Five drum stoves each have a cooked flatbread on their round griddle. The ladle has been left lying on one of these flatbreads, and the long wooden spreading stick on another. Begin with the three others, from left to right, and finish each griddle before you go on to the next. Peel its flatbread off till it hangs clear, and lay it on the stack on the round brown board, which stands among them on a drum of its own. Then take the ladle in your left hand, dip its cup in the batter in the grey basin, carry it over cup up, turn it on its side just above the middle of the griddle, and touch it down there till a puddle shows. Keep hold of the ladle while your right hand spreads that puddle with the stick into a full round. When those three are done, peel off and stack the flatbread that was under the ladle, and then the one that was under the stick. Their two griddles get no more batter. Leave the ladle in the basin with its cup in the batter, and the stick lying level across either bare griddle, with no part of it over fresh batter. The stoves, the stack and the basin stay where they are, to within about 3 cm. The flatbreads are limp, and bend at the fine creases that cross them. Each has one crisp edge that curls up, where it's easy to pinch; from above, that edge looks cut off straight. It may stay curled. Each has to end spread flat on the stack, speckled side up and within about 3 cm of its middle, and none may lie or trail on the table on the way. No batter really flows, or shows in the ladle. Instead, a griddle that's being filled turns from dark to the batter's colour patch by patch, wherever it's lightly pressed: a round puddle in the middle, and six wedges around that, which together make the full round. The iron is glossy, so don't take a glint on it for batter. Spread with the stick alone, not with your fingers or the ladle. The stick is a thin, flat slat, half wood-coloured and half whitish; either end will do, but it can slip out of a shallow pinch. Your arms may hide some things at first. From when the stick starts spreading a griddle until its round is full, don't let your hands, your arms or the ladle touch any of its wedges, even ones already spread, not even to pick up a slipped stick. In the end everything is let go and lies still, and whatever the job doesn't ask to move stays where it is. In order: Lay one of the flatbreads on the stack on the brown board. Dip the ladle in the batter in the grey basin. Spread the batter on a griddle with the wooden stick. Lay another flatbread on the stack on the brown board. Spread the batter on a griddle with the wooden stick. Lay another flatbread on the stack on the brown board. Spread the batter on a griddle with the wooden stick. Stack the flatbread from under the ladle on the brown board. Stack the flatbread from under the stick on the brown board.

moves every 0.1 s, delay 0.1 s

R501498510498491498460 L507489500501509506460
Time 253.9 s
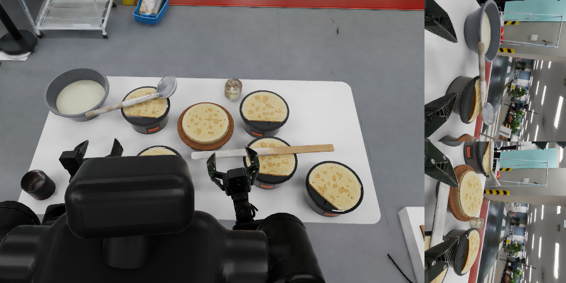C559 R511728387487515598598489514095e529698241 L406737400504521598599486499095e406702253

R501495521495481497460 L515478500503518512460
R508486529495475495460e571508541 L519470498505525517460e434488502
R507484530495471494466e579502553 L523470494505529519464e427482507
R507487524495469492482 L525472488505531521481
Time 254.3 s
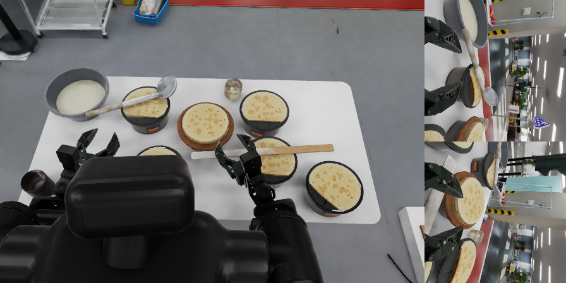C559 R510727395455525585586488549052e546699253 L413726400532520593594508466052e390698254

R508491518494470493491 L525476484505530521490
R508495510493470493500 L522481478505530521500
R508495505494470493500 L521484474506530520500
R506498495493470494500 L520491467506530520500
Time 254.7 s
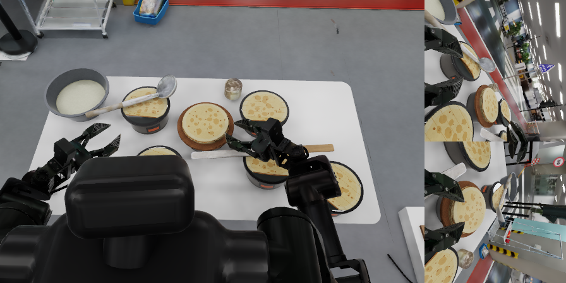C559 R511724398425538554554488584044e566694276 L424718391563527573564536432043e369688259

R505500489493470494500 L520496462505530521500
R504501480493470494500 L520501456505529521500
R504502475492470494500 L521503452505530520500
R503503475493475494500 L520510445504530520500
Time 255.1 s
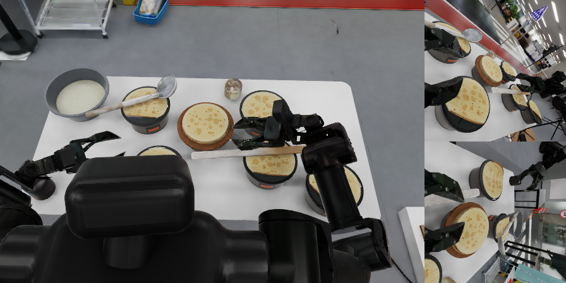C559 R512724388413548511511496599044e573687293 L433718373578544544516554417043e355677263

R502503479495480495500 L519513442505529520500
R501503488498489498500 L516513447504525516500
R500501498 L514511455503521513500
Re504496501 L508507474501511507500
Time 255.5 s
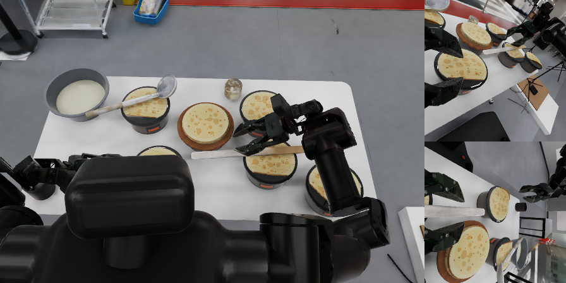C559 R513725383415552494493500600044e574684301 L439723352576562519472558423043e349669267

Re504496500 L504502490500503501500
L500501498
hold
hold
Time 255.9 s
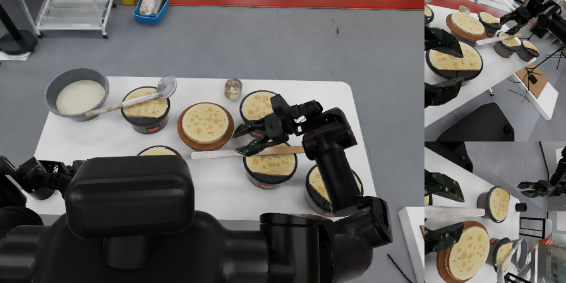C559 R513725383415552494493500600044e574683301 L440723350576563517470557424043e348667267

hold
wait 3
L507509504500500500482
L513519507500500500482
L517524508500501500485
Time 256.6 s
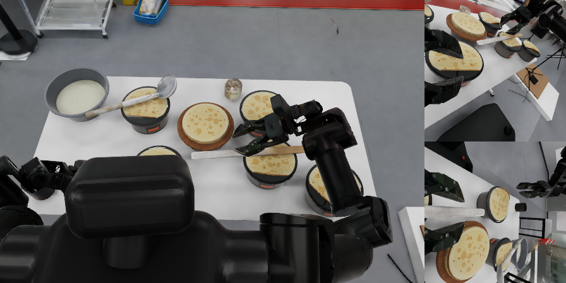C559 R513725383414551494493500600044e574683301 L442727351576563518470558424030e349670269

L518524509500501500494
L515518508
L512513506
L506506504
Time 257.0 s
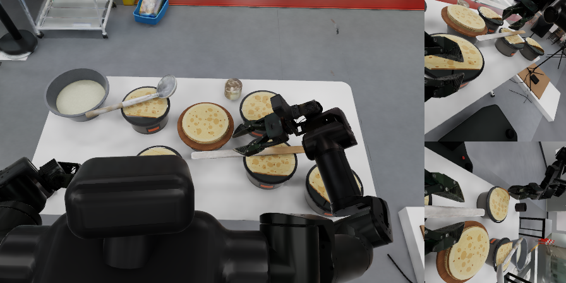C559 R513725383414551494493500600044e574683301 L448735354576563517469558424025e353676273

L502502501
hold
hold
hold
L500501500500500500475
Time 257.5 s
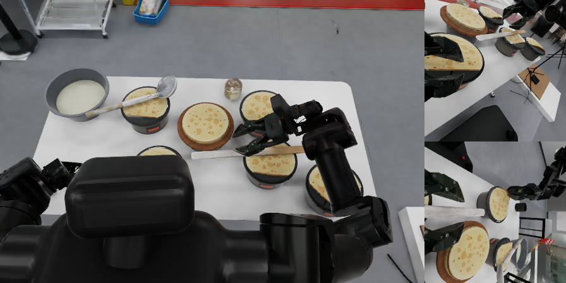C559 R513725383414551494493500600044e574683301 L449735355576563517469558424025e354677274

L500501500500500500475
L500500500500500500483
hold
hold
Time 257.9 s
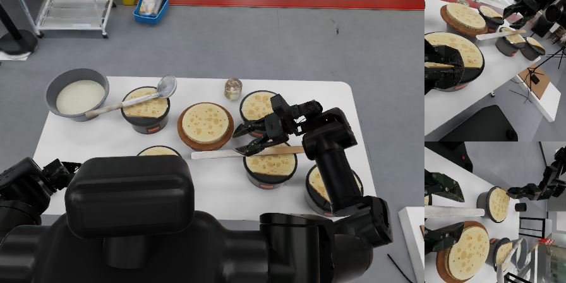C559 R513725383414551494493500600044e574683301 L449735355576563517469558424003e354677274

hold
L501485503
L503471506
L504455512
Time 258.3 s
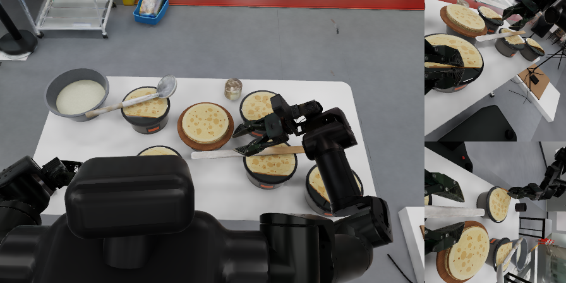C559 R513725383414551494493500600044e574683301 L449730356576563517470557424003e353677275

L506447515
L508439521
L509435524
L508442523
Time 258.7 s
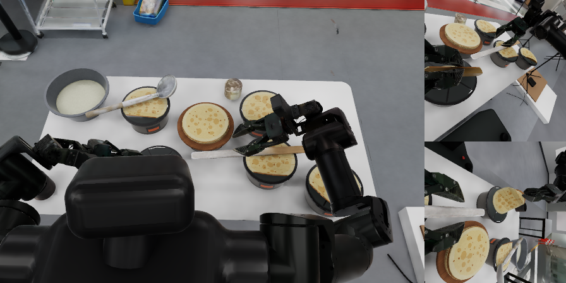C559 R513725383414551494493500600044e574683301 L452708363576563516470556423003e352675282

L508451520
L506474510
L503490503
hold
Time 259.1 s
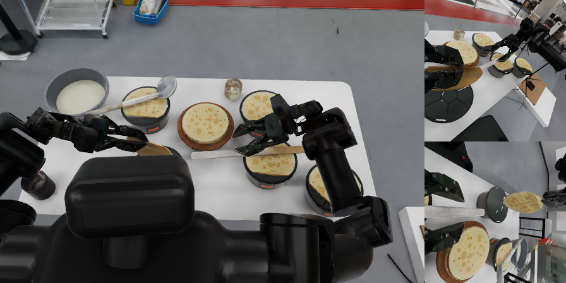C559 R513725383414551494493500600044e574683301 L454696368576563517470558424003e353675290

hold
hold
hold
hold
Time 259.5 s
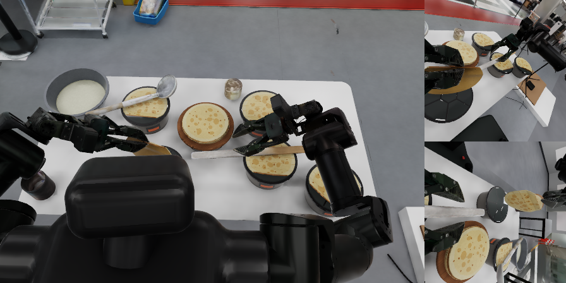C559 R513725383414551494493500600044e574683301 L454696367576563517469558424003e353675290

hold
hold
hold
hold
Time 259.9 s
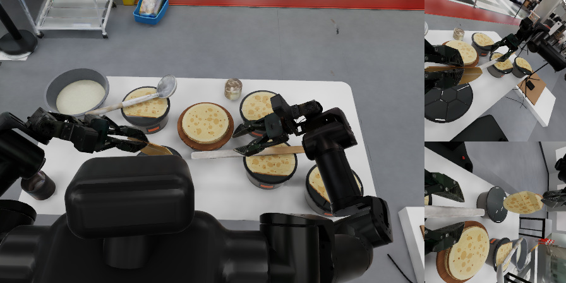C559 R513725383414551494493500600044e574683301 L454696367576563517469558424003e353675290

hold
hold
hold
hold
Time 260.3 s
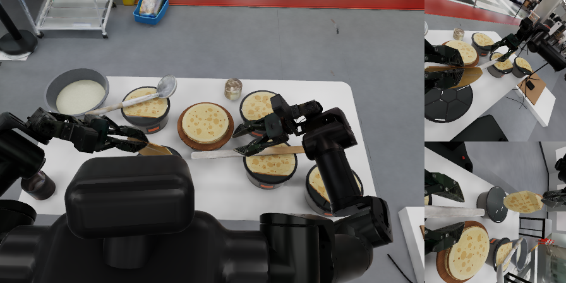C559 R513725383414551494493500600044e574683301 L454696367576563517469558424003e353675290

hold
hold
hold
hold
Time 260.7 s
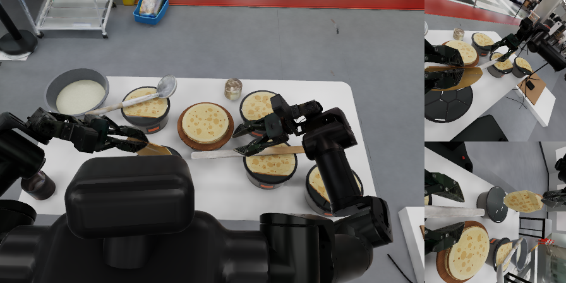C559 R513725383414551494493500600044e574683301 L454696367576563517469558424003e353675290

hold
hold
hold
hold
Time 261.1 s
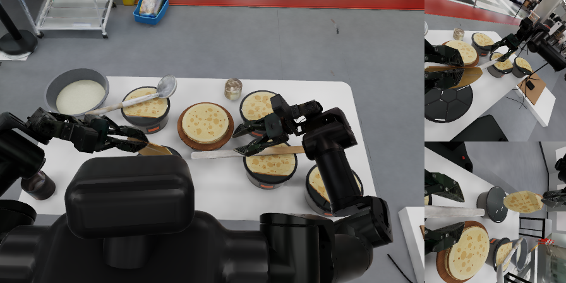C559 R513725383414551494493500600044e574683301 L454696367576563517469558424003e353675290

hold
hold
hold
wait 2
L508498516500496500498
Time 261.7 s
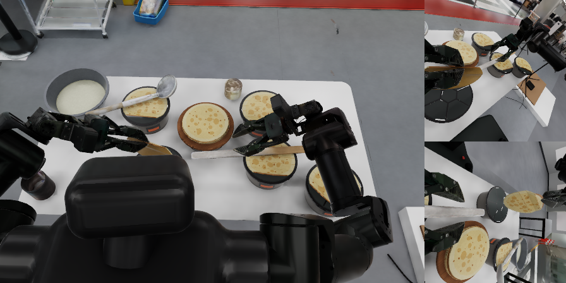C559 R513725383414551494493500600044e574683301 L454696367576563517469558424003e354676292

L516496532500493500498
L524495544500492500498
L528495552500490500498
L530495554500490500498
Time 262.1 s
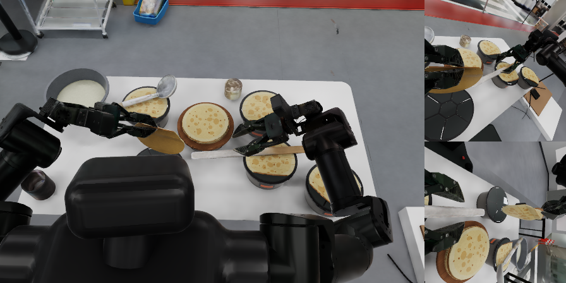C559 R513725383414551494493500600044e574683301 L461694385573563527480557421003e362681304

L531496553500490500498
L530498554500490500498
L530499554500490500498
L529501556500489501498
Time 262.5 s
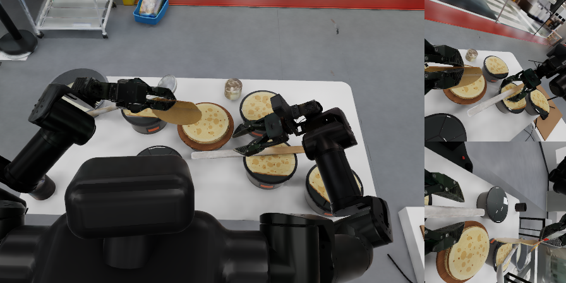C559 R513725383414551494493500600044e574683301 L473693407568563537492557418003e378683321

L529502555501489501498
L529504554500490500498
L528506553500490500498
L522513538500491501498
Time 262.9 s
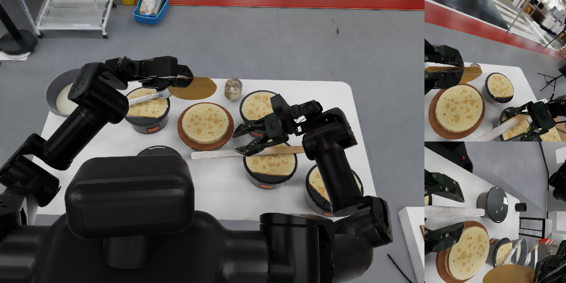C559 R513725383414551494493500600044e574683301 L485694429562562548505558418003e394682333

L519520521500493501498
L512532494499496501498
L508539473
L506545460e486522474
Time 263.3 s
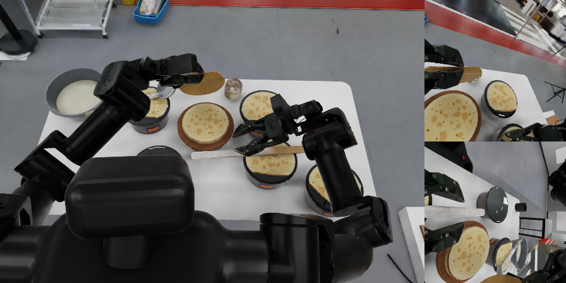C559 R513725383414551494493500600044e574683301 L491704430558563552510558419003e401684333

L506545458e485521473
L506542457
L506540457
L505532458
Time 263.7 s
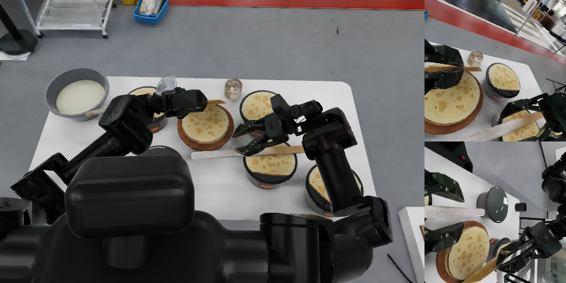C559 R513725383414551494493500600044e574683301 L493719414558563552510558419003e397692322

L504526459
L504521467
L503521474
L501519483
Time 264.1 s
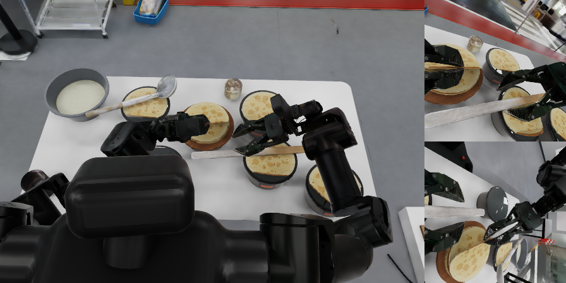C559 R513725383414551494493500600044e574683301 L494727401558563552510557419003e395696314

L501518488
L500511494
L499506497
L499503500
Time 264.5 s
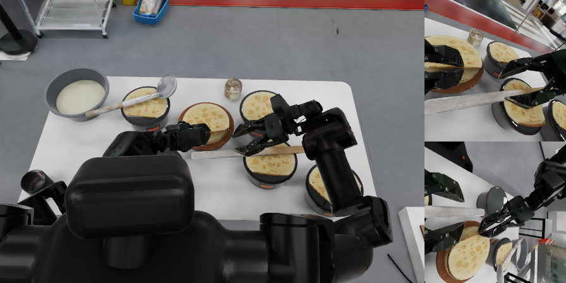C559 R513725383414551494493500600044e574683301 L495731398558563551510557419003e394698311

L499503500
L499502500
L499502500
L499502500
hold
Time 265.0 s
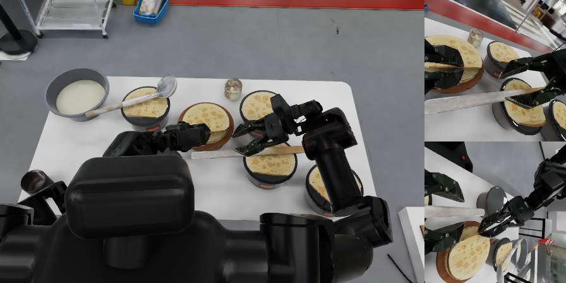C559 R513725383414551494493500600044e574683301 L495731399558563551510557419003e394698311

hold
hold
hold
hold
L500500499500499500540
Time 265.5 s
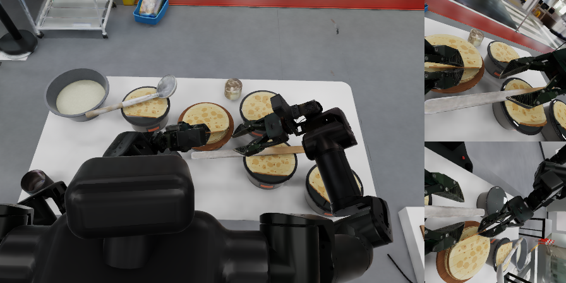C559 R513725383414551494493500600044e574683301 L495732398558563551510557419003e394698310

L500499499500499500540
L501486493500500499537
L501474488500500499519
L488471493499500498508
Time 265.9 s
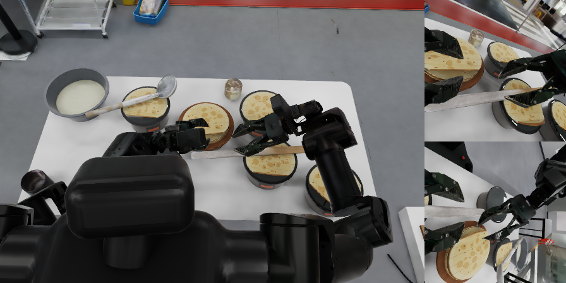C559 R513725383414551494493500600044e574683301 L494727396558563552511557418043e392697310

L477474500499499496500
L456483515498497495500
L448491520496498493500
L437495529496496493500
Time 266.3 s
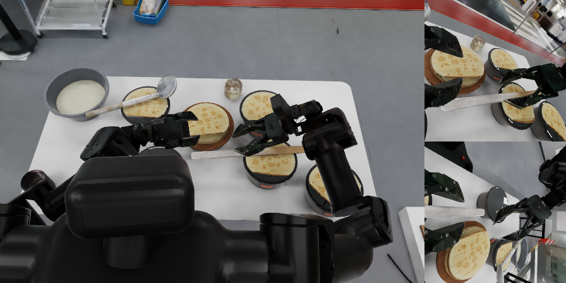C559 R513725383414551494493500600044e574683301 L484721398562561550514554417045e385696308

L436498529495496493500
L436500528495496493500
L436501529496495494500
L436503528495496494500
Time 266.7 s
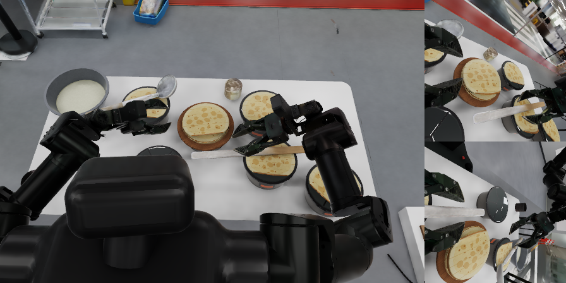C559 R513725383414551494493500600044e574683301 L457719409567557548523545414045e373691303

L437503527495496493500
L436504529495495493500
L437504528495496493500
L438504528496496493500
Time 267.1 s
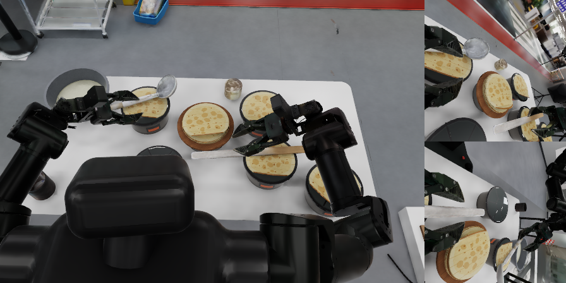C559 R513725383414551494493500600044e574683301 L433721419571553546530536412045e369687305

L438505528496496493500
L448505524496497494500
L458504521496497495500
L478501512498498497500
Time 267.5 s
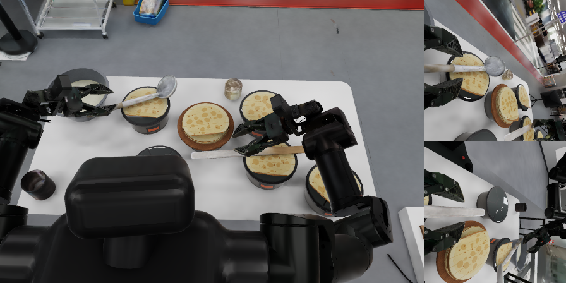C559 R513725383414551494493500600044e574683301 L413723428574549546536528411045e369684311

L492499505
L501499501
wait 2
L500512501
L500525500
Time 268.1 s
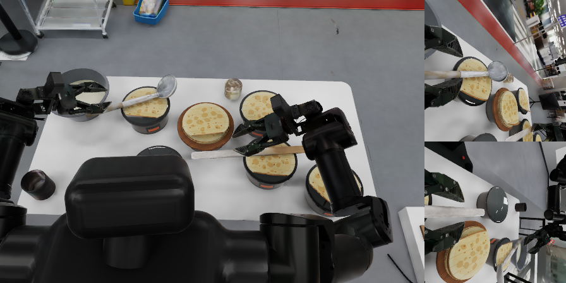C559 R513725383414551494493500600044e574683301 L411724430574548547537528412045e370683314

L500535499
L500535500
L500528500
L500521500
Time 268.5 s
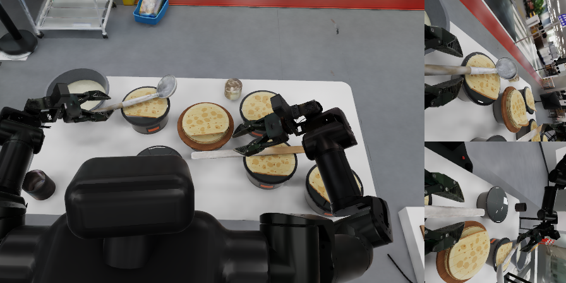C559 R513725383414551494493500600044e574683301 L411737429574548546537528411045e374684317

L500510501
L500503501
hold
hold
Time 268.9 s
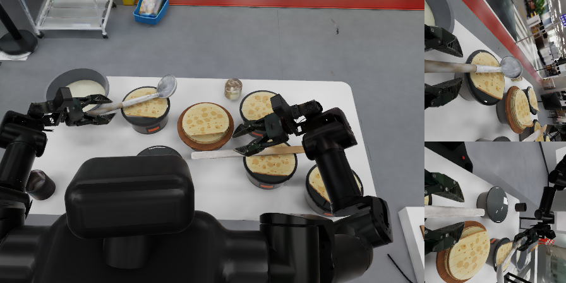C559 R513725383414551494493500600044e574683301 L411739429574548546537528411045e376684319

hold
L500500500500501500460
L500501500500501500460
L500501500500500500463
L501500500500500500481
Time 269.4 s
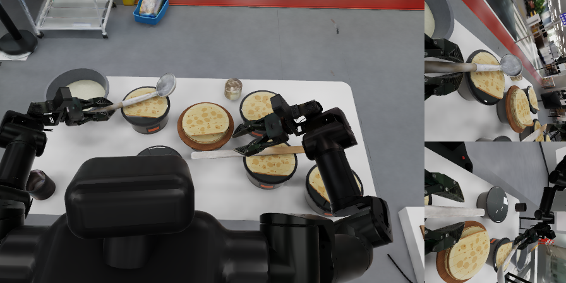C559 R513725383414551494493500600044e574683301 L411739429574548546537528411020e376684320

L500500500500501500481
L499500500500500500481
hold
hold
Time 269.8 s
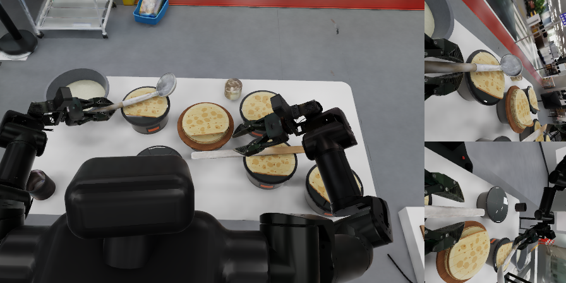C559 R513725383414551494493500600044e574683301 L411739429575548546537528411020e376684320

hold
hold
L499486500
L499472500
L492461498500499501490
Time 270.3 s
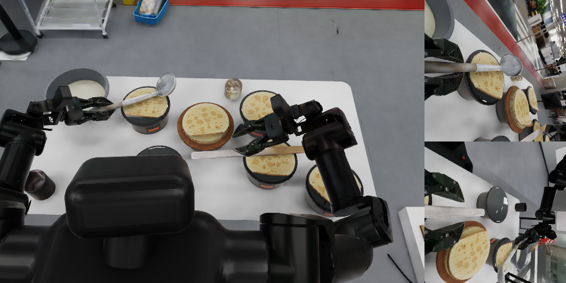C559 R513725383414551494493500600044e574683301 L410735429574549546537527411020e373683316

L485461494499497503490
L469467488497494506490
L459473484495491507490
L450478482494489509490
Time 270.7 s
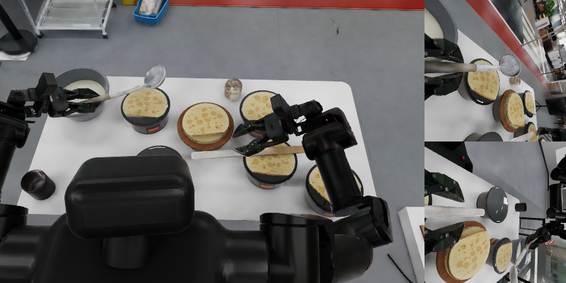C559 R513725383414551494493500600044e574683301 L397722425566557549544524413020e362679307

L450479481494488509490
L449480482493487510490
L448481482493487511490
L448481484493487511490
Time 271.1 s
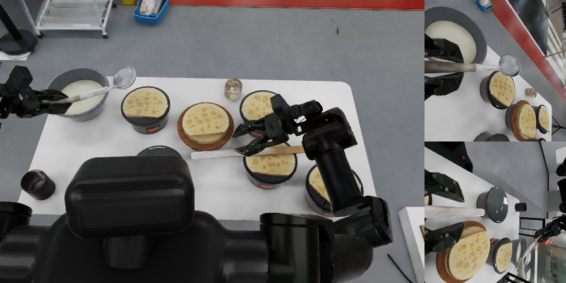C559 R513725383414551494493500600044e574683301 L375715417547571553556522420020e352671298

L447483485492486511490
L449484488492486511490
L450485490492486511490
L460488494493489509490
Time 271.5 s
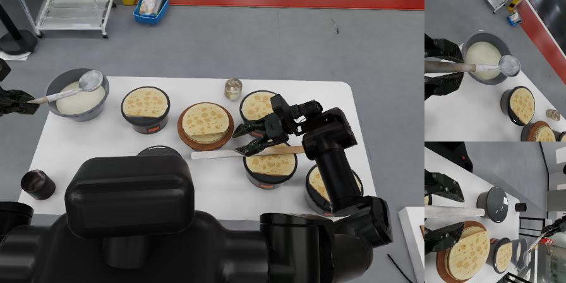C559 R513725383414551494493500600044e574683301 L353710412524583550569522431020e346662296

L468492496494491508490
L483496498497495505490
L495498500
L501500501
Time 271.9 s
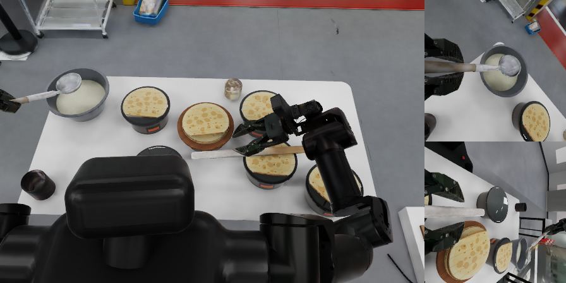C559 R513725383414551494493500600044e574683301 L345708410514587547573523436020e345657298

hold
hold
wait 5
L503514505498500501490
L506529509495501502490
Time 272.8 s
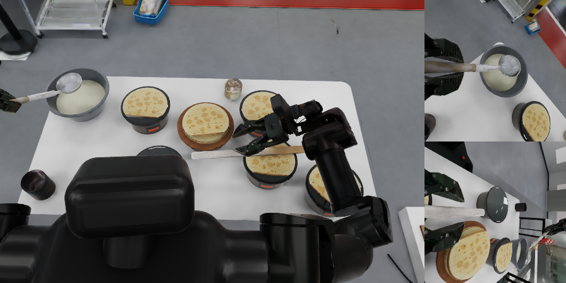C559 R513725383414551494493500600044e574683301 L345709412513587547573524436020e346658301

L511543512493501502490
L511545515493501503490
L511534513496501501490
L509521511500501499490
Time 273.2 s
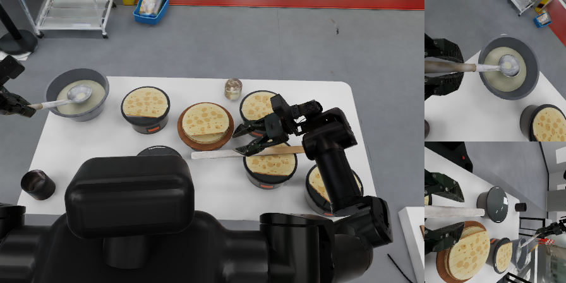C559 R513725383414551494493500600044e574683301 L349724416511591540571521433020e351663308

L503511508502500499490
L503508505502500498490
L497490497502500498490
L493474489502499498490
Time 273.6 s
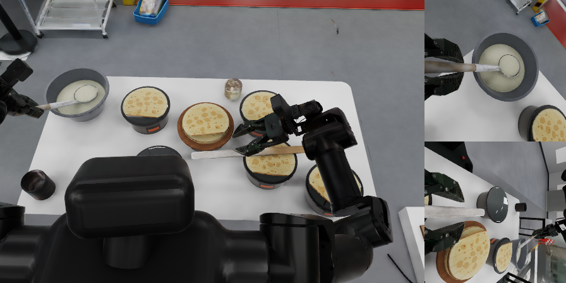C559 R513725383414551494493500600044e574683301 L351728419513590542571521433020e352664308

L489459485504499498490
L490455482504501498490
L501461478503503498490
L515468475502505499490
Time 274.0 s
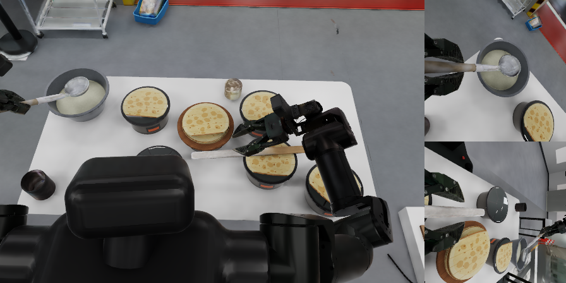C559 R513725383414551494493500600044e574683301 L348711412516587547571523434020e346659300

L536481471501510499490
L547487469501513500490
L554493466500514500490
L553494466500514500490
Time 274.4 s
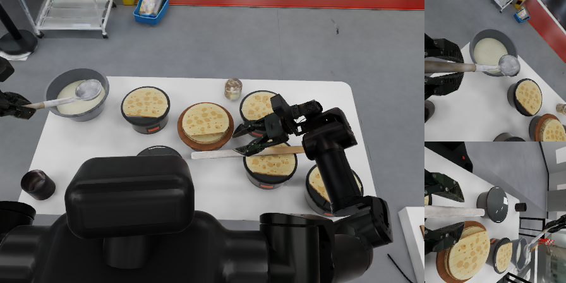C559 R513725383414551494493500600044e574683301 L366704400524586545560523423020e343656290

L552496466500516499490
L551497465500517499490
L548498465500517499490
L546500464500518499490e500502484
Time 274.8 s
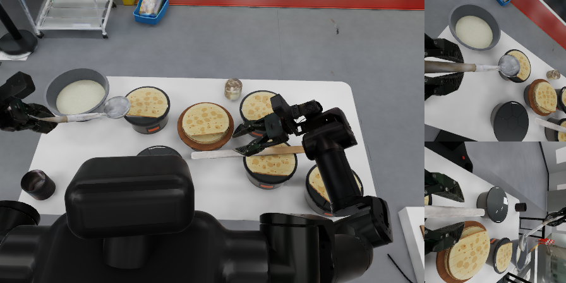C559 R513725383414551494493500600044e574683301 L387702386535586538540523411020e343659283

L540503463500520499490e501503482
L536506461500522500490
L529510462502521500490
L524512463503522500490
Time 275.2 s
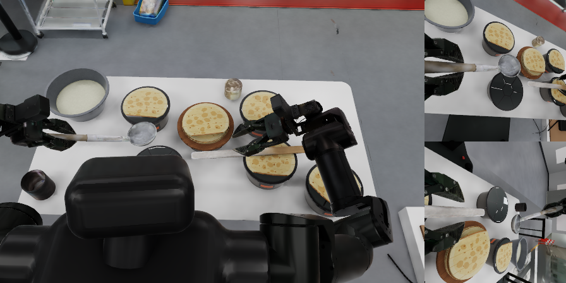C559 R513725383414551494493500600044e574683301 L402704372545585528512525404020e345662274

L514511470512518503490
L507507477522514505490
L504505480530511505490
L502504484534509506490
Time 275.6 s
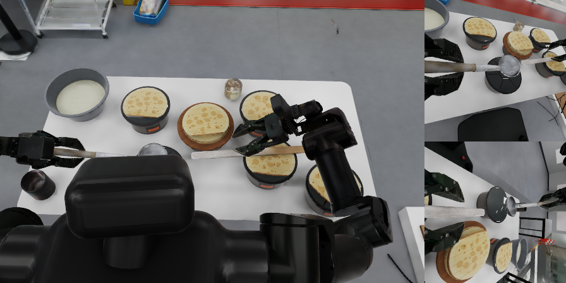C559 R513725383414551494493500600044e574683301 L407706363547577543487554417020e355669254

L500507483535508506490
L500507484535508506490
L496511485534507506490
L497511487534508506490
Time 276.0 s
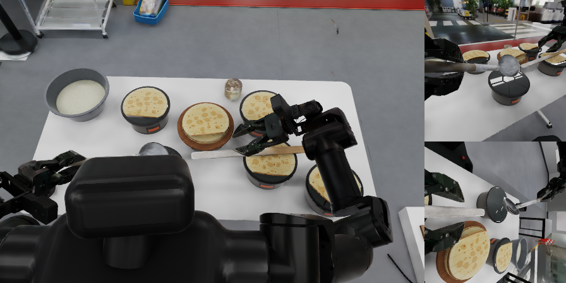C559 R513725383414551494493500600044e574683301 L408707358549549572471587460020e374674232

L496512488534508506490
L495510492535507505490
L496508494532506504490
L499508494529507504490e506501498
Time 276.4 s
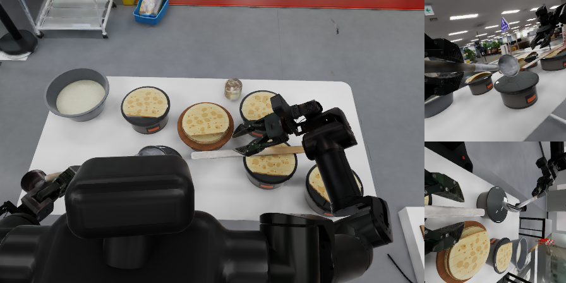C559 R513725383414551494493500600044e574683301 L407710355554517582462592506020e389680227

L501506495517505502490e494494497
L505507494503503500490
L501501498
hold
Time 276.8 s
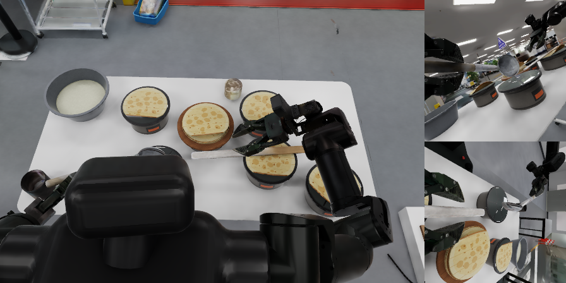C559 R513725383414551494493500600044e574683301 L407712354557506582460589521020e391680227

hold
R500513500 L501505499
R501526500 L501509499500501500490
R500535498499501500500 L501513499e484493501
R500535499 L501512500500501500490e481491501
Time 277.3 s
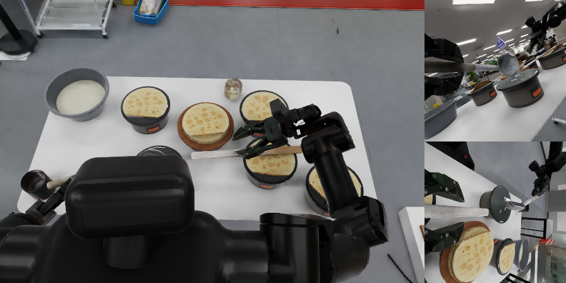C559 R513733383415552495493499600044e572685302 L407714354557506582460589522020e389680227

R499528498 L503513497
R499521499 L501510498
R499510501 L500506499
R499504500e502498501 L500505499e494496500
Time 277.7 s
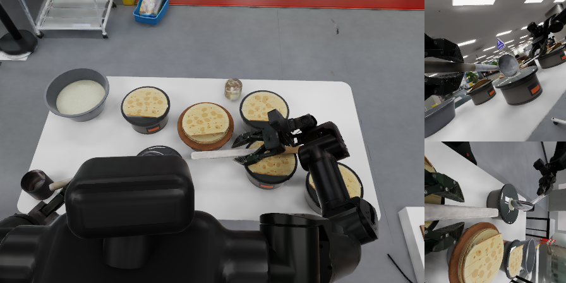C559 R513742382415552494493500600044e569686303 L408717354558505581461590522020e386678227

Re504497500 L500504500e494496500
L500505499
L499504499
L499504499
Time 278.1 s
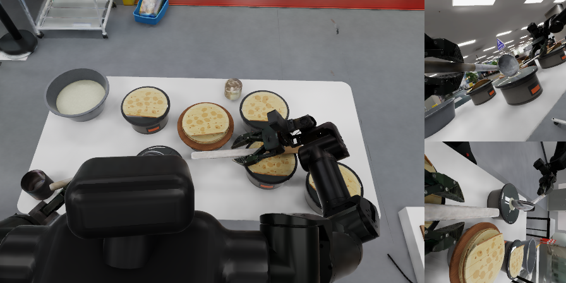C559 R513742382415552494493500600044e570686304 L408717354558506581461590522020e384677227

L499504499
L499503499
L499503499
L500503499
R500500500500501500460 L499489501
R500500500500501500460 L498476502498499500490
R500500499499500500466 L489471514495496497490
R501500500499500500474 L483471525493493493490e480495508
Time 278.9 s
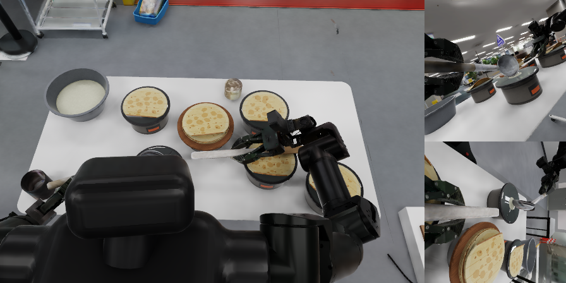C559 R513742382414552495494500600027e570686303 L405713355556511582461591513020e382676228

R500487501500500500474 L473482539489489490490e476503519
R499473500500500500474 L469493547485487487490
R494463498501501498490 L465497551483484486490
R487461494501501495490 L464495551482483485490
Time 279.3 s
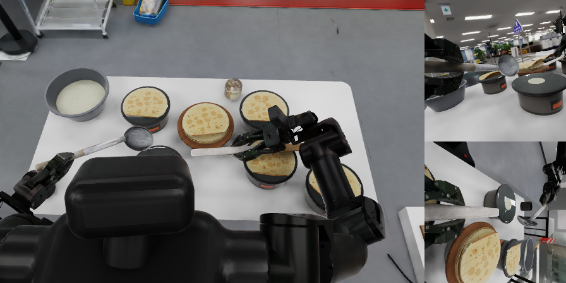C559 R512733382415553496496501600027e574684301 L392713372541525588476596484020e374678235

R471466485501501490490 L466494547482483484490
R460472480501503487490 L466493546482482484490
R451480472502502485490 L468491542481482483490
R448485470501502483490e500495511 L469488540481482483490
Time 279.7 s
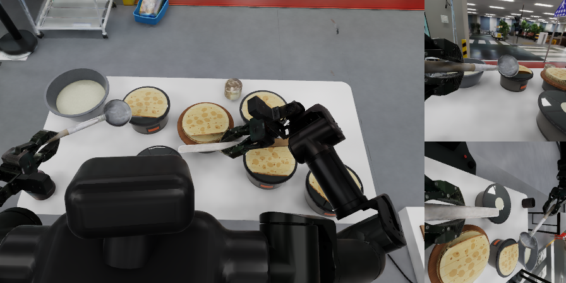C559 R499723376426567501502502600027e578680298 L375715389525547585506587450020e368684250

R455493474501501486490 L471485537482482484490
R462500480502501489490 L472484535481482484490
R478511487501501493490 L472482533481483484490
R487513492 L471481531482482485490
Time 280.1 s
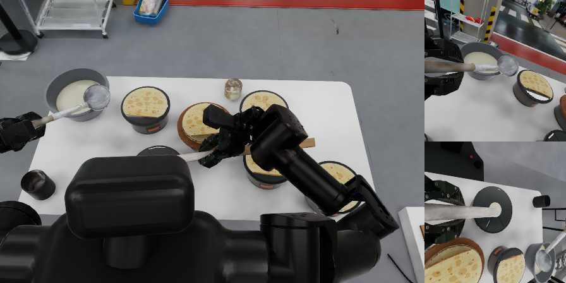C559 R485723368438578503505500600027e576681303 L362713400516569571540561432020e362685270

R498510498 L469482528481482485490
R499505498 L469482526481483485490
L471483523484485488490
L477485520487487490490
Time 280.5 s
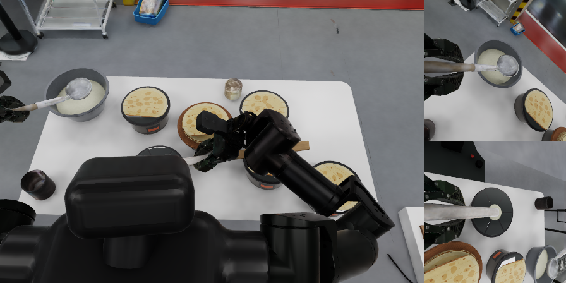C559 R484726368439579504505500600027e575681303 L348709408516584552566530431020e355677293

L489491513494493494490
L497493508
L502497503
L502497503
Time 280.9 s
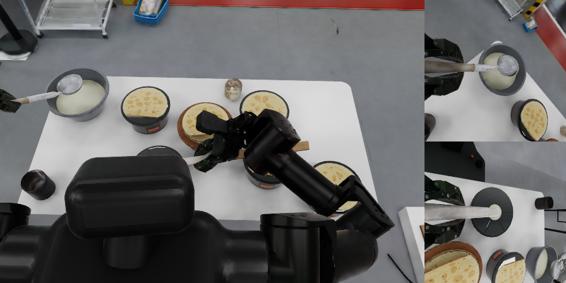C559 R484726368439579503505500600027e575682303 L345708411517586548572522434020e353672302

L502497503
L502497503
L501497503
L501498502
L501498501
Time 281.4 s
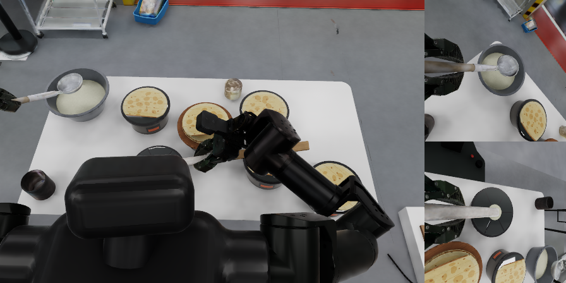C559 R484726368439579503505500600027e575682303 L346707411517586548572522434020e353672302

hold
hold
hold
R504507495
R508515491
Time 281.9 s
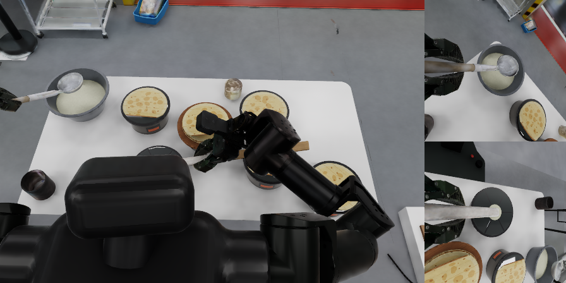C559 R484727367438579504505499600027e576681301 L346707411518586549572522434020e353672302

R519514487499500498490
R527509487499500496490
R531502502500500495490
R531500514500500496490
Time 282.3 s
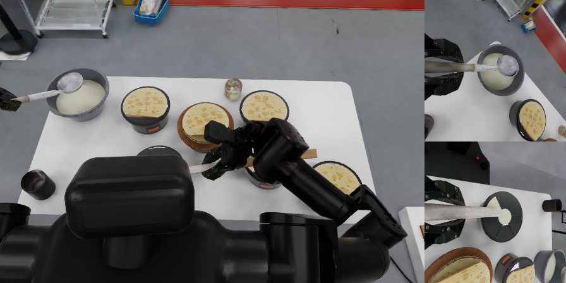C559 R493731363442581502504500600027e580679298 L346707411518586549572523434020e353672302

R520500527500501497490
R506500530
R492499529501501498490
R486499526
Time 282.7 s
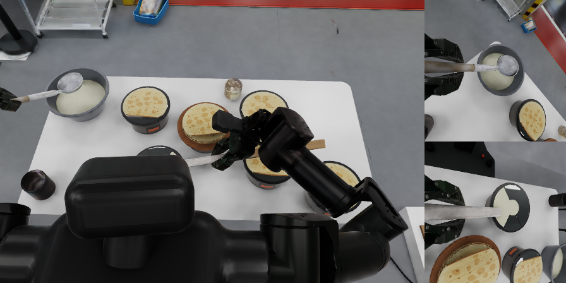C559 R497732373444583503505500600027e579678302 L346707411518586549572523434020e353672302

R480499521500500498490
R478499517
R473499510500499498490
R472499505
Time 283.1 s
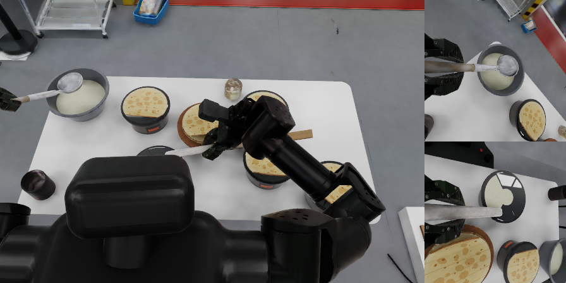C559 R488732381447585503506500600027e570680312 L346707411518586549572523434020e353672302

R471499498500499498490
R473499494
R474499486500499498490
R476499481
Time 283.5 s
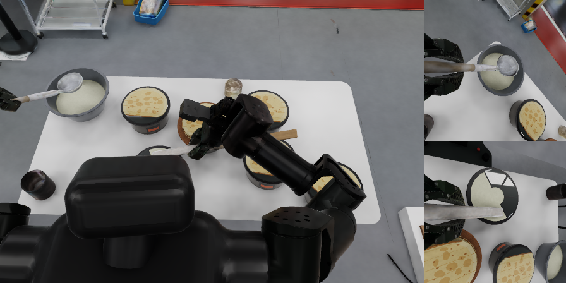C559 R477732379449586503506500600027e564682317 L346707411518586549572523434020e353672302

R480499475500499499490
R486499473500500498490
R492499470
R496499469500498499490
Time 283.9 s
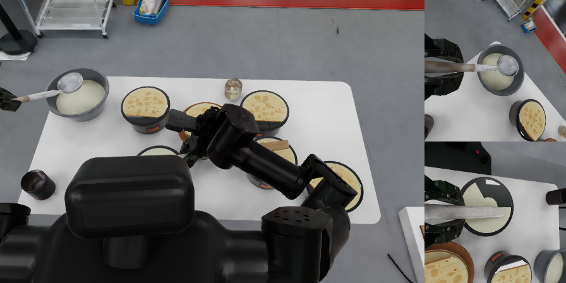C559 R471732369451587503506500600027e562683317 L346707411518586549572523434020e353672302

R506500471500499498490
R512500472
R518500476500500498490
R522499479
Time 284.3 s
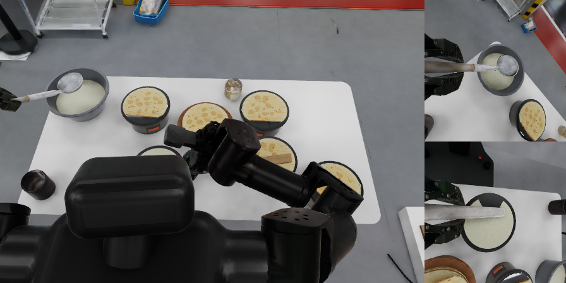C559 R475732358453588503505500600027e566683312 L346707411518586549572523434020e353672302

R525499486500500498490
R528500490
R529499498500500498490
R530499503
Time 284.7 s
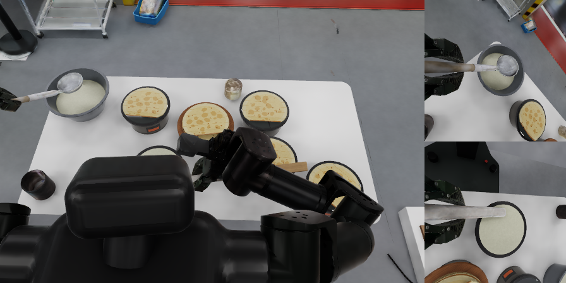C559 R486732354456590502505500600027e574681306 L346707411518586549572523434020e353672302

R528499511500500498490e512493490
R527500516499501497490e509494494
R522500522
R520499526500501498490
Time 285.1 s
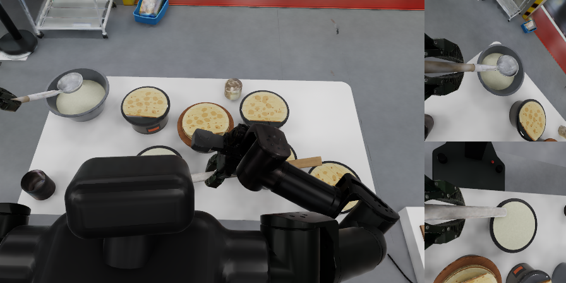C559 R495732359458591501504500600027e578678304 L346707411518586549572523434020e353672302

R512489517
R505479507
R501470502
R501467502
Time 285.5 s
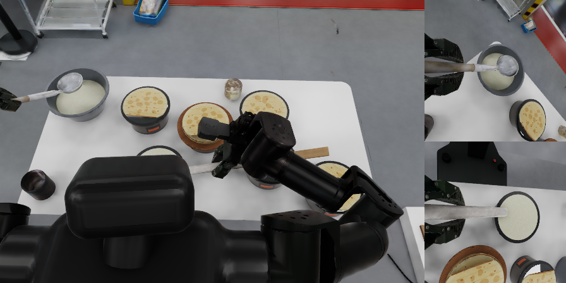C559 R498726363459591501505501600027e579675307 L346707411518586549572523434020e353672302

R500479503
R500492502
hold
hold
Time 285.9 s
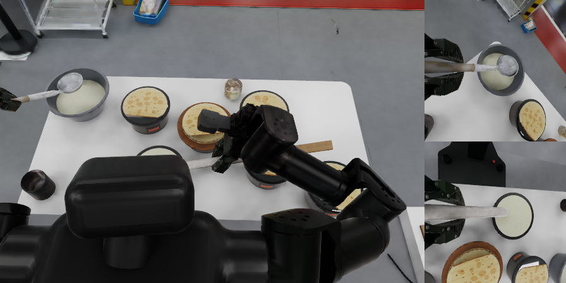C559 R498721363459591502505500600027e580674307 L346707411518586549572523434020e353672302

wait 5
R510502514501498507490
R521505528500496514490
R537516540499498518490
R540521543499498521490
R537531534498499516490
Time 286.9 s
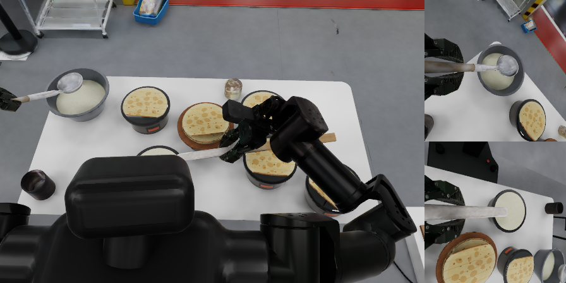C559 R508724376437578498495499600027e581676301 L346707411518586549572523434020e353672302

R528537526498500512490
R513537512498500506490
R506536505
R499525500
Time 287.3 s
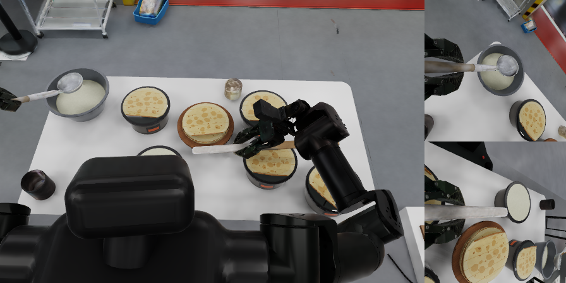C559 R515738383430571496494500600027e578680301 L346707411518586549572523434020e353672302

R499518499
R500510499
R499506499
R499503499
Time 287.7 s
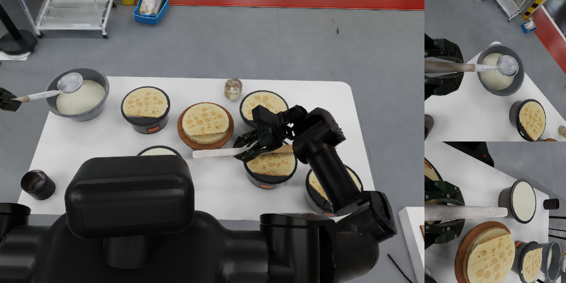C559 R515742383430571496495500600027e576681302 L346707411518586549572523434020e353672302

R499502499
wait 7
R500499500500500501518
R500499500500500501518
R501485501501500500516
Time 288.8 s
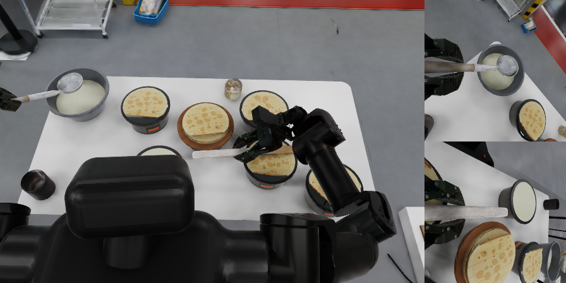C559 R515742383429571496495500600037e577680302 L346707411518586549572523434020e353672302

R501471501501500500507
R511463509507502498500
R520463516512503495500
R535471524518506492500
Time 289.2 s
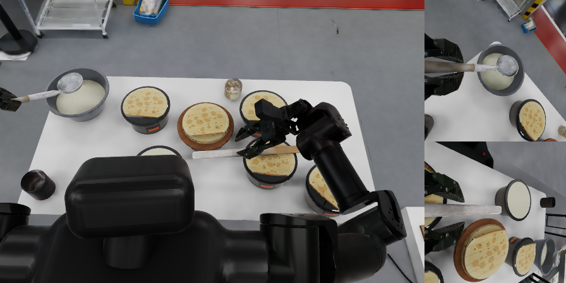C559 R517732385431572502497495600043e580678300 L346707411518586549572523434020e353672302

R544479530524507490500
R550488531526508489500
R550492531526508488500
R543497525521507490500
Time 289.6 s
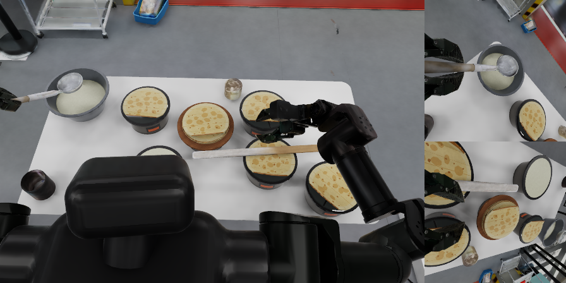C559 R538724401446574540505456590043e588671291 L346707411518586549572523434020e353672302

R535499520517506492500
R520501510509503496500
R507501501
R502499501
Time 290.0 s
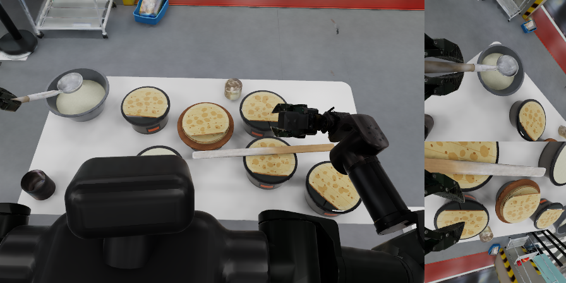C559 R546724405453571553505443582043e591669286 L346707411518586549572523434020e353672302

R501499501
hold
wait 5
R497509506500500500481
R493519512500501500481
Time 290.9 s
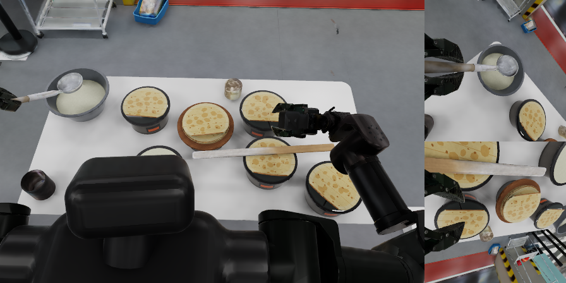C559 R547724407453571553505442581040e589670288 L346707411518586549572523434020e353672302

R489526514499501500485
R489526515499500500494
R491520513
R494516510
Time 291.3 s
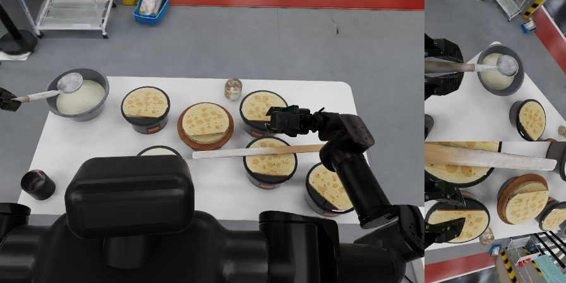C559 R543734412454571553505443582025e585675292 L346707411518586549572523434020e353672302

R497508505
R499504501
hold
hold
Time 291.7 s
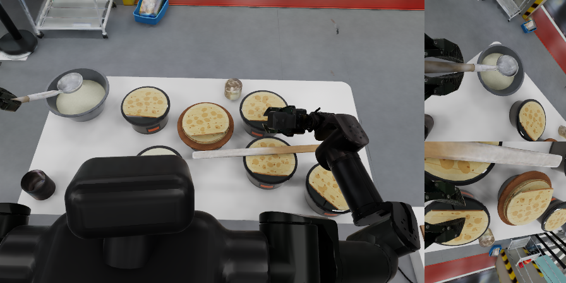C559 R542736414454571553506443582025e583677295 L346707411518586549572523434020e353672302

R499501500500500500475
R499501500500500500475
R499500500500500500483
hold
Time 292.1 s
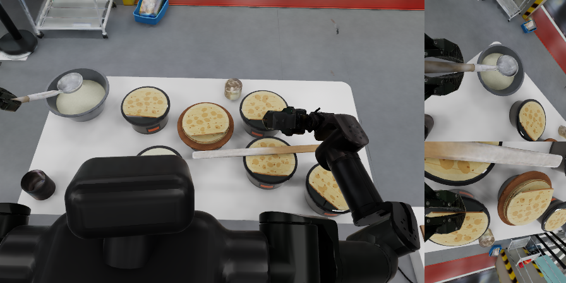C559 R542736414454571553506443582003e583677295 L346707411518586549572523434020e353672302

hold
hold
R500486503
R500471506
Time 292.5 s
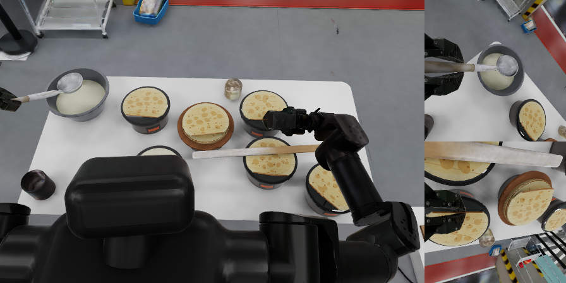C559 R542735414454572552506444582003e584676295 L346707411518586549572523434020e353672302

R501452514
R502444518
R502436523
R503434526
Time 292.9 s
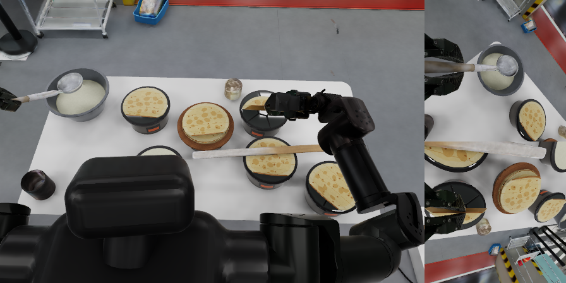C559 R542715419454572552505444583003e584672300 L346707411518586549572523434020e353672302

R501441525
R501452521
R501475511
R501491505
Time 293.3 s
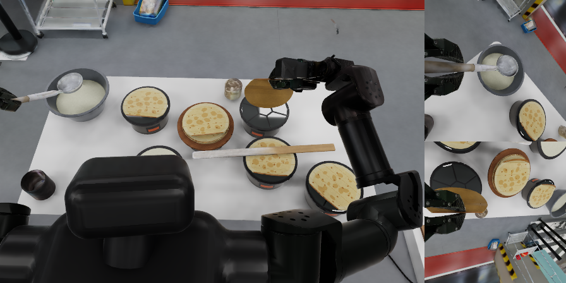C559 R543696427454571553505442581003e584668308 L346707411518586549572523434020e353672302

hold
hold
hold
hold
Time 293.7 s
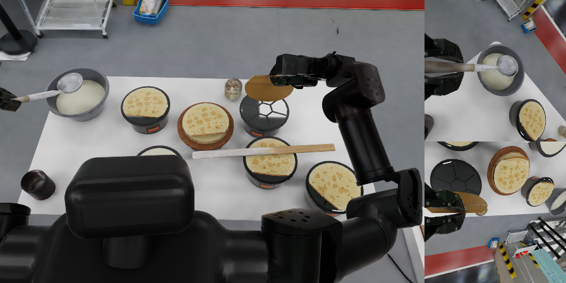C559 R543696428454571553506443582003e583667309 L346707411518586549572523434020e353672302

hold
hold
hold
hold
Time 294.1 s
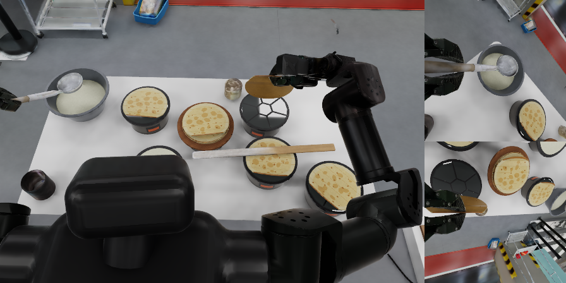C559 R543696427454571553506443582003e583667310 L346707411518586549572523434020e353672302

R483496504500499500498
R467492508500497500498
R449488511501494500498
R444488513501494500498
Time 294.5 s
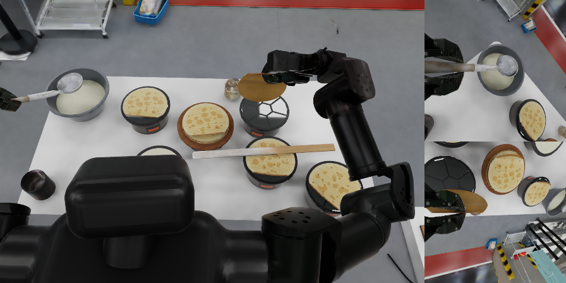C559 R532694430452571551503443582003e579668315 L346707411518586549572523434020e353672302

R439489513501493500498
R440491514500494500498
R442495514500494500498
R442497514500494500498
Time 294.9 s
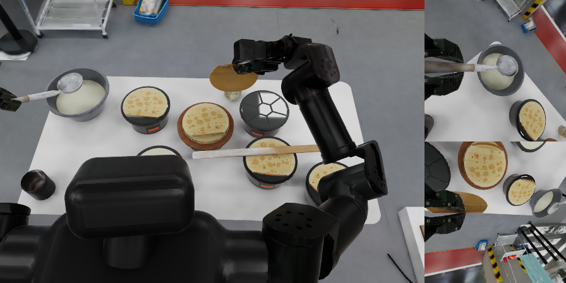C559 R508691436447571547496443582003e568668326 L346707411518586549572523434020e353672302

R447503510500495500498
R452506506500495500498
R470519492500497500498
R484528480e499521485
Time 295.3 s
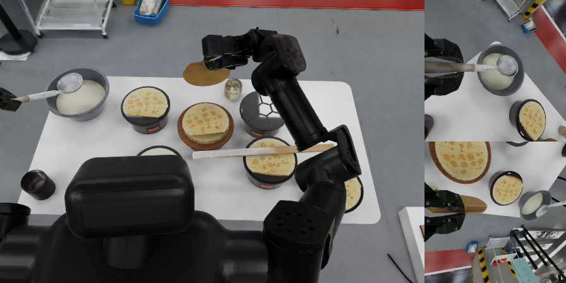C559 R489693438444570544491442581003e560670330 L346707411518586549572523434020e353672302

R498540468
R502541463
R507541462
R505541461
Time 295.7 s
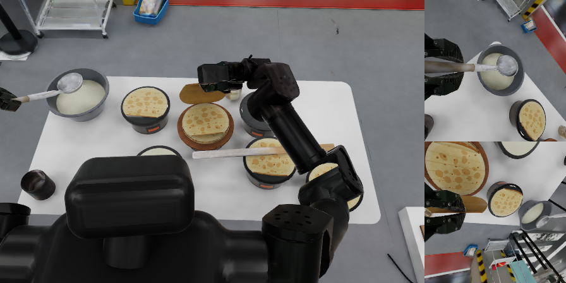C559 R489709424444571544491442581003e564679320 L346707411518586549572523434020e353672302

R506538461
R506535460
R506526462
R505520464
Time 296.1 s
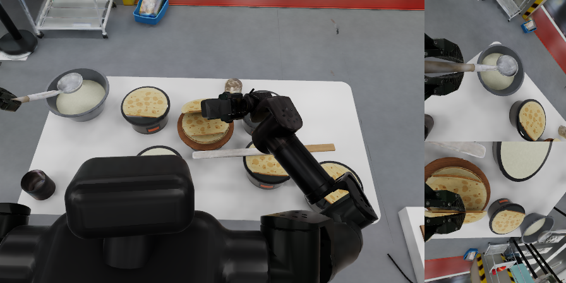C559 R491723409444571544491443581003e570684306 L346707411518586549572523434020e353672302

R504517471
R503518476
R503516485
R502513490
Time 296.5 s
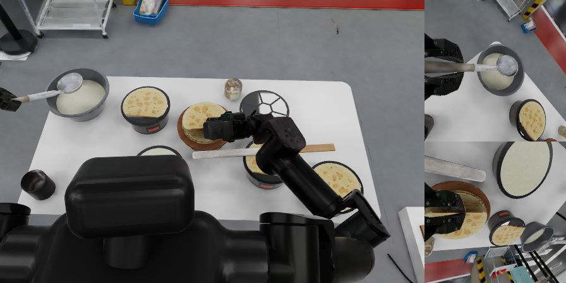C559 R492730399444571544491443581003e574685298 L346707411518586549572523434020e353672302

R502507496
R501504498
hold
hold
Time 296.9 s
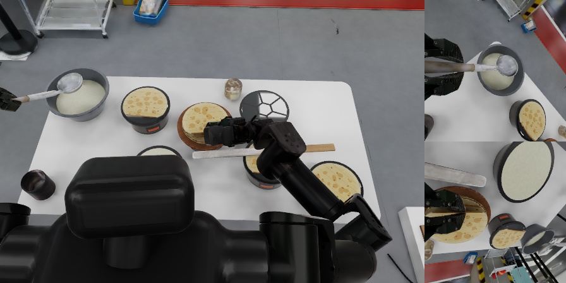C559 R492731398444571544491442581003e574685296 L346707411518586549572523434020e353672302

hold
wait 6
R501499499500499500540
R501499499500499500540
R502487494499500500534
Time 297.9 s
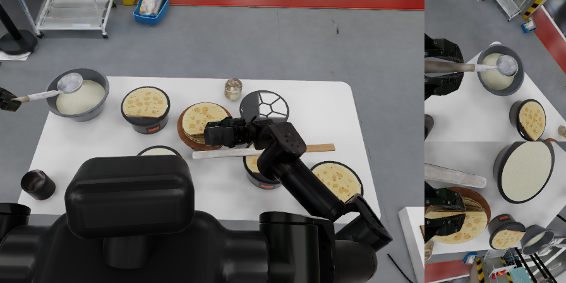C559 R492731398444571543490442581026e575685296 L346707411518586549572523434020e353672302

R503475488499500501517
R508469484494499505506 L503515504498500501490
R515474482488498509500 L506530509496500503490
R526484487481498513500 L511544512494501503490
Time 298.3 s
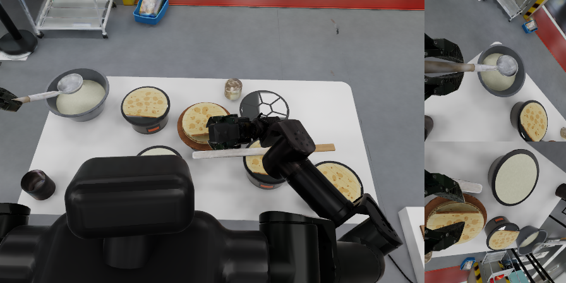C559 R495722391438571534492451587042e578682295 L346712413515587547572522434020e355673304

R531495489476498516500 L512547515494501503490
R536504493475499517500 L510536513497500501490
R535508492474498518500 L509523511500500499490
R529510494477499515500 L505511508502500498490
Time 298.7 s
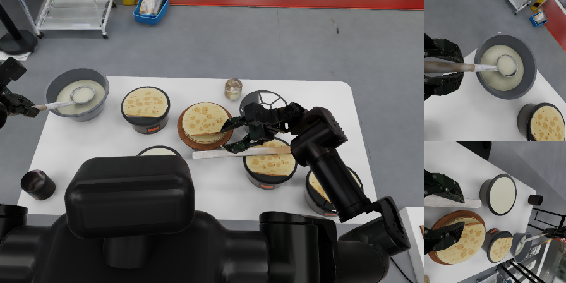C559 R507723384421561505494485599042e579680297 L350727418514589543571521433020e359675309

R523509497482500513500 L505508506502500498490
R511504499491500507500 L499490498503500498490
R503503502497500502500 L494475490503500498490
R498498502 L489460485504500499490
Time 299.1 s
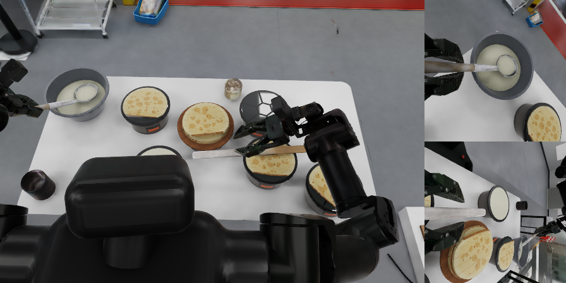C559 R513726383415552495495500600042e577681300 L350723418517587546571521433020e359676308

L490456484504500498490
L505463490503502498490
L519471498503503498490e493492497
L542485508502506498490e501498507
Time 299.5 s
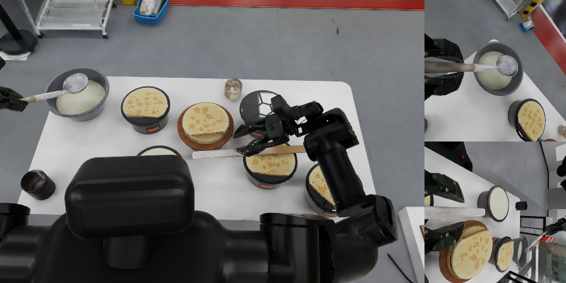C559 R513726383414552495495500600042e576681301 L352708414521584550571522433020e356674305

L554494515501508499490
Re504496500 L567499518501510498490
Re505496500 L568499517501510499490
R502500500 L568499515502509499490
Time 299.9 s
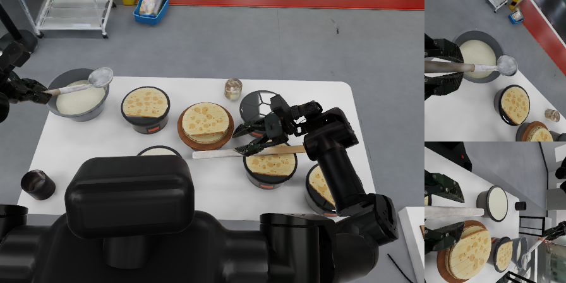C559 R513725383414552495494500600042e577681301 L375707420527583548563522426020e360675310

L569500513502509498490
L568500511501509498490
L568500510501510499490
L569500507502510499490
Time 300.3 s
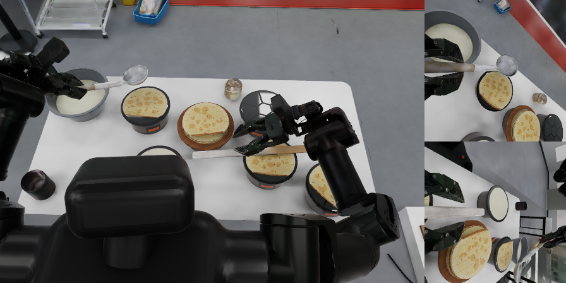C559 R513725383414551495494500600042e577680301 L402707425535582545554522418020e369678319

L569501505502509498490
L569502503501509498490
L568502501501509498490
L568503499501509498490
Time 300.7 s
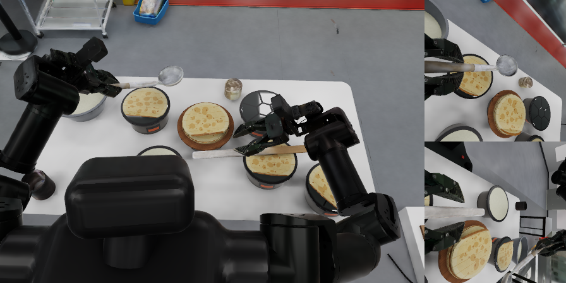C559 R513725383414552495494500600042e577680301 L430707426543580542544522413020e379680326

L568504497501509499490
L568505494502509499490
L568505492502509498490
L567506489501509498490
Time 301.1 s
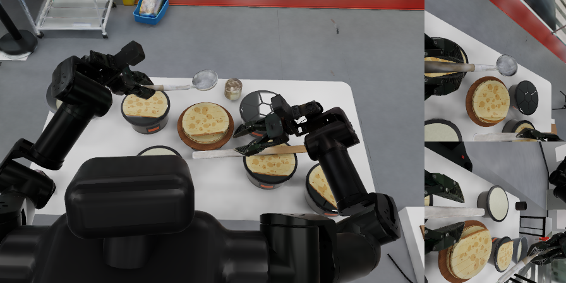C559 R513725383414552495494500600042e577680301 L457709424550578538533523409020e391682331

L567505489501509499490e529499511
L567505486501509499490e528498510
L566505484501508499490
L559504485505509501490
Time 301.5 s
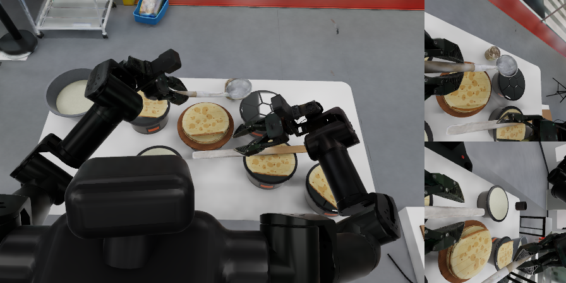C559 R513725383414552495494500600042e577680301 L483711419556576533523524406020e402683333

L551503487509510503490
L532499492519510509490
L520495495527511513490e487496502
Re504496500 L512493494531512515490e477494502
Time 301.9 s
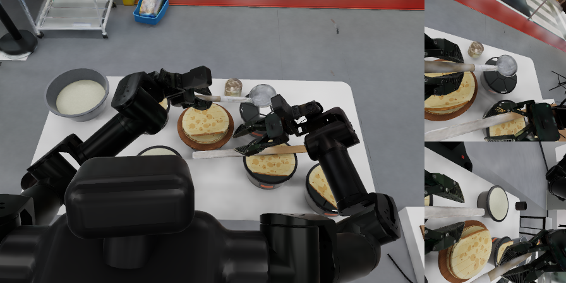C559 R513725383414552495494500600042e577680301 L498710417552572545506550413020e406683334

Re504496500 L507493494533512517490
L508494492534513517490
L509495490534513517490
L507496489534512517490
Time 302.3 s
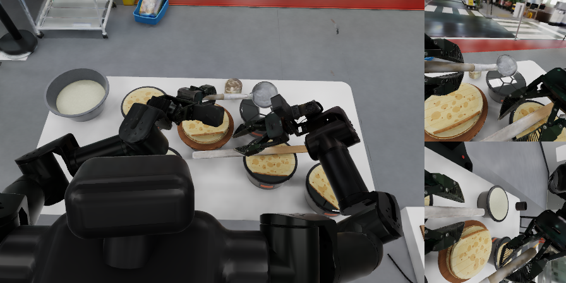C559 R513725383415552495494500600042e578679302 L499706416546555570478583449020e398682334

L508498488533512517490
L508500487533512517490
L507501488533512517490
L505504490528510515490
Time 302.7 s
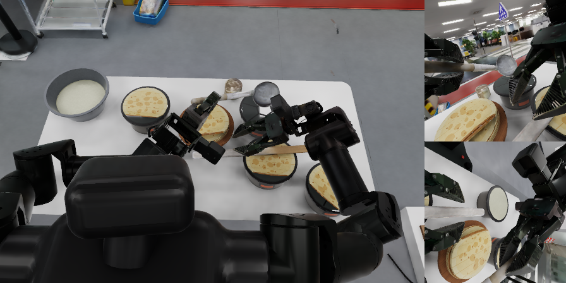C559 R513725383414551495494500600042e578679302 L502704411549527583453588499020e393681333

L503505492522508512490
L502502496512504506490
L500502499504501502490
hold
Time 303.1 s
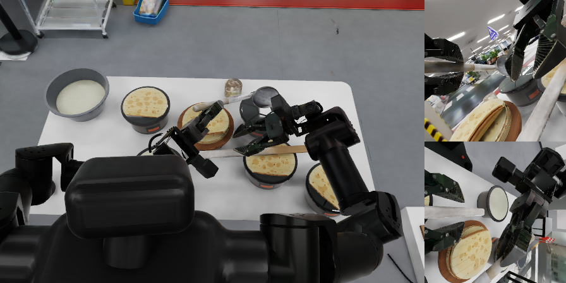C559 R513725383414551495494500600042e578679302 L503705410552517584444581518020e392680333

L502499499
L502499499
L502498499
L501499500
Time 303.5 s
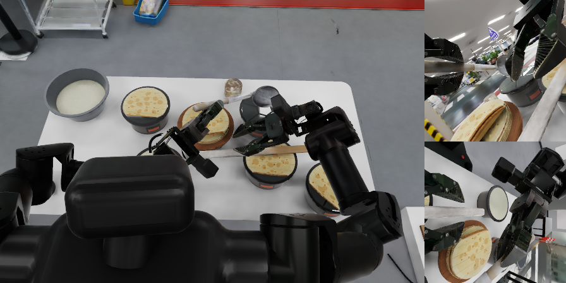C559 R513725383414551495494500600042e578679302 L503705410552516584444581519020e392680333

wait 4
R500513499 L500505500
R500526499 L500510499499500501490
R498534498 L499514499
R498534498 L500515499
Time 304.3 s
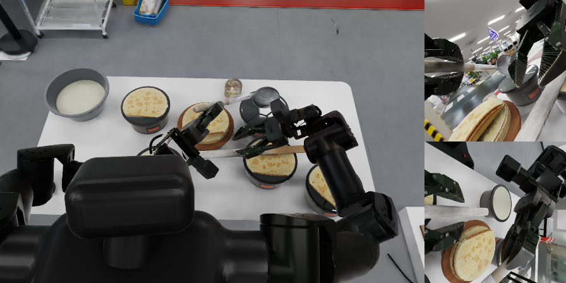C559 R513733383415552495494499600042e575681303 L503707410552516584444581519020e393681333

R499527499 L500513499
R499520500 L500511499
R499510501 L500507499
R499503500 L499506499
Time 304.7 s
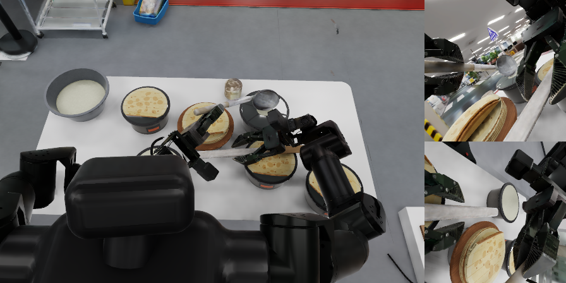C559 R513742383414552495495500600042e572684304 L503710410552516584444581519020e394682332

L499505499
L499505499
L499505499
L499505499
L499505499
L499505499
R499500500500499500460 L497491500498499501490
R499500500500499500460 L495477501497499500490
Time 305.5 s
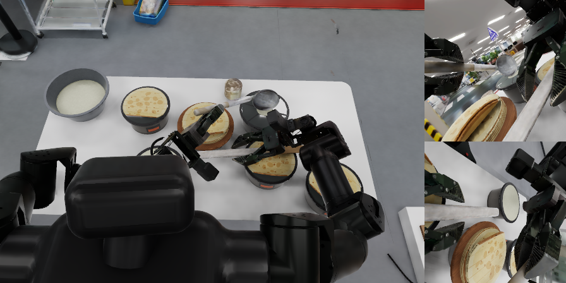C559 R513742383414552494494500600034e571684304 L503710409551518584443581517020e392682332

R500501500500500500467 L480469510494494495490
R500501499500500500474 L467466517492490489490
R501485500500500500474 L452474522488486485490
R502470500500501500474 L441485523485483482490
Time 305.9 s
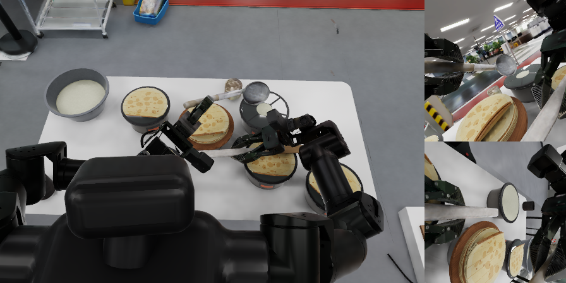C559 R513740383414551494494501600027e573683304 L490703414543527586451587497020e386679331

R513460509501505497490 L435490520484482482490e474504481
R523462515499510495490 L435489517485482483490
R540469525499516492490 L433490514485482483490
R551478530498521489490 L432490512486483483490
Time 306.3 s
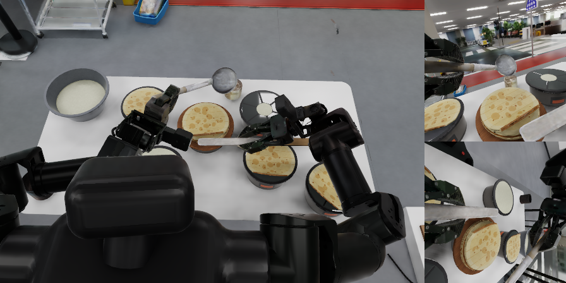C559 R522726389418557506509503600027e581676300 L463704420528542586477590463020e375679324

R559484532497523488490 L431490509486484484490
R560485532497522488490 L430489507487484485490
R562488532498522489490 L429489505488484486490
R562490531498522489490 L429491503489484487490
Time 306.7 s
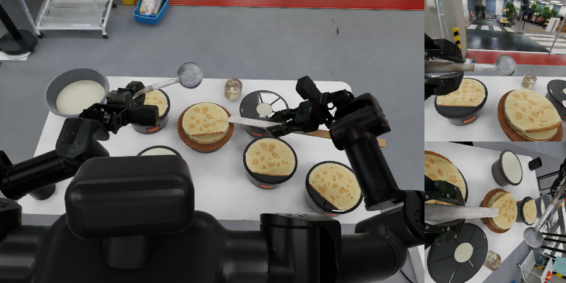C559 R547722402435571527542504591027e587669299 L436705421520557579506580441020e364676315

R555499525498519490490 L428491502489485487490e478493474
R548504522499516492490 L427492501489485488490
R529513511498510496490 L425492501490485489490
R514517506499505498490 L425494499490486489490
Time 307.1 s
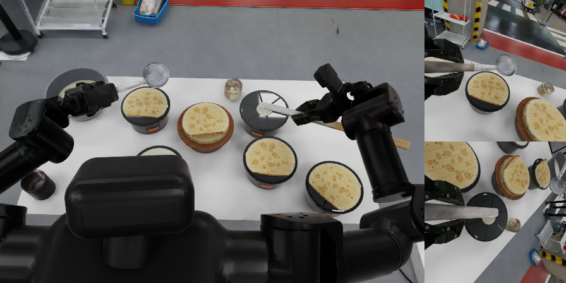C559 R566724410451578538562500579027e588666301 L409706419517569570532564430020e355672306

R503512502 L424495498490486489490
R501504500 L423495497490486490490
L424496496490486491490
L424497496490487491490
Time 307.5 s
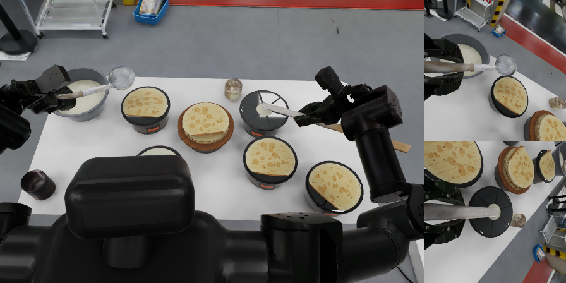C559 R567727411452579539563500578027e587667302 L380706415518578560552544427020e349666299

L425497495491488491490
L424497494491487491490
L436498495492489493490
L446497498494491495490
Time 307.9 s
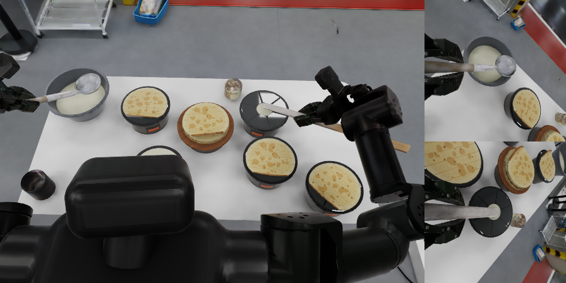C559 R567727411452579539563500578027e587667302 L357708412520584551566527430020e346661297

L471495501498495497490
L488495502
L498495503
L497496503
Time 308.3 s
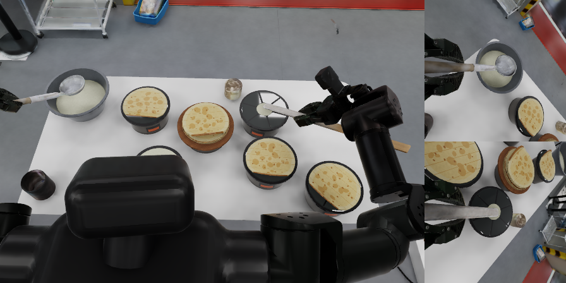C559 R567727411452579539563500578027e587667302 L347708411521585548571521433020e345659298

L497496502
L498496502
L498497502
L499499501
L499499501
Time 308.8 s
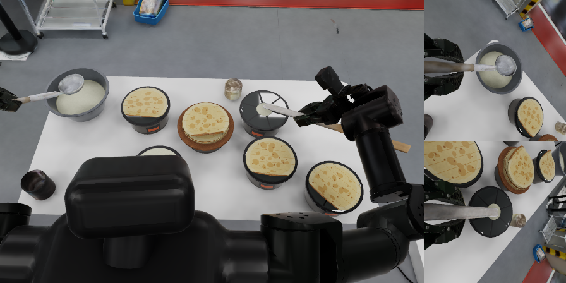C559 R567727411452579539563500578027e588667301 L346707412520585549571522433020e345659298

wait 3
R500507494
R500515488
R506515479498500498490
R512509474497500497490
R525503484498500496490
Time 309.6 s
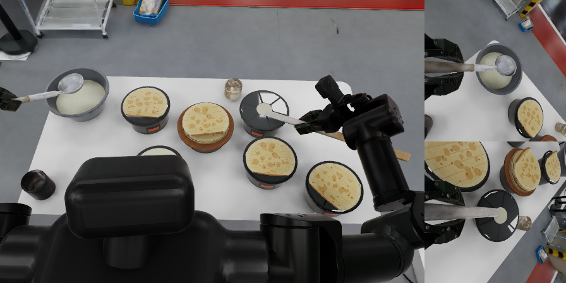C559 R570731404454580538563500578027e589667298 L346707412520585549571522433020e345659298

R533503493498500497490
R529502509498501497490
R520502521498501498490
R506501528499500499490
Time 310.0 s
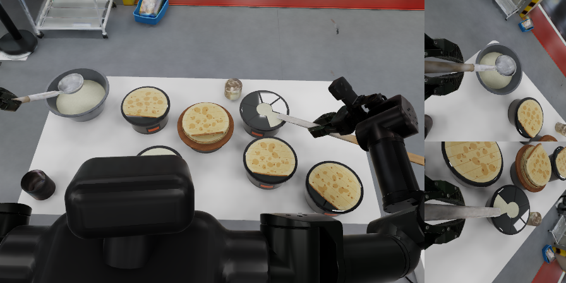C559 R581732405457583535563500578027e589665300 L346707412520585549571522433020e345659298

R502501530499500499490
R494500530499500498490
R489500529
R482500524499500499490
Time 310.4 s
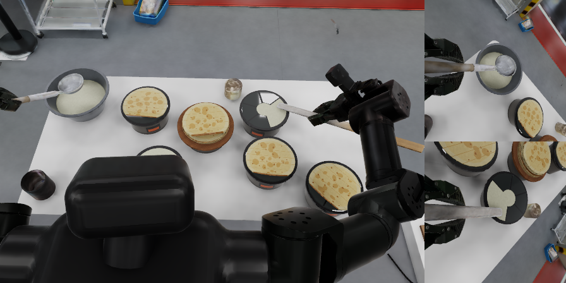C559 R580732417459584534563499578027e582665313 L346707412520585549571522433020e345659298

R479500521498500499490
R474499516498499498490
R471500512
R470500505499499498490
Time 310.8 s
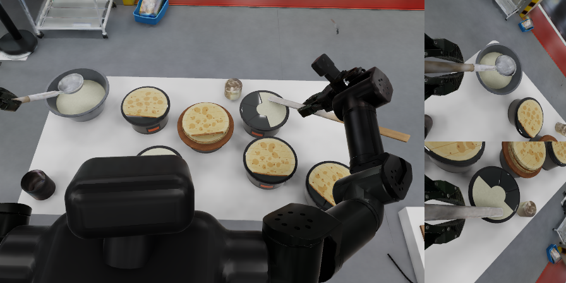C559 R571732423460586532563500577027e577665320 L346707412520585549571522433020e345659298

R469500500
R469500493499499498490
R470501487
R475500481499499499490
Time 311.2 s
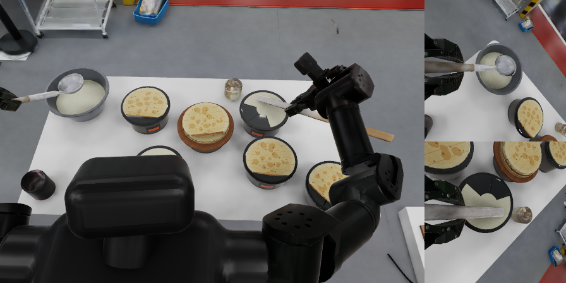C559 R561732422462587531564500577027e576667318 L346707412520585549571522433020e345659298

R481500477499499498490
R488500474
R491500472499499499490
R500500471499500498490
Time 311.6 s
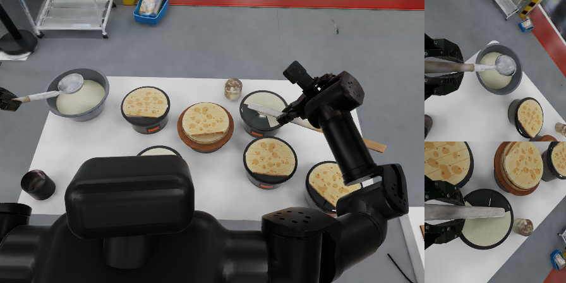C559 R555732410464589529563500577027e581670310 L346707412520585549571522433020e345659298

R504500472
R511500474499499498490
R516500477
R521500482499500498490e509497483
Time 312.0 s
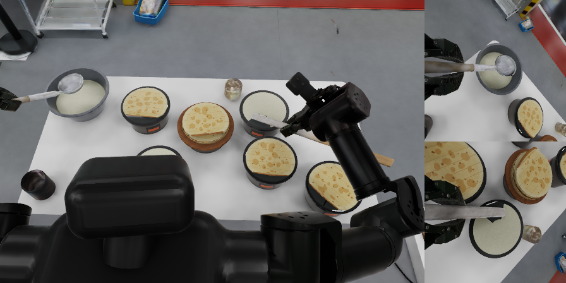C559 R559732400466590528563500578027e586669302 L346707412520585549571522433020e345659298

R525501485499500498490e508496486
R527501492499500498490
R530501497
R530501504498501498490
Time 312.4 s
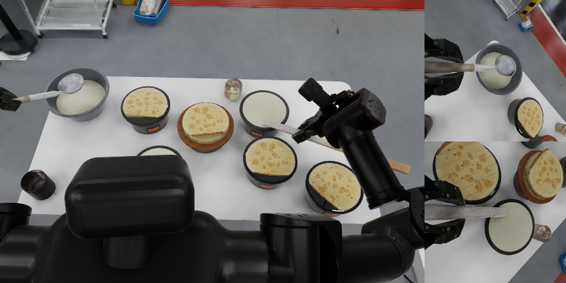C559 R569732396467591527562499578027e589667298 L346707412520585549571522433020e345659298

R529500509498501498490
R516490508
R504481503
R500472502
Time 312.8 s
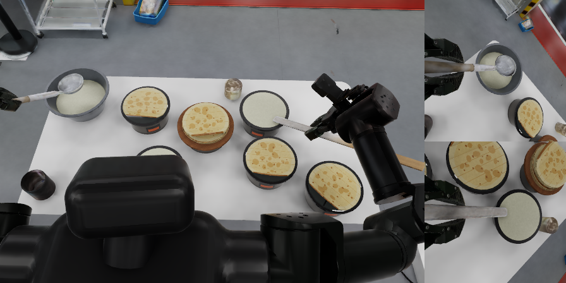C559 R577729398469592525563500578027e590664300 L346707412520585549571522433020e345659298

R499468502
R499480502
R499493501
hold
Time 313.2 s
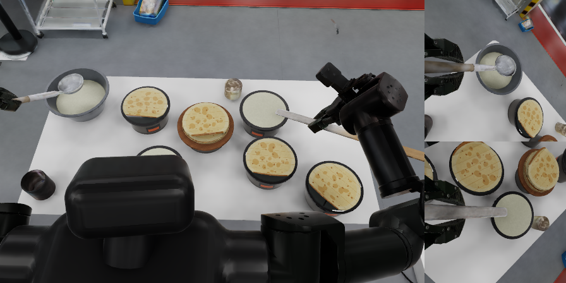C559 R577721399469592525563500578027e591661300 L346707412520585549571522433020e345659298

hold
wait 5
R482501497501495503490
R464501494502489505490
R449502491502484507490
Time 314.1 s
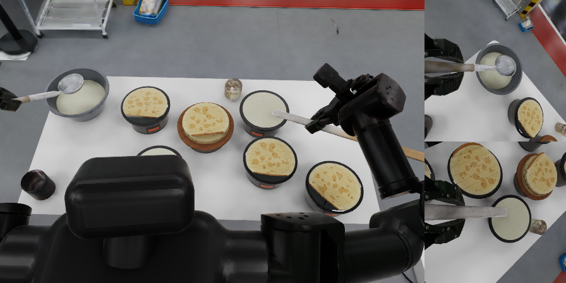C559 R570721397464590524557501582027e591662299 L346707412520585549571522433020e345659298

R442502489503482509490
R440504486503481510490
R441505485503481510490
R441508484502481510490
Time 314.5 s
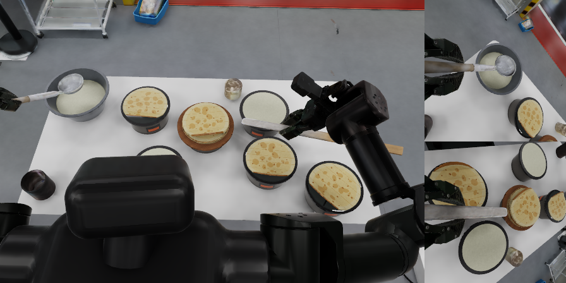C559 R549722393449584517536502593027e589666298 L346707412520585549571522433020e345659298

R441510483502481510490
R443513482502480510490
R446516482502481509490
R458523487502485507490
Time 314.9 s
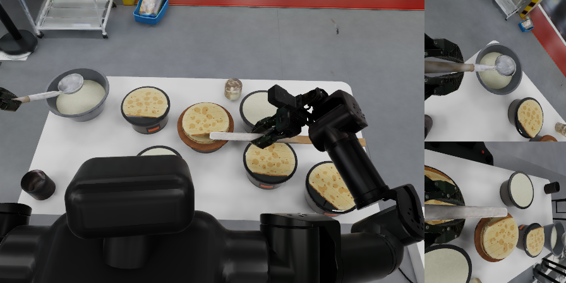C559 R523727385434575502505501600027e584673300 L346707412520585549571522433020e345659298

R469527490501489506490
R486531495500495503490
R495532498
R500525499
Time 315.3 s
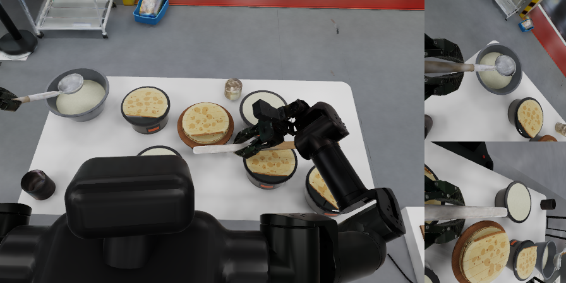C559 R515738383430572497495499600027e579679302 L346707412520585549571522433020e345659298

R499517498
R500508500
R499504500
hold
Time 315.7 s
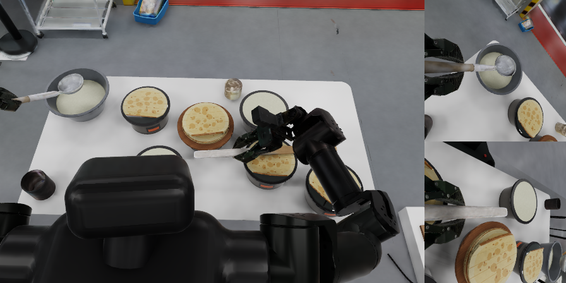C559 R515742383430572497495500600027e577680302 L346707412520585549571522433020e345659298

hold
hold
hold
hold
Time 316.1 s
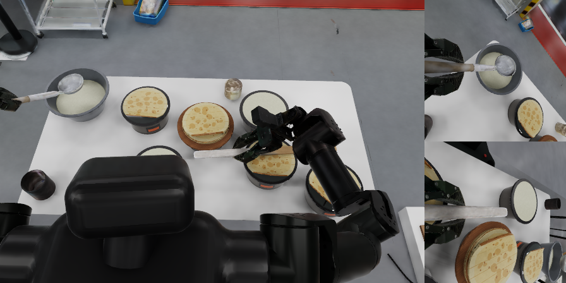C559 R515742383430572497495500600027e577680302 L346707412520585549571522433020e345659298

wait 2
R500499499500500500518
R500499499500500500518
R501484500500501500516
R504470502501502500508
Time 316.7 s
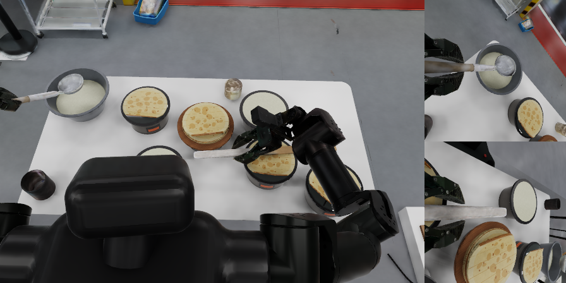C559 R514741383430571496496501600042e578679301 L346707412520585549571522433020e345659298

R516462513506508497500
R526465519510514494500
R541472521514521492500
R550480520517526490500
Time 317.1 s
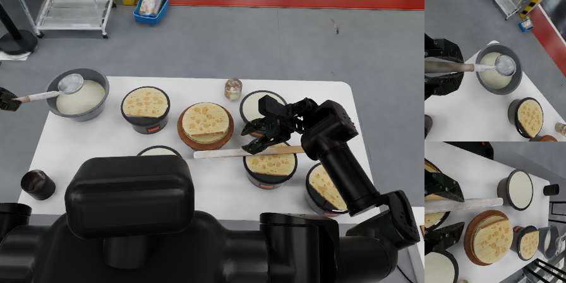C559 R525727391437575520516487598044e586673292 L346707412520585549571522433020e345659298

R557486503517527489500
R557487488517526490500
R553493470513522491500
R530498473506511495500e499495452
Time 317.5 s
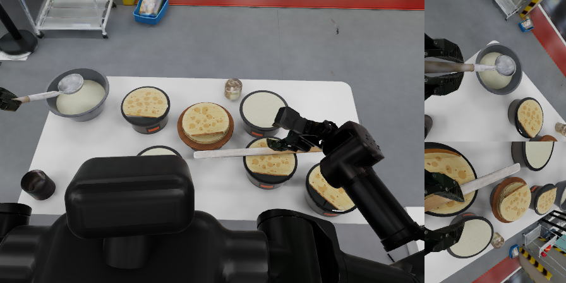C559 R548722389463572558546460579044e592666270 L346707412520585549571522433020e345659298

R532498469506511496500e486506444
R539497457509513495500
R541501441508513496500
R537502437505511497500
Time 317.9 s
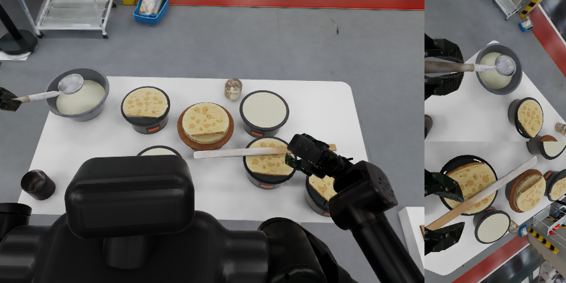C559 R562722373477567570555449566044e584665244 L346707412520585549571522433020e345659298

R536503436504510497500
R532503436503507497500
R530506434502506497500
R527506443501506498500
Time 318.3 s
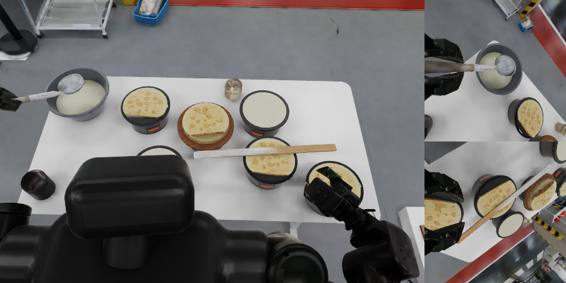C559 R573723348486563576559444557044e567658219 L346707412520585549571522433020e345659298

R523506452501505499500
R513502475
R508503490
hold
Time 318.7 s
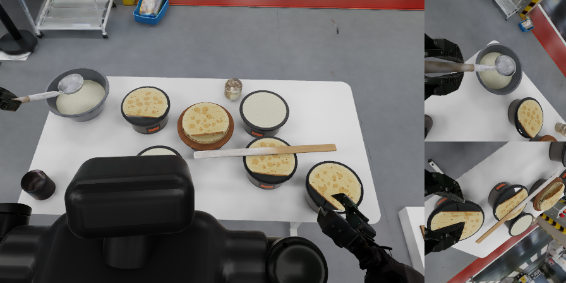C559 R579724336489562577562443554044e558653210 L346707412520585549571522433020e345659298

hold
hold
R502508508500500499480
R503517515500500499480
R502522520500500500484
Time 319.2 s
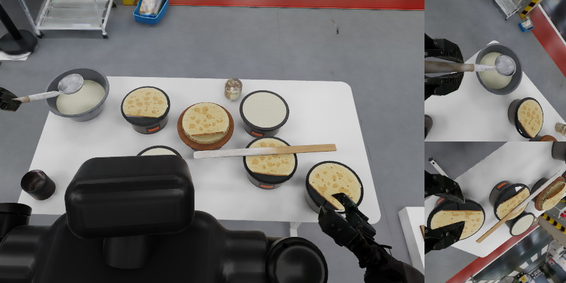C559 R580727339490562578561442554031e560655212 L346707412520585549571522433020e345659298

R502523520500500501493
R501518517
R501514512
R500507506
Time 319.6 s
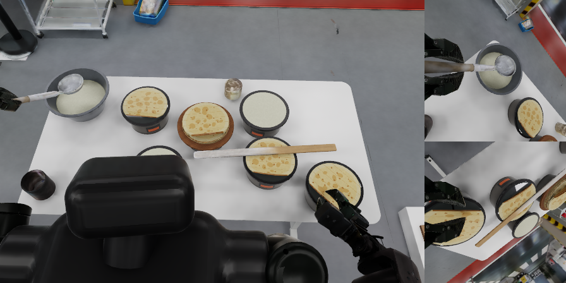C559 R581735345490562578561442554024e565660217 L346707412520585549571522433020e345659298

R500503502
hold
hold
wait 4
R500500500500500500476
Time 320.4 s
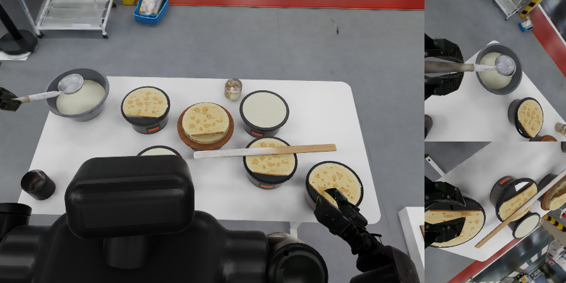C559 R581735346490562578561442554024e566661218 L346707412520585549571522433020e345659298

R500500500500500500476
R500500500500500500484
hold
hold
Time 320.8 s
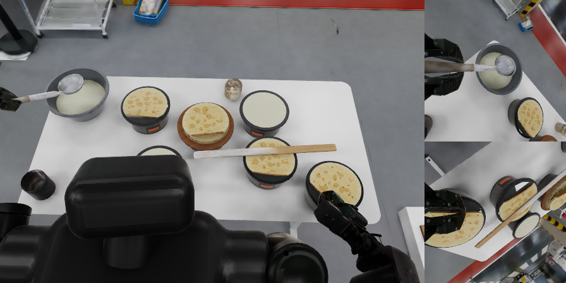C559 R581735346490562578561442554003e566661218 L346707412520585549571522433020e345659298

hold
R502488502
R504476504
R506463508
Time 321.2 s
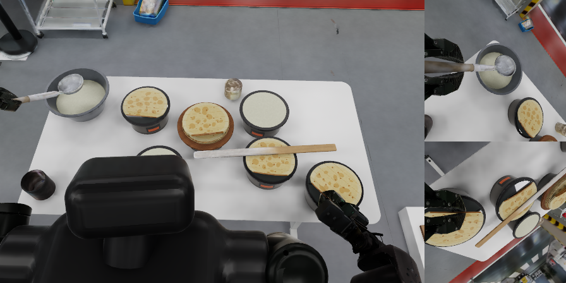C559 R582731347490563577562443554003e566661218 L346707412520585549571522433020e345659298

R508458510
R511453518
R512451524
R513448530
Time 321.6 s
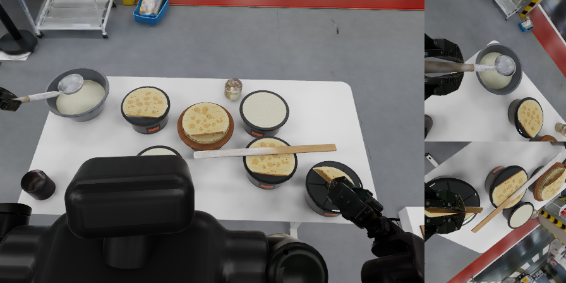C559 R586715352490563577562444554003e570659221 L346707412520585549571522433020e345659298

R514448531
R513454527
R510461523
R505478512
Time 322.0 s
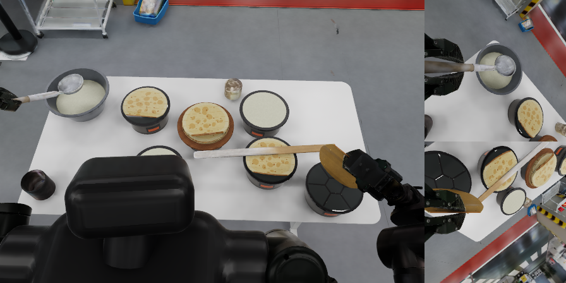C559 R591698363490563577562443554003e577659227 L346707412520585549571522433020e345659298

R501491505
hold
hold
hold
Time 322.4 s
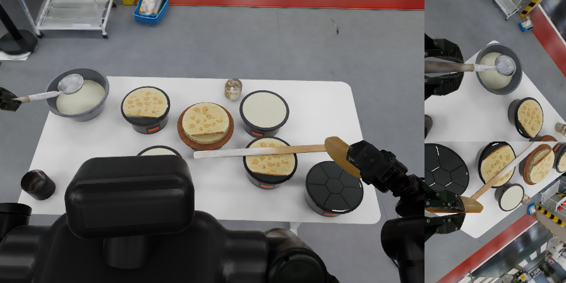C559 R592696364490562577561443554003e579659229 L346707412520585549571522433020e345659298

hold
hold
hold
hold
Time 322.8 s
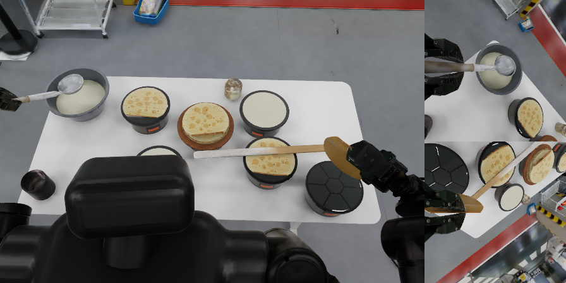C559 R592696364490562578561443554003e579659229 L346707412520585549571522433020e345659298

hold
hold
hold
hold
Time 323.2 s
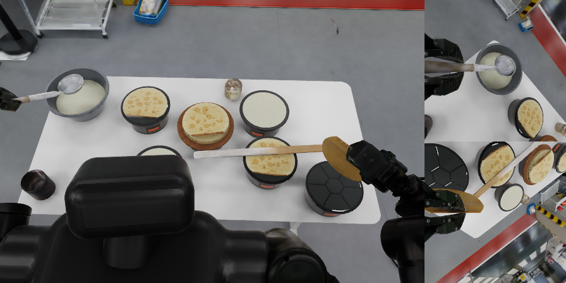C559 R592696364490562578561443554003e579659229 L346707412520585549571522433020e345659298

hold
hold
hold
hold
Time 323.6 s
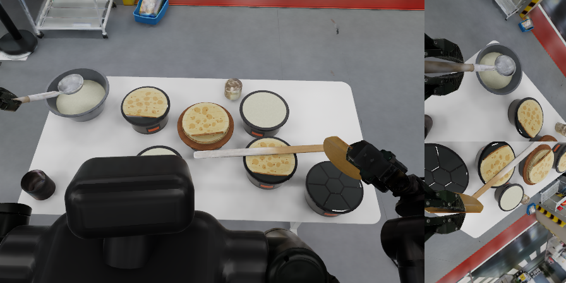C559 R592696364490562578561443554003e579659229 L346707412520585549571522433020e345659298

hold
hold
hold
hold
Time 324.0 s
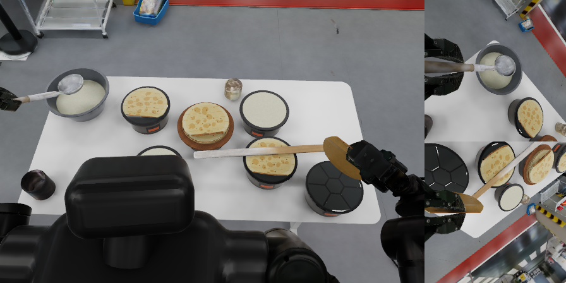C559 R592696364490562578561443554003e579659230 L346707412520585549571522433020e345659298

hold
R487498506
R474496512
R457493519500498500498
R452493522
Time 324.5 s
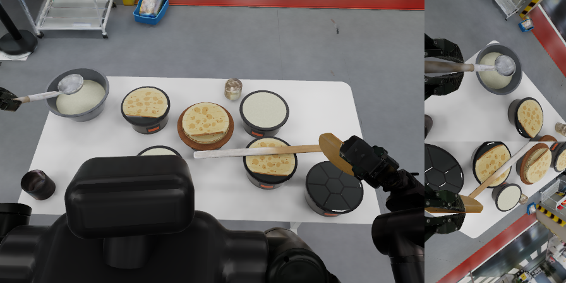C559 R584695368491563577562443554003e582659234 L346707412520585549571522433020e345659298

R448492524500497500498
R448492523500497500498
R449492524501496499498
R449492525501496499498
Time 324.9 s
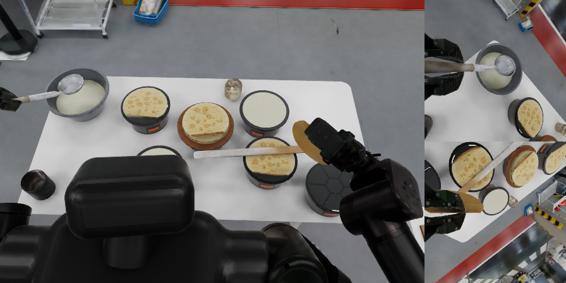C559 R564691378490563577561442555003e591659249 L346707412520585549571522433020e345659298

R451493525500496500498
R451492526500495500498
R454493527500495499498
R457493528500496499498
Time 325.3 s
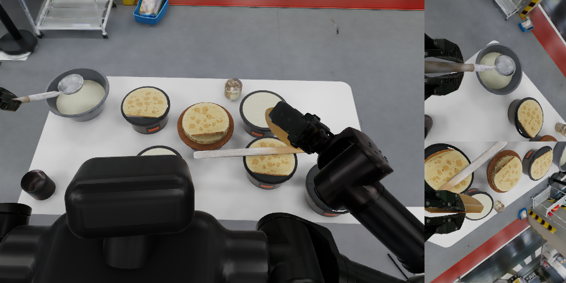C559 R544689388485563576558443558003e596657273 L346707412520585549571522433020e345659298

R459494530501496499498
R456494533501494499498e485509564
R450495535500492500498e479512564
R451495536500492500498e477508559
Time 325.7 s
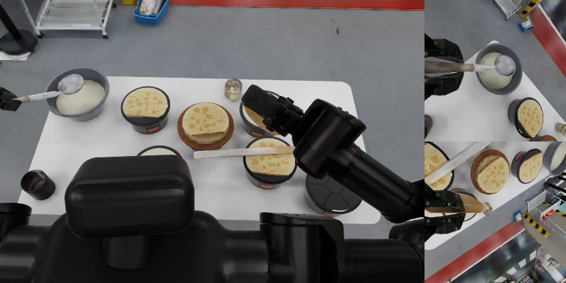C559 R528687399480562575554442562003e594656296 L346707412520585549571522433020e345659298

R457498535500492500498
R461500535500491500498
R464502537499490499498
R467504539499489499498
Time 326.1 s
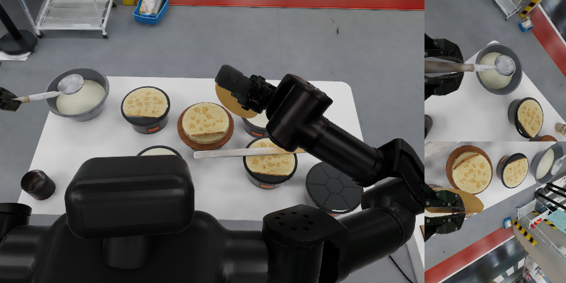C559 R511686414470562572545443569003e586656314 L346707412520585549571522433020e345659298

R472505542500487499498
R476508544500486499498
R484512543499486499498
R487515541499485499498
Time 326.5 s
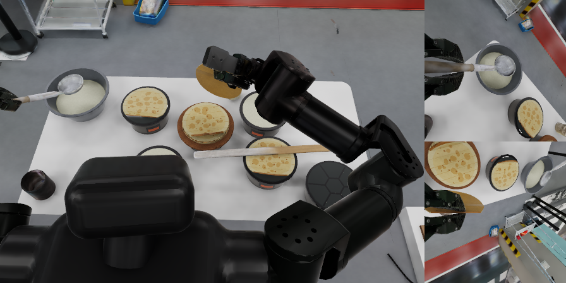C559 R498687430454562564528442577003e580653323 L346707412520585549571522433020e345659298

R494525521499489499498
R495533502499493500498
R493542479499496500498
R495546467
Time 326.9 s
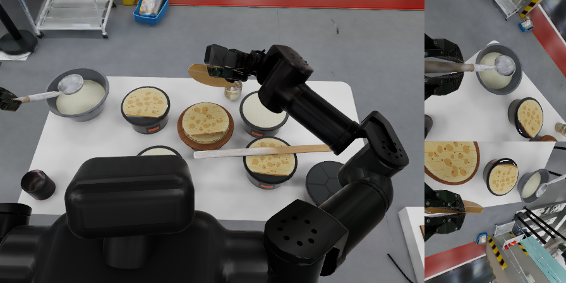C559 R495697433447562558519442579003e578656324 L346707412520585549571522433020e345659298

R492547459
R491546459
R491544459
R491542458e505518478
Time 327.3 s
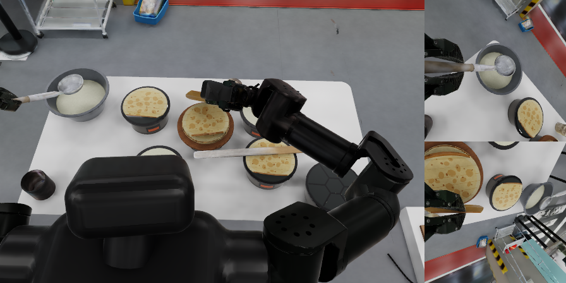C559 R491714418447562558519442579003e581662317 L346707412520585549571522433020e345659298

R492533460e505516480
R492525461
R494519470
R494521474
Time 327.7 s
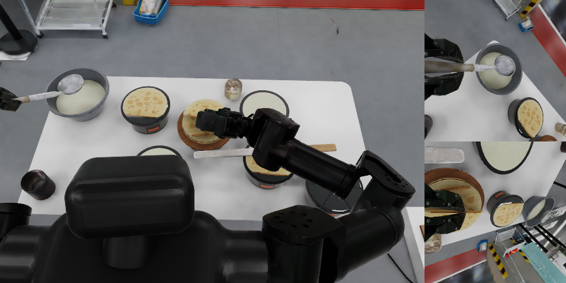C559 R488724404447562558518442579003e583666310 L346707412520585549571522433020e345659298

R497520483
R499518488
R500511494
R501507497
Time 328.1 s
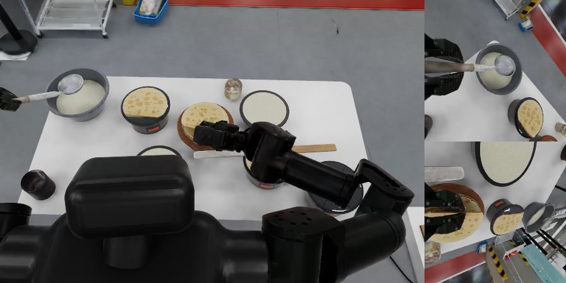C559 R487730399447562557518442580003e584668308 L346707412520585549571522433020e345659298

R502503500
R502503500
R502503500
R501502499
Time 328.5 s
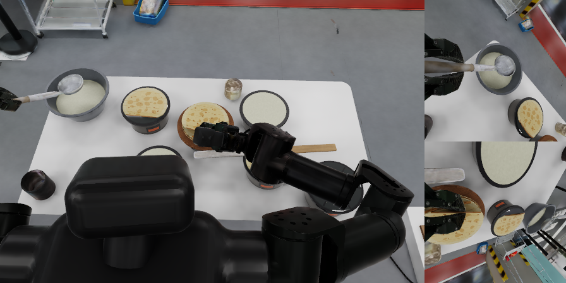C559 R487730399447562557518442580003e584668307 L346707412520585549571522433020e345659298

hold
hold
hold
hold
R500500500500500500540
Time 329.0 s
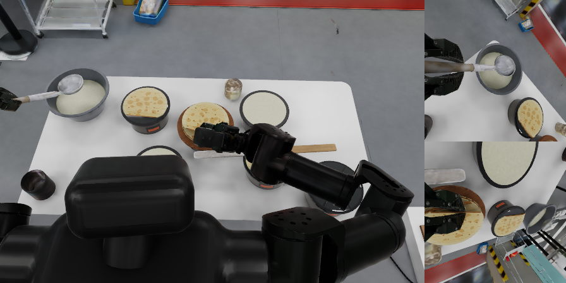C559 R487730399447562557518442580003e584668307 L346707412520585549571522433020e345659298

R500499499500500500540
R499487493499500500534
R498475486499499501516
R505469485495495505506
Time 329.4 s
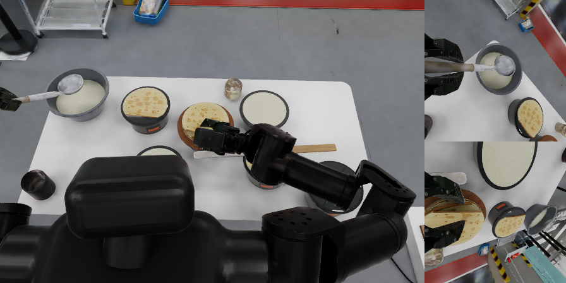C559 R487726396447563556518444581041e586665306 L346707412520585549571522433020e345659298

R516474484489493508500
R534485489483490511500
R542496490479487513500
R552507495477488513500
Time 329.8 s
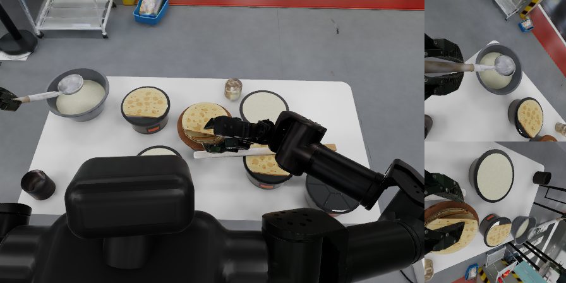C559 R496721386428564528509469595042e591659302 L346707412520585549571522433020e345659298

R549511494477488514500
R541513497481490513500
R533513498484492510500
R517507501492496505500
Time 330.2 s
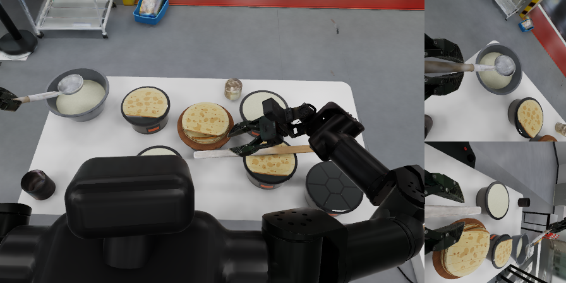C559 R512725382415553496494499600043e589662305 L346707412520585549571522433020e345659298

R505502505e495507503
R499498502
R499498501
hold
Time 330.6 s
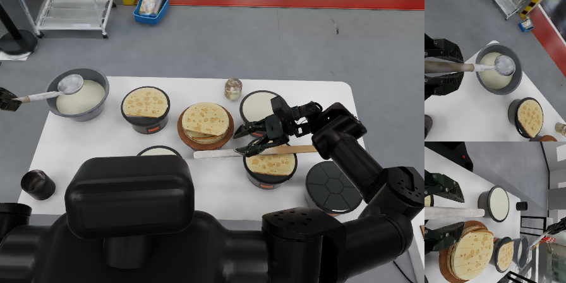C559 R513726383415552495494500600043e586665307 L346707412520585549571522433020e345659298

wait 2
R499511501
R499524501
R500534499
R501536498
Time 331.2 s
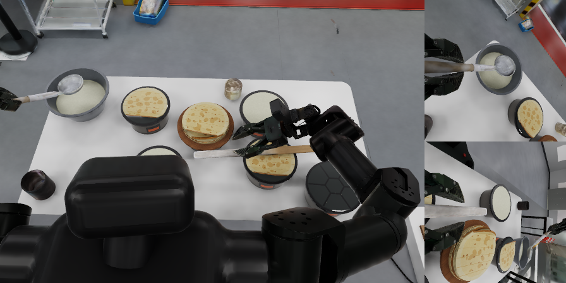C559 R513733383415552496494499600043e583668308 L346707412520585549571522433020e345659298

R500529498
R500522498
R501511499
R501505499
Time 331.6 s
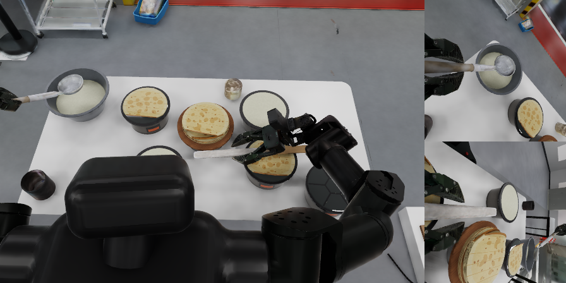C559 R513741383415552495494500600043e580672310 L346707412520585549571522433020e345659298

R500502499
hold
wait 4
R500500500500500500460 L503514505498500501490
R500500500500500500460 L506529509497500503490
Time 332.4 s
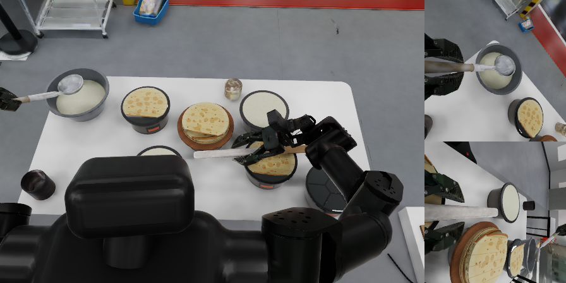C559 R513742383415552495494500600034e579672310 L346708412520585549571522433020e346660300

R500500500500500500466 L510543512495500503490
R500500500500500500474 L511546514495500503490
R501486500500500500474 L510534514498500501490
R501471500500500500474 L508521511501500499490
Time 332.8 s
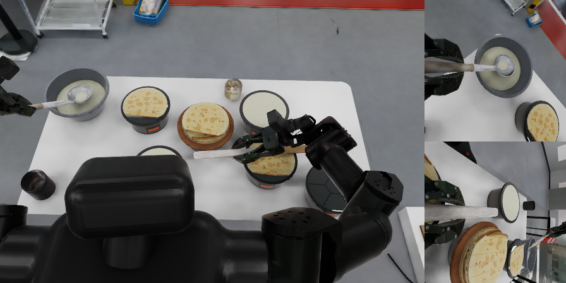C559 R513741382415552495494501600027e581670309 L351725417517588544570520432020e351665306

R512461501500501500490 L503510508502500499490
R521459501501503499490 L503507505502500498490
R541469498500507498490 L498490498503500498490
R553476497500508497490 L493474490503500498490
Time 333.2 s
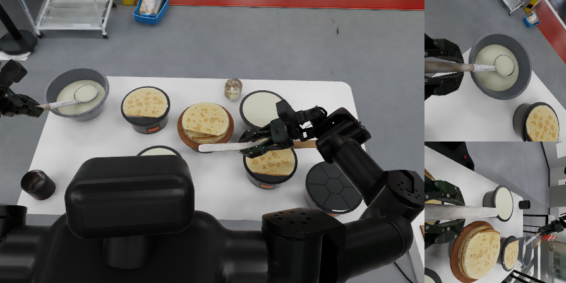C559 R522726382415553499499501600027e589662303 L352727419520586547571521432020e351666305

R562484495499510496490 L488459485503500499490
R562483494499510496490 L489455483503500498490
R563486493499511496490 L504460485503502498490
R563486494499511496490 L517466487503505498490
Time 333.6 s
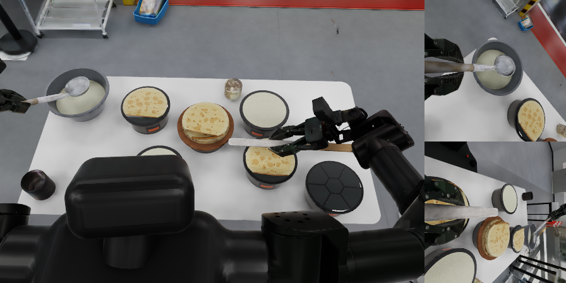C559 R547720380419557510514502599027e596652294 L349709414522583551571522433020e347662299

R565488494498512496490 L541477490502510498490
R565488495498512496490 L553484493501511499490
R566490494498513495490 L565489493501513498490
R565491493499513495490 L567490494501513497490
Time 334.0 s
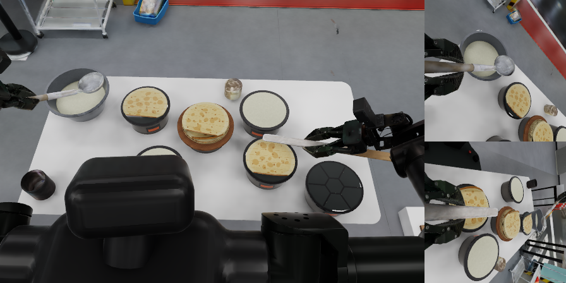C559 R569717377424561520529504596027e599645288 L366702410530582549563522425020e346660297

R566492492499514495490 L567491493501513497490
R566494491498515495490 L567492493501513498490
R566497490497516494490 L567494492501513498490
R565498489497516494490 L567494492501513498490
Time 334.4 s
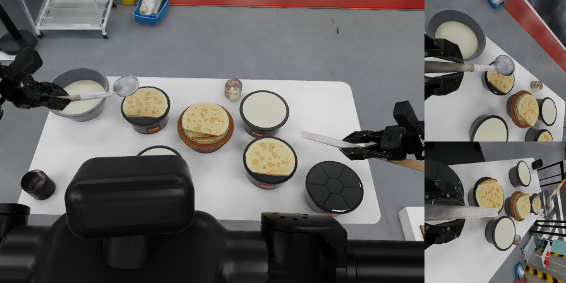C559 R599714374435568535550503586027e601638283 L396699407542580543548521414020e349664302

R564501488497517494490 L566496490501512498490
R564504487498518493490 L566497489501512498490
R554505487498516494490 L566499488501512498490
R545505487497514495490 L567500488501513498490
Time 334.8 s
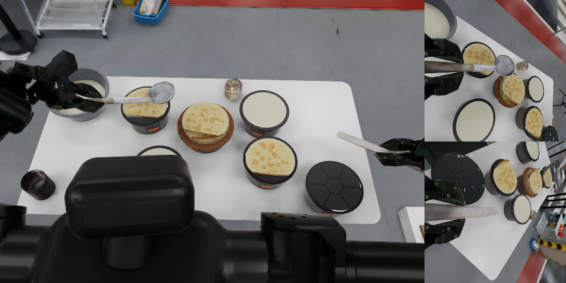C559 R624715370451574547569500572027e601636281 L422698403551578536533520408020e355668310

R524503493498508498490 L567502487501513497490
R508500497 L565503486501512498490
L564504485501511498490
L565504484501511498490
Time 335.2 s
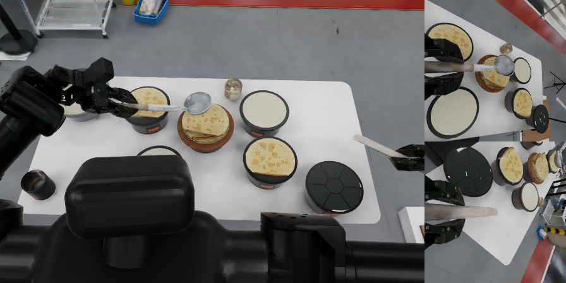C559 R630716368456576549574500567027e601635281 L449699398559576528518521404020e364673319

L565506483501511498490
L565506483501511498490
L563508482501511498490
L562509481501511499490
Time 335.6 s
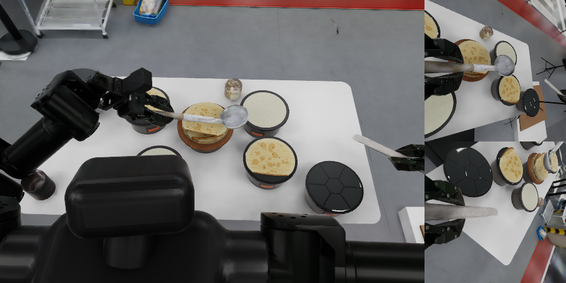C559 R630716368456576548574500567027e601635281 L475701391565573519504522403020e377677327

L562510480500511499490
L563510480500510498490
L562511480501510498490
L562512479501510498490
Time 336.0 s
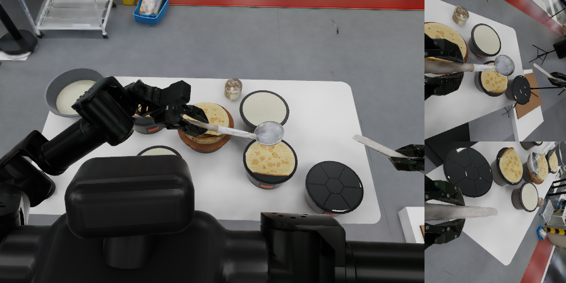C559 R630716368456576548574500567027e601635281 L500705383569571510490523403020e392680332

L560513478501510499490
L559514477500509499490
L560515476500509499490
L560515476501510499490e539496507
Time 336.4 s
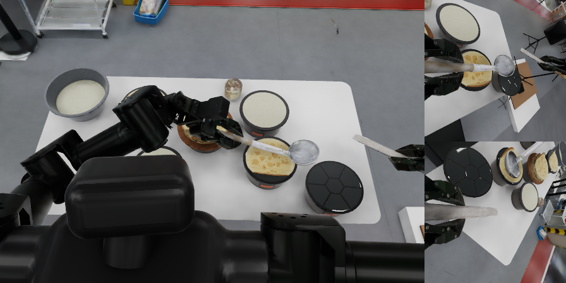C559 R630716368456576548574500567027e601635281 L525710375572570501478524405020e407682335

L555513480504510498490e533492508
L549512484507511498490
L533507494516513498490
L521502503525514497490
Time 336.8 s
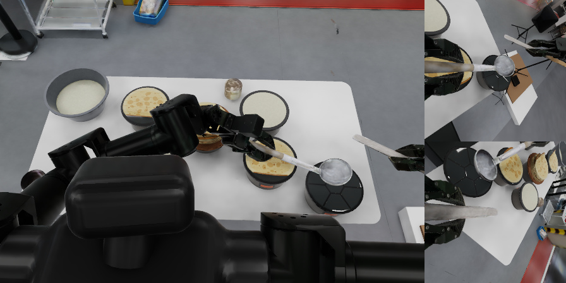C559 R630716368456576548574500567027e601635281 L545713368574567498464537414020e417679338

L510497510531515496490
L506496510534516496490e484483513
L505493510535516496490e484481514
L505491508535517496490
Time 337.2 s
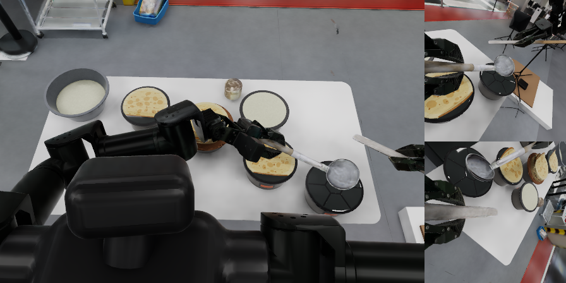C559 R630716368456576548574500567027e601635281 L549710372580559511453574451020e414674342

L505489505535517496490
L504490505535516496490
L505489501535517495490
L505489499535517496490
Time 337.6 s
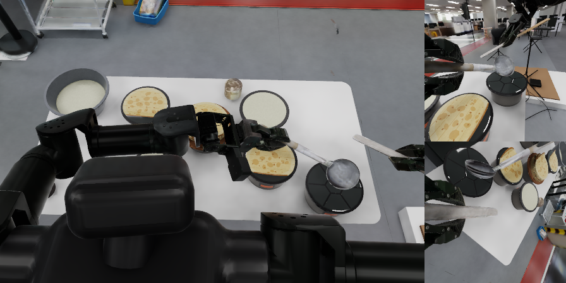C559 R630716368456576548574500567027e601635281 L552704373588544517454589507020e410667346

L504489497535516496490
L504488495534516495490
L502492494528513496490
L501494495523510497490e498497501
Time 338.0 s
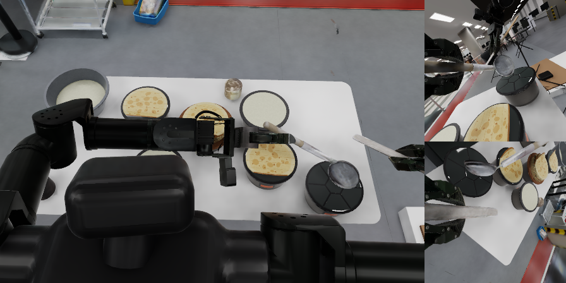C559 R630716368456576548574500567027e601635281 L554699371594530515467576556020e409662348

L500497497512505499490e499501499
hold
hold
hold
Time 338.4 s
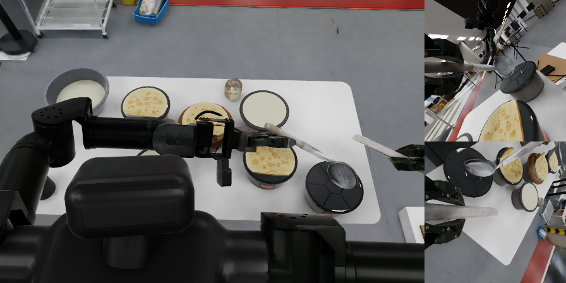C559 R630716368456576548574500567027e601635281 L554699370595528513471570566020e409662349

hold
L500505500
L500510499
L499514499500501501490
L500515498
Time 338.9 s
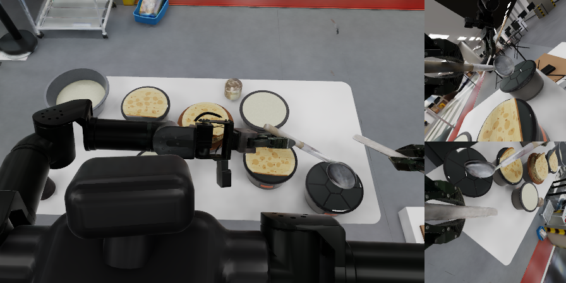C559 R630716368456576548574500567027e601635281 L554701370595528513471570566020e409663348

L500512499
L500510498
L500506499
L500505499
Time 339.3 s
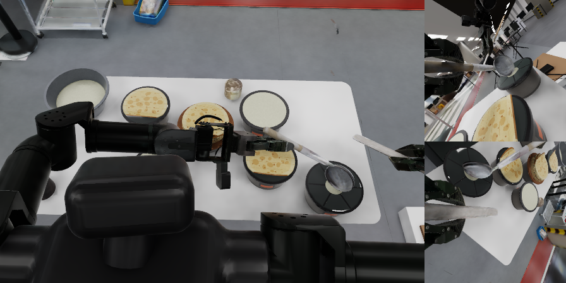C559 R630716368456576548574500567027e601635281 L554704370595527513471569566020e409664348

L500505499
L500504499
L500504499
L499504499
L499504499
L499504499
L499503499
L499503499
L498490500
L496476501499499500490
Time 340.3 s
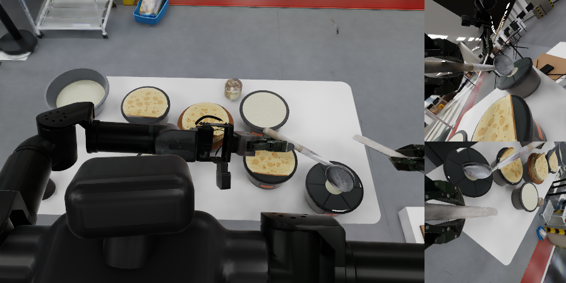C559 R630716368456576548574500567027e601635281 L554704370595528513471570566020e408664348

L483470511498496497490
L472471518496494493490
R492500482500497499490 L457488527494491492490
R483499464499495498490 L449497529492490490490
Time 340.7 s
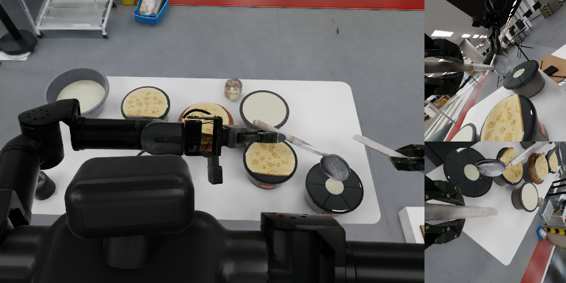C559 R629715367456575550573499568027e601631278 L543697376595524519470575559020e398664346

R476508444496493498490 L445505531491489490490e456519475
R470514436496491499490 L446504530491489489490e460518473
R473523441495492499490 L447504528491488489490
R479527451496494499490 L447504528492488489490
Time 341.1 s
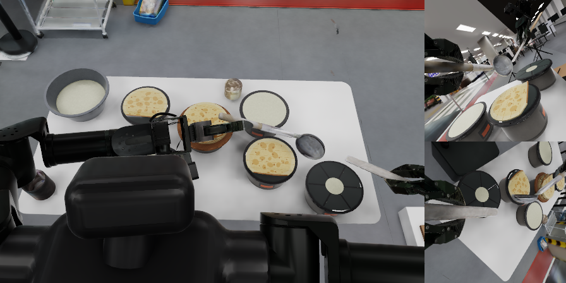C559 R620718345454578542566498575027e601621272 L520701388594515532472586544020e382669336

R485527470498496500490 L446505525492488489490
R492526482 L443507525491487489490
R496515494 L442509522490486488490
R498506496 L442510521490485488490
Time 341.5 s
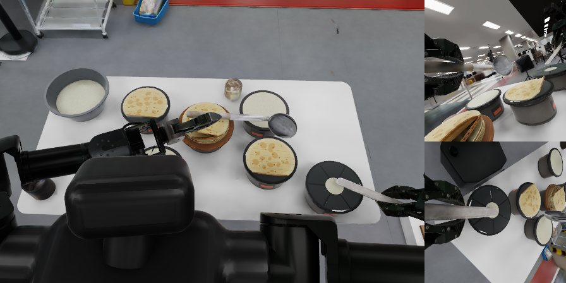C559 R616727337453579539563499578027e601620270 L497706398588506547480594527020e370672326

L443510519489486488490
L445509518490486487490
L443509517490484487490e484507471
R500501499 L442512514488484487490e485506470
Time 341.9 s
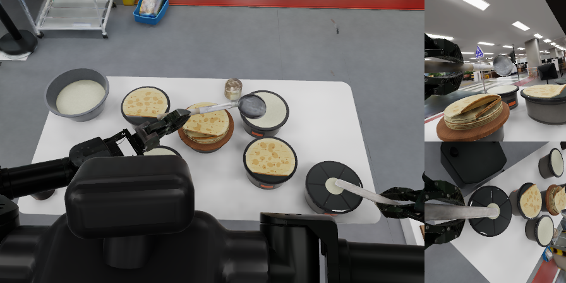C559 R616727337453579539563499578027e601621271 L474712404577501564493599508020e362673316

R500501499 L440511511488483486490
L440510509488482485490
L443510507487482485490
L444509506487481484490
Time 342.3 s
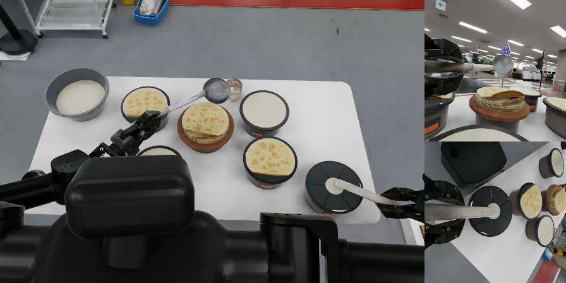C559 R616727337453579539563499578027e601621271 L450719408559501581514598488020e356673305

L446506503487481484490
L447507500486481484490
L448503499486480483490
L450502499486479483490e490492481
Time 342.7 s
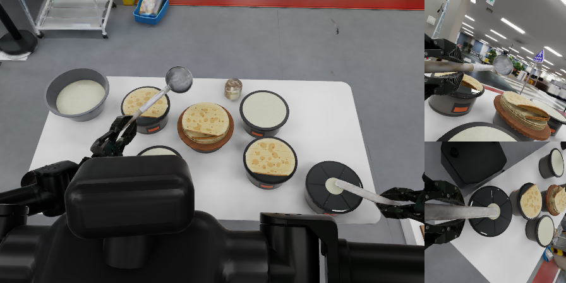C559 R616727337453579539563499578027e601621271 L430724408538508592538589476020e352671299

L453498498486479483490e490490483
L453497497486479483490
L454493498486480483490
L454491498486480483490
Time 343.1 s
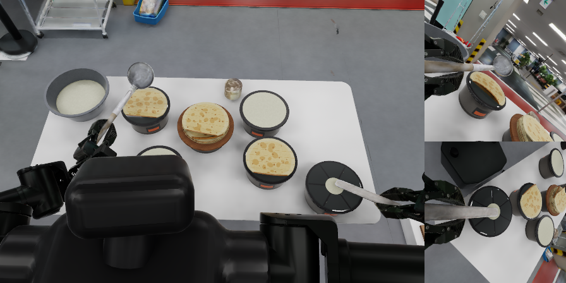C559 R616727337453579539563499578027e601621271 L408727405510528595569567473020e347665293

L454488500487479484490
L455488500486479484490
L454486502486480484490
L452483503487480484490
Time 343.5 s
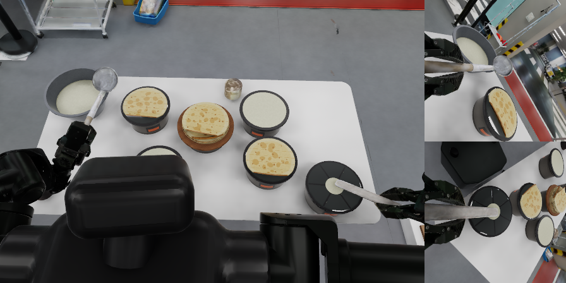C559 R616727337453579539563499578027e601621271 L389727402491551586590541484020e342654292

L458482507490483487490
L463483510493486490490
L480487508497492495490
L491490507
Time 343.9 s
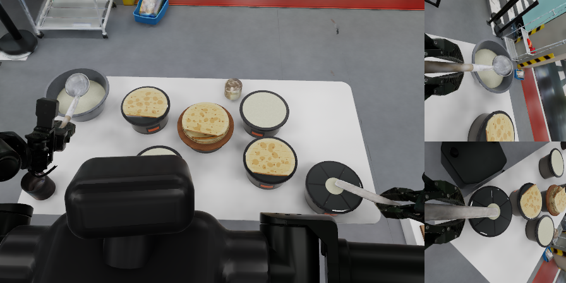C559 R616727337453579539563499578027e601621271 L375723404484563576596526499020e340646292

L500494504
L500495503
L499494503
L499494503
L500495503
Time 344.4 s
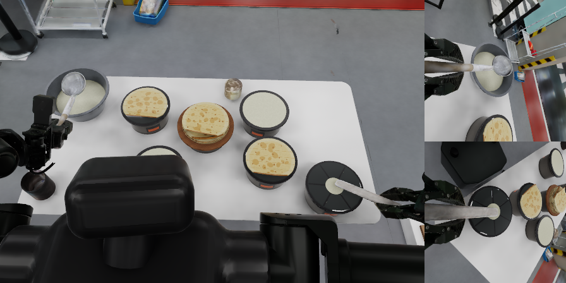C559 R616727337453579539563499578027e601621271 L375722404484563576596526499020e340645292

L500497502
hold
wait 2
R500508493
R500515487
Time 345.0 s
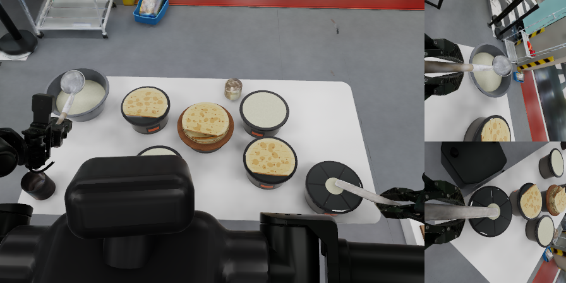C559 R616727337452579540563499578027e601621271 L375722404484563576596526499020e340645292

R507515478497500498490
R514510474496500497490
R527504484497500496490
R536502492497501496490
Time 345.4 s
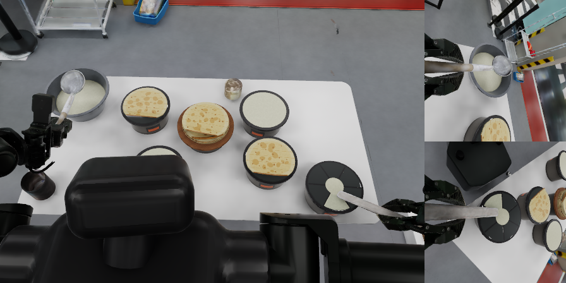C559 R620732328454581536562500578027e601624271 L375722404484563576596526499020e340645292

R530501509499501497490
R521500521499501498490
R510499531
R505497534501500498490
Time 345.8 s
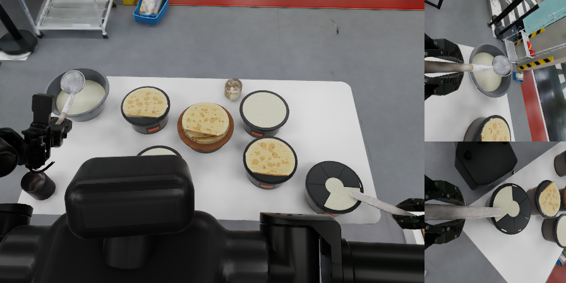C559 R629733334457584533563501578027e602630274 L375722404484563576596526499020e340645292

R497497533501500498490
R492497532500500498490
R483497528
R478497527501500499490
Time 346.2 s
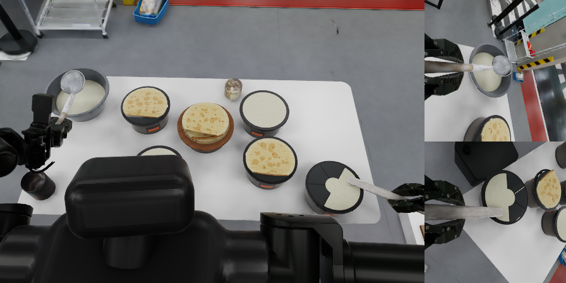C559 R627733345459585532563501578027e602630275 L375722404484563576596526499020e340645292

R474497519500500499490
R471496514500499499490
R470497506500499499490
R470497501499500499490
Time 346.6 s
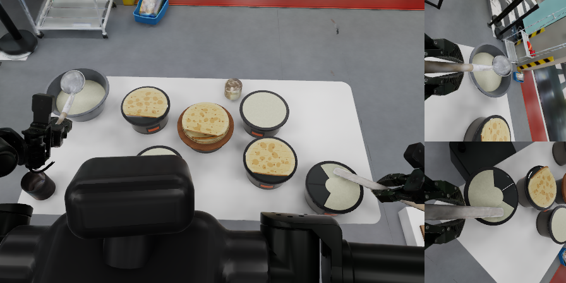C559 R616733350461586532563500578027e601625274 L375722404484563576596526499020e340645292

R472498492499500498490
R472498488499499499490
R477500479498499499490e495475496
R481500476e495475496
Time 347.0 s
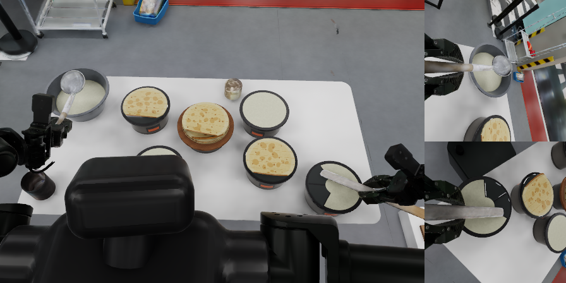C559 R606732346463588531563499578027e600617270 L375722404484563576596526499020e340645292

R488500472498500499490
R492501470498500499490
R500501469498500498490
R505501469497500498490
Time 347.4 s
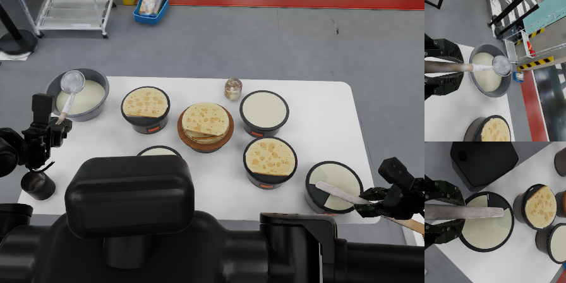C559 R603732335465589529563499578027e598610268 L375722404484563576596526499020e340645292

R512501472
R517501475498500498490
R525501479498501498490
R529500483498501498490
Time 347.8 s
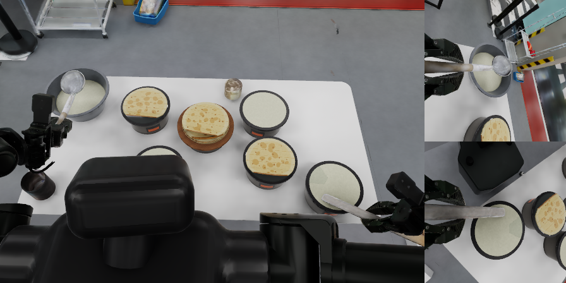C559 R609732325466590527562500578027e598608267 L375722404484563576596526499020e340645292

R530500491
R531500497499501498490
R531500505499501497490 L499504510492501499490
R530500511499500497490 L499507520483502498490
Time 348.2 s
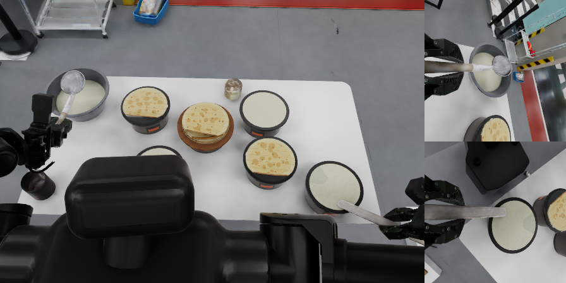C559 R620733322468592525563501578027e599610268 L375724404485568572596526496020e342648295

R518489511 L496503529485500498490
R507479506 L496504530488499498490
R502471503 L498510517493499498490
R500469502 L500511508
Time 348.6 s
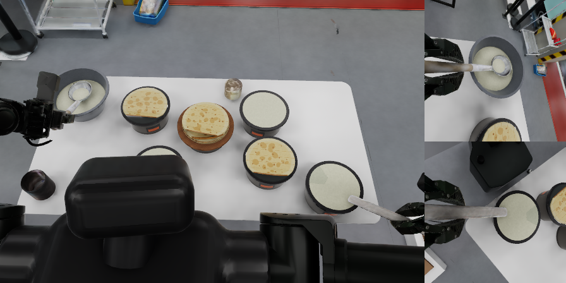C559 R625726324469592524563500578027e598610268 L374727414487580559597522491020e347658305

R500480503 L499509501
R500492503 L501506498
R498499502 L500503498
R500499502 L500502499
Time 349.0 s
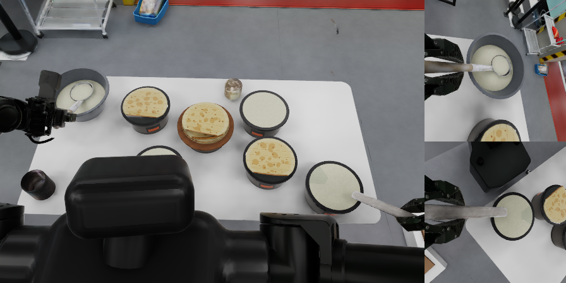C559 R625722325470592524562500578027e597606266 L374729414487580559597522491020e348659307

R500499502
hold
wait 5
R493503509
R486506518
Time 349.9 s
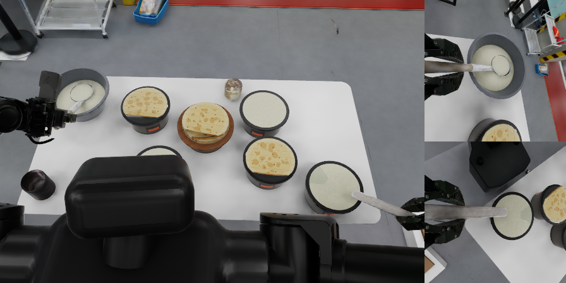C559 R624722326470592525563500578027e597606267 L374729414487580558597522491020e348659307

R477508527
R474510531
R472510533
R472510532
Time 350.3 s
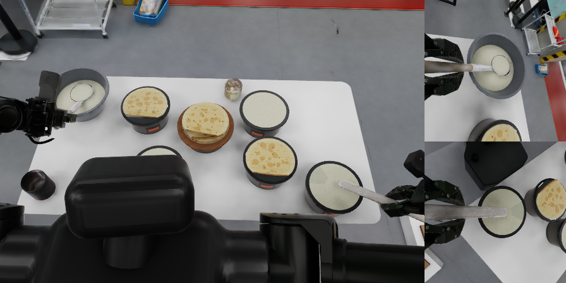C559 R615725338470592525563500577027e598608269 L374729414487580558597522491020e348659307

R476509528
R480507523
R489510511
R494514503
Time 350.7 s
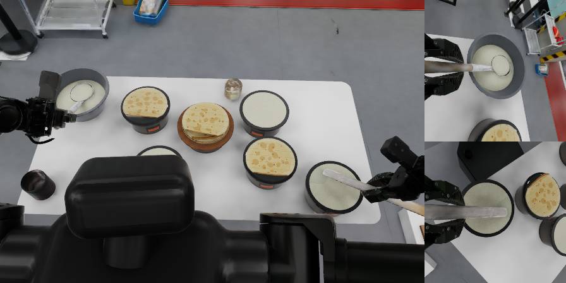C559 R608728347470592525563499578027e599611272 L374729414487580558597522491020e348659307

R496514495499500499490
R496511492498500498490
R494506490497500497490
R494503489497500497490
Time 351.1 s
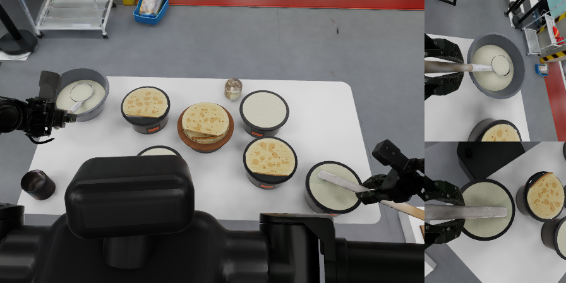C559 R606732345472593524563499578027e599612272 L374729414487580558597522491020e348659307

R494501488497500497490
R494502488497500498490
R495502488497499498490
R496502489
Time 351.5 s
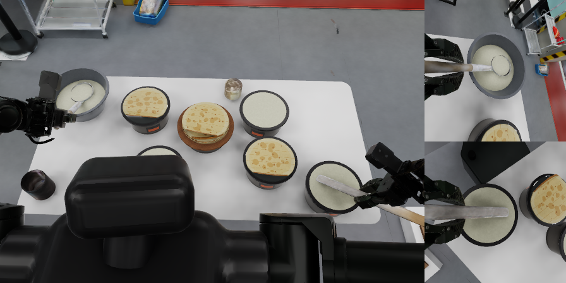C559 R604732342476595521563499578027e598608272 L374729414487580558597522491020e348659307

R498492492
R500482495
R501473499
R499470501
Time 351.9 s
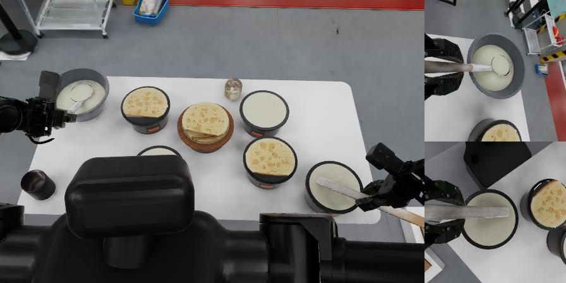C559 R604726339476595519563500578027e597604270 L374729414487580558597522491020e348659307

R500481501
R500494501
hold
hold
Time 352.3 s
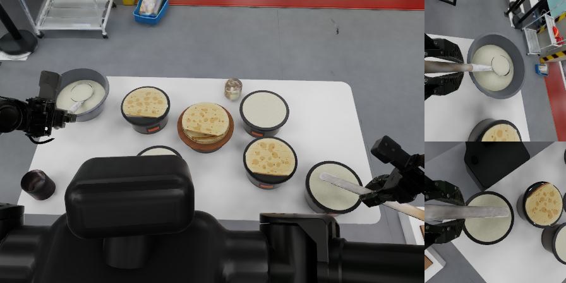C559 R604722340476595520563499578027e595600269 L374729414487580558597522491020e348659307

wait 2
L500499500500500500523
L500498500500500500523
L503485500500500500521
L507472500500501500510
L511462502501503501500
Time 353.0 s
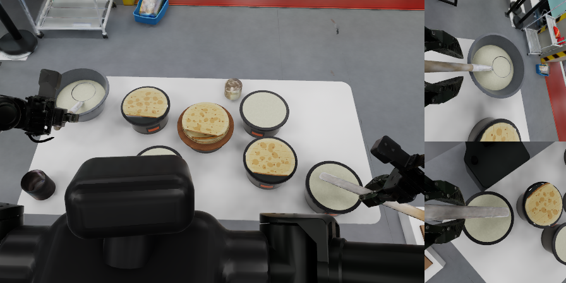C559 R604722340476595520563500578027e595600269 L376724413487580558597522491041e348658308

L513461502501504502500
L521474501502512504500
L528488500503520506500
L535503496502526508500
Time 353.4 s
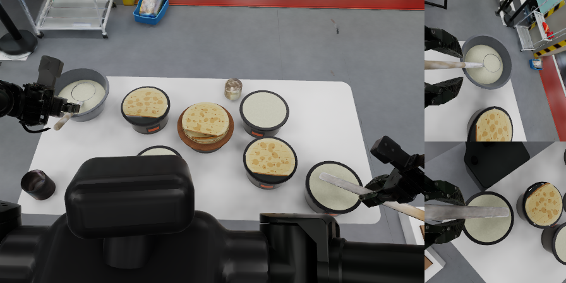C559 R604722340476595520563500578027e595600269 L383714414492578562593528476042e348655309

L539509495503529509500
L541511494503531510500
L541511493502531511500
L542510493502531510500
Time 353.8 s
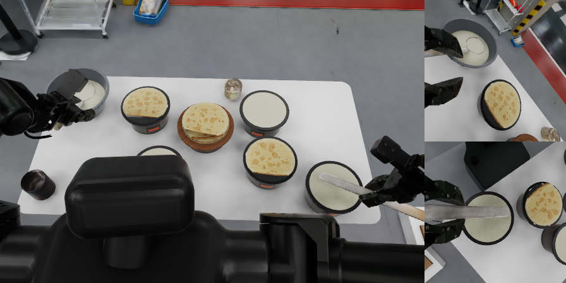C559 R604722340476595520563500578027e595600269 L399717414509575565570542442042e347654309

L543510493503531510500
L541511493503531510500
L542512492502531510500
L539511493502530511500
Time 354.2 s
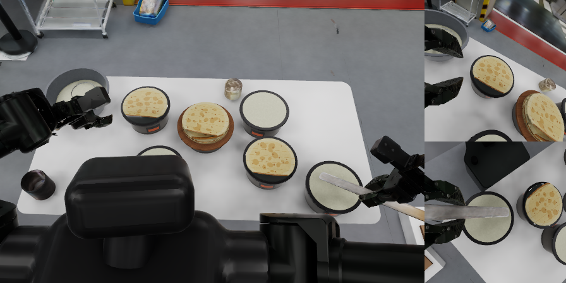C559 R604722340476595520563500578027e595600269 L417719412527574561531553421042e348653311

L539511494502530510500
L532510496502525508500
L524509497502519507500
L513505498501510504500
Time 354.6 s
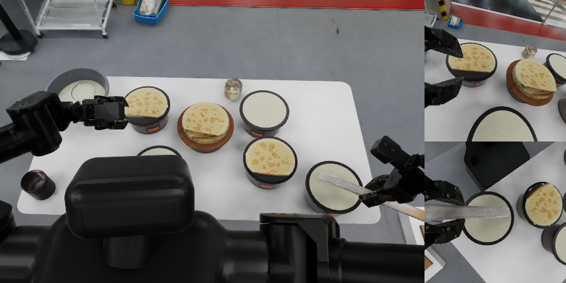C559 R604722340476595520563500578027e595600269 L431722411539576551494558419042e350653315

L504503499500503501500
L499502499
L499502499
L499502499
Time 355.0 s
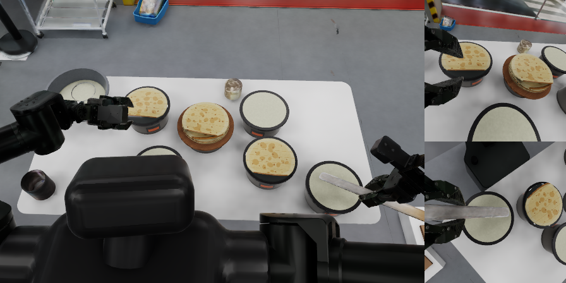C559 R604722340476595520563500578027e595600269 L432723411540576551491558419042e351653316

L499502499
L499502499
L499501499
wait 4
L504510506499500500482
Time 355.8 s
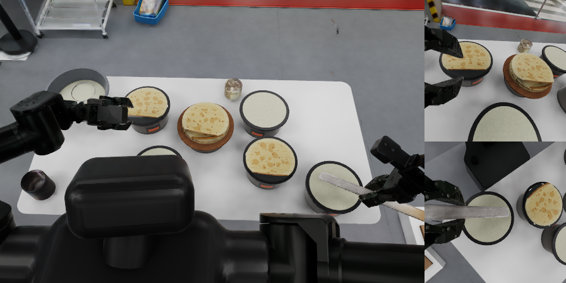C559 R604722340476595520563500578027e595600269 L432723410540577550491558419042e351654316

L507520513499499500482
L509526515500499500485
L508527516500500500494
L506522513
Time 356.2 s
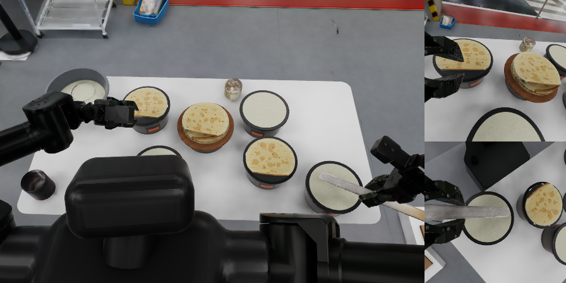C559 R604722340476595520563500578027e595600269 L435732416540577550491557419025e355658320

L504515511
L503507506
L501502502
hold
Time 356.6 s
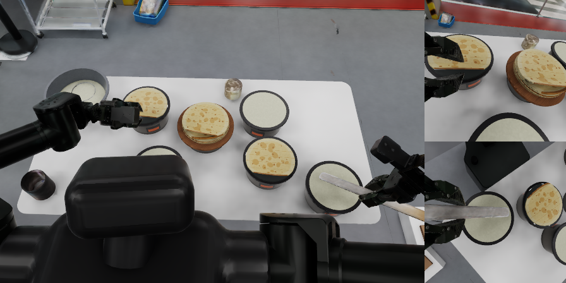C559 R604722340476595520563500578027e595600269 L436736418539577550492557418025e358660322

hold
L500500501501500500476
L500500501501500500476
L500500500500500500483
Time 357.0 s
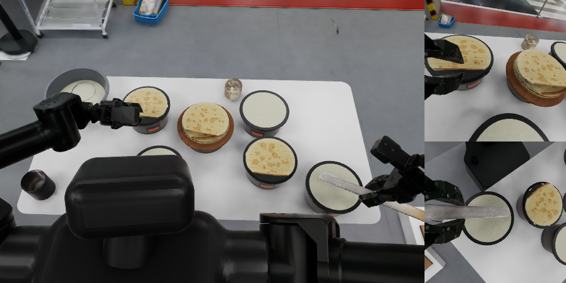C559 R604722340476595520563500578027e595600269 L436736419539577550491557419003e358660322

hold
hold
hold
L501485504
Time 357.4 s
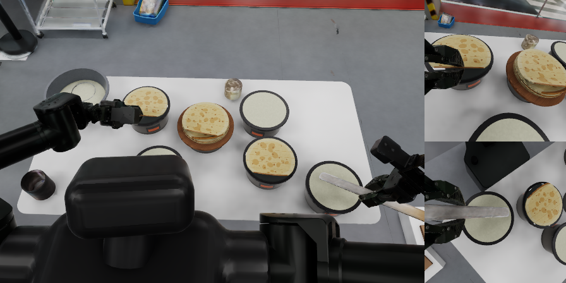C559 R604722340476595520563500578027e595600269 L436736419539577550491557419003e358660323

L501471507
L502452514
L503444518
L504436524
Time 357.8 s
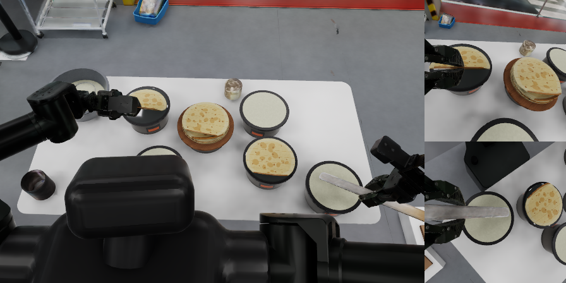C559 R604722340476595520563500578027e595600269 L436721422539578549491556418003e358655325

L505433527
L504441526
L502450523
L501473512e506497507
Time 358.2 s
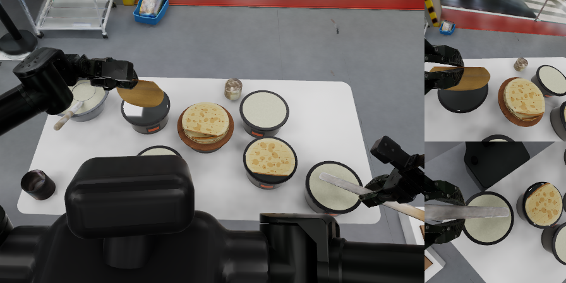C559 R604722340476595520563500578027e595600269 L437699431539578549491557418003e360650330

L501488506e503503502
hold
hold
hold
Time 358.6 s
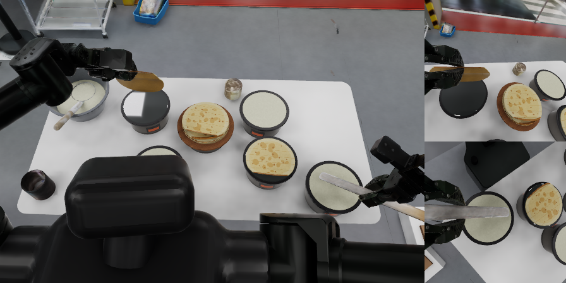C559 R604722340476595520563500578027e595600269 L437696432539577550491557419003e361649331

hold
hold
hold
hold
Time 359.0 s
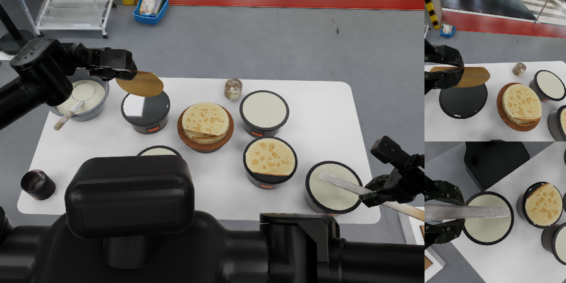C559 R604722340476595520563500578027e595600269 L437696432539577550492557419003e362649332

L517496502
L534492504500502500498
L553487505500504500498
L556487508500503500498
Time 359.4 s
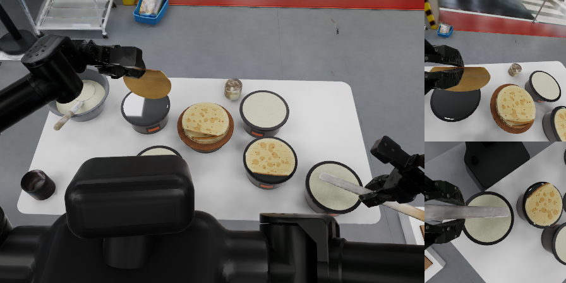C559 R604722340476595520563500578027e595600269 L446694434540577549491557418003e367650336

L562488507501504500498
L560491508501504500498
L560493508500504500498
L559494509500503501498
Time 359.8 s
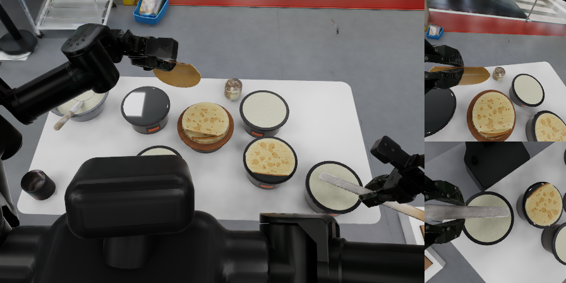C559 R604722340476595520563500578027e595600269 L474690437543577547486557419003e386649347

L557498506500503501498e550500515
L554502504500503500498e547502510
L537515493
L521524483500502500498
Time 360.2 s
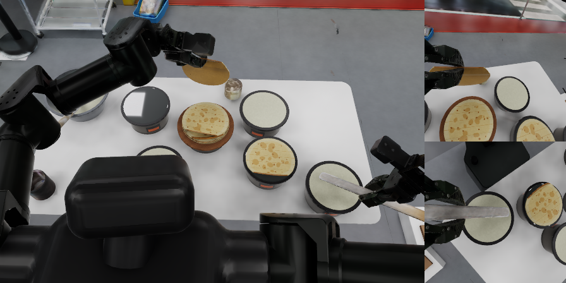C559 R604722340476595520563500578027e595600269 L495691438545577546483558420003e401650352

L505537470
L496541463
L491544460
L493544459
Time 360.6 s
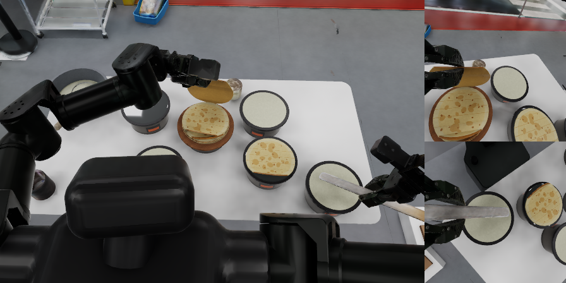C559 R604722340476595520563500578027e595600269 L495704427545577546482558420003e399657349

L493541458
L492539458
L493531460
L493525461
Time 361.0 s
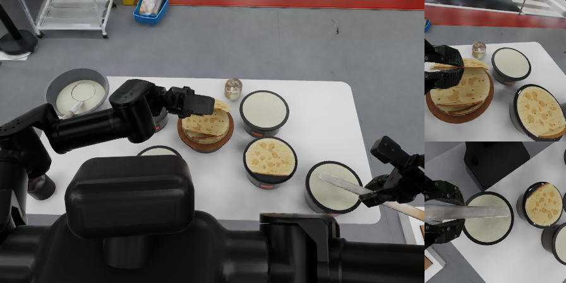C559 R604722340476595520563500578027e595600269 L491720410545577545482557420003e391667342

L495520468
L496520473
L497517482
L498516488
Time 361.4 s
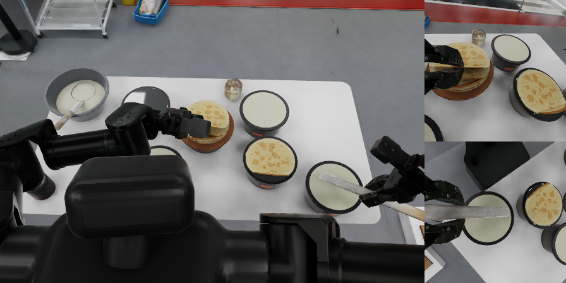C559 R604722340476595520563500578027e595600269 L489727400545577545482557420003e387672338

L499509495
L499504497
hold
hold
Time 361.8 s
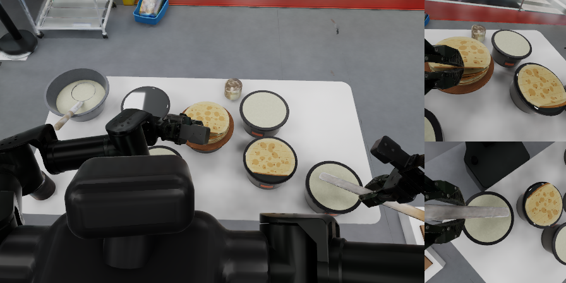C559 R604722340476595520563500578027e595600269 L489730399545577545482557420003e386673336

hold
hold
L501499499500500500540
L501499499500500500540
L501487491500500500536
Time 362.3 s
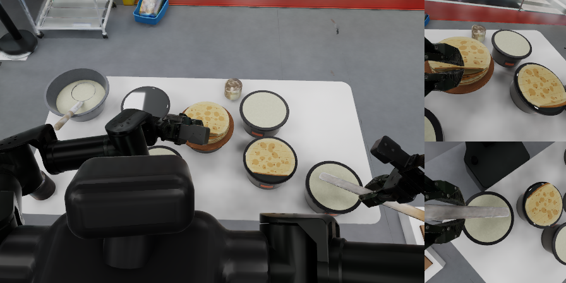C559 R604722340476595520563500578027e595600269 L489730399545577545482557420026e386673336

L501474484500500499518
L515471475500502495506
L526475469500503493500
L543488461498505489500
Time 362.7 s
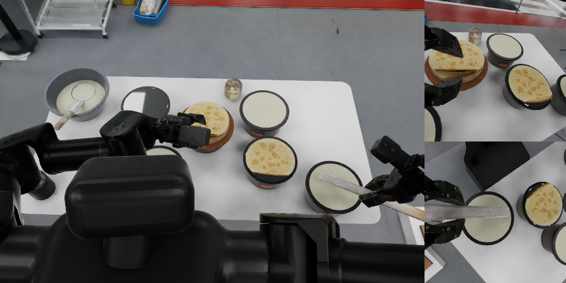C559 R604722340476595520563500578027e595600269 L494720389549575544483558420043e387675336

L554496458498506487500
L556506455496506486500
L557507455497507486500
L553512458496506487500
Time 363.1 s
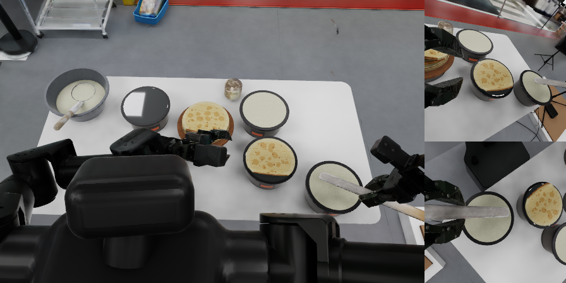C559 R604722340476595520563500578027e595600269 L517719373567564537488559420043e395684331

L553514458496506487500
L544515464497504490500
L535515470497504492500
L519509484498502496500
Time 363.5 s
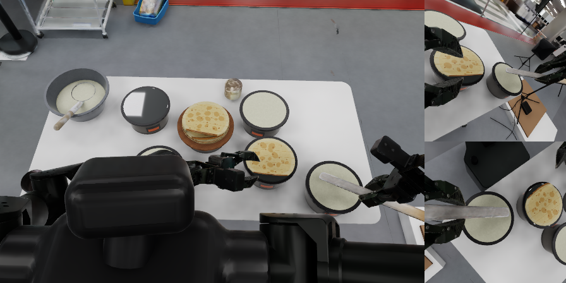C559 R604722340476595520563500578027e595600269 L536723358580553529491558419043e402692324

L504507495
hold
hold
hold
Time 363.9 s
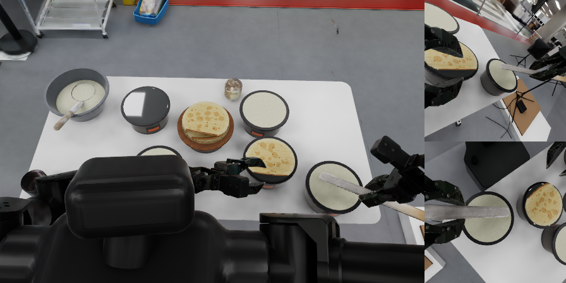C559 R604722340476595520563500578027e595600269 L537725357580553529491557419043e404693322

L506509506500500500480
L512517510500500500480
L515523513500499500484
L516523513500499500494
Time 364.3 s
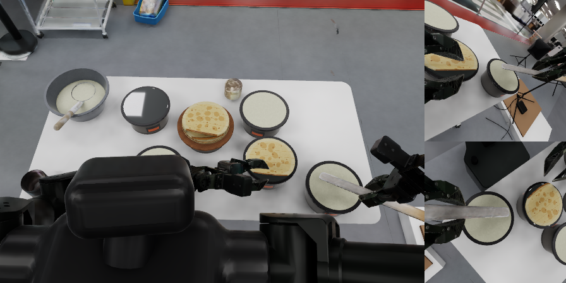C559 R604722340476595520563500578027e595600269 L541730360580552529492558419026e407694322

L512520509
L508514507
L505507503
L502502501
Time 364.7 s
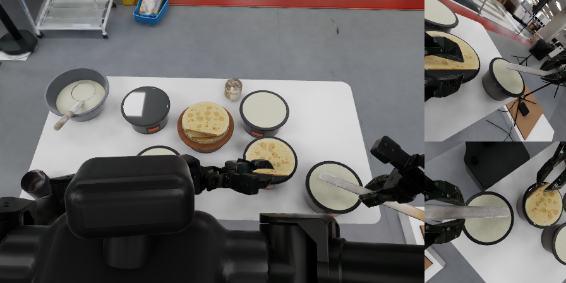C559 R604722340476595520563500578027e595600269 L545736363580553530492558419025e411694322

hold
hold
hold
L500500500500500500476
L500500500500500500476
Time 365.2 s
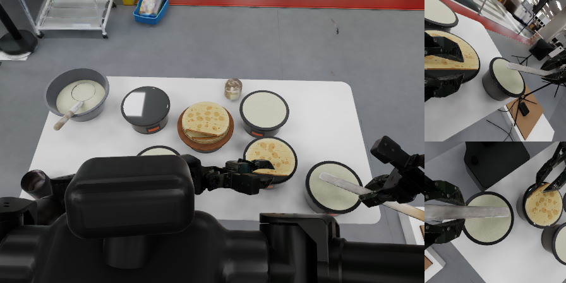C559 R604722340476595520563500578027e595600269 L545736363580553530492558419018e411694322

L500500500500500500483
hold
hold
hold
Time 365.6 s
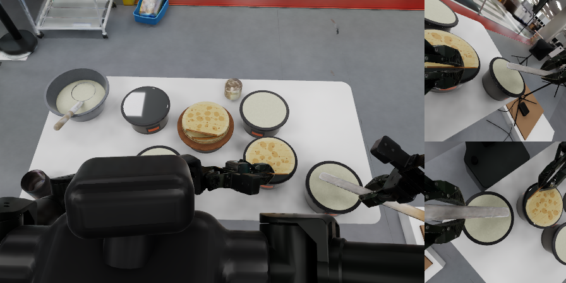C559 R604722340476595520563500578027e595600269 L545736363580553530492558419003e412694322

L500486503
L501471507
L503452513
L503444517
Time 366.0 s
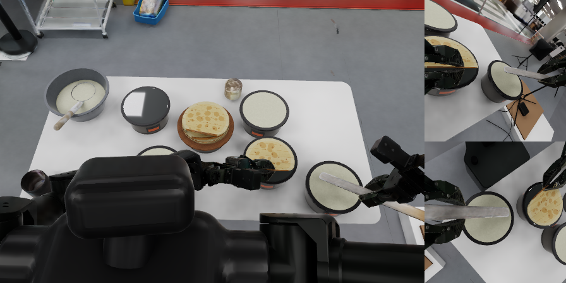C559 R604722340476595520563500578027e595600269 L545727365579554529492557418003e413691326

L503436522
L503433526
L504440525
L503449521
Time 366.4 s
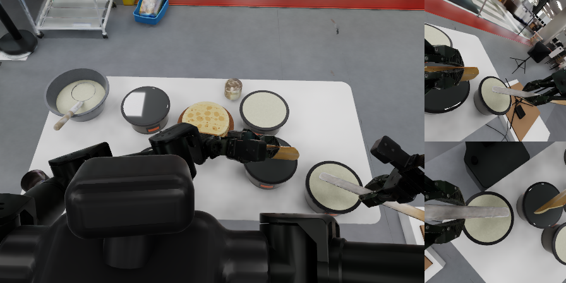C559 R604722340476595520563500578027e595600269 L546703374579553529492557418003e416684334

L501473511e503483515
L500488505e500491508
L499499501
hold
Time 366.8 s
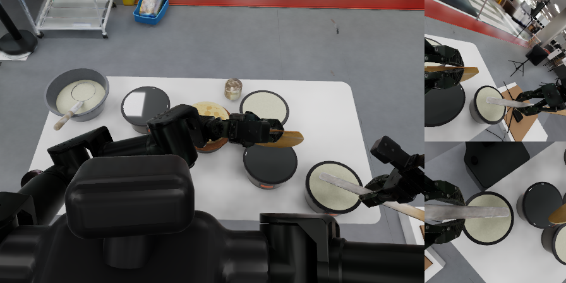C559 R604722340476595520563500578027e595600269 L546696377580553530492558419003e417679338

hold
hold
hold
hold
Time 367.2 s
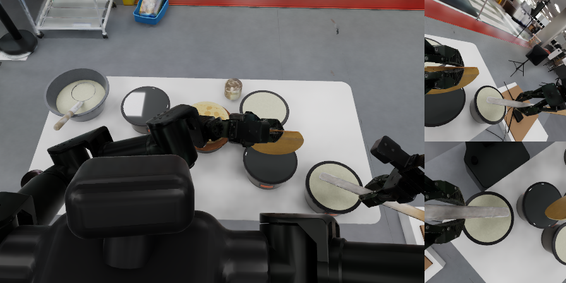C559 R604722340476595520563500578027e595600269 L546696377580553530492558419003e417679338

hold
hold
hold
hold
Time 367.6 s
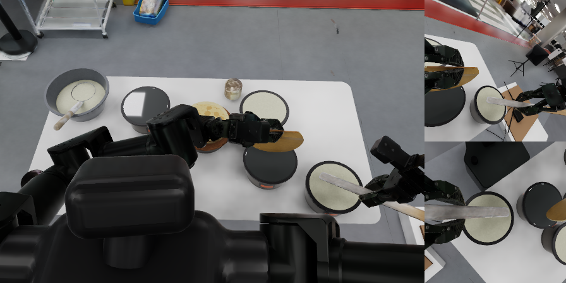C559 R604722340476595520563500578027e595600269 L546696377580553530492558419003e417679338

hold
hold
hold
hold
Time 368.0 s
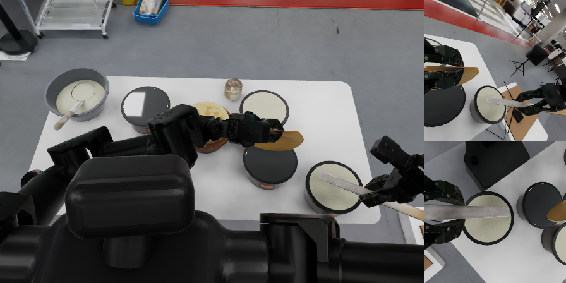C559 R604722340476595520563500578027e595600269 L546696377580553530492558419003e417679338

hold
hold
hold
hold
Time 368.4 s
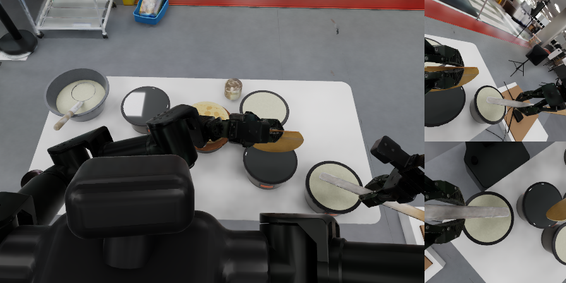C559 R604722340476595520563500578027e595600269 L546696377580553530492558419003e417679338

hold
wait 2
L493498516
L486496532
L476495552
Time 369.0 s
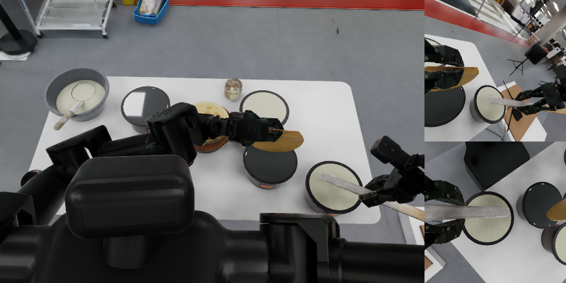C559 R604722340476595520563500578027e595600269 L545696379580553528491557419003e416678339

L473493556
L470493560e481479514
L470492559500499500498e483477514
L467492558
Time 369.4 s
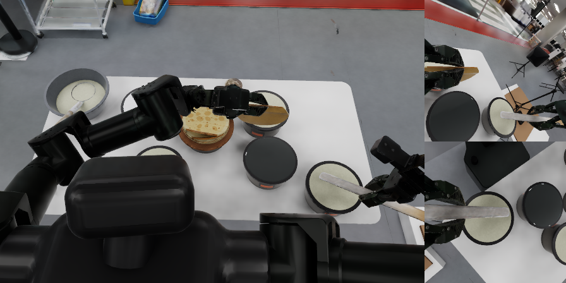C559 R604722340476595520563500578027e595600269 L534693403580553528491557418003e408671344

L465492557501500501498
L462492554
L460492554
L456493549500500500498
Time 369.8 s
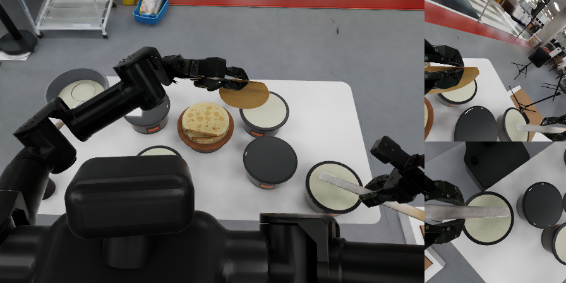C559 R604722340476595520563500578027e595600269 L520691423580553527489558419003e404664347

L453492546
L451496537500500500498
L454499526
L464513505
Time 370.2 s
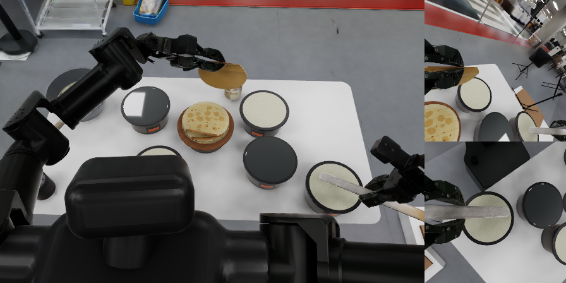C559 R604722340476595520563500578027e595600269 L503690436581553525487557419003e400661348

L475523489500500499498
L488535470
L492540464
L494543460
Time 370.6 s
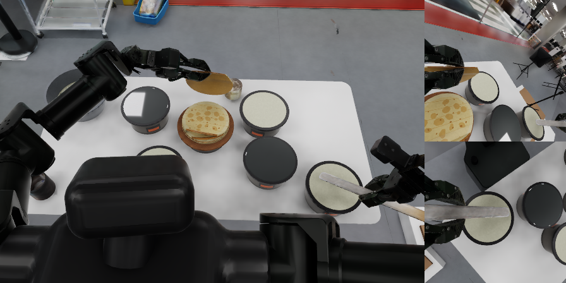C559 R604722340476595520563500578027e595600269 L495701428581552526488558419003e390667342

L494543460
L494540461
L494536460
L494528462
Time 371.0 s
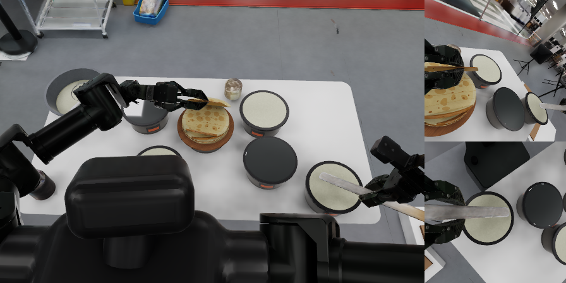C559 R604722340476595520563500578027e595600269 L493716412581552525488558420003e381674333

L494523463
L496519470
L496519476
L497517485
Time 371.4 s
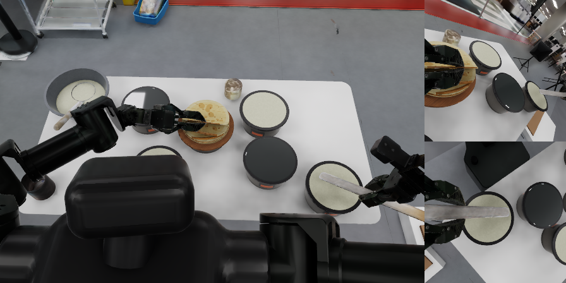C559 R604722340476595520563500578027e595600269 L491724400581552525488558419003e376677326

L498515491
L499508496
L498504499
L498501501
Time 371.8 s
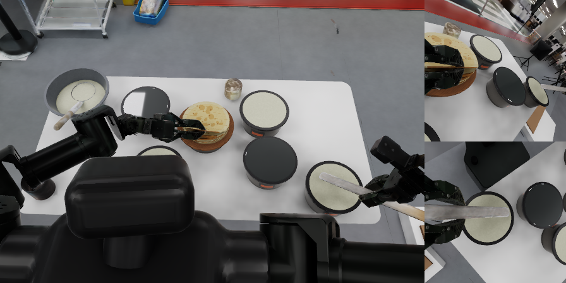C559 R604722340476595520563500578027e595600269 L491728398581553525487558419003e375679324

L498501501
L498501501
hold
hold
hold
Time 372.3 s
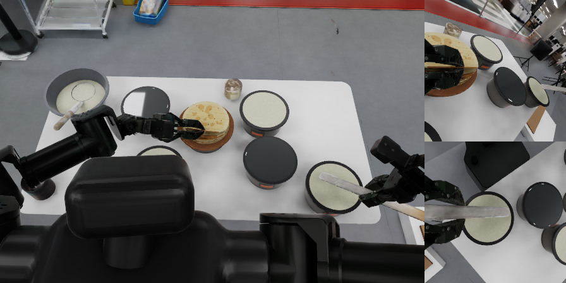C559 R604722340476595520563500578027e595600269 L491728398581553525488558419003e375678324

hold
hold
hold
R484498512500491503490 L500499500500500500540
R468496524501482507490 L500498499500500500540
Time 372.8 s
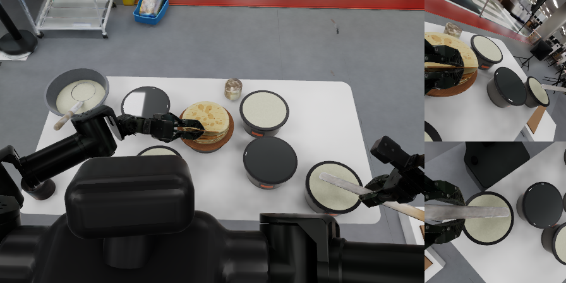C559 R601722341474595517559501581027e596603270 L491728398581553525488558419008e374678324

R454495536503475510490 L499487493500500500537
R450496538503472511490 L498475488500500500519
R443498537503472511490 L491467487500500500507
R442500534503473511490 L483465489
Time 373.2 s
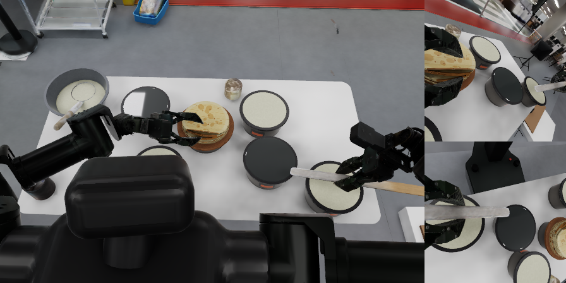C559 R581721353455589505523506597027e600620277 L489721394581553525488557419044e369675322

R438503530503475510490 L472467496
R436505528503478510490 L465470501
R433506524503481509490 L467477503
R433509521503483509490 L473481503
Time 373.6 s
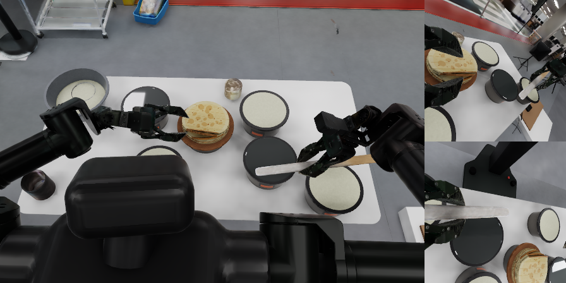C559 R558723361445583490491506599027e600643286 L478712393581553525488557419044e361670319

R433511515502485507490 L487489500
R432515511501486506490 L496495501
R438518507501488505490e473540525 L501497499
R444522505501491505490e472535521 L501498499
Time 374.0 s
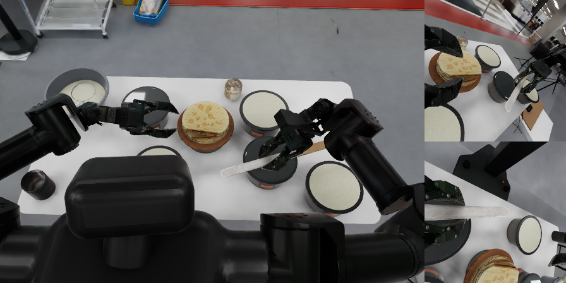C559 R528730367441578479468501595027e590665298 L472708393581553525488557419044e358667317

R463526502500495503490 L501498500
R479530501500497501490 L501498500
R493525501 L501498500
R498518500 L501498500
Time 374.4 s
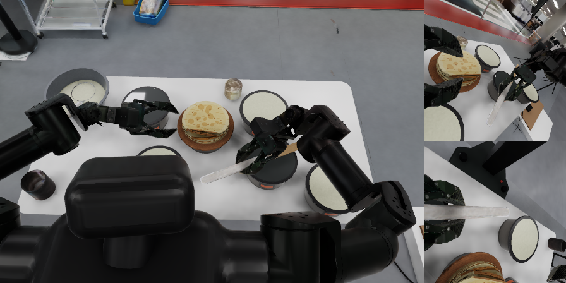C559 R517741367440576476463500593027e582673303 L472708393581553525488557419044e358667317

R501510501
R500504500
hold
hold
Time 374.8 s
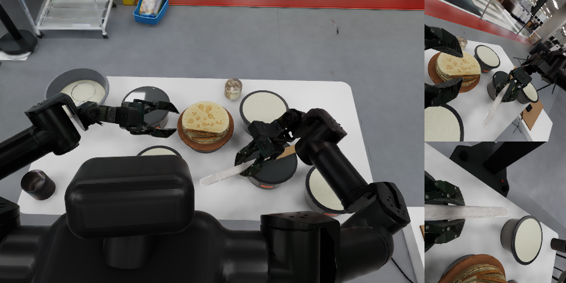C559 R518743368440576476463500593027e581675303 L473708393581553525488557419044e358667317

hold
R500500500500500500524
R500499500500500500524
R501485500500500500522
R502470501500500500510
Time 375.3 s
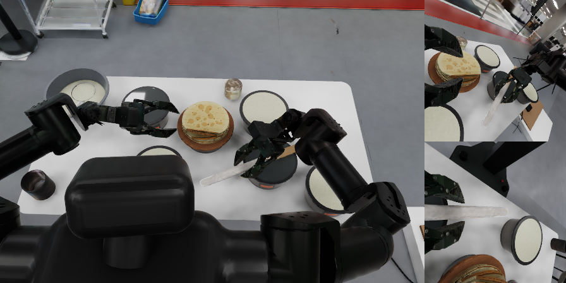C559 R517742367440576475463501593047e582673303 L473708393581553525488557419044e358667317

R506457504
R509452505
R511458506
R511466507
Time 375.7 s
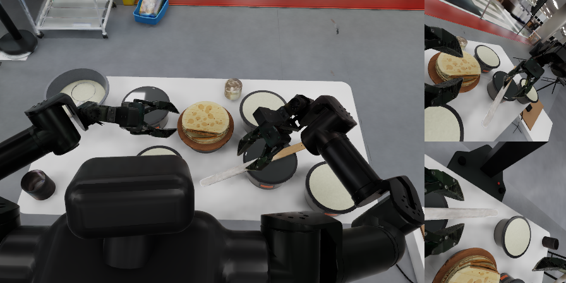C559 R520725368440576476463501593049e586668303 L473708393581553525488557419044e358667317

R507482504e507487502
R503493502e505491502
hold
hold
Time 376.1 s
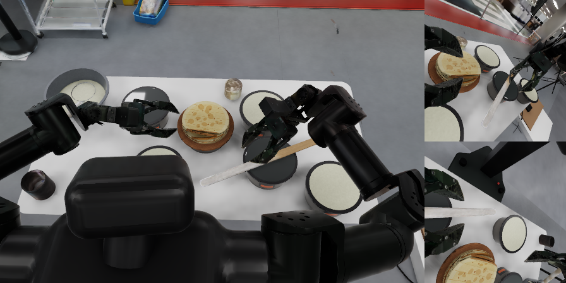C559 R522720369440576476463500593049e588665303 L473708393581553525488557419044e358667317

hold
hold
hold
hold
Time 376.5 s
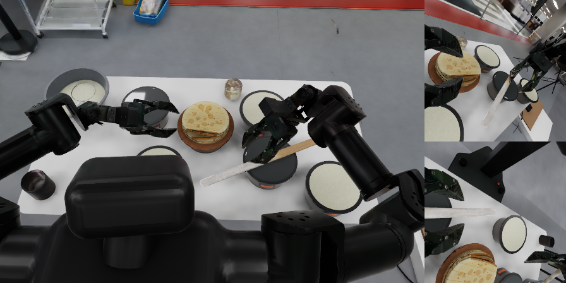C559 R522720369440576476463500593049e588665303 L473708393581553525488557419044e358667317

hold
hold
hold
hold
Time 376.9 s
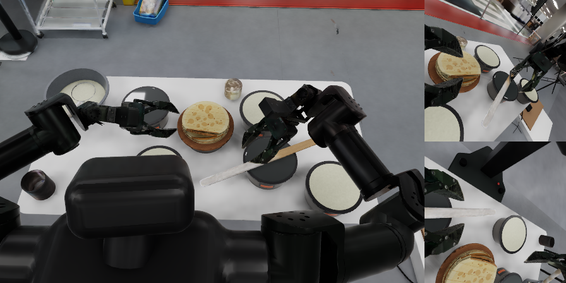C559 R522720369440576476463500593049e588665303 L473708393581553525488557419044e358667317

hold
hold
hold
hold
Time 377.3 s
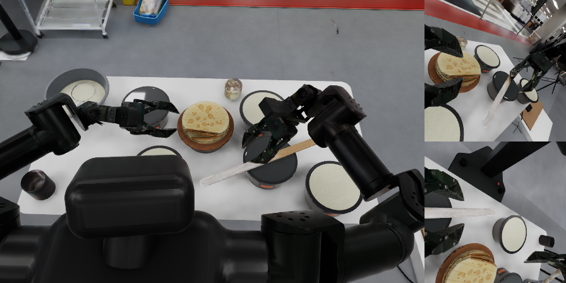C559 R522720369440576476463500593049e588665303 L473708393581553525488557419044e358667317

done
